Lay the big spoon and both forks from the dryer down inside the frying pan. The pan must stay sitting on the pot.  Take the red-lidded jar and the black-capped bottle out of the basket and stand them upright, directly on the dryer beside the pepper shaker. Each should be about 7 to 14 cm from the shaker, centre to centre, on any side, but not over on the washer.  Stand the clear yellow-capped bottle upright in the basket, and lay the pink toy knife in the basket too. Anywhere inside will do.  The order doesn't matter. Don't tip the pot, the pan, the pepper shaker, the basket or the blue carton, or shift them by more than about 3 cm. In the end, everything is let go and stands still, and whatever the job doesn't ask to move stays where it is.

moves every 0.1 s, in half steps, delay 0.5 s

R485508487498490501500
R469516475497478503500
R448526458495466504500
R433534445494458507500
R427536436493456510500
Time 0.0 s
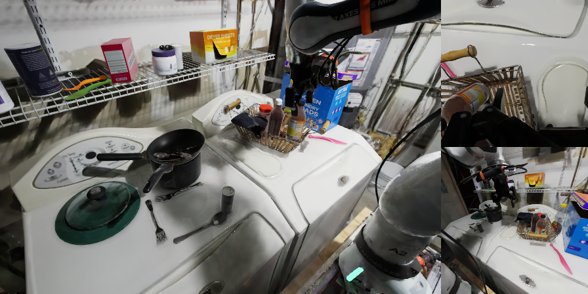C536 R573577412526597504429521433088e621496309

R427536432494454511500
R429534431494454511460
R429534431494456511460
R429534431494456511460
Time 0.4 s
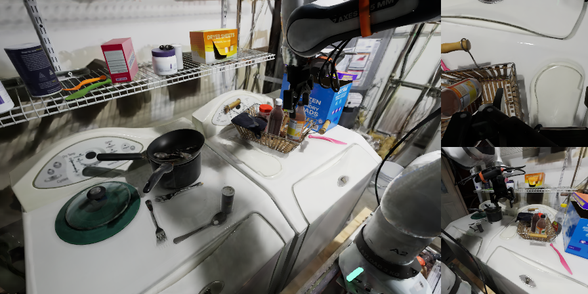C536 R568580408526597504438520424088e622496309

R430534433494458511460
R430534433494458511460
R428532434492460512469
R428532434492460512480
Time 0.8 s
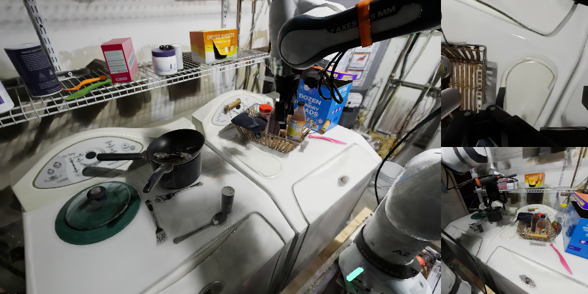C536 R557585400522597506457515411073e624497310

R427532436494460511491
R425534437493462510500
R424536438493462510500
R422536439491462509500
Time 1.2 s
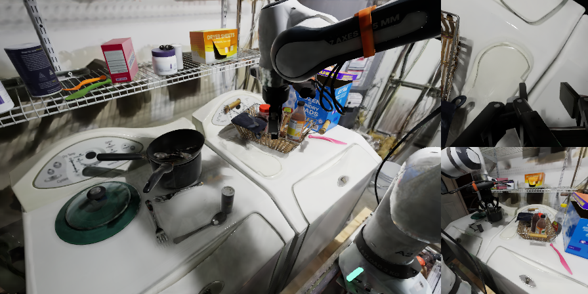C536 R546589391517598507476511404032e625497311

R422536439491462509500
R422536439491462509500
R422536439493462508500
R420534440493462508500
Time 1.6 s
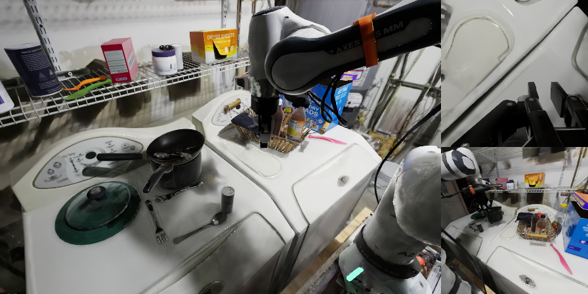C536 R535593382512599507495508400022e624496312

R420534440491462509500
R418534440491462509500
R419534442491460509500
R419538442491458509500
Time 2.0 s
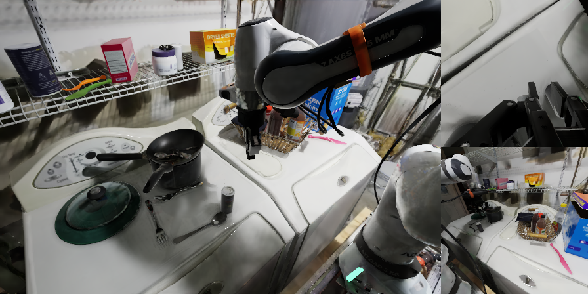C536 R525598373508599506514505401022e621495316

R421542441489456509500
R423548442490466507500
R428554443494478505500
R433562445495490504500
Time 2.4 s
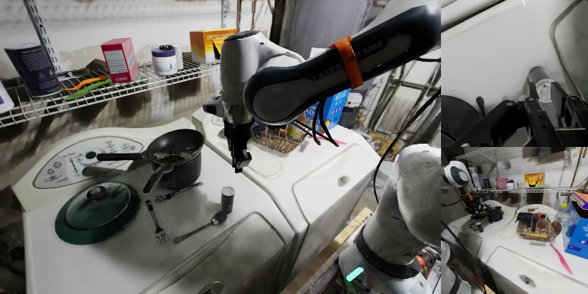C536 R515604365504600505532503405022e616495319

R438568445495494504500
R448574449
R454576453
R466556465
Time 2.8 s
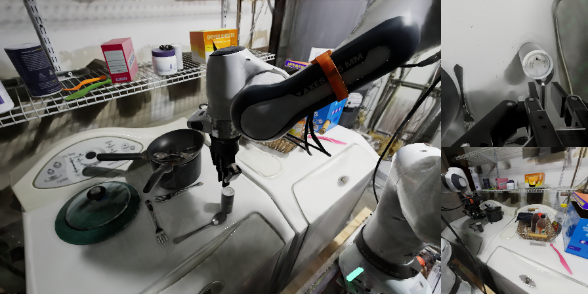C536 R506609357501600502548501412022e610494322

R472550471
R475542478
R476540480
R479536483
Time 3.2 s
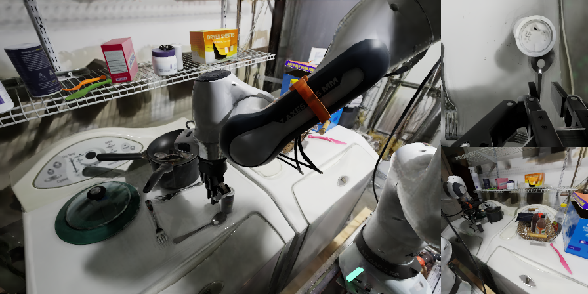C536 R499621349500600501552501415022e600495326

R483526488
R485522491
R487518495
R488518497
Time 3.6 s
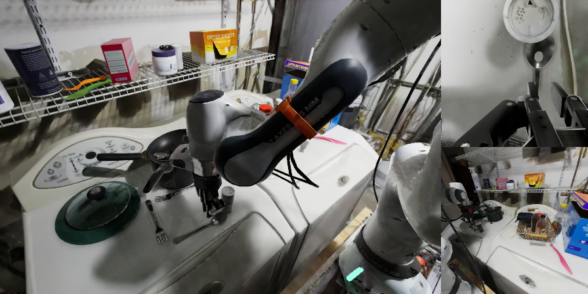C536 R496628346500600500552500415022e593496328

R488518497
R490520498
R490518498
R490512498
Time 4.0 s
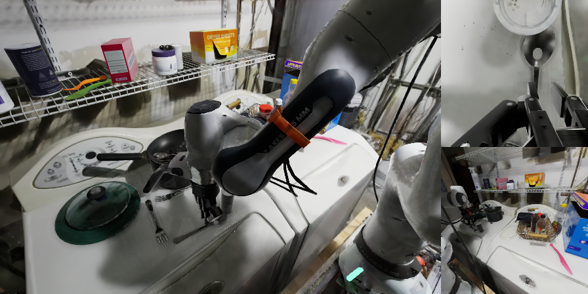C536 R495632344500600499552499414022e590497329

R490508498
R490502498
R490500498
R491498500
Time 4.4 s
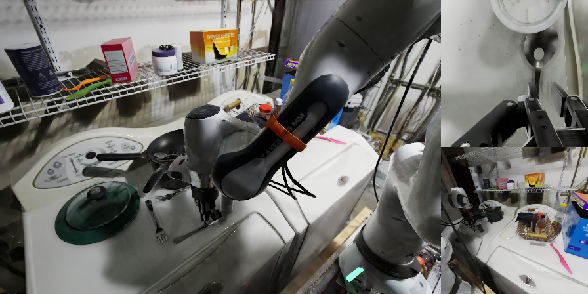C536 R495635344500600499552499414022e588498330

R493498499
R493500499
R495500498
hold
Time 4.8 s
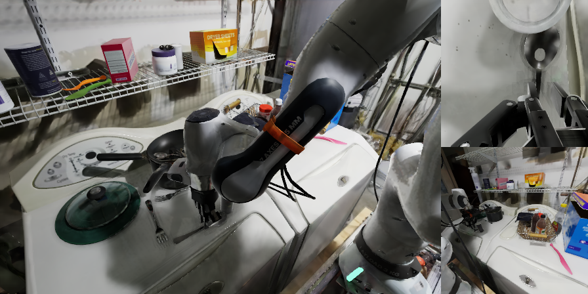C536 R495636344500600499552499414022e587498330

hold
hold
hold
R501506502499502498500
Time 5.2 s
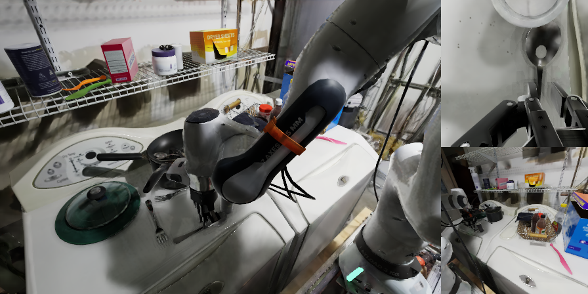C536 R494636344499600500551500414022e586498330

R501512502
R501514502500504500500
R499516503502504499500
R499518503502506499500
R499516503
R499516503
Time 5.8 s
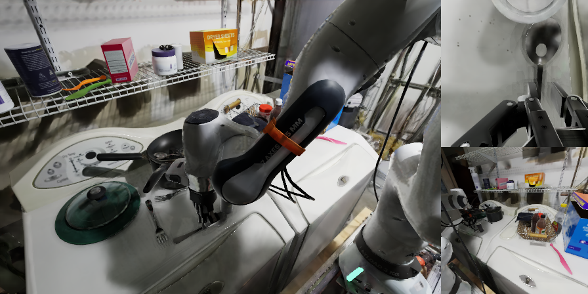C536 R494636343500600500551500414022e586498331

R499516503
R501516502
R501516502
R501516502
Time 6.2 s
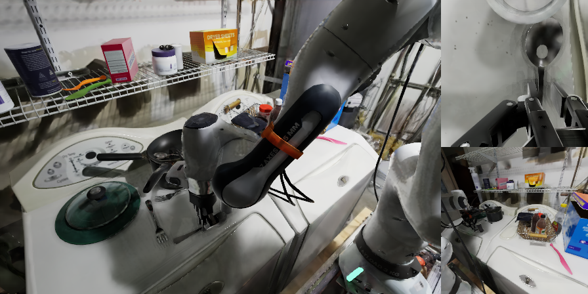C536 R493639344500600501549501413022e584499331

R500500500
hold
hold
hold
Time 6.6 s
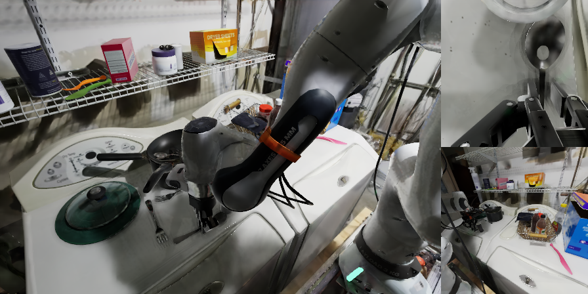C536 R493641343500600501548501412022e583500332

R500500500500500500477
R500500500500500500477
R500500500500500500481
R500500500500500500492
R500500500500500500494
R500500500500500500494
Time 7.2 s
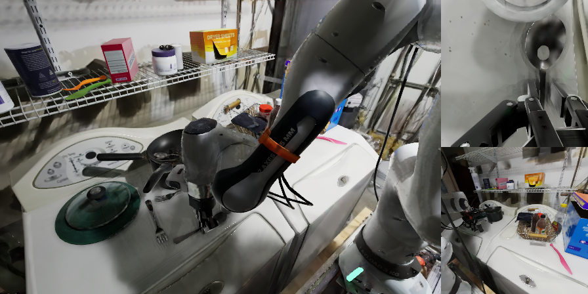C536 R493641343500600501548501412018e582500332

R500500500500500500494
hold
hold
hold
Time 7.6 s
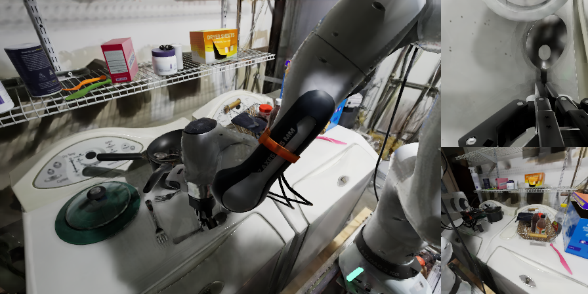C536 R493641343500600501548501412006e583500332

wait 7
R502480499
R501460497
R502432486
R509408472
R512376468
R516354468
R516344502497502497494
R515344533498502496494
R514354564
R510366585496498495494
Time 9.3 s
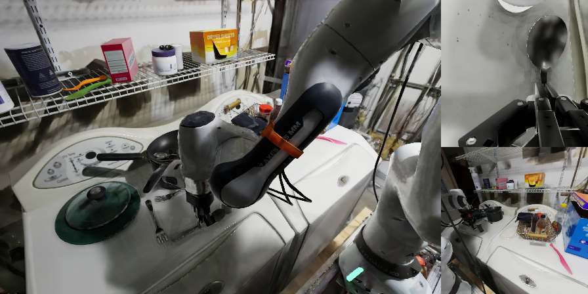C536 R491633342500600502549502413006e588498330

R508376600495498494494
R503384604494498492494
R494406599497496493494
R487426594497496493494
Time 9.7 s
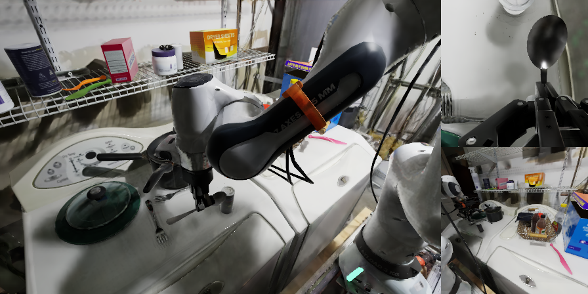C536 R491611344501600505547504412006e598495325

R485450579497494493494
R476472579497494493494
R471486581498494490494
R464500586498494490494
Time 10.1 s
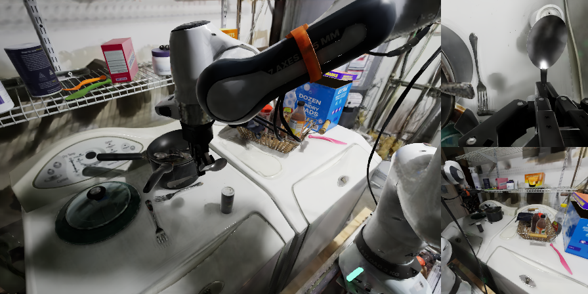C536 R492596358502600505546503411006e601495326

R461510588498494490494
R456522586499496492494
R455530584499496492494
R453534581499494492494
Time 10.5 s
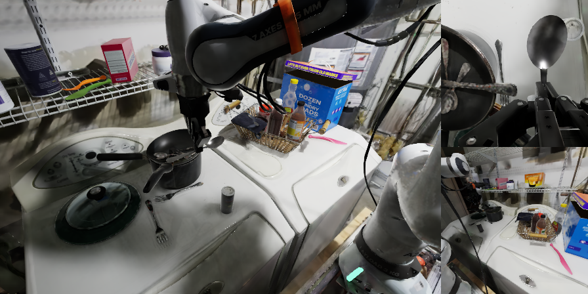C536 R489588372504600506546503411006e597496329

R452536579497494493494
R451536577497494493494
R453536576497496493494
R468524556497496493494
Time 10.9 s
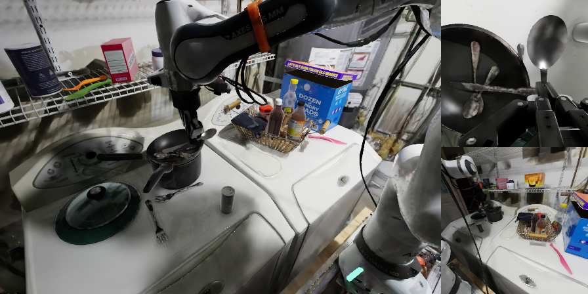C536 R482591384507600507546503411006e587499335

R472524550497494493494
R476524544497494493494
R481520540498494495494
R486524533498494495494
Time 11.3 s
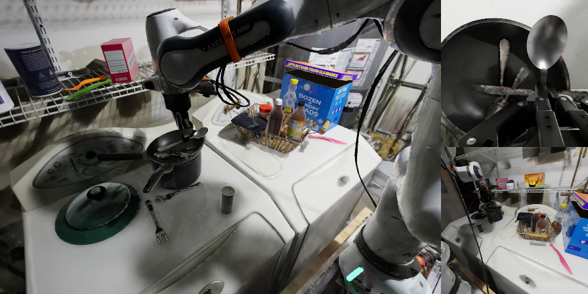C536 R476596393508599508546503411006e579503341

R492524526496494495494
R497520519497496497494
R500514515497496497494
R501510513
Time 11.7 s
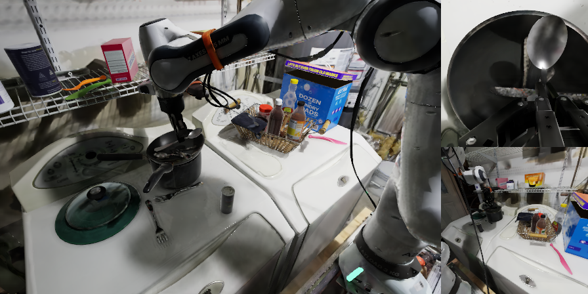C536 R471601400510599508546502411006e571508346

R502510510
R504512509
R504514509
R502514510
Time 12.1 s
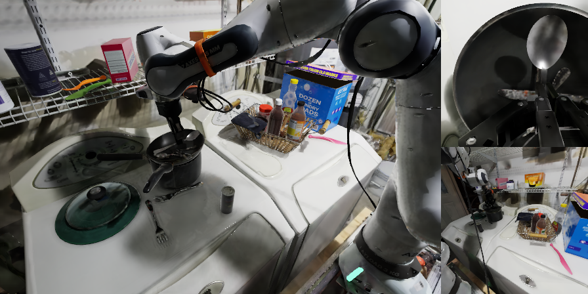C536 R469606403512599508546501411006e568511348

R502510510
R504506509
R504500509
R503498507
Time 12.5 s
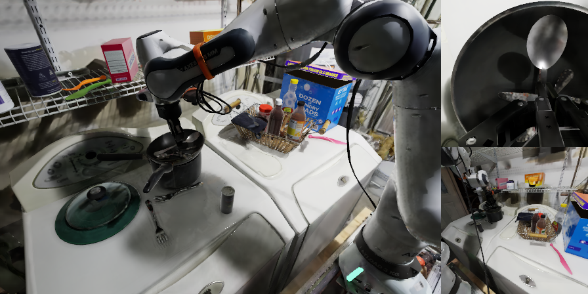C536 R469608403513599507546501411006e566512349

R503498507
R503498507
R505498506
R504498505
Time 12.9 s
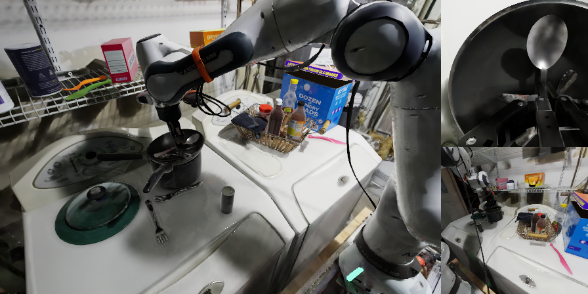C536 R469610404513599507546500411006e566513350

hold
hold
R500498496
R500498496
R500498496
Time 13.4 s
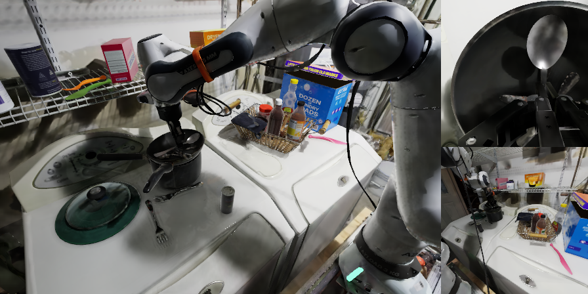C536 R469610405513599507547500412006e566513350

R500498496
R500498496
R500498496
R500498496
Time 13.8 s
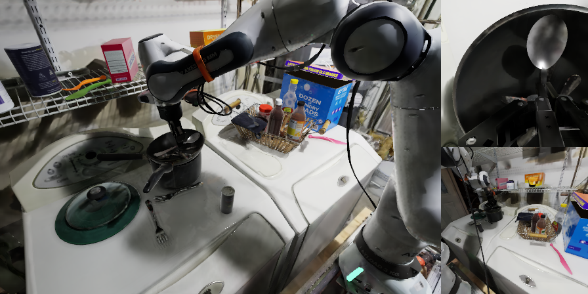C536 R470609405513599507548500412006e566513350

R500498496
R500498496
R500498496
R500500496
R501500497
R501502497
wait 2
R501500497500500500518
R501500497500500500519
R502500499500500500517
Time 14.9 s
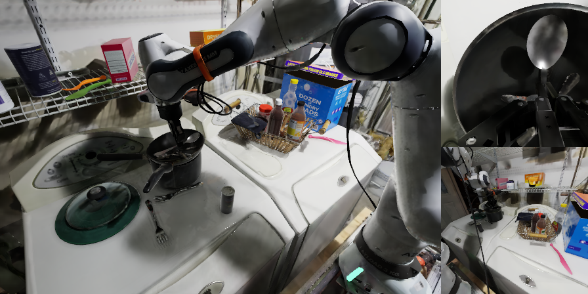C536 R469609405512599507548500412006e566513350

R502500499500500500507
R500480496
R499458492
R503440472502510505500
R508430455502520510500
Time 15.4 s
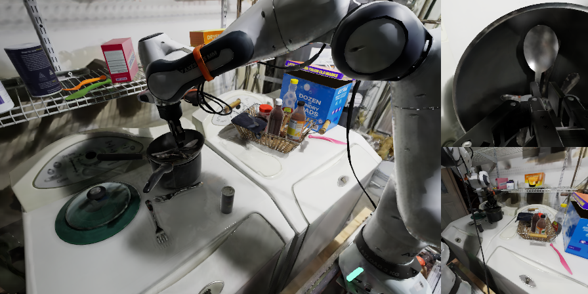C536 R469609405512599507548500412024e566512350

R518434433505534515500
R529444419506542519500
R527464433505534515500
R530468431506536517500
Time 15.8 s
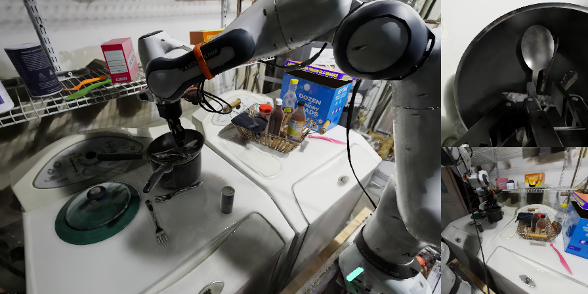C536 R469607404511599507547501412024e567511349

R530470430506538519500
R525478445506532517500
R526474436506536519500
R527472429508540523500
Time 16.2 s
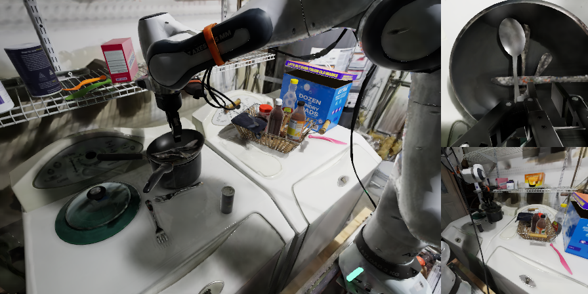C536 R470596394504600508533506406024e575505343

R525476420507546525500
R527480413508548527500
R526492416510550526500
R524504423510550526500
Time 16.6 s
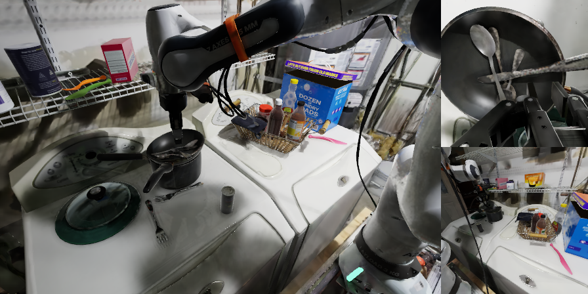C536 R472592386497599510517510402024e585500336

R520518432512550527500
R516530438514550526500
R510544440514548526500
R507554442513548525500
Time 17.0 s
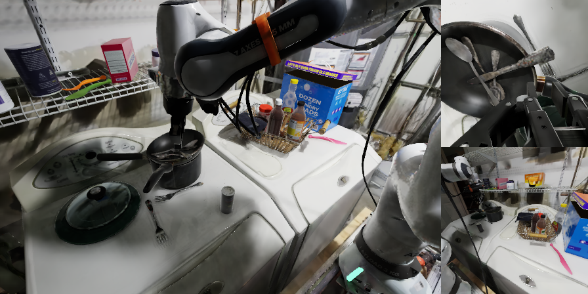C536 R474589375489598513496513401024e593497331

R503562448512546526500
R497568455512544526500
R494570463512544526500
R489574466511542524500
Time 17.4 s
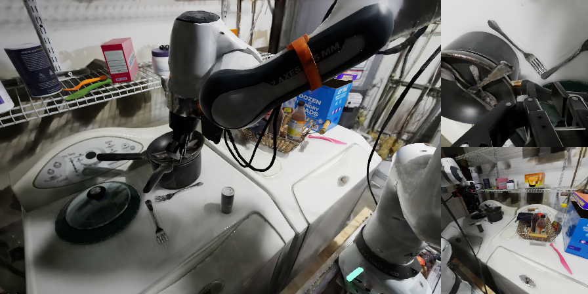C536 R476593362479595521467514407024e601495325

R480576465509544525500
R473578464508544527500
R466574465507546530500
R461572467507546530500
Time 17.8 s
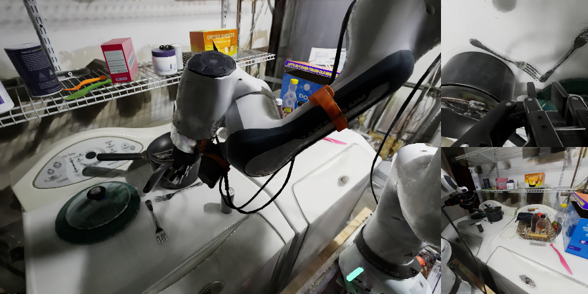C536 R478603353475591532445513418024e601495322

R455566474505540526500
R446558478505536522500
R422550487503524516500
R406546492503514512500
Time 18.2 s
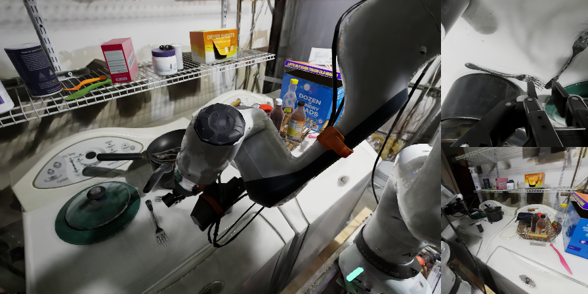C536 R478614346472586542427509433024e596496323

R413532498503508507500
R413526507502504505500
R418520513502502505500
R420514517504502505500
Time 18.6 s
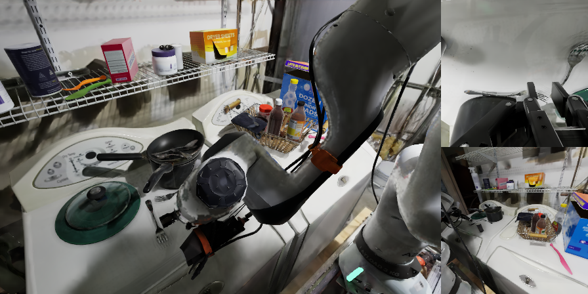C536 R478624343472583548416503446024e587498327

R428512520504502505500
R438508517504502505500
R447510518504502505500
R453510517504502505500
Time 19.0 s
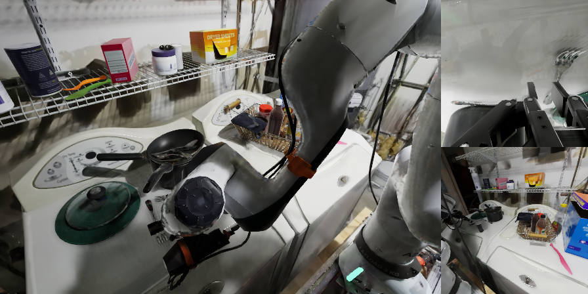C536 R470629342472583549414502449024e578502331

R457512517504502505500
R458512519504502505500
R458512519504502505500
R460510518504502505500
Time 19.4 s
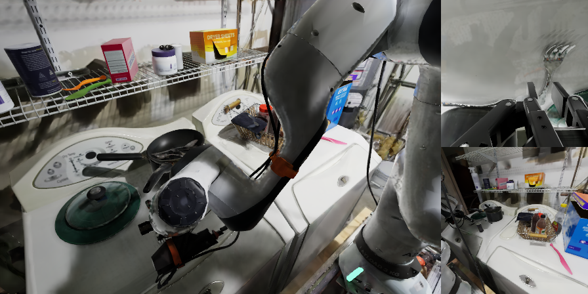C536 R464631343472583549414501449024e572505335

R461506516505502506500
R464502512505500506500
R467500510507500506500
R469498510505502506500
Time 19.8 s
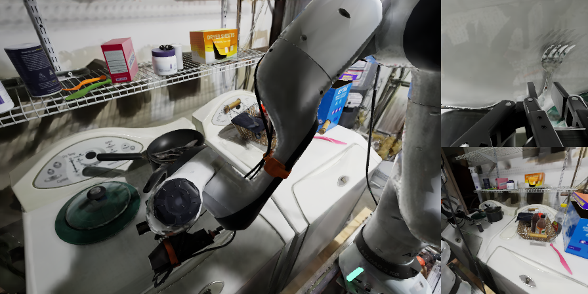C536 R463633344473583549414501449024e570506336

R469496510504502505500
R469496510504502505500
R474498510504502505500
R481502506
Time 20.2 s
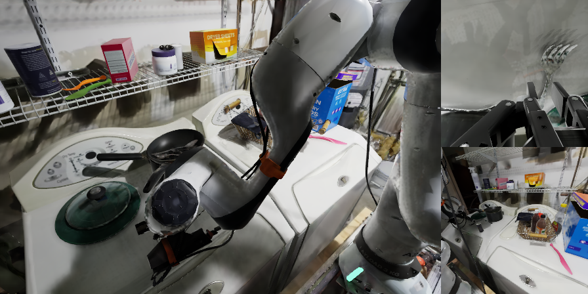C536 R462635345473583549414501449024e569507337

R490504502
hold
hold
R504496500
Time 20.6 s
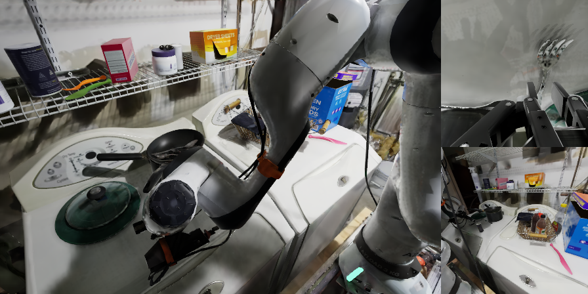C536 R459634346471582550414500450024e567508337

R504496500
R504496500
R504496500
R504496500
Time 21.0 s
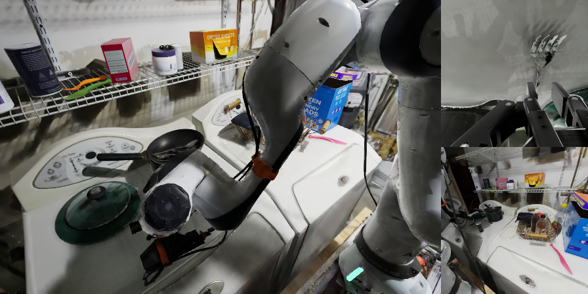C536 R457635346471581551413500450024e566509338

R504496500
R504496500
R504496500
R504496500
R504496500
R504498500
R506500499
R506500499
R504500500
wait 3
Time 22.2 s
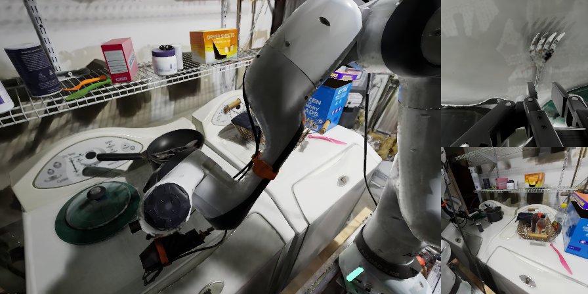C536 R457634346471581551413500450024e566509337

hold
R497506503
R496510506
R495514509
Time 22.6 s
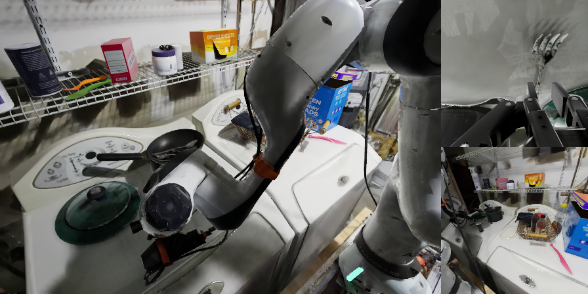C536 R458634346471581551413500450024e566509337

R492518510
R490522511
R489524509
R486528508
R483530506
R482528504
R480528500
R479528498
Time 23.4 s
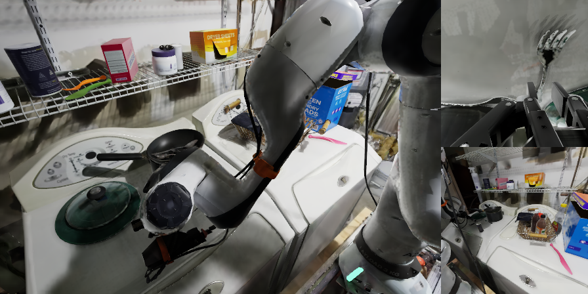C536 R458635348472581552413501451024e566509338

R479530497
R477532497
R477532497
R476534496
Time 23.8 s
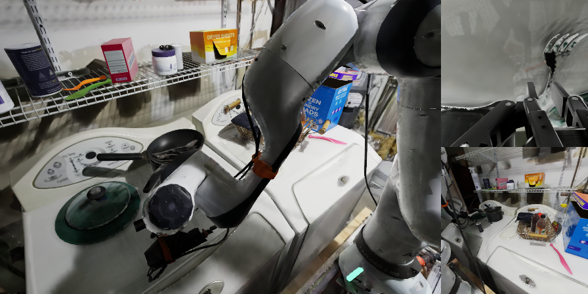C536 R459637350472581552413502451024e565510338

R500500500500500500500
R500500500
hold
hold
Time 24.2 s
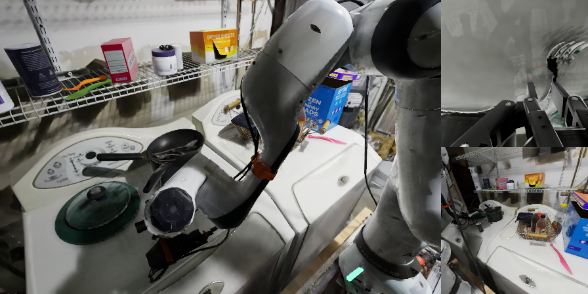C536 R459639350472580552413502451024e565510339

R500500500500500500475
R500500500500500500475
R500500500500500500480
R502502499500500500490
hold
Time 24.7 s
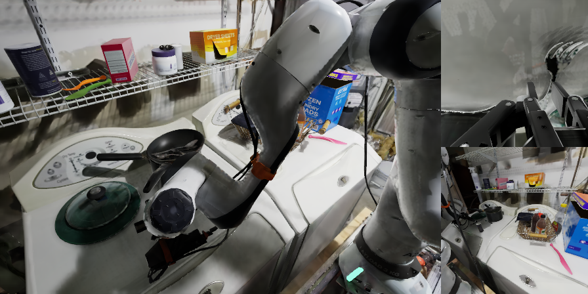C536 R459639350471580553413501451024e564510339

hold
hold
hold
hold
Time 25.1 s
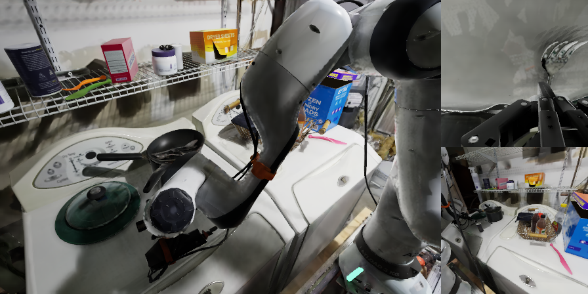C536 R459638350471580553413501451000e564510339

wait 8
R500488496497500499538
R500478491495498498538
R499478487495498498534
R495484485497498497524
R494494483497498497514
R496500482498498496505
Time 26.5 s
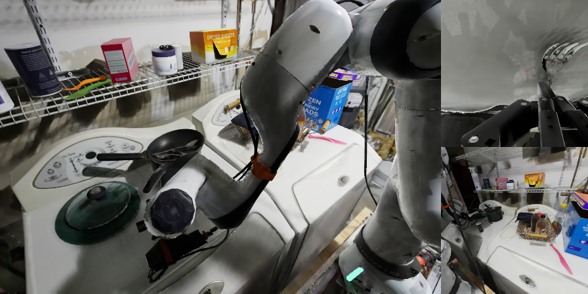C536 R459639350471580553413501451002e565510338

R496504486
R498504490
R497504493
R498504495
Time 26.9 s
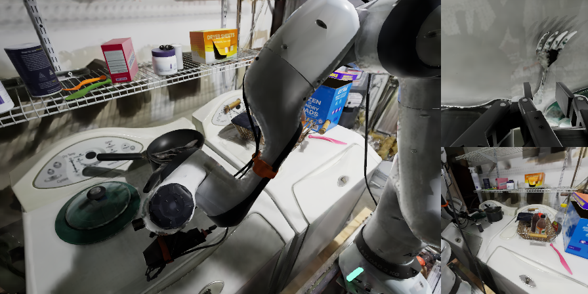C536 R458635349470580552413499451038e566509338

R498504495
R498504496
R497502499
R496502502
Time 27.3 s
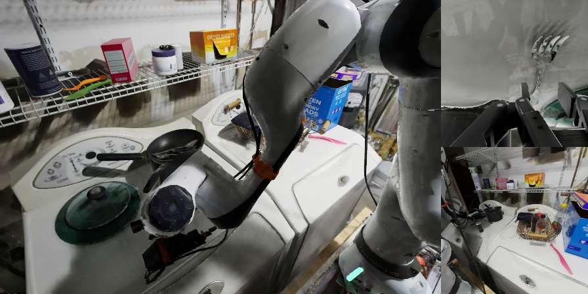C536 R458635347470580551413499450038e566509337

R495502504
R495502504
R495504504
R496504502
R498504501
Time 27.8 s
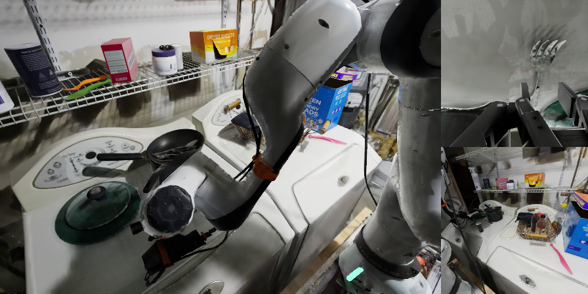C536 R458636346471581551413500450038e566509337

hold
hold
hold
hold
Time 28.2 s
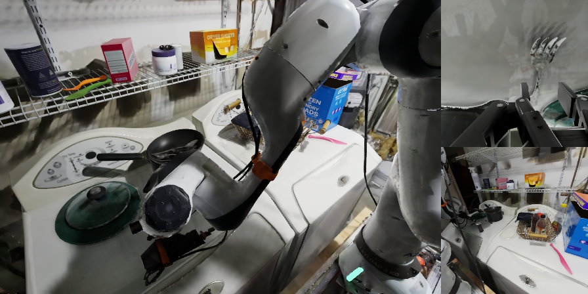C536 R458636347471581551413501450038e565509338

R499502507
R495506513
R495510518
R494514520
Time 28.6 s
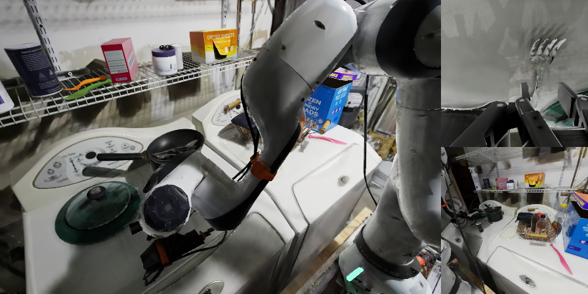C536 R457636347471581551413501450038e565510338

R492514517
R491514515
R490516511
R492516510
R493518508
R493512508
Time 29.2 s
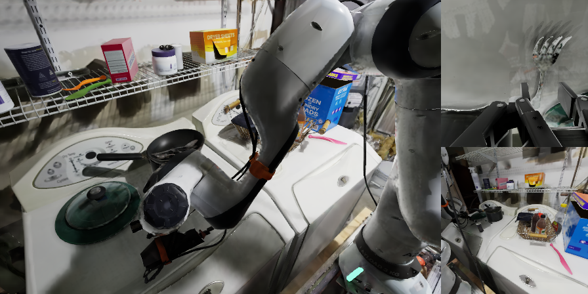C536 R457637349473582551413501452038e564510339

R492508506
R492504506
R492502506
R492500506502498505462
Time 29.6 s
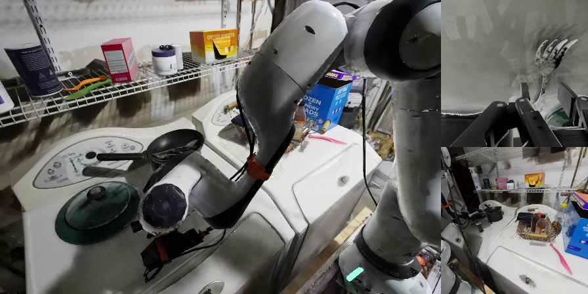C536 R457640350473582551413502451038e563511340

R494500505502498504462
R495502502500500504466
R495502498500500504477
R496502495499500503487
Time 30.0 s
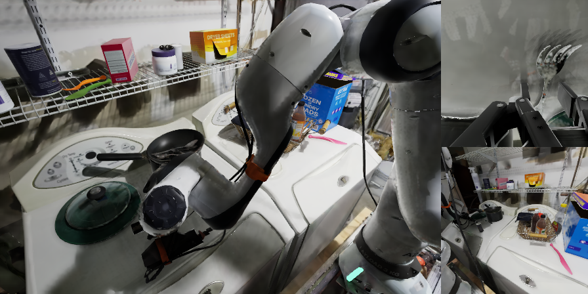C536 R457640350474582550413502451038e563512340

R498502495
R500502496
hold
hold
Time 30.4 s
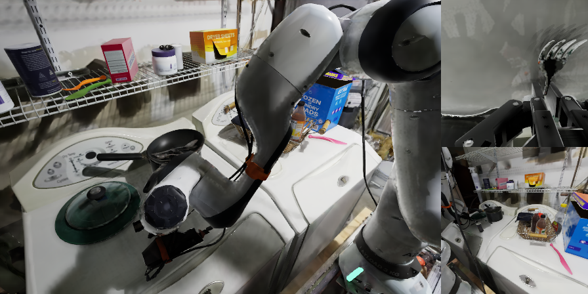C536 R457640351472581551413501451008e562512340

hold
hold
hold
hold
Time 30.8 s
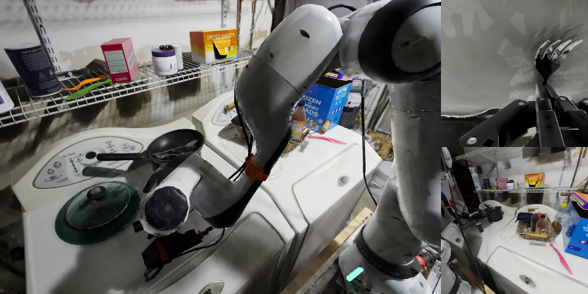C536 R456640350471581551413500451004e562512340

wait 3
R507482492
R512464483
R531440473
R551418462
R580392453
R604376448
R592398465506496499496
R601394470506496499496
R608392471505498498496
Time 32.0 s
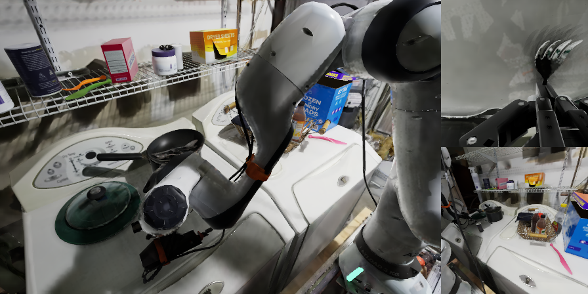C536 R457638347472582550412499452004e566510338

R613376482505498498496
R613356493506498499496
R589386503509496500496
R571390540509496500496
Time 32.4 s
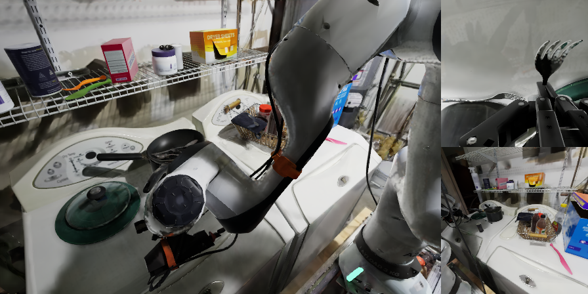C536 R466624339471582549413498451004e579502330

R555396572508496499496
R536410594505496498496
R520424598503494497496
R514448575501494497496
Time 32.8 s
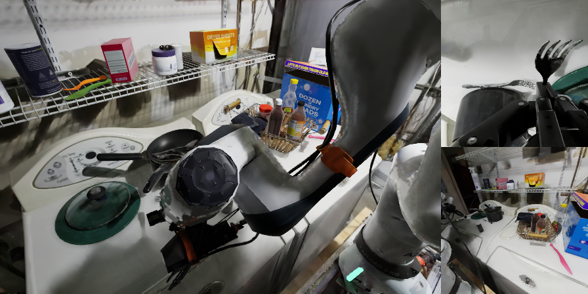C536 R477608335472583549413498452004e596496321

R505464570501484497496
R498470573501478497496
R491474583503472497496
R491478592503472497496
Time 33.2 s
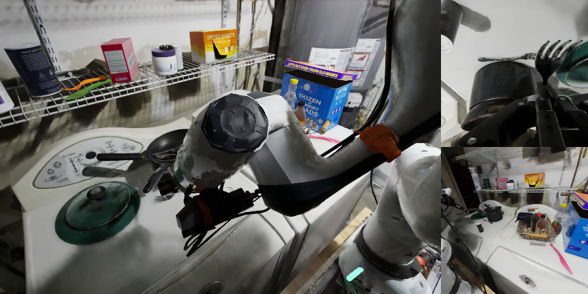C536 R481595345471581550413499451004e608495316

R487484594503472497496
R484492591503470497496
R480502591501470497496
R475508590500470496496
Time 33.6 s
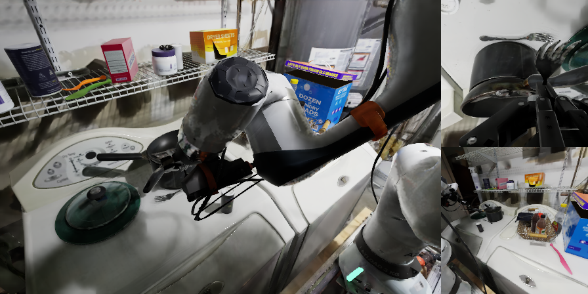C536 R479589356467581548416498446004e611495317

R471514592502478495496
R468518594503484497496
R464524591503488497496
R464530591501490497496
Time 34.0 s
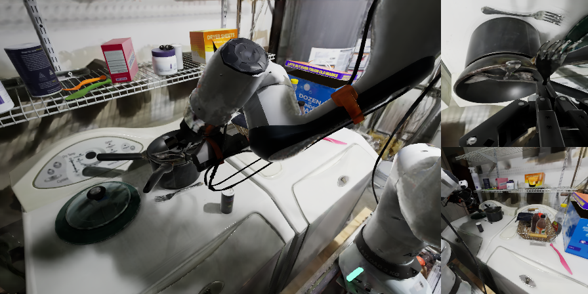C536 R476586371460581543425498434004e609494321

R464536591501490497496
R466538590501490497496
R472528565501492497496
R475530557501494497496
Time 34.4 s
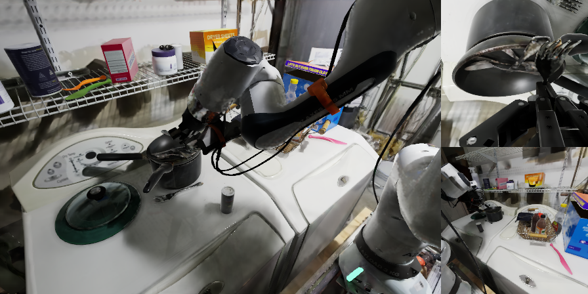C536 R474589385457581540431499428004e604495327

R476528548502494499496
R479524545502494499496
R482526539504494498496
R488526532504494498496
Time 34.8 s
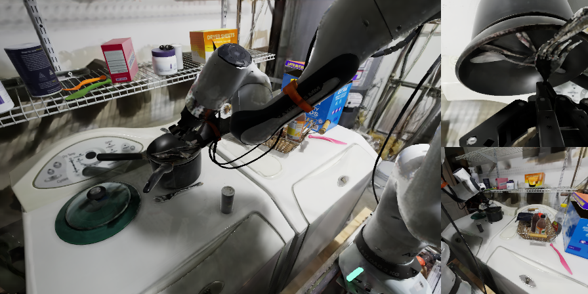C536 R471594395456581539433499426004e597496332

R489524525504494498496
R491516519504494498496
R494514516504494498496
R495512513505496498496
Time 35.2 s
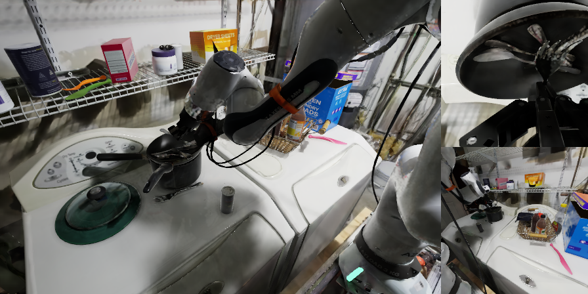C536 R468599402456581538434499425004e590498337

R497512512505496498496
R499514512505496498496
R498514510
R497508508
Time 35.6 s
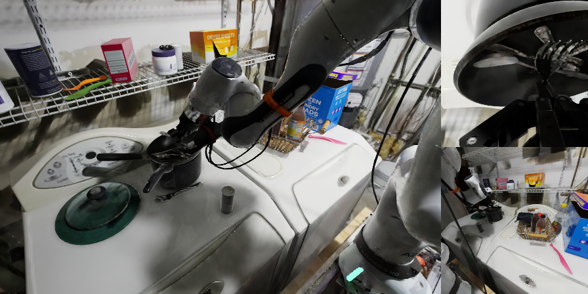C536 R467603404455582537434498425004e587499339

R496502506
R496498506
R496496506
R496496506
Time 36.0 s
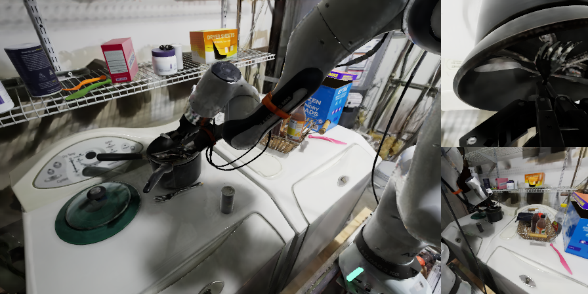C536 R467606405456582537435499424004e586500341

R496496506
R496496506
R498498505
hold
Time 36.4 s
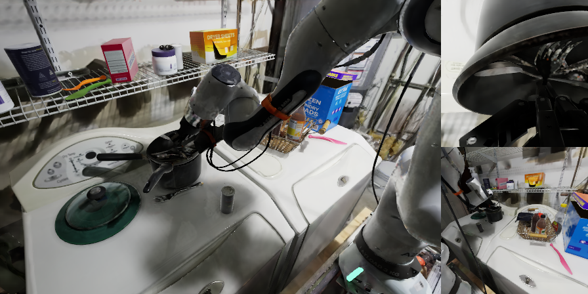C536 R467607405456582537435499424004e585500341

hold
hold
hold
hold
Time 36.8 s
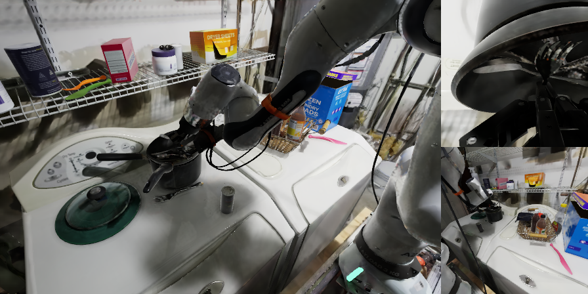C536 R466606405455581538436500424004e585500341

hold
hold
hold
hold
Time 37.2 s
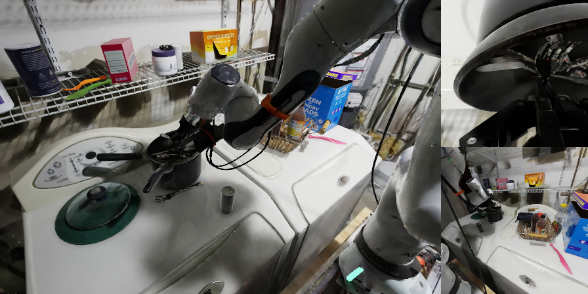C536 R466606406456581538435501424004e585500341

hold
R502500499500500500520
R502498499500500500520
R502500499500500500517
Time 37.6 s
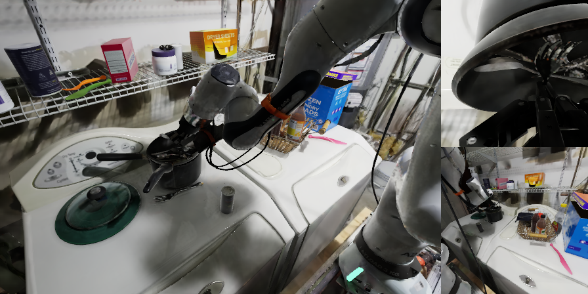C536 R466606406455581538436500423004e585500341

R502500499500500500507
R514482492
R523464483
R551446468498496496500
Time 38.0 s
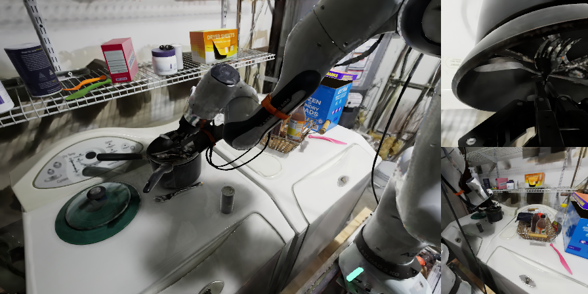C536 R466606406455581538436500423016e585500341

R579434456498490495500
R601436446496484491522
R615442444496480491522
R618450440495478489518
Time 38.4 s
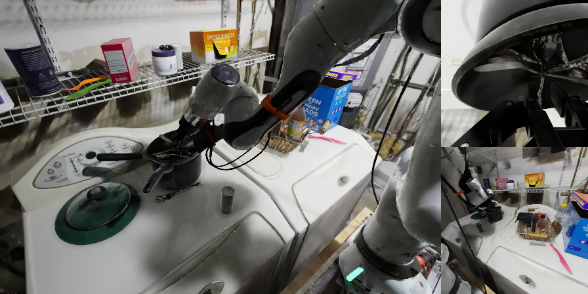C536 R466605406455581538436500423023e587500340

R593466449497482493508
R592484445495478494500
R593500443494474492500
R585510446492476493500
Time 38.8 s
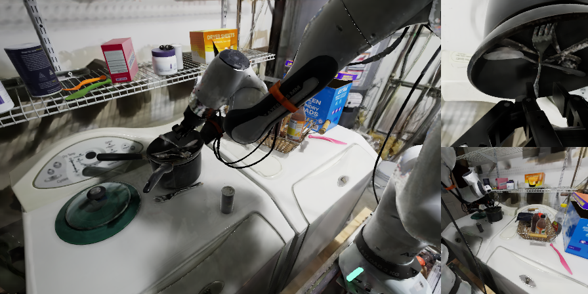C536 R472597403455582536439501421032e594497335

R574532449491470491500
R564554451491464489500
R546576457489462490500
R532590464489464490500
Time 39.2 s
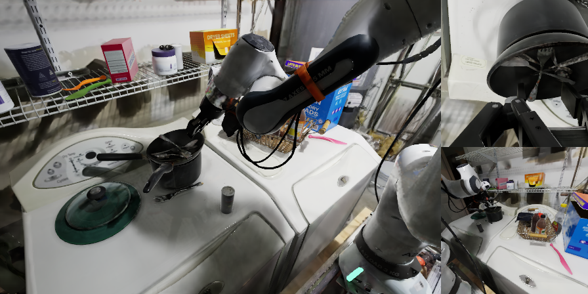C536 R486592397456585531447503415045e608495328

R519596469490468492500
R506600475492470493500
R498602481495472494500
R494604487496472495500
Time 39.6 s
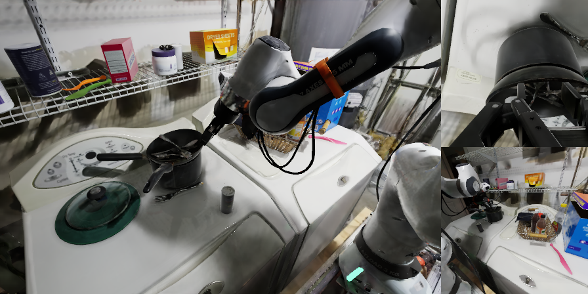C536 R495597392458588522460504408045e614495328

R488600492498474495500
R479594498498476495500
R468580506501482497500
R459566512504490498500
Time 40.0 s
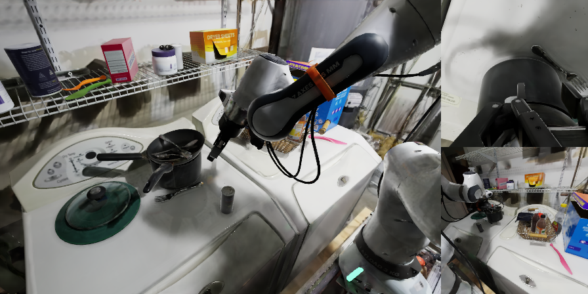C536 R498611388461591511475501403045e610495332

R465546516506494499500
R466538518507498501500
R468530517505498502500
R470526516506500504500
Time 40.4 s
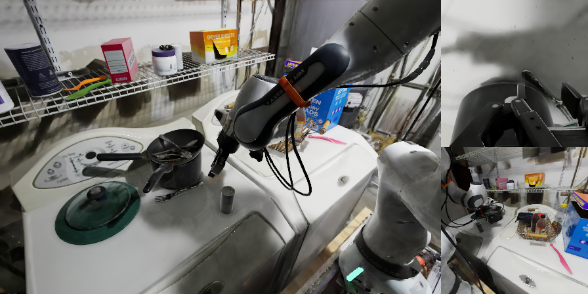C536 R498623385463593504485498401045e601496335

R473522512505500502500
R474520510
R476518511
R478516510
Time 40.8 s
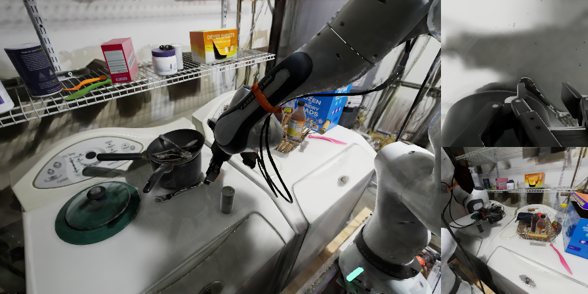C536 R493631385464593502488498401045e588498335

R480516509
R481514511
R485512511
R490508511
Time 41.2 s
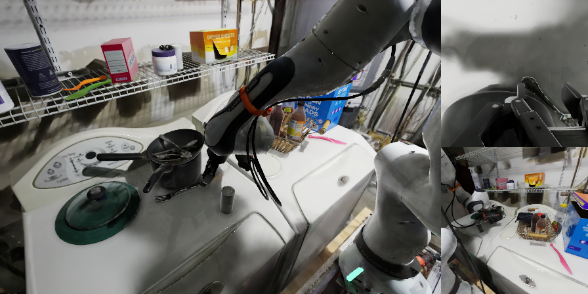C536 R490634386464593503488498401045e583500334

R494504511
R497502512
R497500512
R499500512
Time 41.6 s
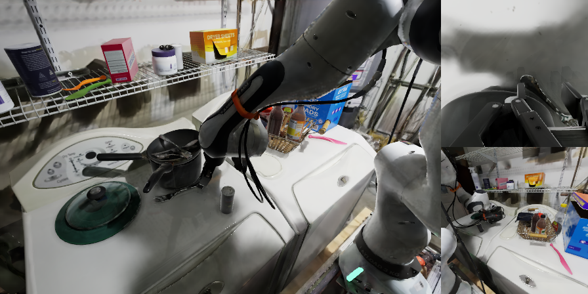C536 R488636385465593503488498401045e580501334

R498500510
R499500507
hold
hold
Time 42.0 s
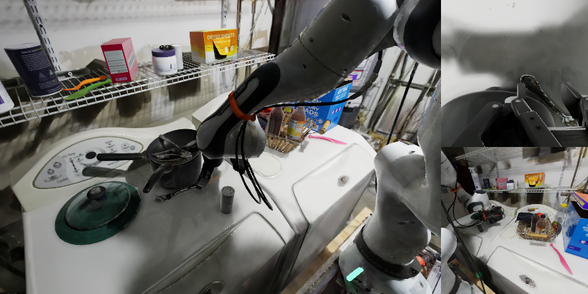C536 R487637385465593503488499401045e578502333

hold
hold
hold
R502506499
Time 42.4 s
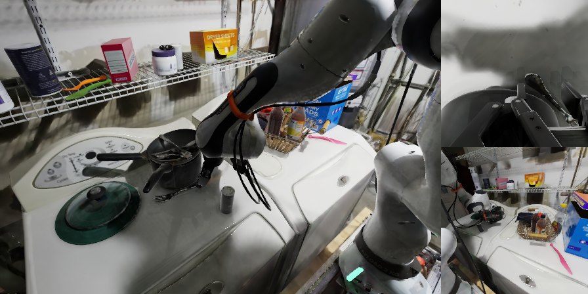C536 R487637387464593504488500401045e578502333

R502514499
R502520499
R503524503
R504524505
R502522505
R501514506
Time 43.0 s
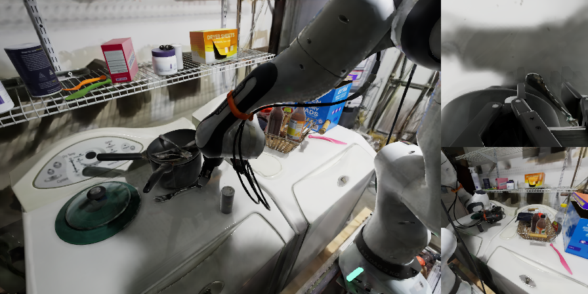C536 R487637387463593504488500401045e577502333

R500508504
R506510495500500496500
R512510483498502490500
R516510473497506484500
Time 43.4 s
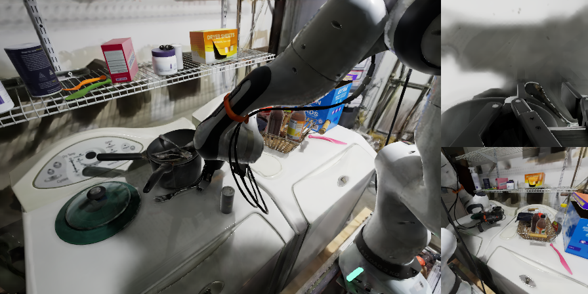C536 R487640387463593504488500401045e575503333

R522510461497508479500
R524510447494518476500
R528510437493524475500
R530510430493536479500
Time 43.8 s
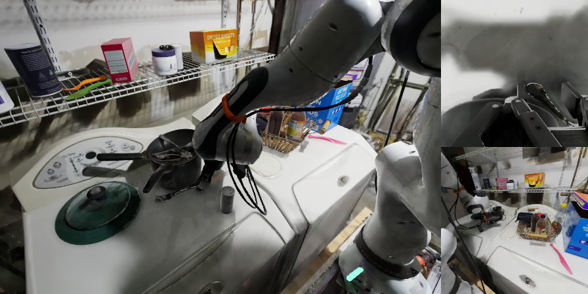C536 R487640387463593505488500401045e574503333

R530510425493544484500
R527510424492550488500
R525510425491552491500
R520510427493550494500
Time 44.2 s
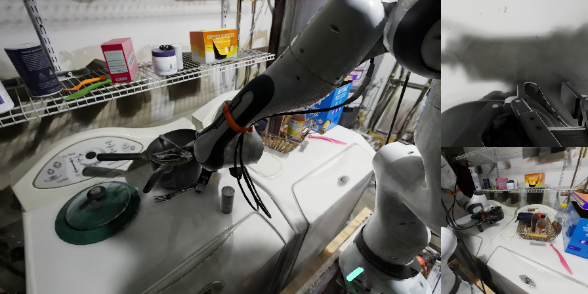C536 R486641383471596507482502402045e574503331

R516510429497546497500
R509510432500538500500
R502510437503532501500
R496510447505524502500
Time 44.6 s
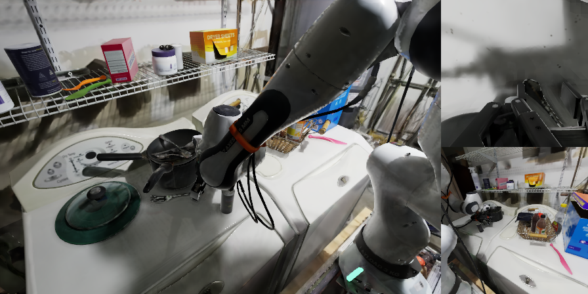C536 R486641375477597510464501407045e575503326

R491510456508520503500
R489504470508516503500
R487496477508514503500
R493482494507510501500
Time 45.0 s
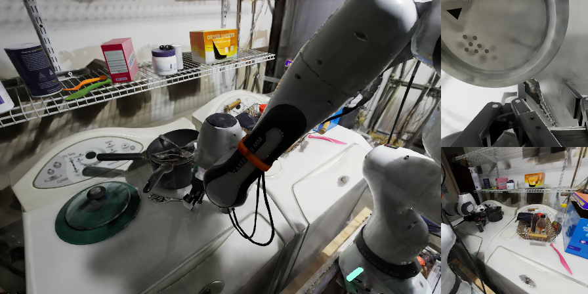C536 R484641363478597513443499418045e575503320

R493466508506506499500
R489466525509500496500
R489472529512496492500
R493482527513494490500
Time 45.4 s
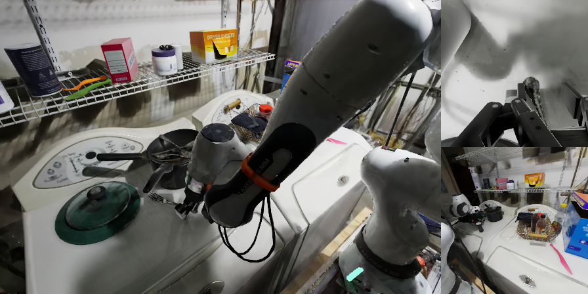C536 R481641357477596517438498422045e575503315

R497490523513496490500
R498496521513496490500
R498500521513498490500
R498500521513498490500
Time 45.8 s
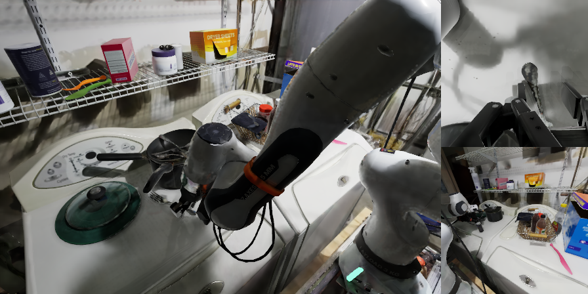C536 R478637358475595521437500422045e575503313

R499498522513498490500
R499498522513496490500
R502496519509498491500
R507498515507500492500
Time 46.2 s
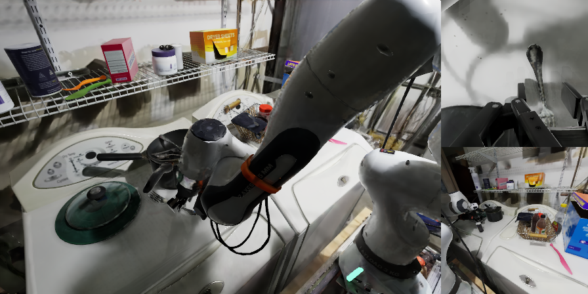C536 R475635361476594525440506420045e574504311

R509498511504502494500
R510498508504502494500
R512498508502502495500
R511498506502502495500
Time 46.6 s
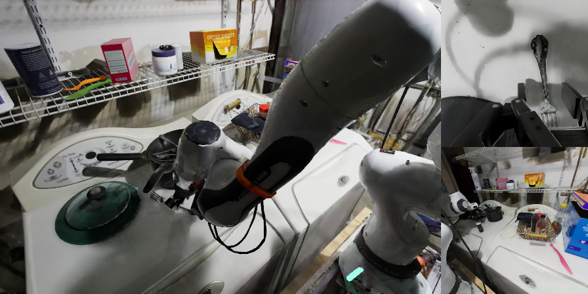C536 R473635363477593529442511419045e572506309

R511498504
R507498501
R504498498
hold
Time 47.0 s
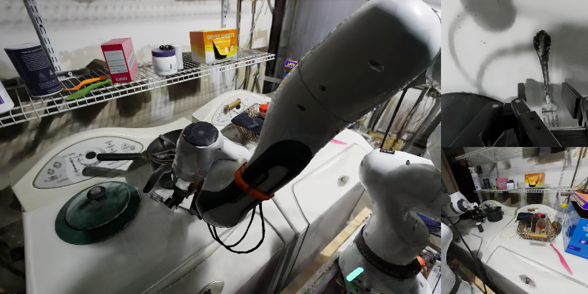C536 R473635364478593530443512419045e572506308

hold
hold
hold
R492504493499498498500
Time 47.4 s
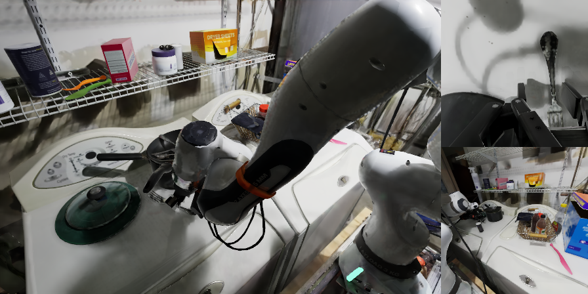C536 R474635365480593531442514420045e572506308

R485508487499494498500
R485510487
R482516490
R484520498
R486520504
R488522508
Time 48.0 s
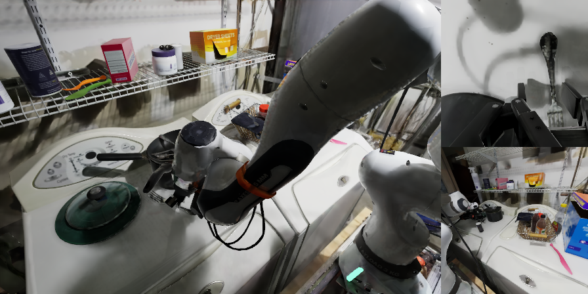C536 R474635364480593531442514420045e572506308

R489526509
R491524509
R491526509
R489526509
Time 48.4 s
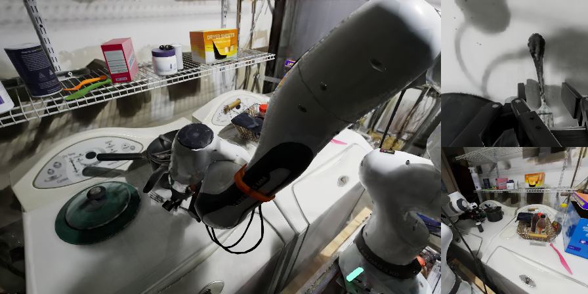C536 R473636362480593530444514419045e571507308

R489524509
R489520509
R490516507
R490512507
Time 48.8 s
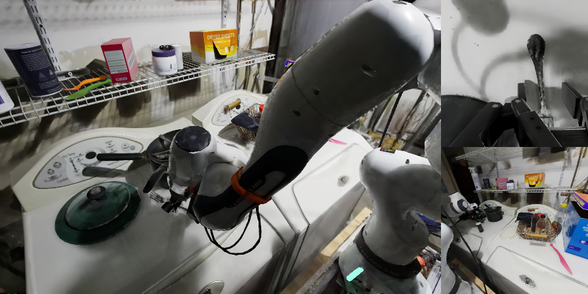C536 R472638362481593530444515419045e569508308

R489512505
R492510506499496503460
R495508504499498503460
R497504503501498502460
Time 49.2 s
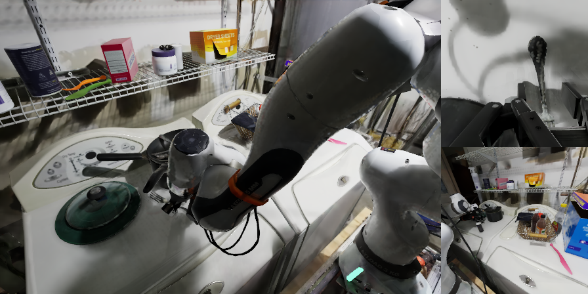C536 R472639363482593531444516419045e568509308

R502498499500498500469
R504498498500498500480
R503496497500500500490
R505496496500500500493
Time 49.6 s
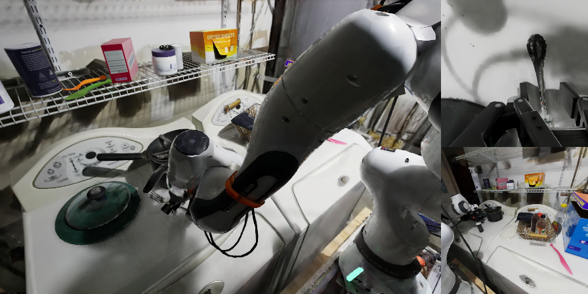C536 R471640363480593530444514418030e567509308

R505496496500500500493
R505496496500500500493
R505496496
R505496496
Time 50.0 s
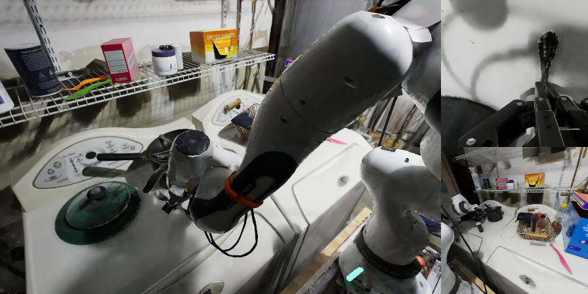C536 R470640363479593530445514418006e566509308

R505496496
R504496498
R505498498
R506500499
R506500499
R506500499
hold
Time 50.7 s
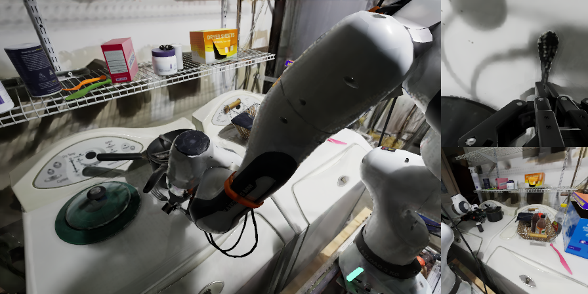C536 R470640363479593530445514418006e566509308

hold
hold
hold
hold
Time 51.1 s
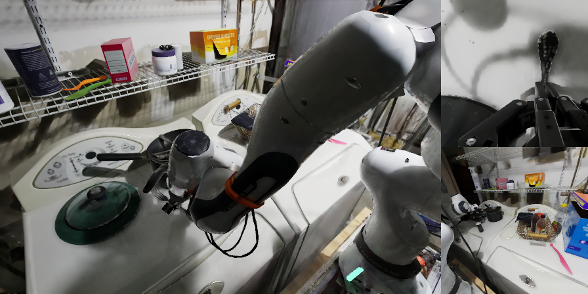C536 R471640363479593531445515418006e567509307

Re507488534
Re510482561
Re514478588
Re517478604
R500496504
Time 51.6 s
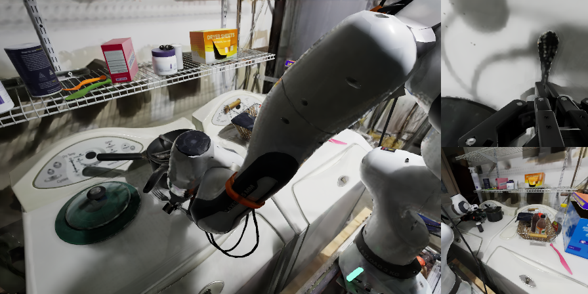C536 R471640363479593531445515418006e567509309

R498496505
hold
R498508495
R498510496
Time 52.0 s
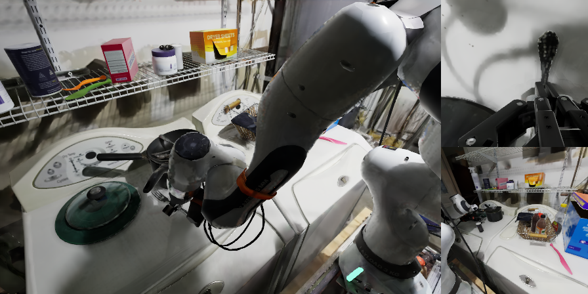C536 R471641362479593531445515418006e568507315

R497508503
R496506511
R497506512
R497506508
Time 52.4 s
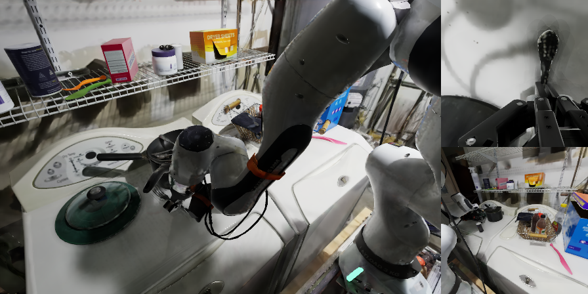C536 R471639363478593529445513418006e570505323

R497506503
R497504499
hold
hold
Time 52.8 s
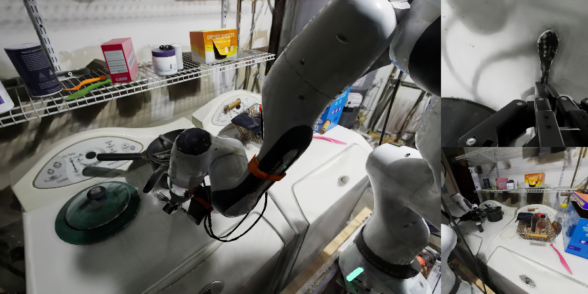C536 R471639362479593530445514418006e570505323

hold
hold
R503478492
R508460488
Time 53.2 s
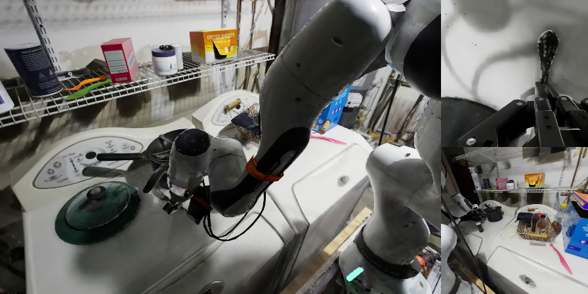C536 R471640363480593531445515418006e569506323

R530438473
R553422463
R585408446
R614402431493500499494
R634396422491500500494
R610424437491500500494
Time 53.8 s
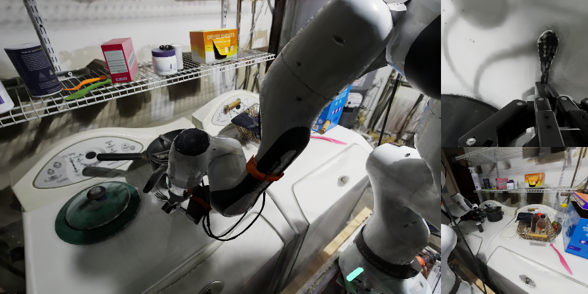C536 R470639363479593531445515418006e571505323

R613422435489500500494
R601408447491500500494
R598384454493498499494
R558370487493498499494
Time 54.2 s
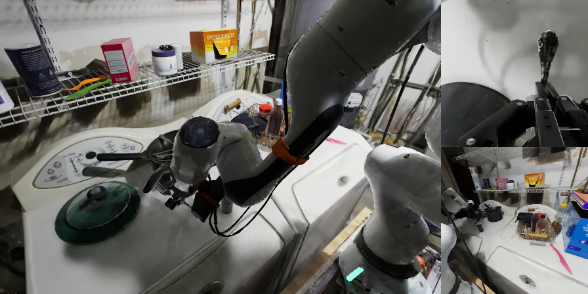C536 R479625357479592534444518419006e587499328

R522366521494496501494
R489388553493496499494
R464408571494496496494
R456440577492496493494
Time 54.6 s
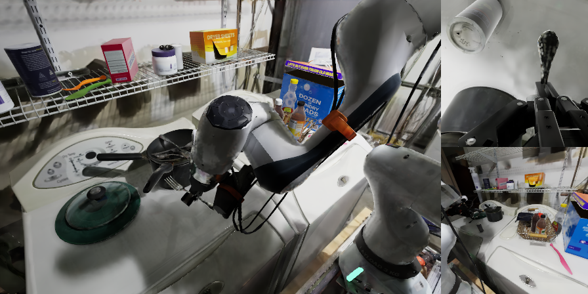C536 R489614351480592533443517419006e605496336

R456464577491496489494
R458490576490496487494
R460506575491496484494
R456520573491496484494
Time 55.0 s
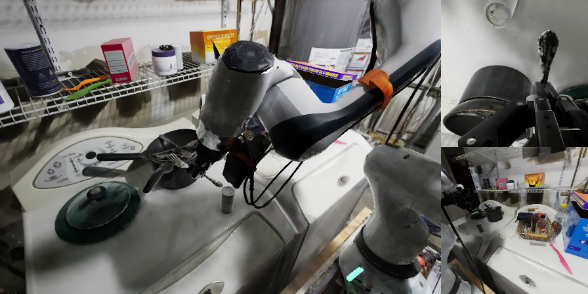C536 R490592357477592533443515419006e619497343

R453528572491496484494
R448534570492496486494
R442536570493496490494
R435540569494496492494
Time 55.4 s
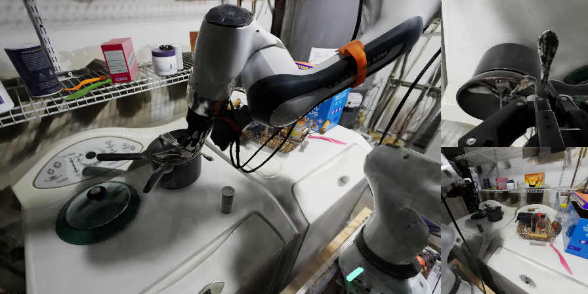C536 R485586371479593530443514419006e615497343

R432540568494496492494
R445530547498496495494
R446530542499496494494
R451532538500496496494
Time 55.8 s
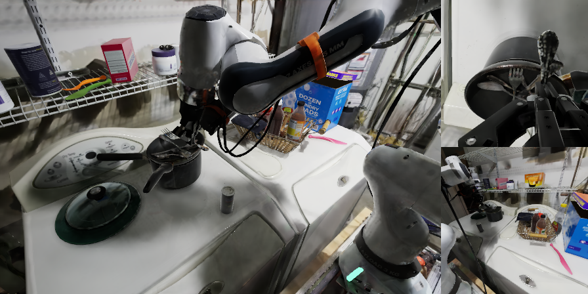C536 R480590383486595527443514419006e603496339

R457530537498496496494
R466534535
R471532528
R475532518
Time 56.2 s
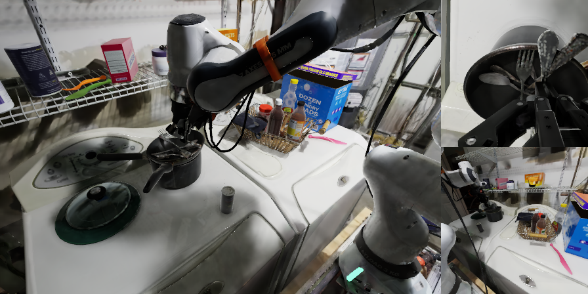C536 R474595391489596524443514419006e589498333

R480524509
R482520504496496502494
R484518498495496502494
R486518498495496504494
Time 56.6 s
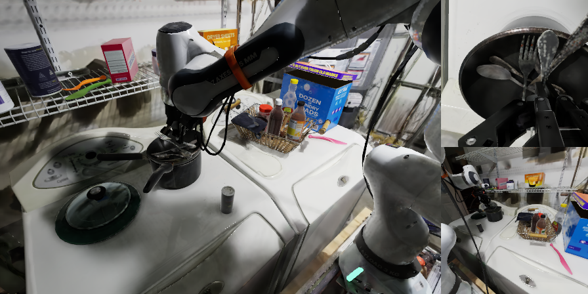C536 R471598395492597524443516419006e580501328

R486520498495496504494
R488520497495496504494
R489518496495496504494
R489512496495496504494
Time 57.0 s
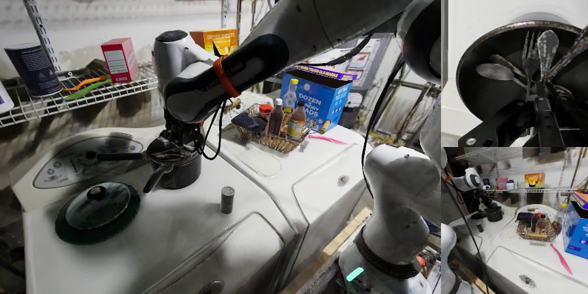C536 R469603397493597525444517419006e575503327

R490508493495496504494
R490506493495496504494
R490504493494496505494
R490504493494496505494
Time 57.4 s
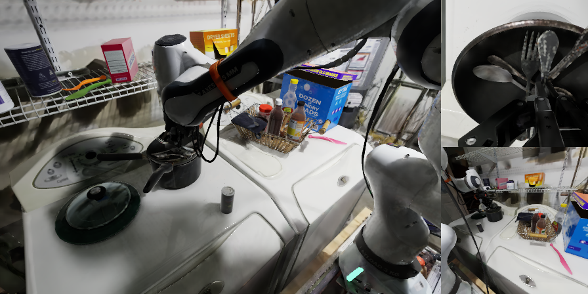C536 R469605398493597525443517419006e573503326

R494504496495496504494
R495504498
R497502499
hold
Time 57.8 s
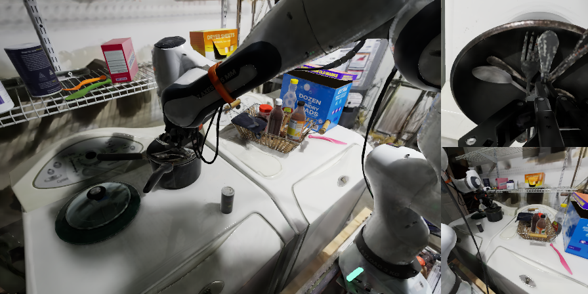C536 R469605398493597525443517419006e573504326

hold
hold
hold
R502500499500500500517
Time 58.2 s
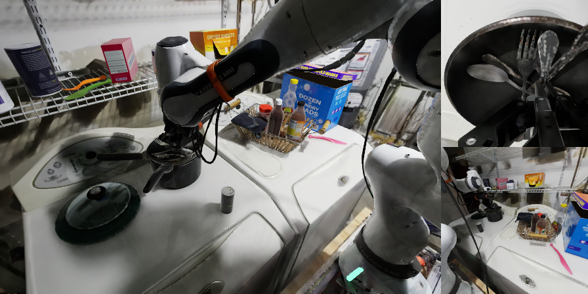C536 R468605397491597523444514418006e573504326

R502500499500500500517
R502500499500500500516
R502500499500500500506
R507480497
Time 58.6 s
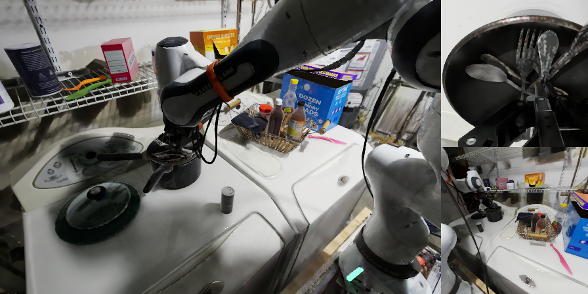C536 R467606397491597523445514418006e573504326

R512458492
R537446503497504499500
R562438516495508498500
R585446527493512494500
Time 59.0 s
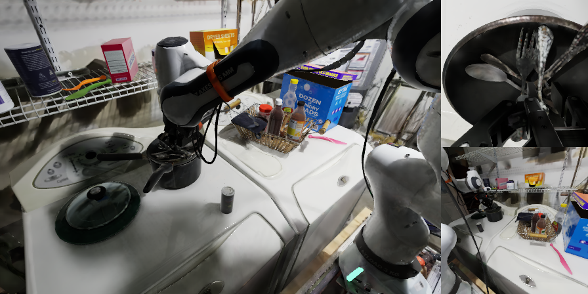C536 R467606397491597523445514418023e573504326

R599460534491514495500
R605474534489514496500
R606482531489516496500
R606484531489516494537
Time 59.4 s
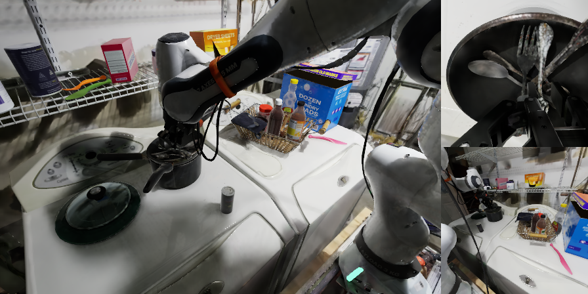C536 R469601399490597522444513418023e576502328

R604482532489516494537
R602482535489516496533
R602480537489516496523
R602482537489516496513
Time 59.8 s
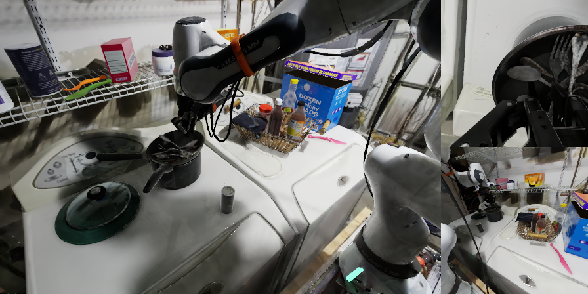C536 R481596406492598519439511421023e585499333

R602482537489516496500
R601482538491516495500
R601484538491516495500
R599484539491516495500
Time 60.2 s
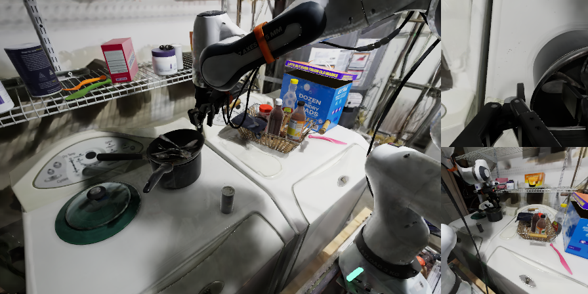C536 R492594412494599515435508424051e593497337

R600484540491516495500
R600486540490516493500
R600486542490514493500
R600486542490514493500
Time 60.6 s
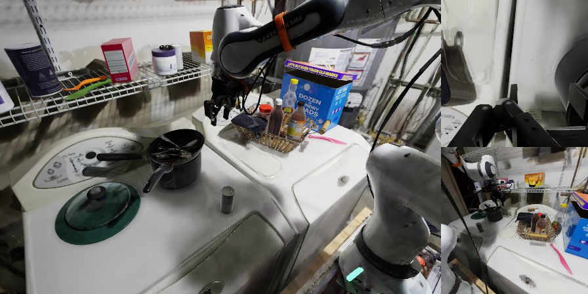C536 R507592420496599510430504429060e603497342

R600484547492512493500
R601480549492512493500
R601478549494510492500
R600478551497506493500
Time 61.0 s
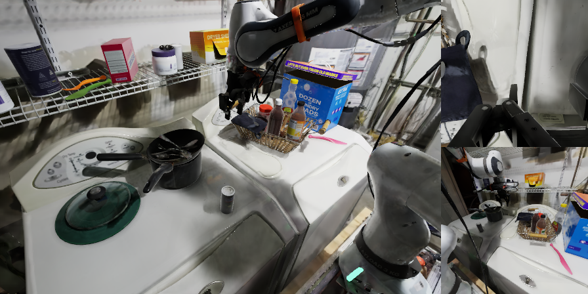C536 R520590426497600505425501434060e610497344

R600480551499504494500
R601482549499502494500
R603482548499502494500
R603482548499500494500
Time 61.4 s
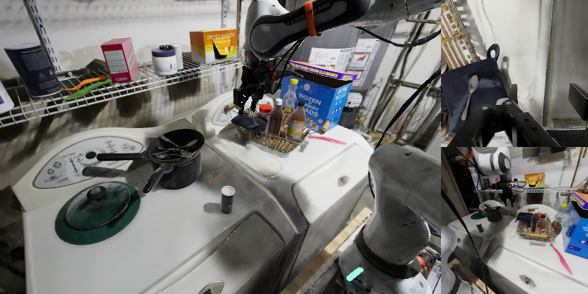C536 R533589433498600501421499439060e616497346

R601482549499500494500
R601482549499500494500
R603484548499500494500
R604484550499500494500
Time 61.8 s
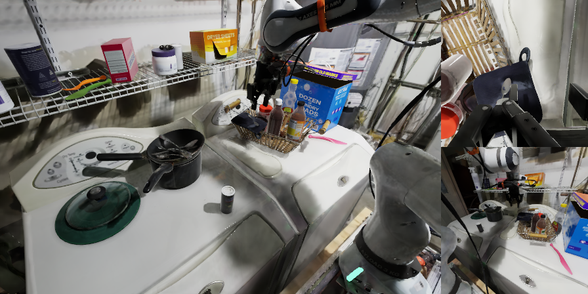C536 R545587440498600500420498440060e621498346

R604484550499500494500
R604484550499502492500
R604484550500502491500
R604482550500500491500
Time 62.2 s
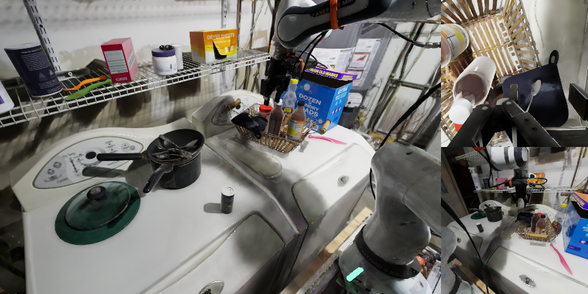C536 R556585446497600500420498440060e625499347

R598484546500500491500
R577486533499500492500
R566490529499500492500
R558494526499500492500
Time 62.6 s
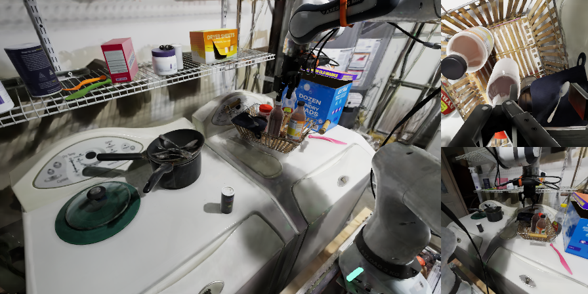C536 R571584454497600500420497440060e628500347

R553496524499500492500
R547496522499502492500
R539494518499502492500
R531500515499500492500
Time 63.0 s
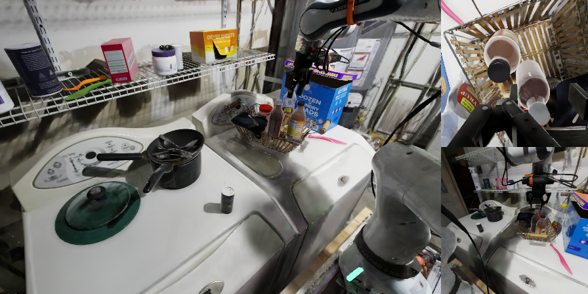C536 R582583460497600501420498440060e630500348

R525504511499500492500
R522510510499500492500
R522512510499500492500
R520514511499500492500
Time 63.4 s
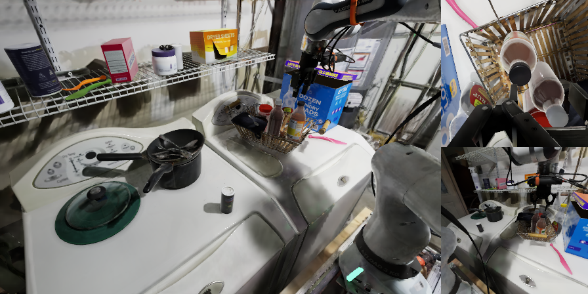C536 R588584463497600501420498440060e630501349

R520514511499500494500
R516508510499500494500
R514504511
R513502509502500495500
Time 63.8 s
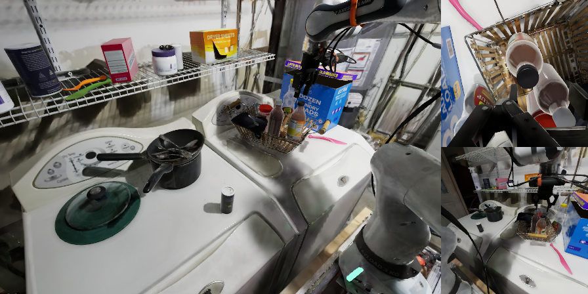C536 R589585463497600500420498440060e631501350

R513500509502500495500
R513500509502502495500
R513500509502502495500
R510500508
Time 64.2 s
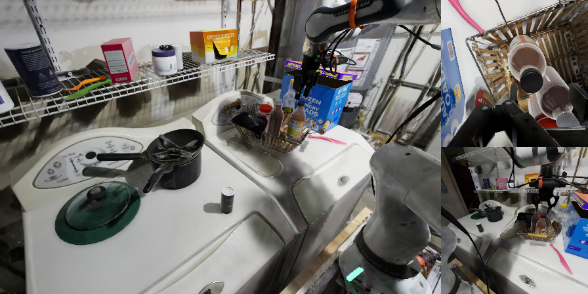C536 R590587463498600499420498440060e631501351

R505498506
R501498506
R499496503
hold
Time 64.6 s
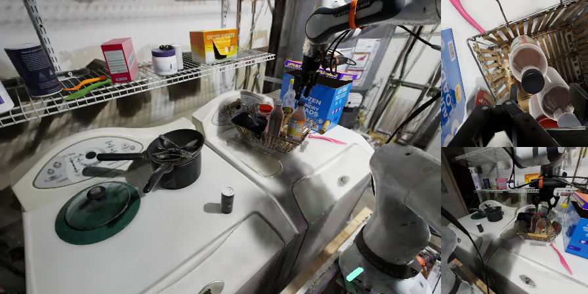C536 R591587463499600500420499440060e631502351

hold
hold
hold
hold
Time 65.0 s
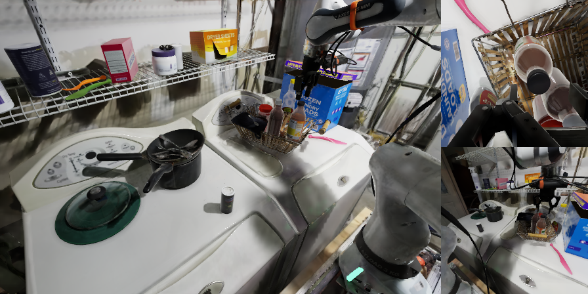C536 R592587464500600500420500440060e632502351

R503512497
R502524495
R502526495
R502532495
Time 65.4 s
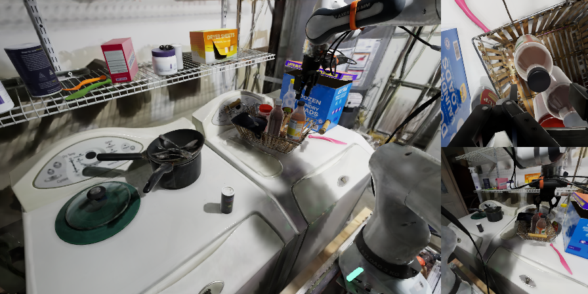C536 R592587465500600500419500441060e632502352

R500534496
R497534499
R496532502
R496530502
R496530502
R497532503
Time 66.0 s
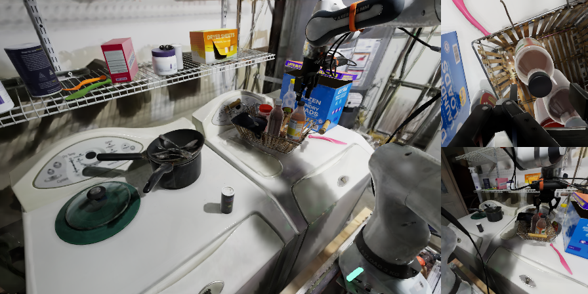C536 R593589464501600499419500441060e632502352

R497528503
R497524503
R497516503
R497514503503498501460
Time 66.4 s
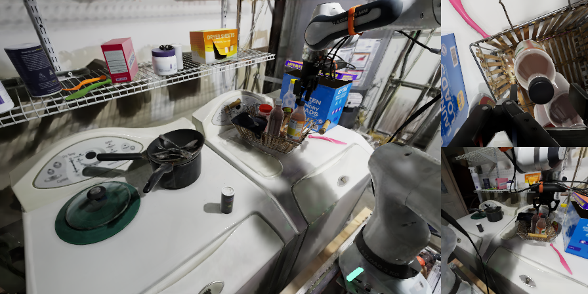C536 R593592463501600499419500441060e632502353

R497512503503500501460
R497512503503500501460
R499510503503500501460
R500508500502500499465
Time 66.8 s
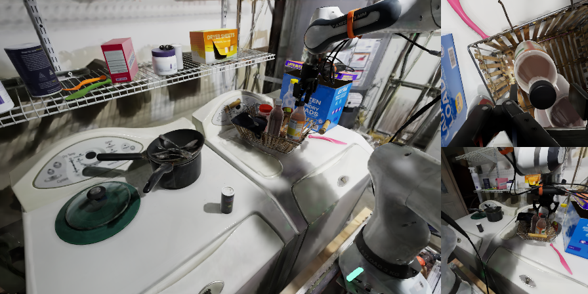C536 R593594463501600499419500441060e632503353

R500506500502500499469
R499506498502500499469
R499506498500500500469
R501506497
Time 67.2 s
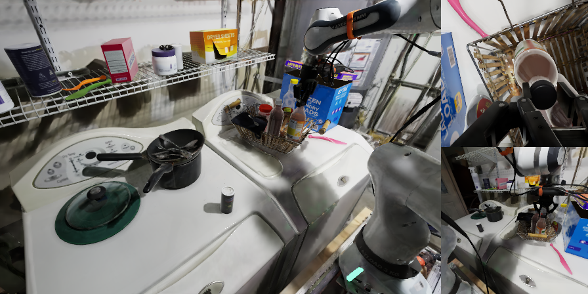C536 R592595464500600499420500441033e632503353

R501506497
R501506497
R501506497
R501506497
R501506497
R501506497
R501506497
R501506497
R501506497
R501506497
R501506497
R500484496
R500462496
R499426478
R499394463
R498364442
R495350426
R479356411
R469368402
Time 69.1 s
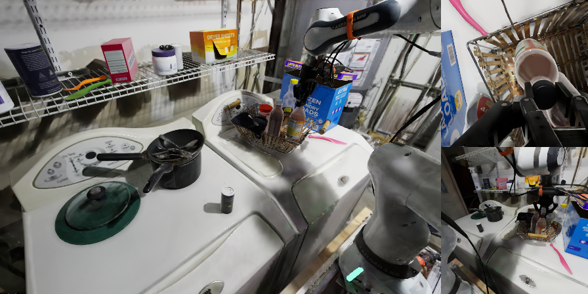C536 R592593464500600500420500440031e633502351

R459396404499506503490
R456420408498512501490
R451448412498516501490
R450466413497516499490
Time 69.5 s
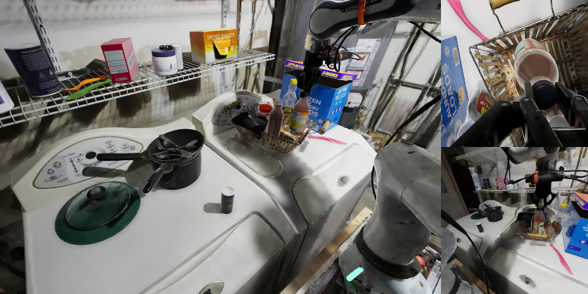C536 R591579457502600501420502440031e634501345

R445478413497516499490
R443482414497516499490
R441486413497516499490
R439488414496518500490
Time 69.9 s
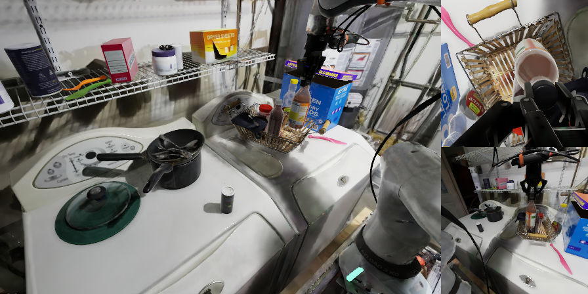C536 R582565444500600501417501444031e640501338

R439488414496518500490
R436488413495518502490
R436490413495516502490
R434490412495516502490
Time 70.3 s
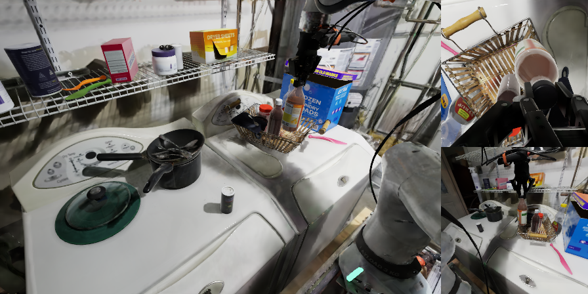C536 R573563435501600502413501451031e641501335

R434490413493516503490
R433490414494518505490
R432490417494518505490
R430492418495518504490
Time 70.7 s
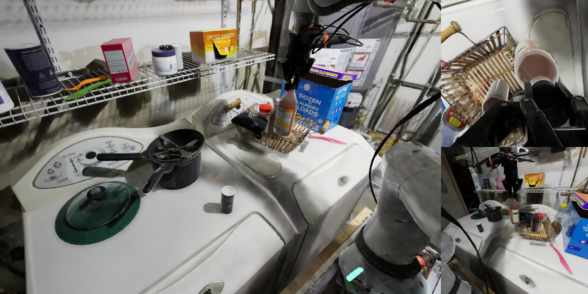C536 R562563424502600503409503459031e641501333

R428492418495516502490
R425494417495516502490
R423494418493516503490
R422496419493516503490
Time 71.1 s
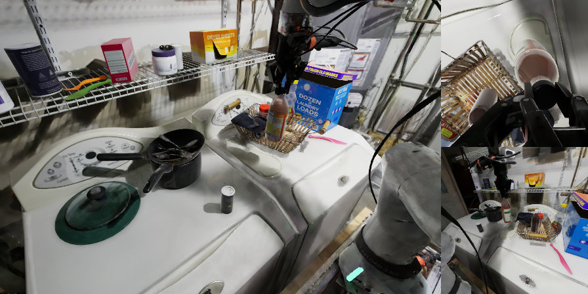C536 R552563414502600502406503467031e640500331

R422496419492516501490
R422496419492516501490
R422496419494516501490
R422494419494518501490
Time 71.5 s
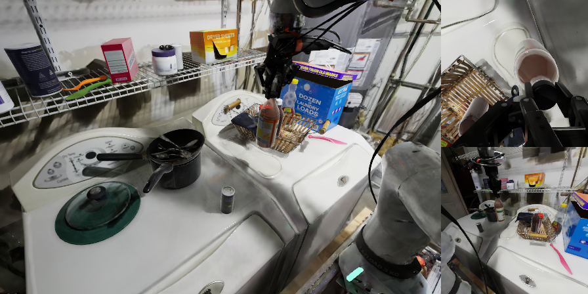C536 R542563404501600503403502475031e638499330

R422494419493518499490
R420492420491516500490
R418490421491516500490
R417488423491516500490
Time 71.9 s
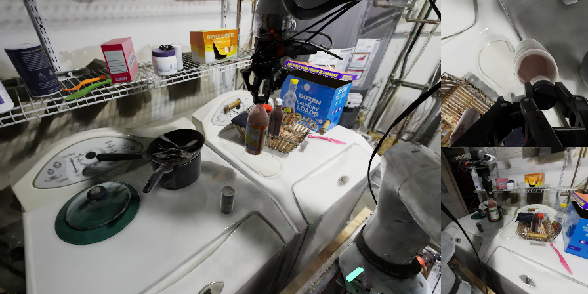C536 R531563394501600503401501483031e634498330

R417488423491516500490
R416488422493516499490
R416490422493518499490
R416492422493518499490
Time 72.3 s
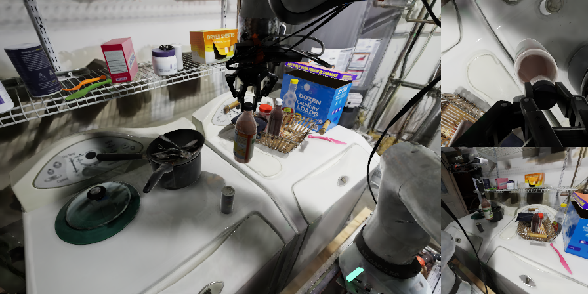C536 R522564385501600503400501491031e630497330

R416496422491518500490
R416502422490520498490
R419512423490518498490
R420522424490516498490
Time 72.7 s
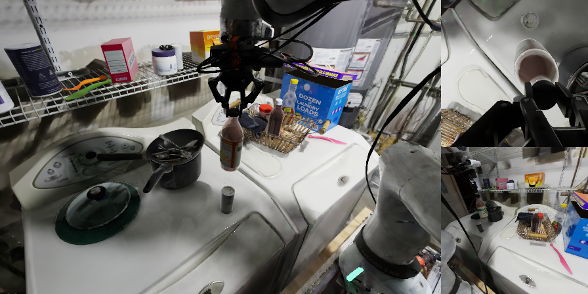C536 R510564374500600504400500500031e623496330

R428540434490512498490
R438554440490506498490
R454570453492504497490
R469580461492502497490
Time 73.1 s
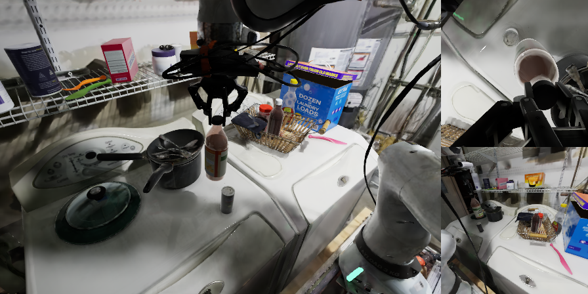C536 R499566365500600504400499510031e616495330

R483586468490502498490
R491580471490500498490
R497558475490500498490
R500544476490500498490
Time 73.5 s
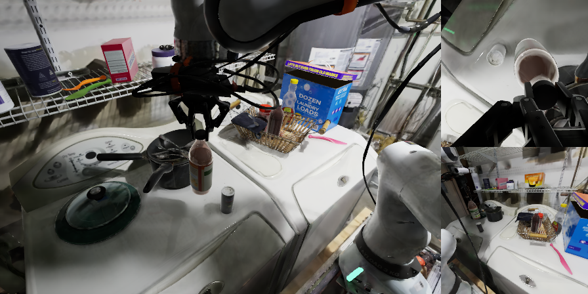C536 R490573358499600504401499514031e609495329

R500536476490502498490
R501532478490502498490
R501526478490502498490
R501524478488502499490
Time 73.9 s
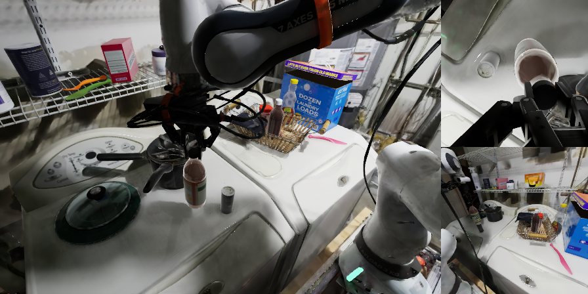C536 R487584357500600504401499514031e604495330

R502520479489502500490
R502520479491502500490
R503520481491500500490
R503520483490502498490
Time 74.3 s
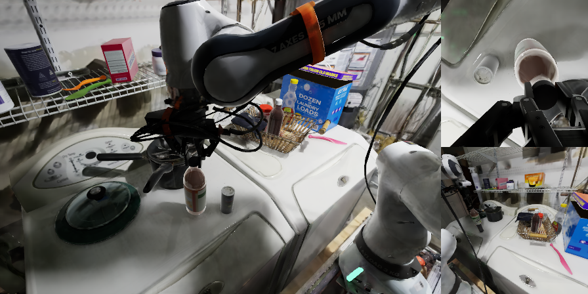C536 R487590356500600504401500514031e602495330

R503516483490502498490
R503512483490502498490
R502506484490502498490
R502502484490502498490
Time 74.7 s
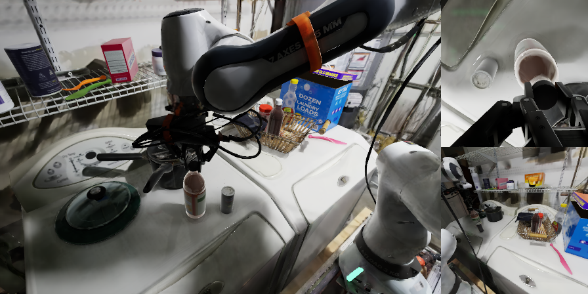C536 R487594356500600504401499514030e601495330

R502500484490502498490
R502500484490502498490
R503500488493500499490
R503500492
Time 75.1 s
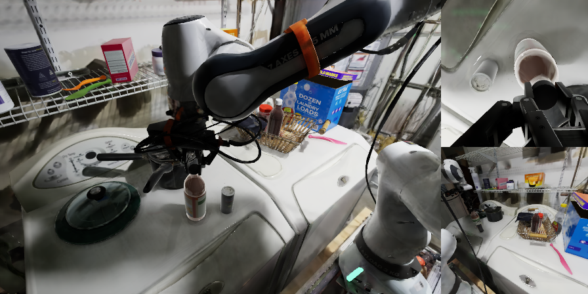C536 R487596356500600504401500514030e601495330

R505498496
R505498498
R504498500
hold
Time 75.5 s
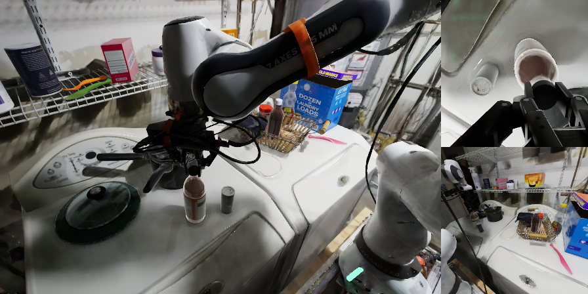C536 R487596354500600502401500515030e601495330

hold
hold
hold
hold
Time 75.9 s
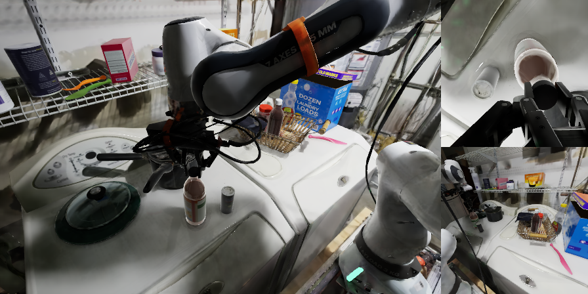C536 R487596354500600500401500515030e601495330

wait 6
R500506500
R500510500
R500514500
R500518500
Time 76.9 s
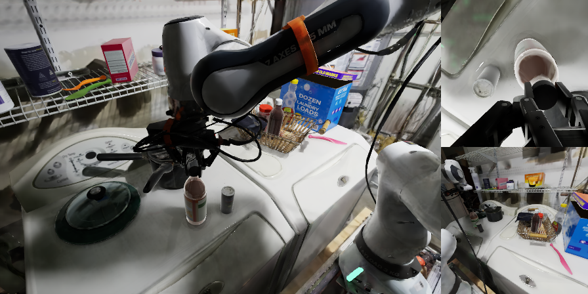C536 R487596354501600500401501514030e600495330

R500518500
R498516501
R498516501500500500529
R498514501500500500529
R497514499500500500529
R498514501500500500520
R498494501500500500511
R498472501
R508460523
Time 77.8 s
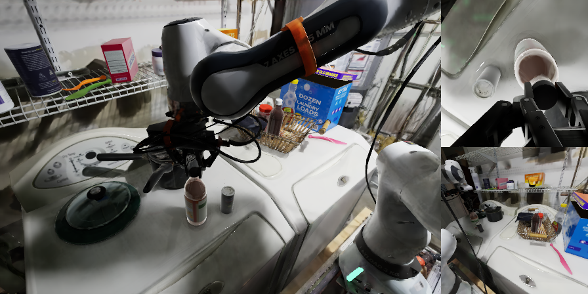C536 R487597354501600500401501514039e600495330

R521452541
R536466565
R544482579
R550496587
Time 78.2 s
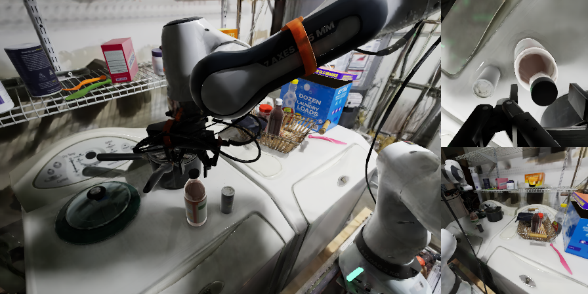C536 R487596354501600500401501514060e601495330

R552504591
R554508590503500497528
R556510589503500497528
R558510588503498497524
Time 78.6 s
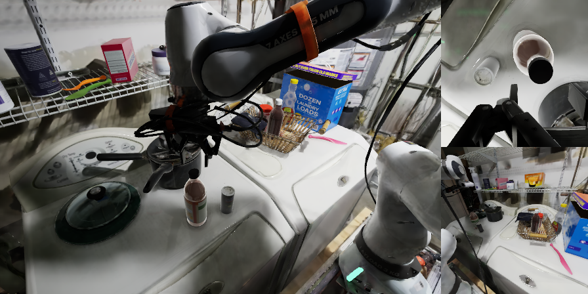C536 R488591359500600499401500515060e602495331

R559510587503498497514
R560510589
R558510588505498498500
R558510588505498498500
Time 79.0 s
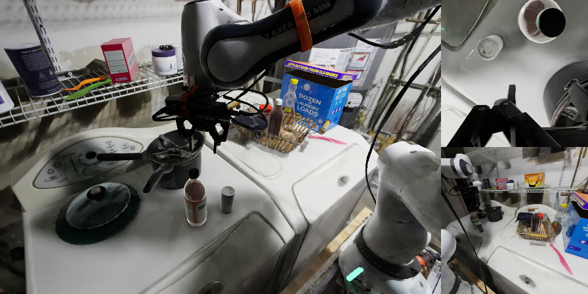C536 R494590374499600498401500515074e604495332

R556510589505498498500
R553510592507498497500
R550510596507498497500
R546510598507498497500
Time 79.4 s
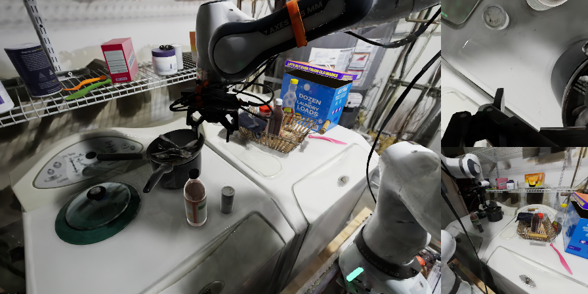C536 R500591385499600497401500515088e605495334

R544512601507498497500
R540512603507500497500
R540512603506500495500
R537512602506500495500
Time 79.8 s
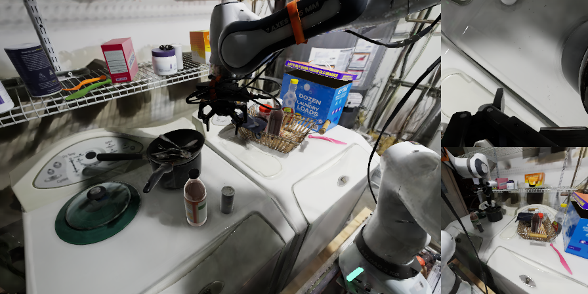C536 R508592399499600496401500515088e606495335

R537512602505500496500
R535512601
R535512601
R534512599
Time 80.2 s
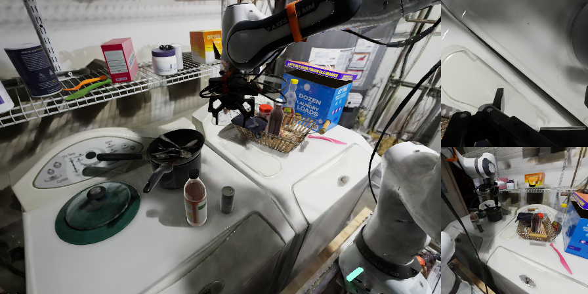C536 R515592411499600497401499515088e605496337

R534512599
R534514599
R534514599
R535514601
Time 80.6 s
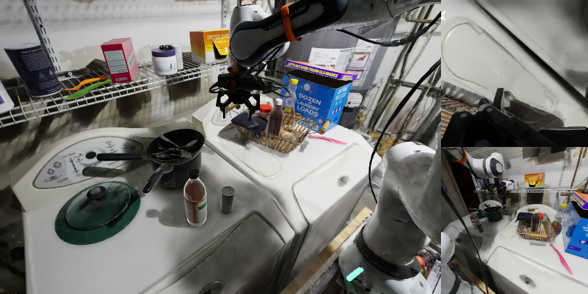C536 R521593425500600498401500515088e601496340

R536514600
R538514599
R537514597
R539514596
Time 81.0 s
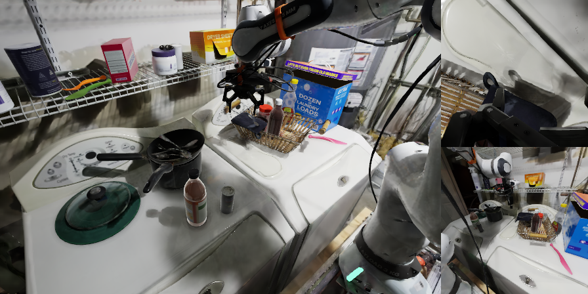C536 R526594436499600499401499515088e597498342

R539514596
R539516596499498494500
R539516596499498494500
R541518596
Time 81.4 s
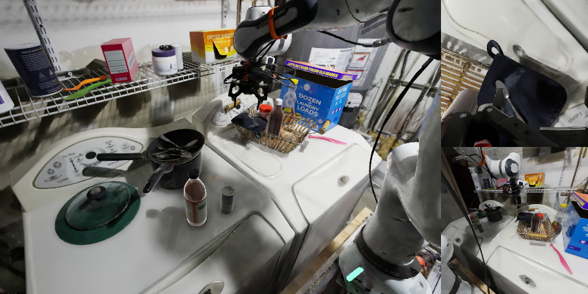C536 R532595451498600500401498515088e590501347

R543518595
R547518595
R551518593
R559518585
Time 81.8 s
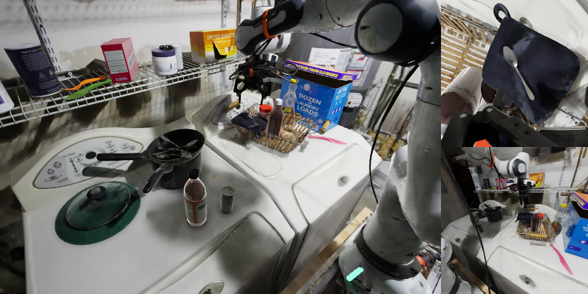C536 R537595462498600501401498515088e584504352

R561518576
R547518555
R545520537
R542522520
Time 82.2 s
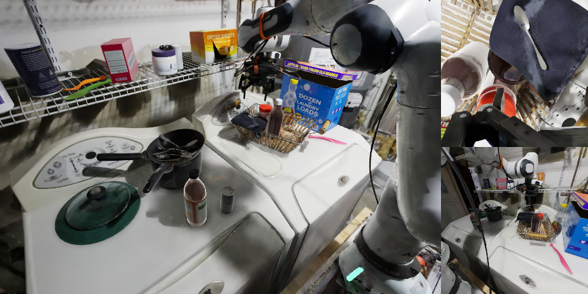C536 R545596477499600501401499514088e580510361

R541522512
R541520508
R533518505
R525524502
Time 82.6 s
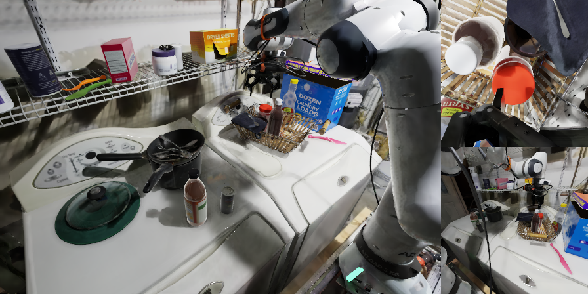C536 R553596486500600502401500514088e578514367

R517530499
R514536498
R514540498
R515542500
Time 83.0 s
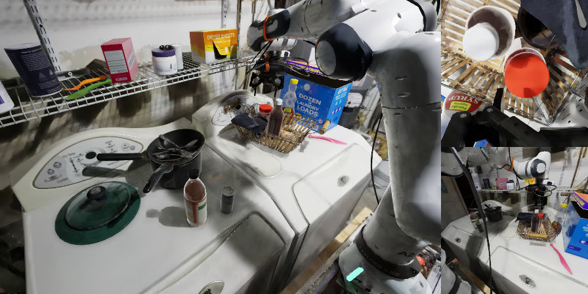C536 R558597488501600501401501514088e579515368

R513538501
R514532502
R512526501
R510522502
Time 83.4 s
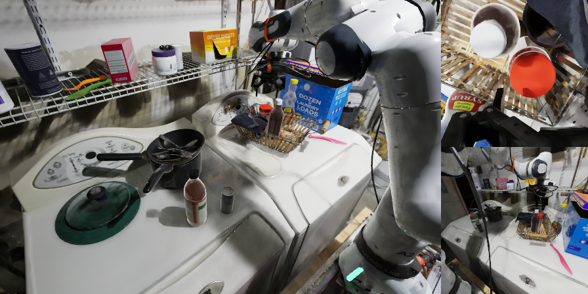C536 R559599487501600500401501514088e579515369

R510520502
R510520502
R507518501
R503514501
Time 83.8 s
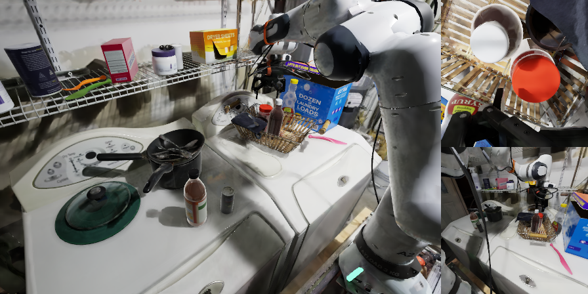C536 R559601487502600500401502514088e579516369

R500506500
hold
hold
hold
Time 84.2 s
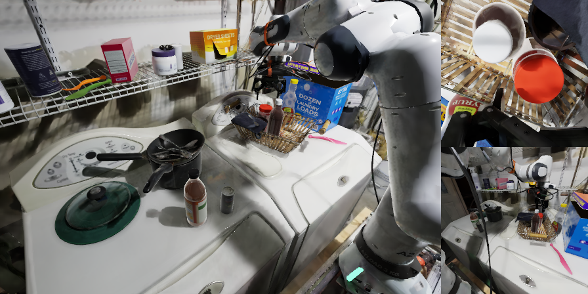C536 R561603487501600500401501514088e579516369

hold
hold
hold
hold
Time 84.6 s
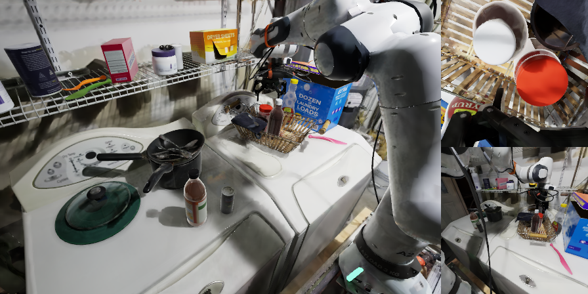C536 R561604488501600500401501514088e579516370

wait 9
R497516499
R496530500
R496532500
R496540502
R497542503
R498540505
R500536504
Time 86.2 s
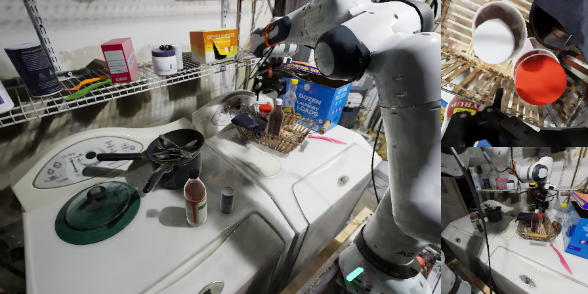C536 R560604487501600500401501514088e579516370

R500532504
R500532504
R500532504
R500532504
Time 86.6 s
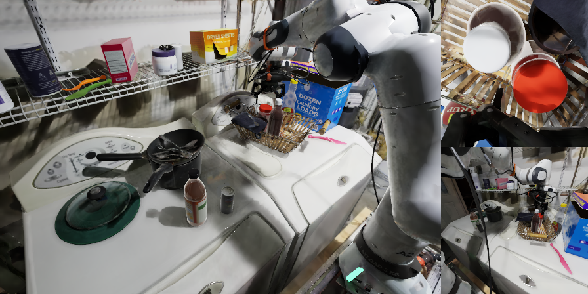C536 R560608487501600499401501514088e579517370

R500528504
R502522504
R501516502501502502460
R499514503501502502460
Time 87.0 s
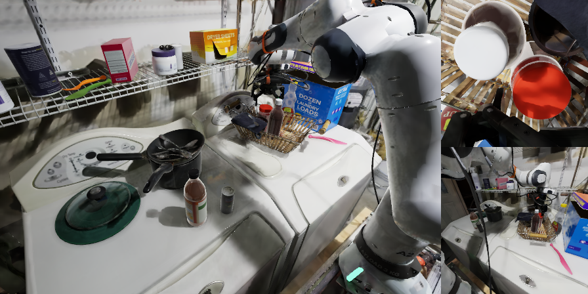C536 R560610487501600499401501514088e578517371

R499512503501502502460
R501512502501500502460
R501512502500500500460
R499512503500500500460
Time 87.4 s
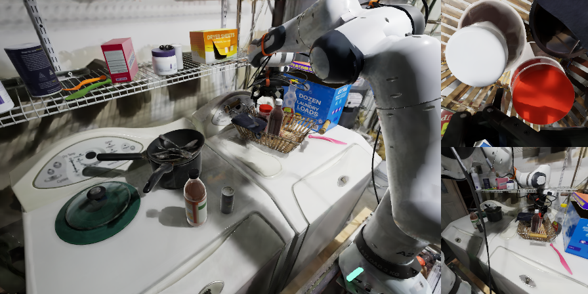C536 R560612487501600499401501514086e578518371

R498512501500500500460
R498512501
R498512501
R498512501
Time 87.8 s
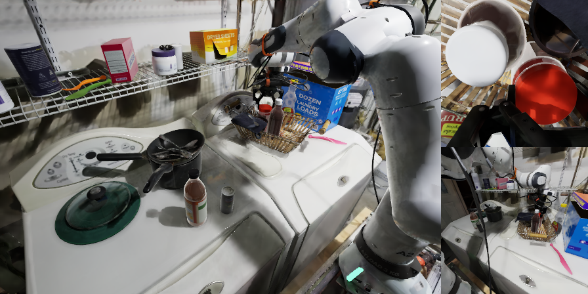C536 R560612487500600499401501515065e578518371

R498512501
R498512501
R498512501
R498512501
R498512501
R498512501
R498512501
R498512501
R498512501
R498490501
R499468503
R495432513
R491398524
R487360539
R486336550
R477338537
R468350521499504494490
R458390486499504494490
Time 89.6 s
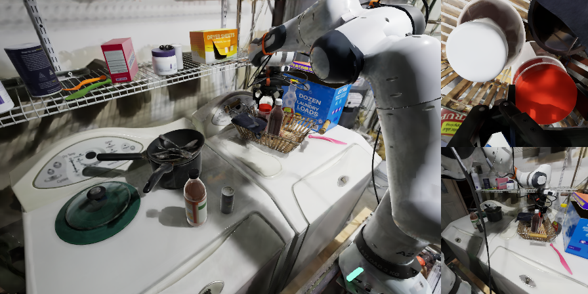C536 R559609489500600500401500514065e578518372

R452420458499504494490
R455448435497504493490
R460458413497504493490
R471464397497504493490
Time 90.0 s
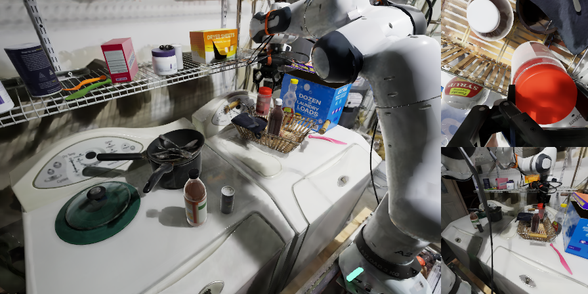C536 R557587493498600500401498513065e580519373

R479468386499506492490
R486472386499506494490
R486476386500506496490
R486480386
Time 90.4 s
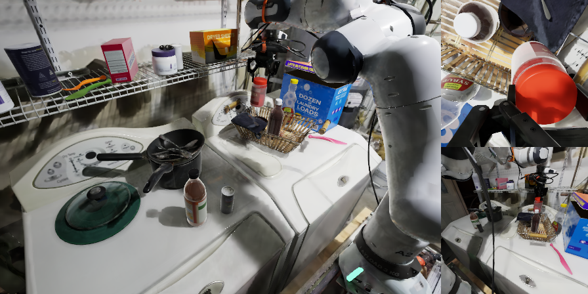C536 R547580489497600500401497513064e580517371

R486482388
R486482388
R487482389
R488482391
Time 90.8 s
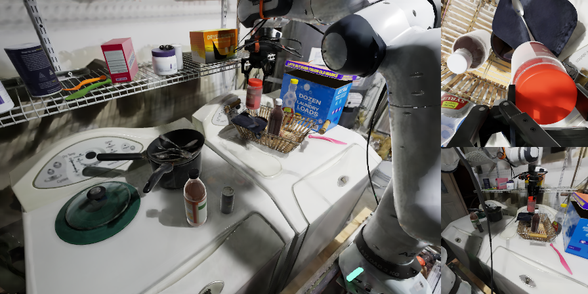C536 R541578476499600499401500513065e581510362

R487480394
R487482394
R486484397
R489490398
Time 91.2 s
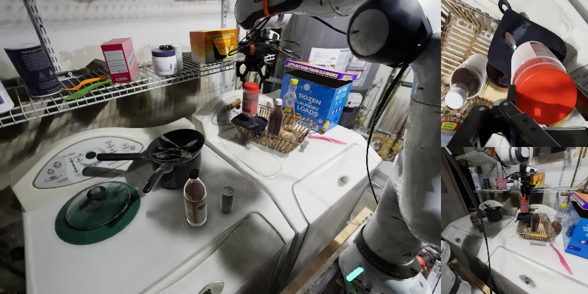C536 R535578461500600498401500513064e586504352

R491494399
R495500401
R496504403
R498508404504504500490
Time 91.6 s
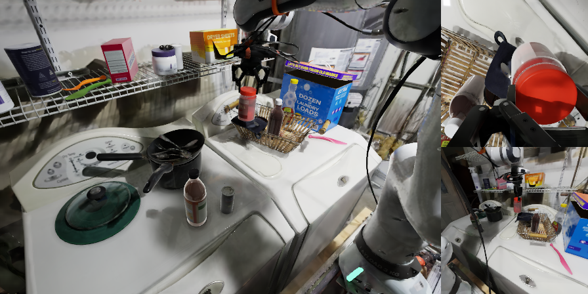C536 R531578449500600498401500513064e592500346

R502512407506504499490
R504516408506504499490
R506518412506504499490
R507522413504504500490
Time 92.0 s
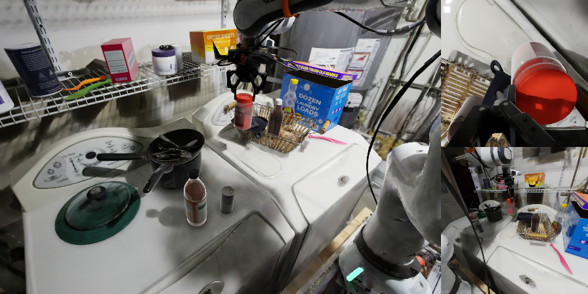C536 R526580433500600497401501513064e601497341

R509526417504504500490
R509528419506504499490
R509530419506504499490
R509530419506504499490
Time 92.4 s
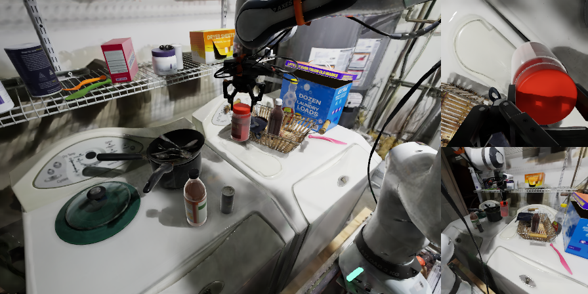C536 R523585419500600497401501513064e608495337

R508530420506506499490
R507530422506506499490
R507530424506504499490
R507532433506504499490
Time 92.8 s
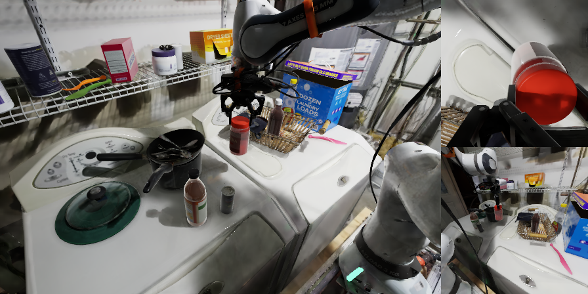C536 R521590407500600497401500513064e613495335

R508532446506504499490
R508522465506504499490
R510520482506504499490
R507516492504504500490
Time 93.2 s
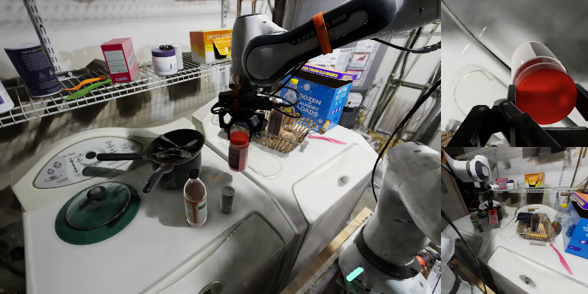C536 R520599392501600497401501513064e617495332

R508514499504504500490
R505508502506504499490
R504508505506504499490
R501506508506504499490
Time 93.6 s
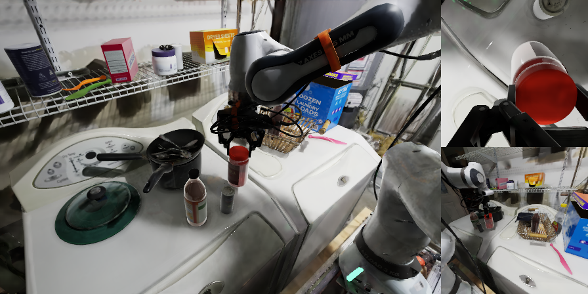C536 R520606384501600497401501513064e618495332

R502506510506504499490
R501508513505504498490
R501510513505504498490
R502506514505504498490
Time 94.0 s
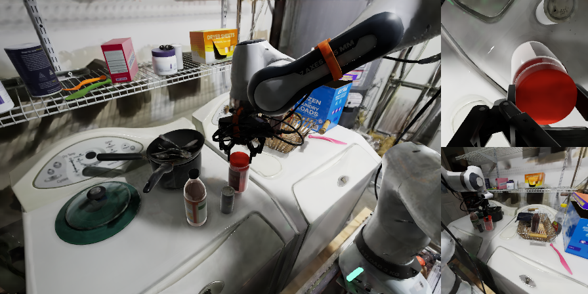C536 R520609382500600497401501513064e618495332

R502500514505504498490
R502494514505504498490
R500490515504504498490
R500490515504504498490
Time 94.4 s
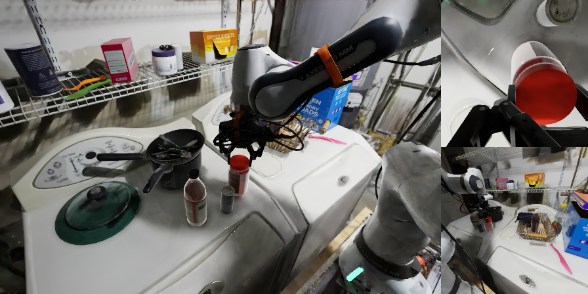C536 R521612382500600497401500513064e617495332

R500490515504504498490
R500490515504504498490
R499488512
R499490507
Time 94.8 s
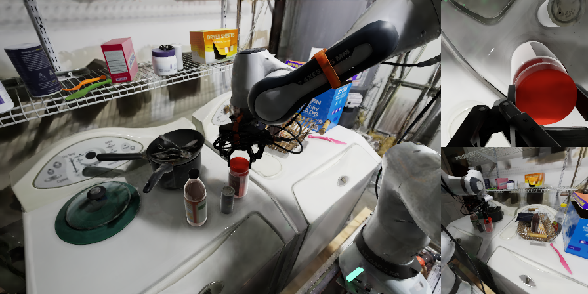C536 R521613382500600498401500513064e616495332

R499492503
R502496499
R505498498
R505498498
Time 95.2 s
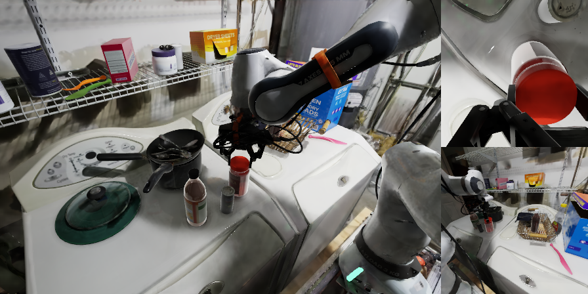C536 R521613383500600499401500515064e616495332

R505498498
R504498498
hold
hold
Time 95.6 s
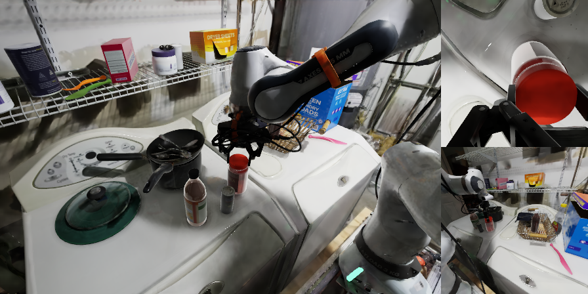C536 R520612384500600500401500515064e616495333

hold
R500506500
R500512500
R502516499
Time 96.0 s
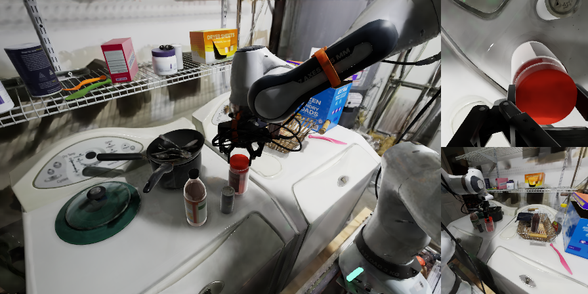C536 R521612384501600499401501515064e616495333

R502520499
R501520497
R499520498
R497518499501500502524
R497518499501500502524
R498518501501500502524
R496518502501500502515
R498496501501500502506
R499472498
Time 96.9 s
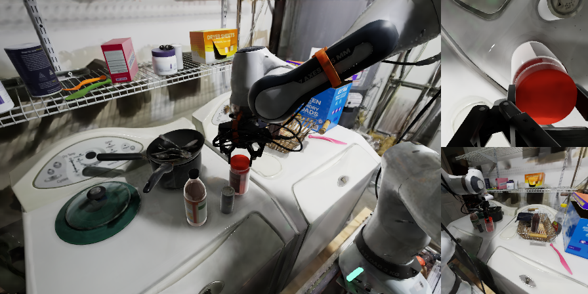C536 R521612384501600499401501515064e616495333

R510446513502502499500
R519426527504504498500
R536430550505510496500
R548442568505514496500
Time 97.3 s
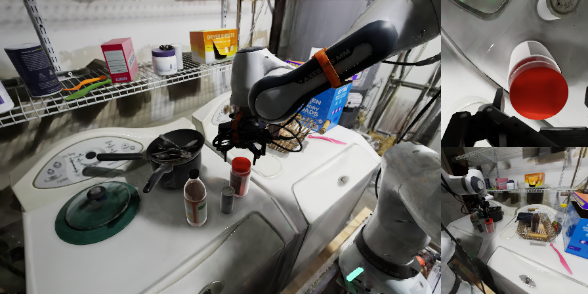C536 R521613384501600499401501515088e617495333

R558456579506516493500
R562466584506516493500
R561468582507516492474
R560470583507516492474
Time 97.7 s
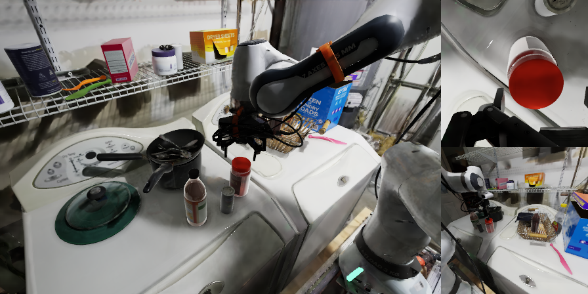C536 R521606386500600501401500516088e619495332

R559468581507516492478
R559468581506516493489
R557468582505516491500
R558468584505516491500
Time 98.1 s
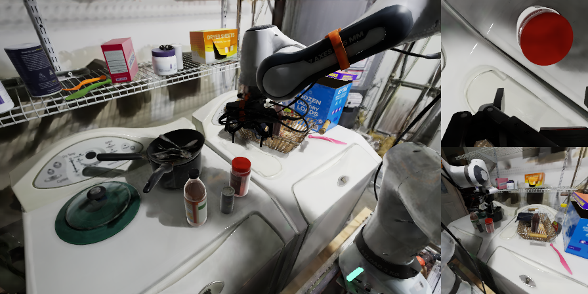C536 R529601399502600505403501524084e623496332

R557470586507516490500
R557472586507516490500
R555474587506516489500
R556474589506516489500
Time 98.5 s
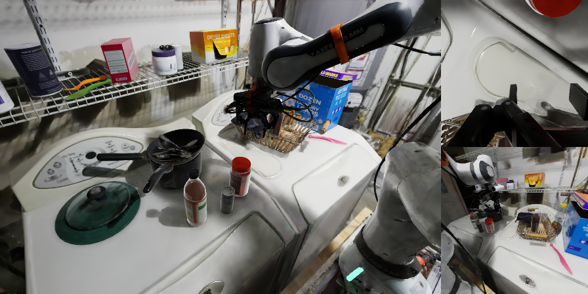C536 R536598409504600508405501530061e623496332

R556472589506516489500
R556472589506516489500
R556472589506516489500
R556474589506514489500
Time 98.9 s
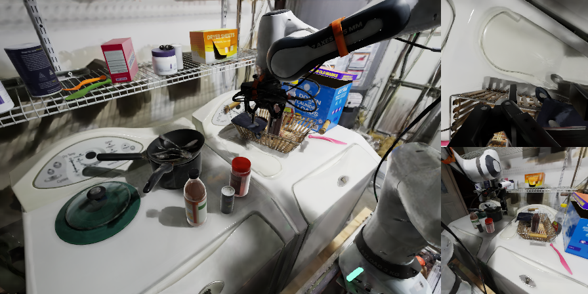C536 R545594422506599512408501539062e623496332

R556474589506514489500
R556474589504514489500
R556474589504514489500
R556472589503512488500
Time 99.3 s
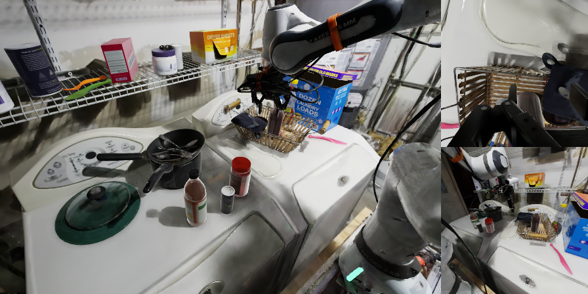C536 R552590435510598515412502547062e620495334

R556472589503512488500
R554474590503512488500
R551474589504512489500
R550476587502512490500
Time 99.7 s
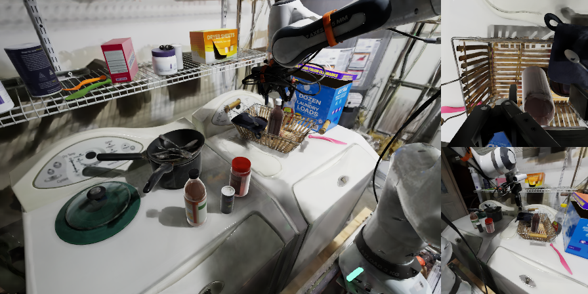C536 R560587447513598518416501554062e616495336

R549476588503514492500
R546476587501514493500
R544478588501514493500
R542478588499512494500
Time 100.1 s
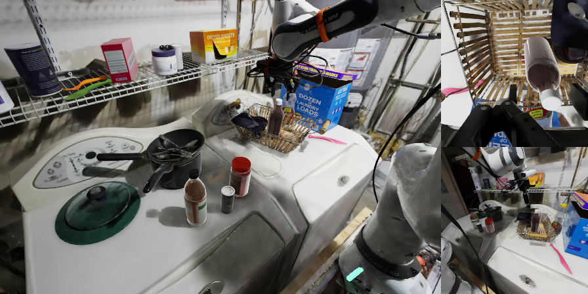C536 R568583459518596521420502561062e611496340

R540480589500512496500
R540480589500512496500
R540482589501514493500
R540482589501514493500
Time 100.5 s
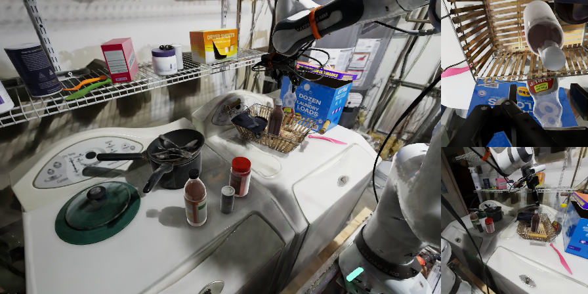C536 R577579471523594524426502567062e604497344

R540484589499512494500
R537486586500512496500
R526492567498508496500
R520498559498506496500
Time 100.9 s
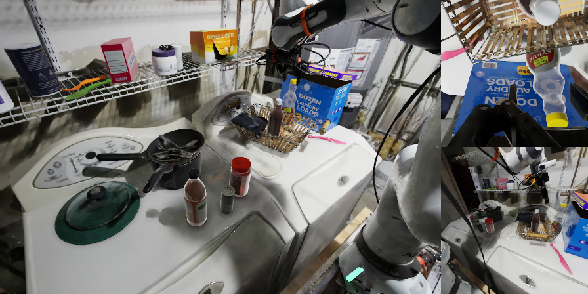C536 R585575484527593525431500572062e597500350

R514502551497506497500
R513504547497506497500
R513506543496504500500
R509508533
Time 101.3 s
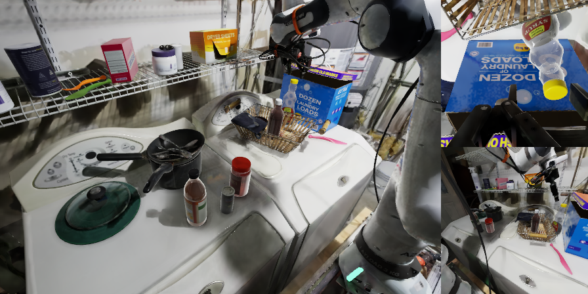C536 R592571495531591527437499578062e591504357

R502516523494500501500
R498522516492498501500
R494528511493498503500
R494532511493498503500
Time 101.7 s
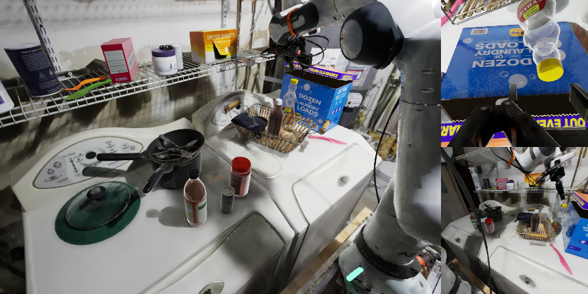C536 R595570501534590527440499580062e587508362

R496532511494498505500
R494528511494496505500
R494524511495496504500
R492518510495496504500
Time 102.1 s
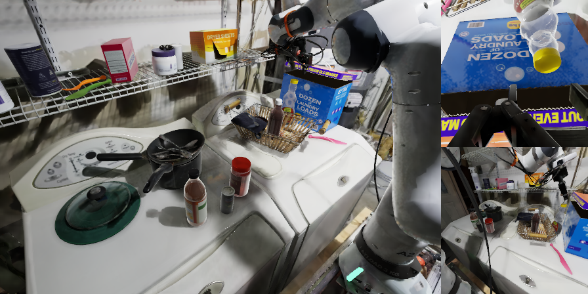C536 R597571504536589527442499581062e586510365

R490516511496496506500
R490514511496496506500
R492514510496496506500
R493512508495496504500
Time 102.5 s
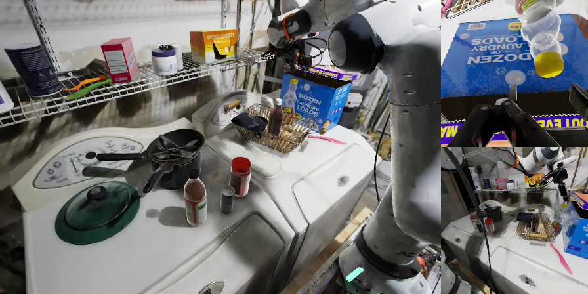C536 R598573504537589526442500582062e585511367

R494510505
R495506502
R495502498
R498498495
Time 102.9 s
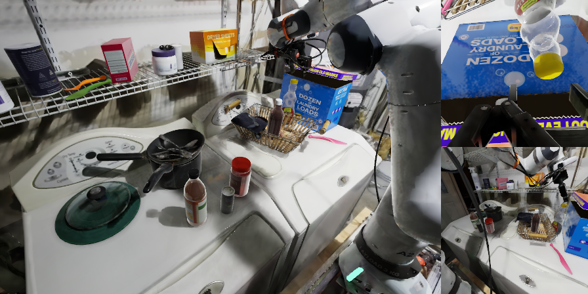C536 R597574505536590525442500581062e585512367

R499498494
R501498493
R502498495
R500500496
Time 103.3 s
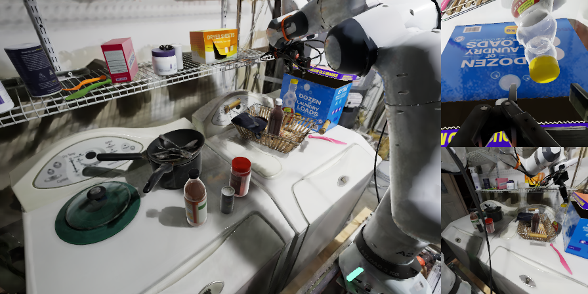C536 R597575506534591525441500580062e584513369

R501498497
hold
R498512501
R495524502
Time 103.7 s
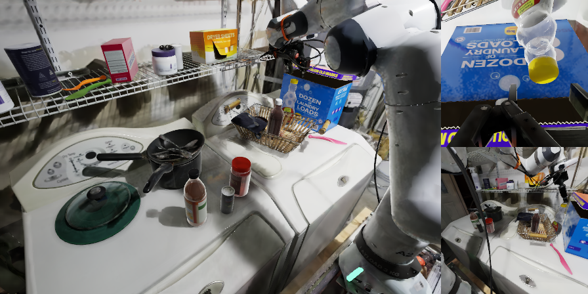C536 R596575506534591524441501581062e584513369

R493526503
R495532504
R496536506
R498536505
R499530507
R499528507
R499528507
R499530507
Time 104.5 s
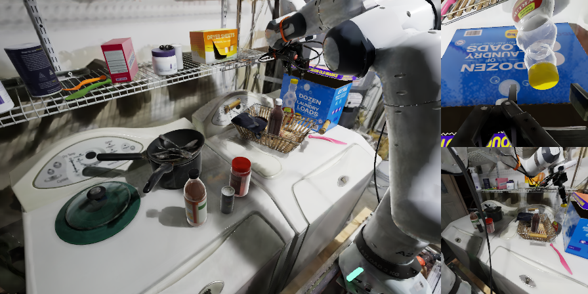C536 R595578506534591523441502581062e584514370

R499528507
R501524506
R501518506
R501514506505500502460
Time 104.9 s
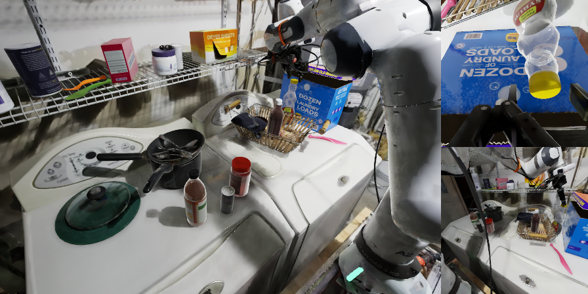C536 R595581506535591523441503580062e583514370

R498512505505500502460
R498512505505500502460
R499510503504500500460
R497506499503502501463
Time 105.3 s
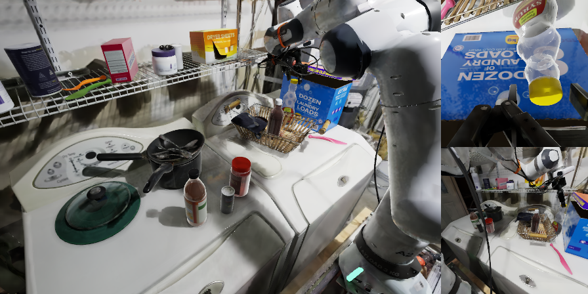C536 R595583506535591522440503580062e583515370

R498506496503502501464
R498506496503502501464
R498506496502502499464
R498506496
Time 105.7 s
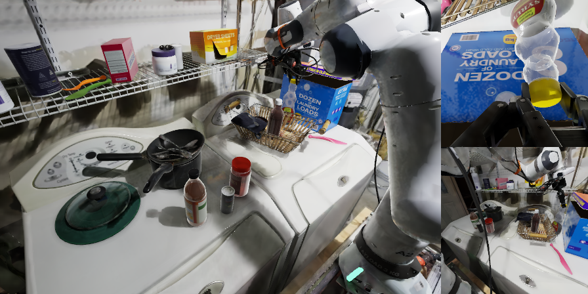C536 R595584507534591524440502580036e583515370

R498506495
R498506495
R498506495
R498506495
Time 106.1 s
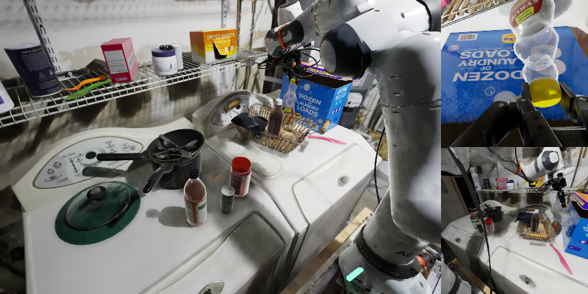C536 R596584507534591525440501580036e583515370

R498506495
R498506495
R498506495
R498506495
R498506495
R498506495
R498506495
R498484495
R496462495
R484430503
R472396511
R453360521
R439340534
R424338530
R416346523
R418386498499496494490
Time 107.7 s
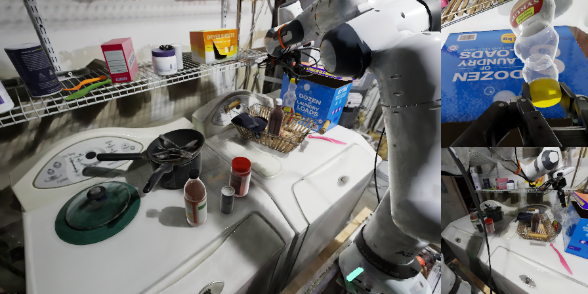C536 R595582507534591525441500580036e583515371

R420422475499496492490
R434452462499496492490
R441480448499498494490
R448496438501500493490
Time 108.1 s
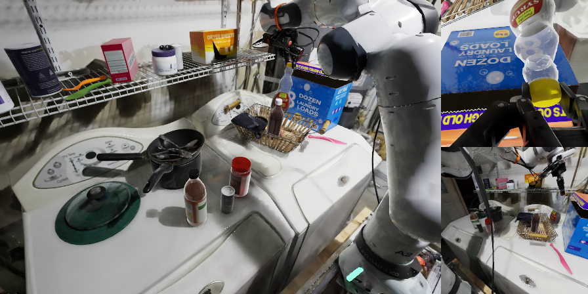C536 R586563508532592524442498581036e583517373

R457512429501502493490
R464526426501502493490
R472538429
R479546435
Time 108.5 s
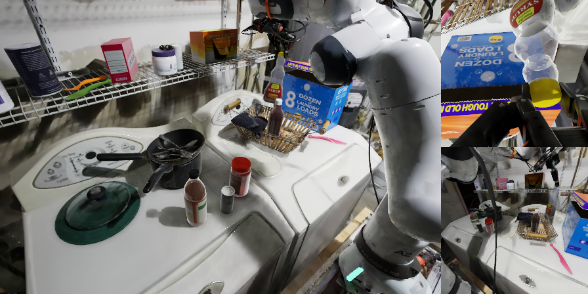C536 R572554506531592525440499580036e580519374

R489546446
R497542455
R506536469
R512530477
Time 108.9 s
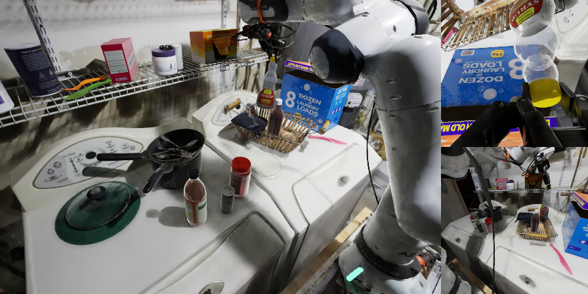C536 R564559499533591524441500581036e577516368

R515510484
R516504491
R515498493
R514496496505498496490
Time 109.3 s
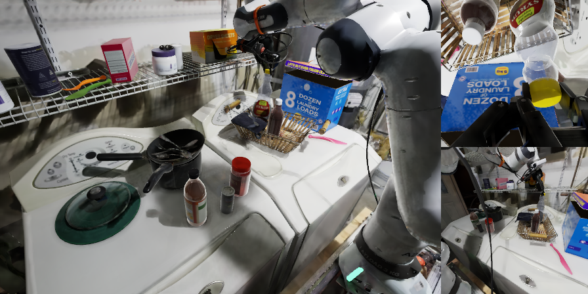C536 R559572492533591523441501581036e576512362

R514490496505498496490
R513488499505498496490
R511484500505498498490
R509484500505498498490
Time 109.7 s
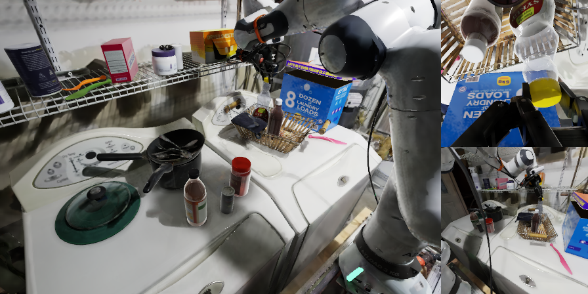C536 R559579490533592523441501581036e576511360

R507484501505500498490
R504486500507500497490
R504488500505500498490
R504488500505500498490
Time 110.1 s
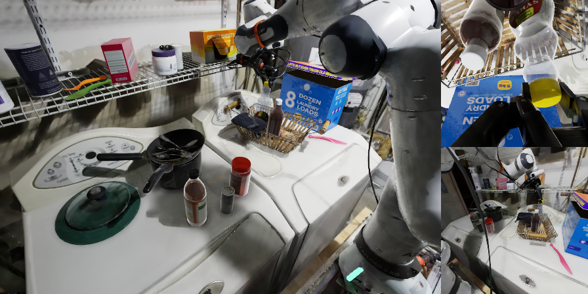C536 R560583490533592522441502581036e576511360

R504488500505500498490
R504488500505500496490
R504488500505500496490
R504488500505500496490
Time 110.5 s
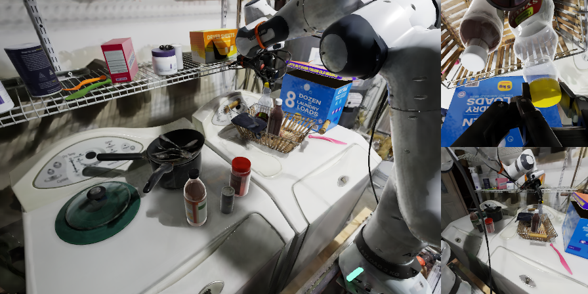C536 R561583490533592523441501581036e576511360

R504488500
R505488502
R505488502
R506488504
R503488503
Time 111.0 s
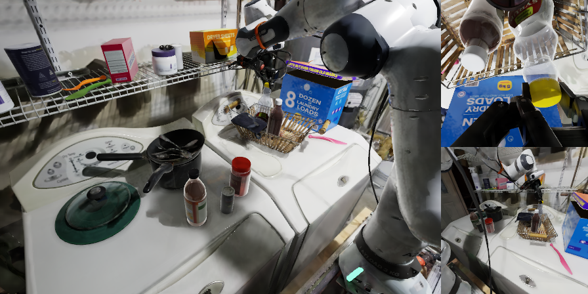C536 R561583490533591523441501581036e577511360

R501488502
R500490500
R499492498
R499494498
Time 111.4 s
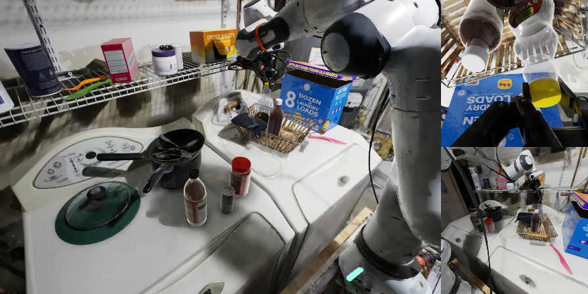C536 R561583490534591525441501581036e576511359

hold
hold
hold
hold
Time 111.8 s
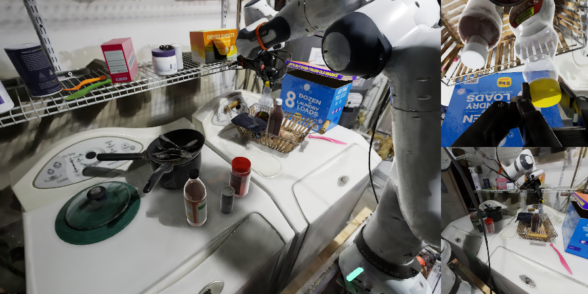C536 R561582490534591525441500581036e577510359

R502504499
R500510500
R501512502
R499516503
R499516503
R499516503
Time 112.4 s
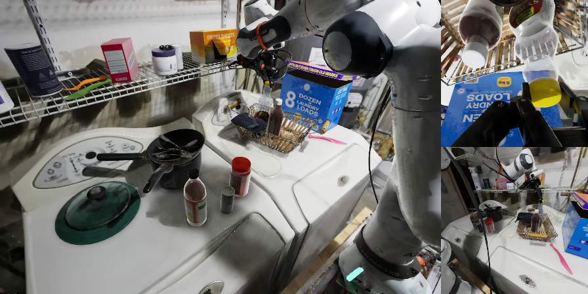C536 R561582490534591525441500581036e577510359

R499516503500498500526
R499516503500498500526
R499514503500498500526
R499512503500498500518
R499490503500500500508
R501468502
R515454493496490502500
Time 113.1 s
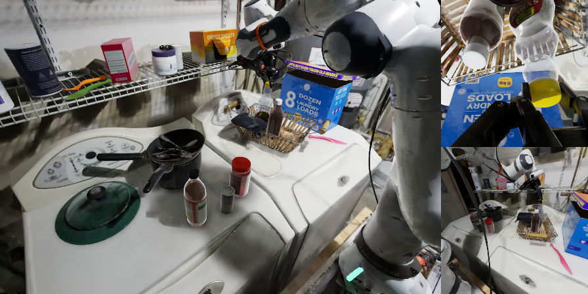C536 R561583490535591525441501581044e577510359

R530444484491482504500
R557454465484470509500
R574466451480460514500
R586484439476454515500
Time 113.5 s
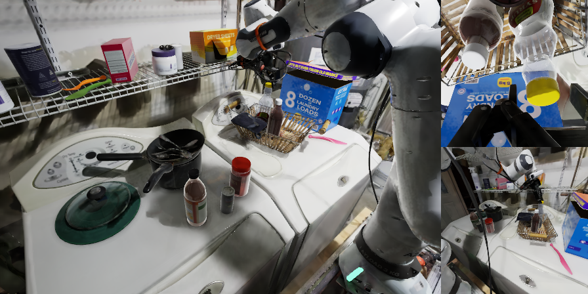C536 R561582490534590525441500581062e577510359

R588494434475450518500
R584500433476448520483
R580502435477448521483
R576506435478448523487
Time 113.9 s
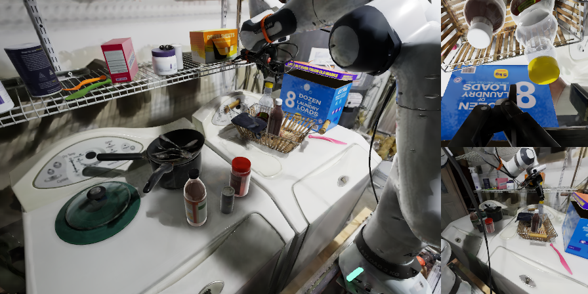C536 R566575489530592526431502573062e582507356

R570510437478448525500
R569516438478448525500
R569520440478450525500
R569524440481456522500
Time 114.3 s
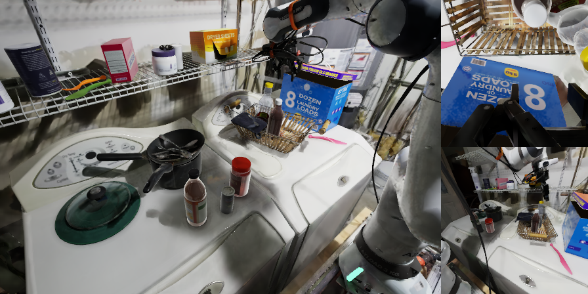C536 R581573482521596520416507553047e595501351

R570526442484462518500
R567530443488468517500
R565534444490472516500
R564538447491474515500
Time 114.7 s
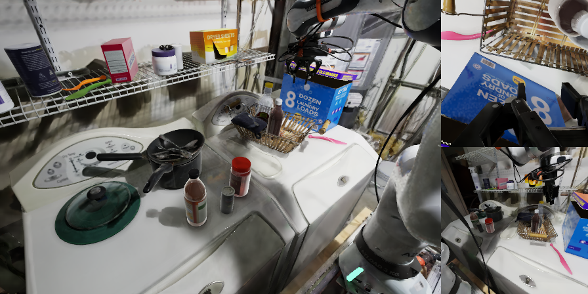C536 R593575475509599513404505529045e605498347

R565540451495474513500
R566542457497476512500
R568544461499476512500
R570546462498476510500
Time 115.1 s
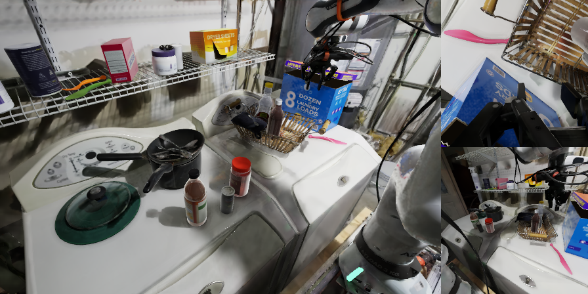C536 R606580469504600507401503511045e612497344

R571546463498478510500
R571546463499478507500
R572546465500478509500
R571548468500476509500
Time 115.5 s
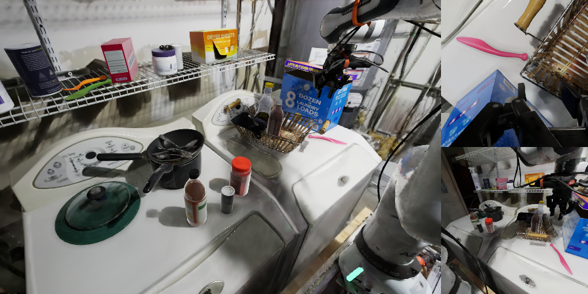C536 R615586463500600504400500500045e617496341

R572548470500476509500
R568554476500474509500
R564558482498472510500
R557564494504466509500
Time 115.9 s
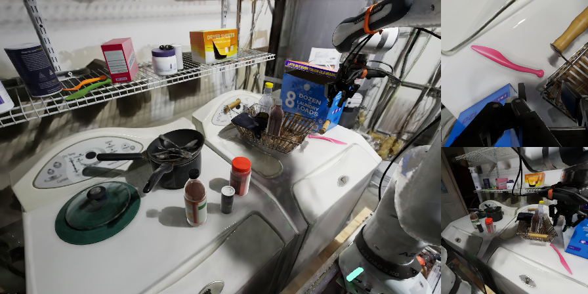C536 R628595456497600500401497486045e620497340

R551568506512462508500
R537568518520458506500
R527568525525458506500
R515566533527456507500
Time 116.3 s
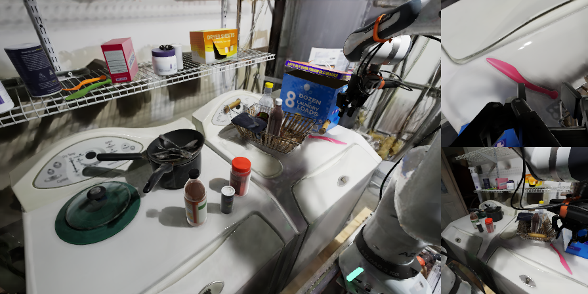C536 R638603450494600497404493471045e621497341

R511564539527456507500
R505562544527456507500
R503562545527456505500
R506546537521470502500
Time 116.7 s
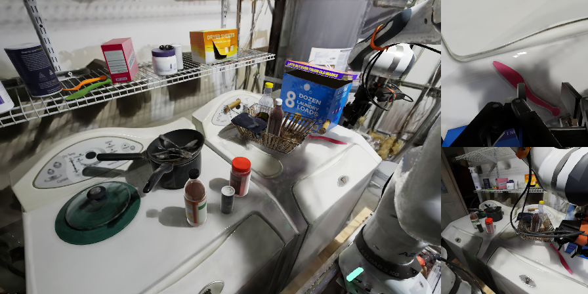C536 R643613450488599502414491450045e615498346

R506540532516478502500
R504532533514484502500
R500526535515486504500
R506516532512492503500
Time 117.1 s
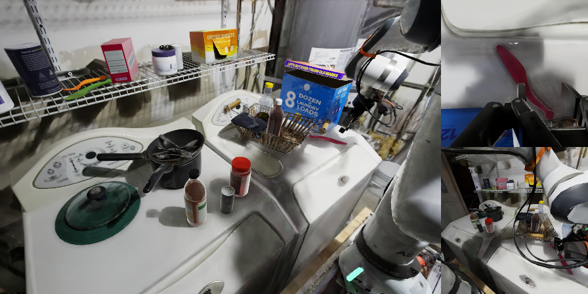C536 R642622454481597511429494430045e608500353

R505514531510496502500
R505512531508500503500
R505512531507502501500
R504514529505502502500
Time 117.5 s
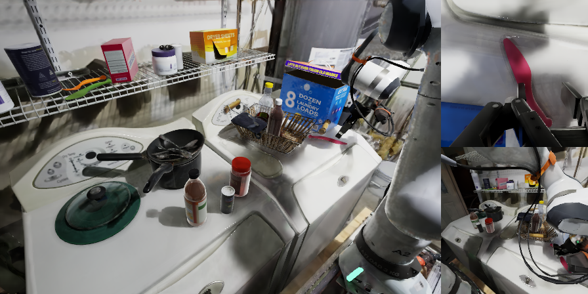C536 R641628456478597514438498422045e605502359

R504514529505504502500
R504516529505504502500
R508510527505504502500
R509504525507504501500
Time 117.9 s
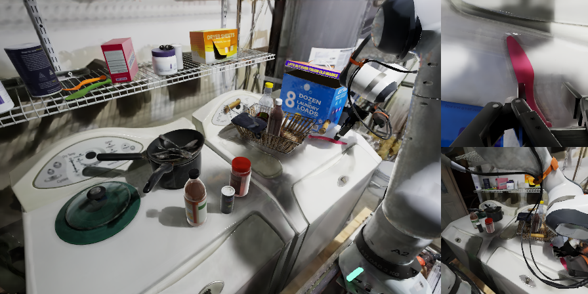C536 R640631457477596515441499420045e604504362

R509500525507504501500
R509496525507504501500
R506496524505504502500
R506496524505504502500
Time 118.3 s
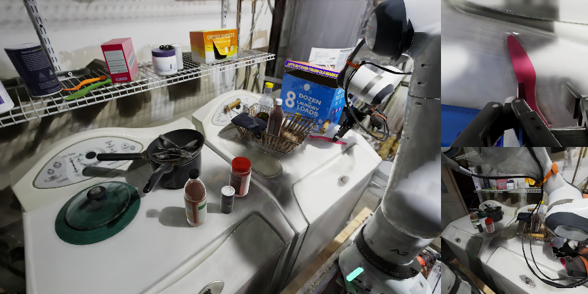C536 R639633458477596515441498420045e603505364

R506496519
R506498513
R502500505
hold
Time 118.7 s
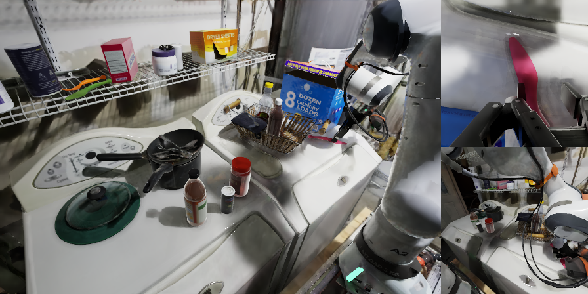C536 R640634458478596515440499420045e602506365

hold
hold
hold
hold
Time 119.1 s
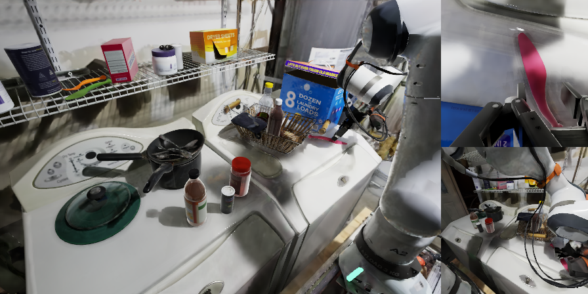C536 R641633461477596518439500421045e602506366

R499508503500498500500
R498516505
R498518505
R498520505
R500520504500498500500
R500514504
R502514504
R502516504
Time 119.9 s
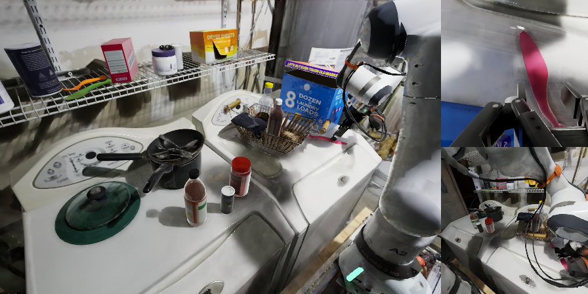C536 R640635461477596518440500420045e602507367

R500518504
R500520504
R500514504
R501512502
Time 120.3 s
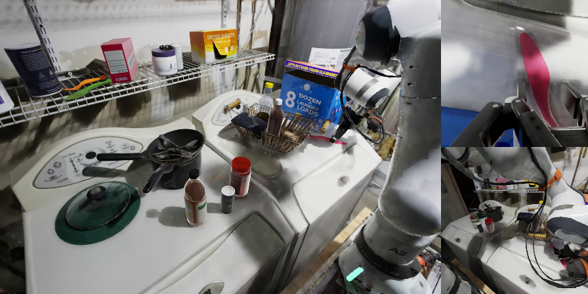C536 R639637462477596517440500420045e601508369

R502512499
R502512499
R502512499499500498460
R504512498499500498460
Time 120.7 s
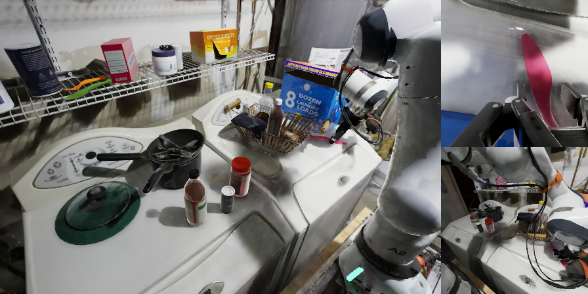C536 R639639462476595518440500420045e601509370

R503512497499500498460
R502514495497500497469
R502510490497500497477e498500501
R502510490497500497478
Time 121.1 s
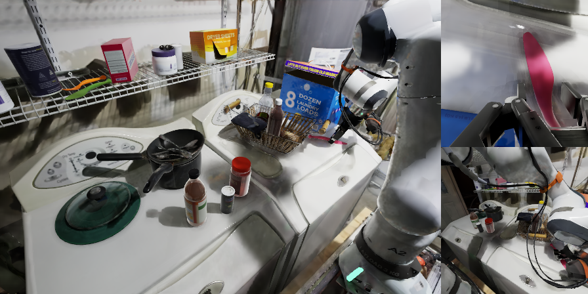C536 R639639463476595518440500420043e601509370

R502510490497500497478
R502510490
R502510490
R502510490
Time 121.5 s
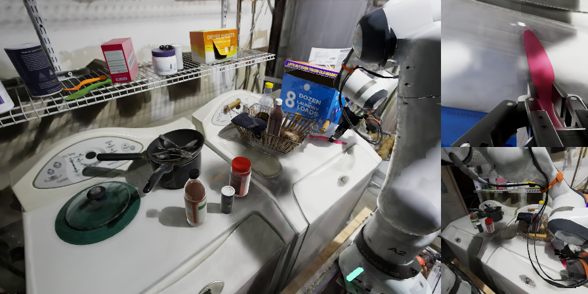C536 R639638463476595519440500420022e601509370

R502510490
R502510490
R502510490
R502510490
R502510490
R502510490
R502510490
R502510490
R502510490
R504490485
R509470481
R510452460497484497490
R511434438497470499490
R504420417498458501490
R493414402501450506490
R484414391500446509490
R479418386500444511490
R477422385500444511490
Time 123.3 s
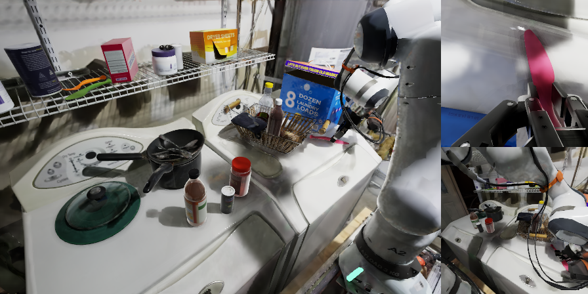C536 R642637461478596516445501417022e603508368

R474424389501444513490
R468426396501444513490
R465428404501442513490
R463432414500442511490
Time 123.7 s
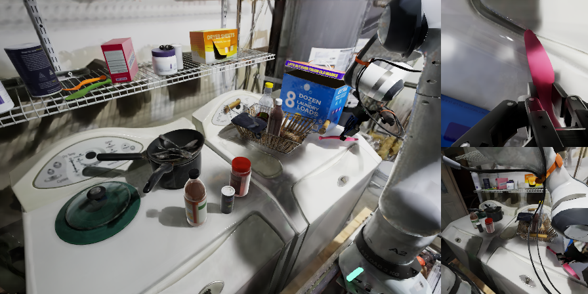C536 R645628452478597510464501407022e608502359

R462434421500442509490
R454432433500456509490
R449430440501468506490
R429420455500482504490
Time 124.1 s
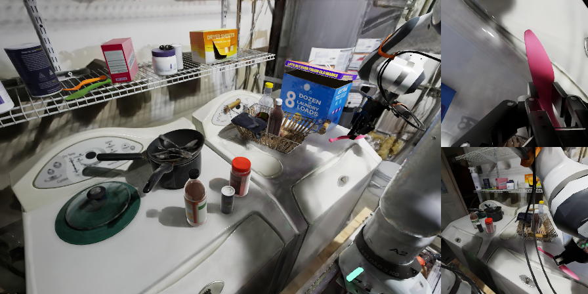C536 R644617438475597501495500400022e620497342

R411410468499490503490
R407418483
R413430491
R427440498e524508476
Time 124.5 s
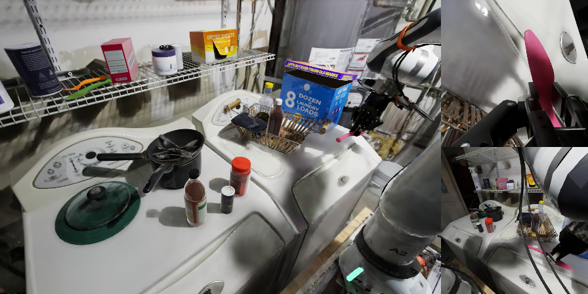C536 R638608432473596495519500402022e627496330

R452458495495504498490e524506485
R447466500493504499490
R442470502493504499490
R442472502493504499490
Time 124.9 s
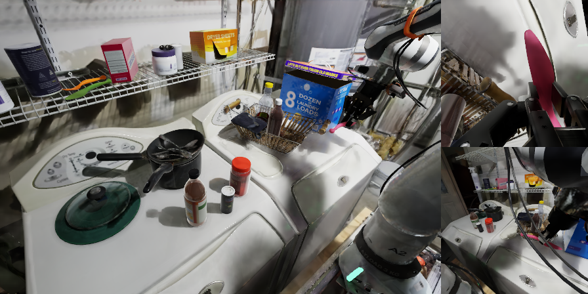C536 R625598432471596495524503403022e629497323

R430482505494504501490
R425490508494504501490
R422510511494504501490
R420526517494504501490
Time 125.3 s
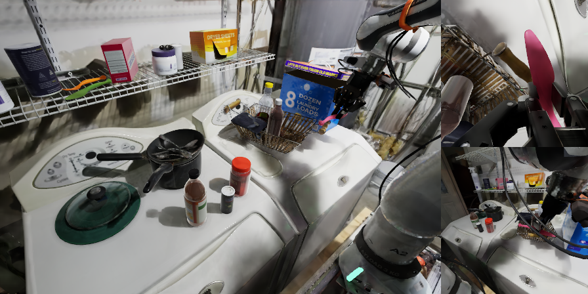C536 R614592435472596496525503403022e629497322

R427544522496506500490
R433556526496506500490
R444564532496506500490
R450570536496506500490
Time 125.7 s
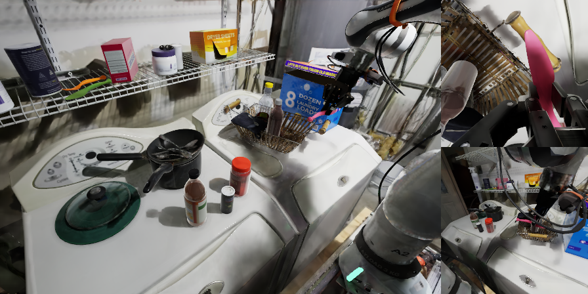C536 R603590437472596495525502403022e628496325

R463572545
R474572554
R489570562
R496568568
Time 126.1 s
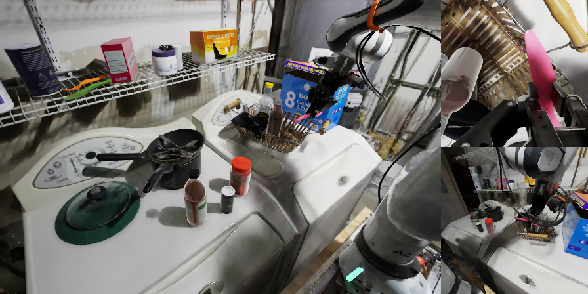C536 R591597441471596494525502403022e622496332

R500568572
R503566573
R505546555
R507542549
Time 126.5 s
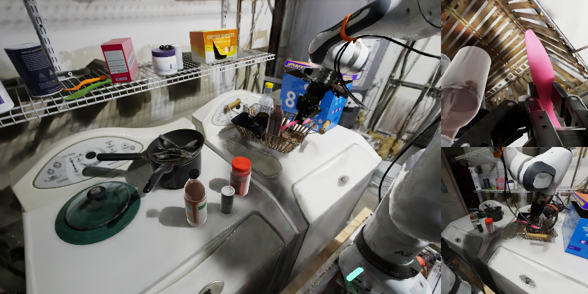C536 R585608447470595494523501403022e612497342

R508534542
R509526535
R508524527
R505520522
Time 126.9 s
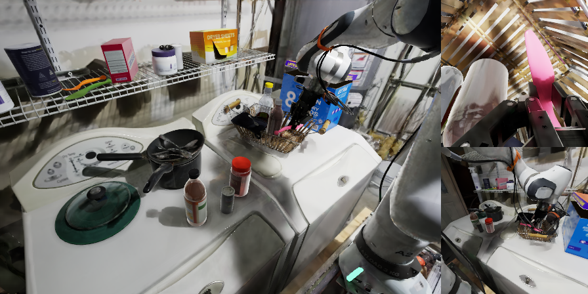C536 R583619455470595493523500403022e601501354

R503516516
R501508513
R502504510
R501502508
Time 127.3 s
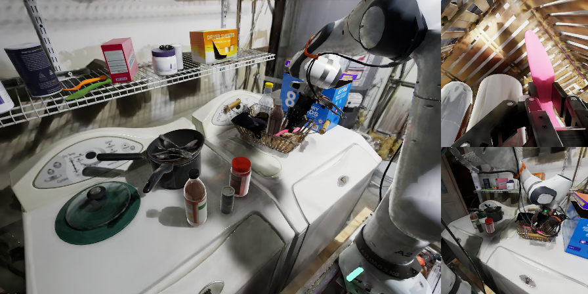C536 R584626460471596493523500403022e594505361

R502502505
R502502505
R502502504e490504502
R502498504e493502499
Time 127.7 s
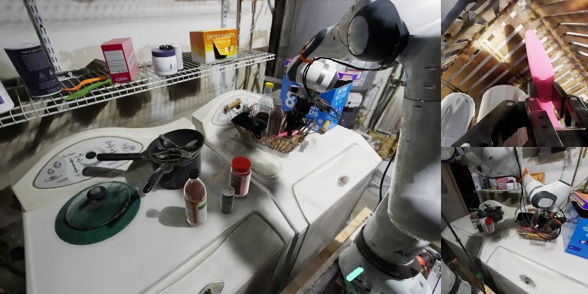C536 R584630462472596493523499403022e592507364

R502492504
R504486505
R502482504
R502482504
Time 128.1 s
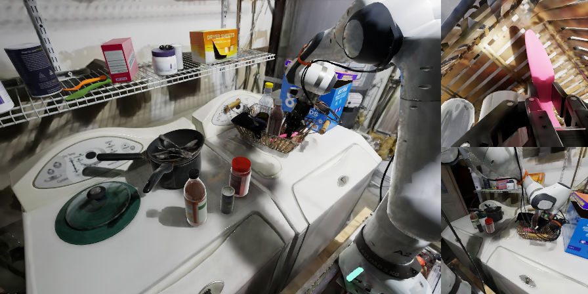C536 R584633462472596493523499403022e591508365

R503482503
R503484501
R498486496
R495490494
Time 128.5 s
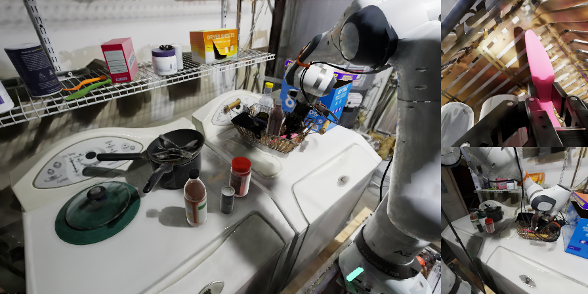C536 R584634462471596492524499403022e590509366

R494494492
R496494491
R497496493
R499496494
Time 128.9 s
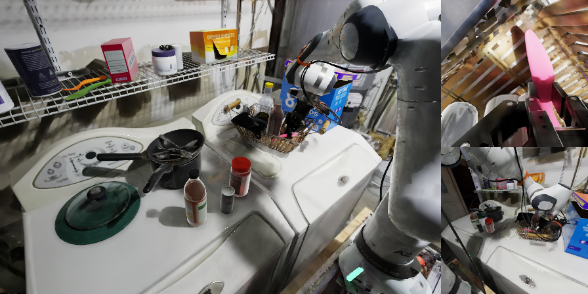C536 R585633463472596494523501403022e590509366

R500498496
hold
hold
R501502497
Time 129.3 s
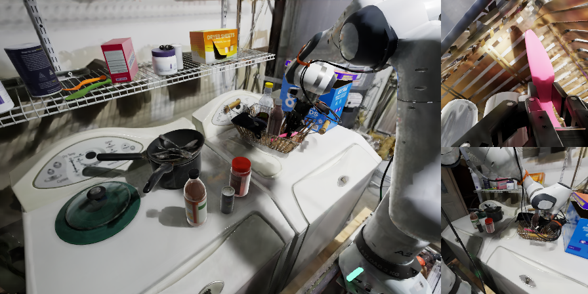C536 R584632463472596494523500403022e590509366

hold
hold
hold
hold
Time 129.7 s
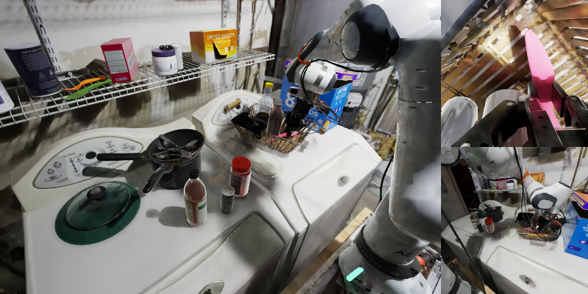C536 R584632462471595493523500403022e590509365

hold
R500508500
R500514500
R501514502502500499516
R502512504502500499516
R501510506502500499516
R500508509502500499507
R504486509
R510466508
R513436490
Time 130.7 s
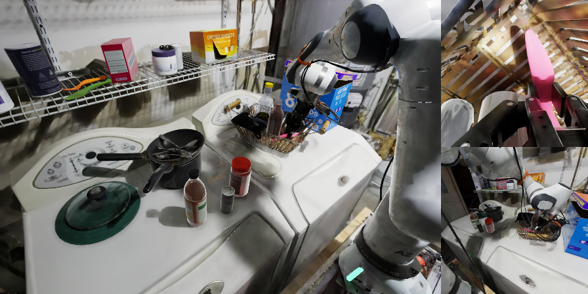C536 R584632461471595492523499403030e590508365

R515412471
R514390439
R506376412
R502374407
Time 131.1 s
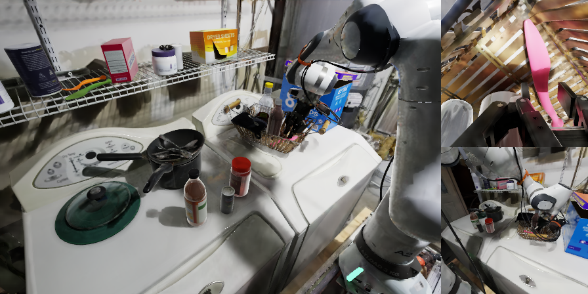C536 R584632462470595493523500403037e591507364

R500374412
R504396430
R507416447
R506452464
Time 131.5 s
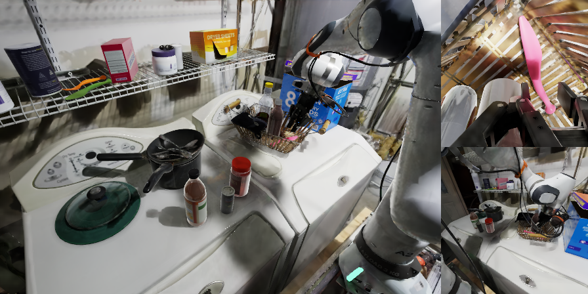C536 R587621460472596494523501403037e597503358

R505478478
R503496488499498494500
R504504494499498492500
R505504496499500492500
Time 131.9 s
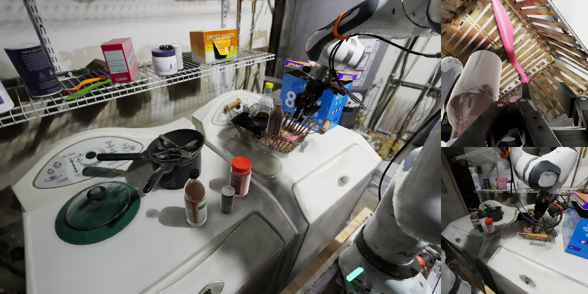C536 R587602449470595494523501403037e613497343

R504502500499500494500
R504500500
R505498502
R503498503
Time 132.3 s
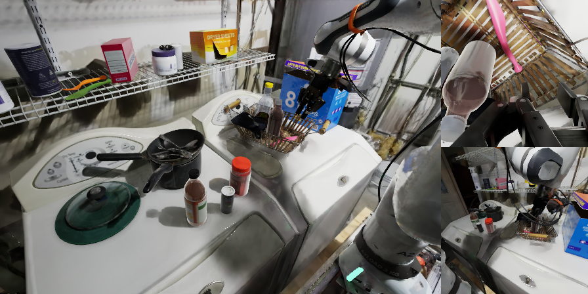C536 R587599446469595494523501403037e618496338

R502498504
R502496504
R502496504
R502498504
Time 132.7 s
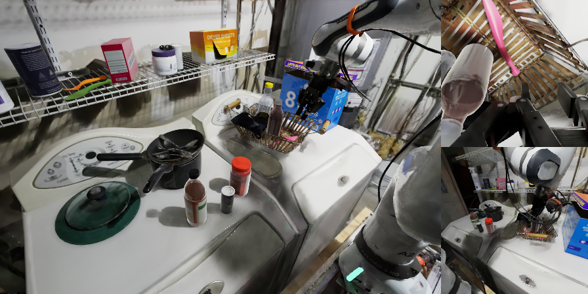C536 R587599446471596493523500403037e618496338

hold
hold
hold
hold
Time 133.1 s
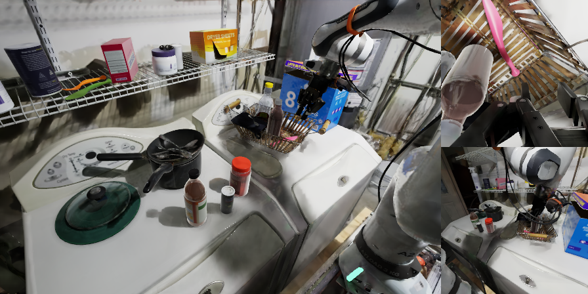C536 R587599446471596493523500403037e618496338

hold
hold
hold
hold
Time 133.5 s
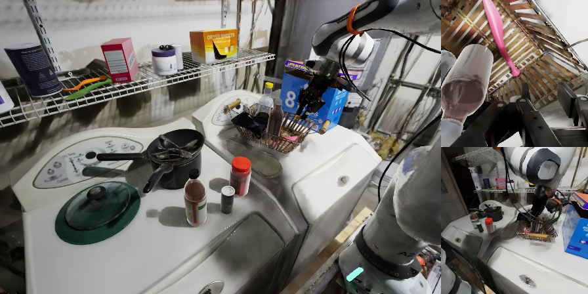C536 R587599446471596493523500403037e618496338

hold
hold
hold
hold
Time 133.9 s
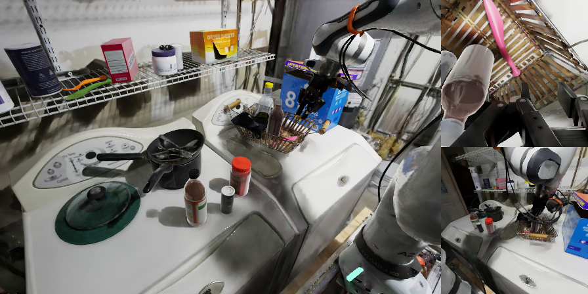C536 R587599446471596494523501403037e618496338

done
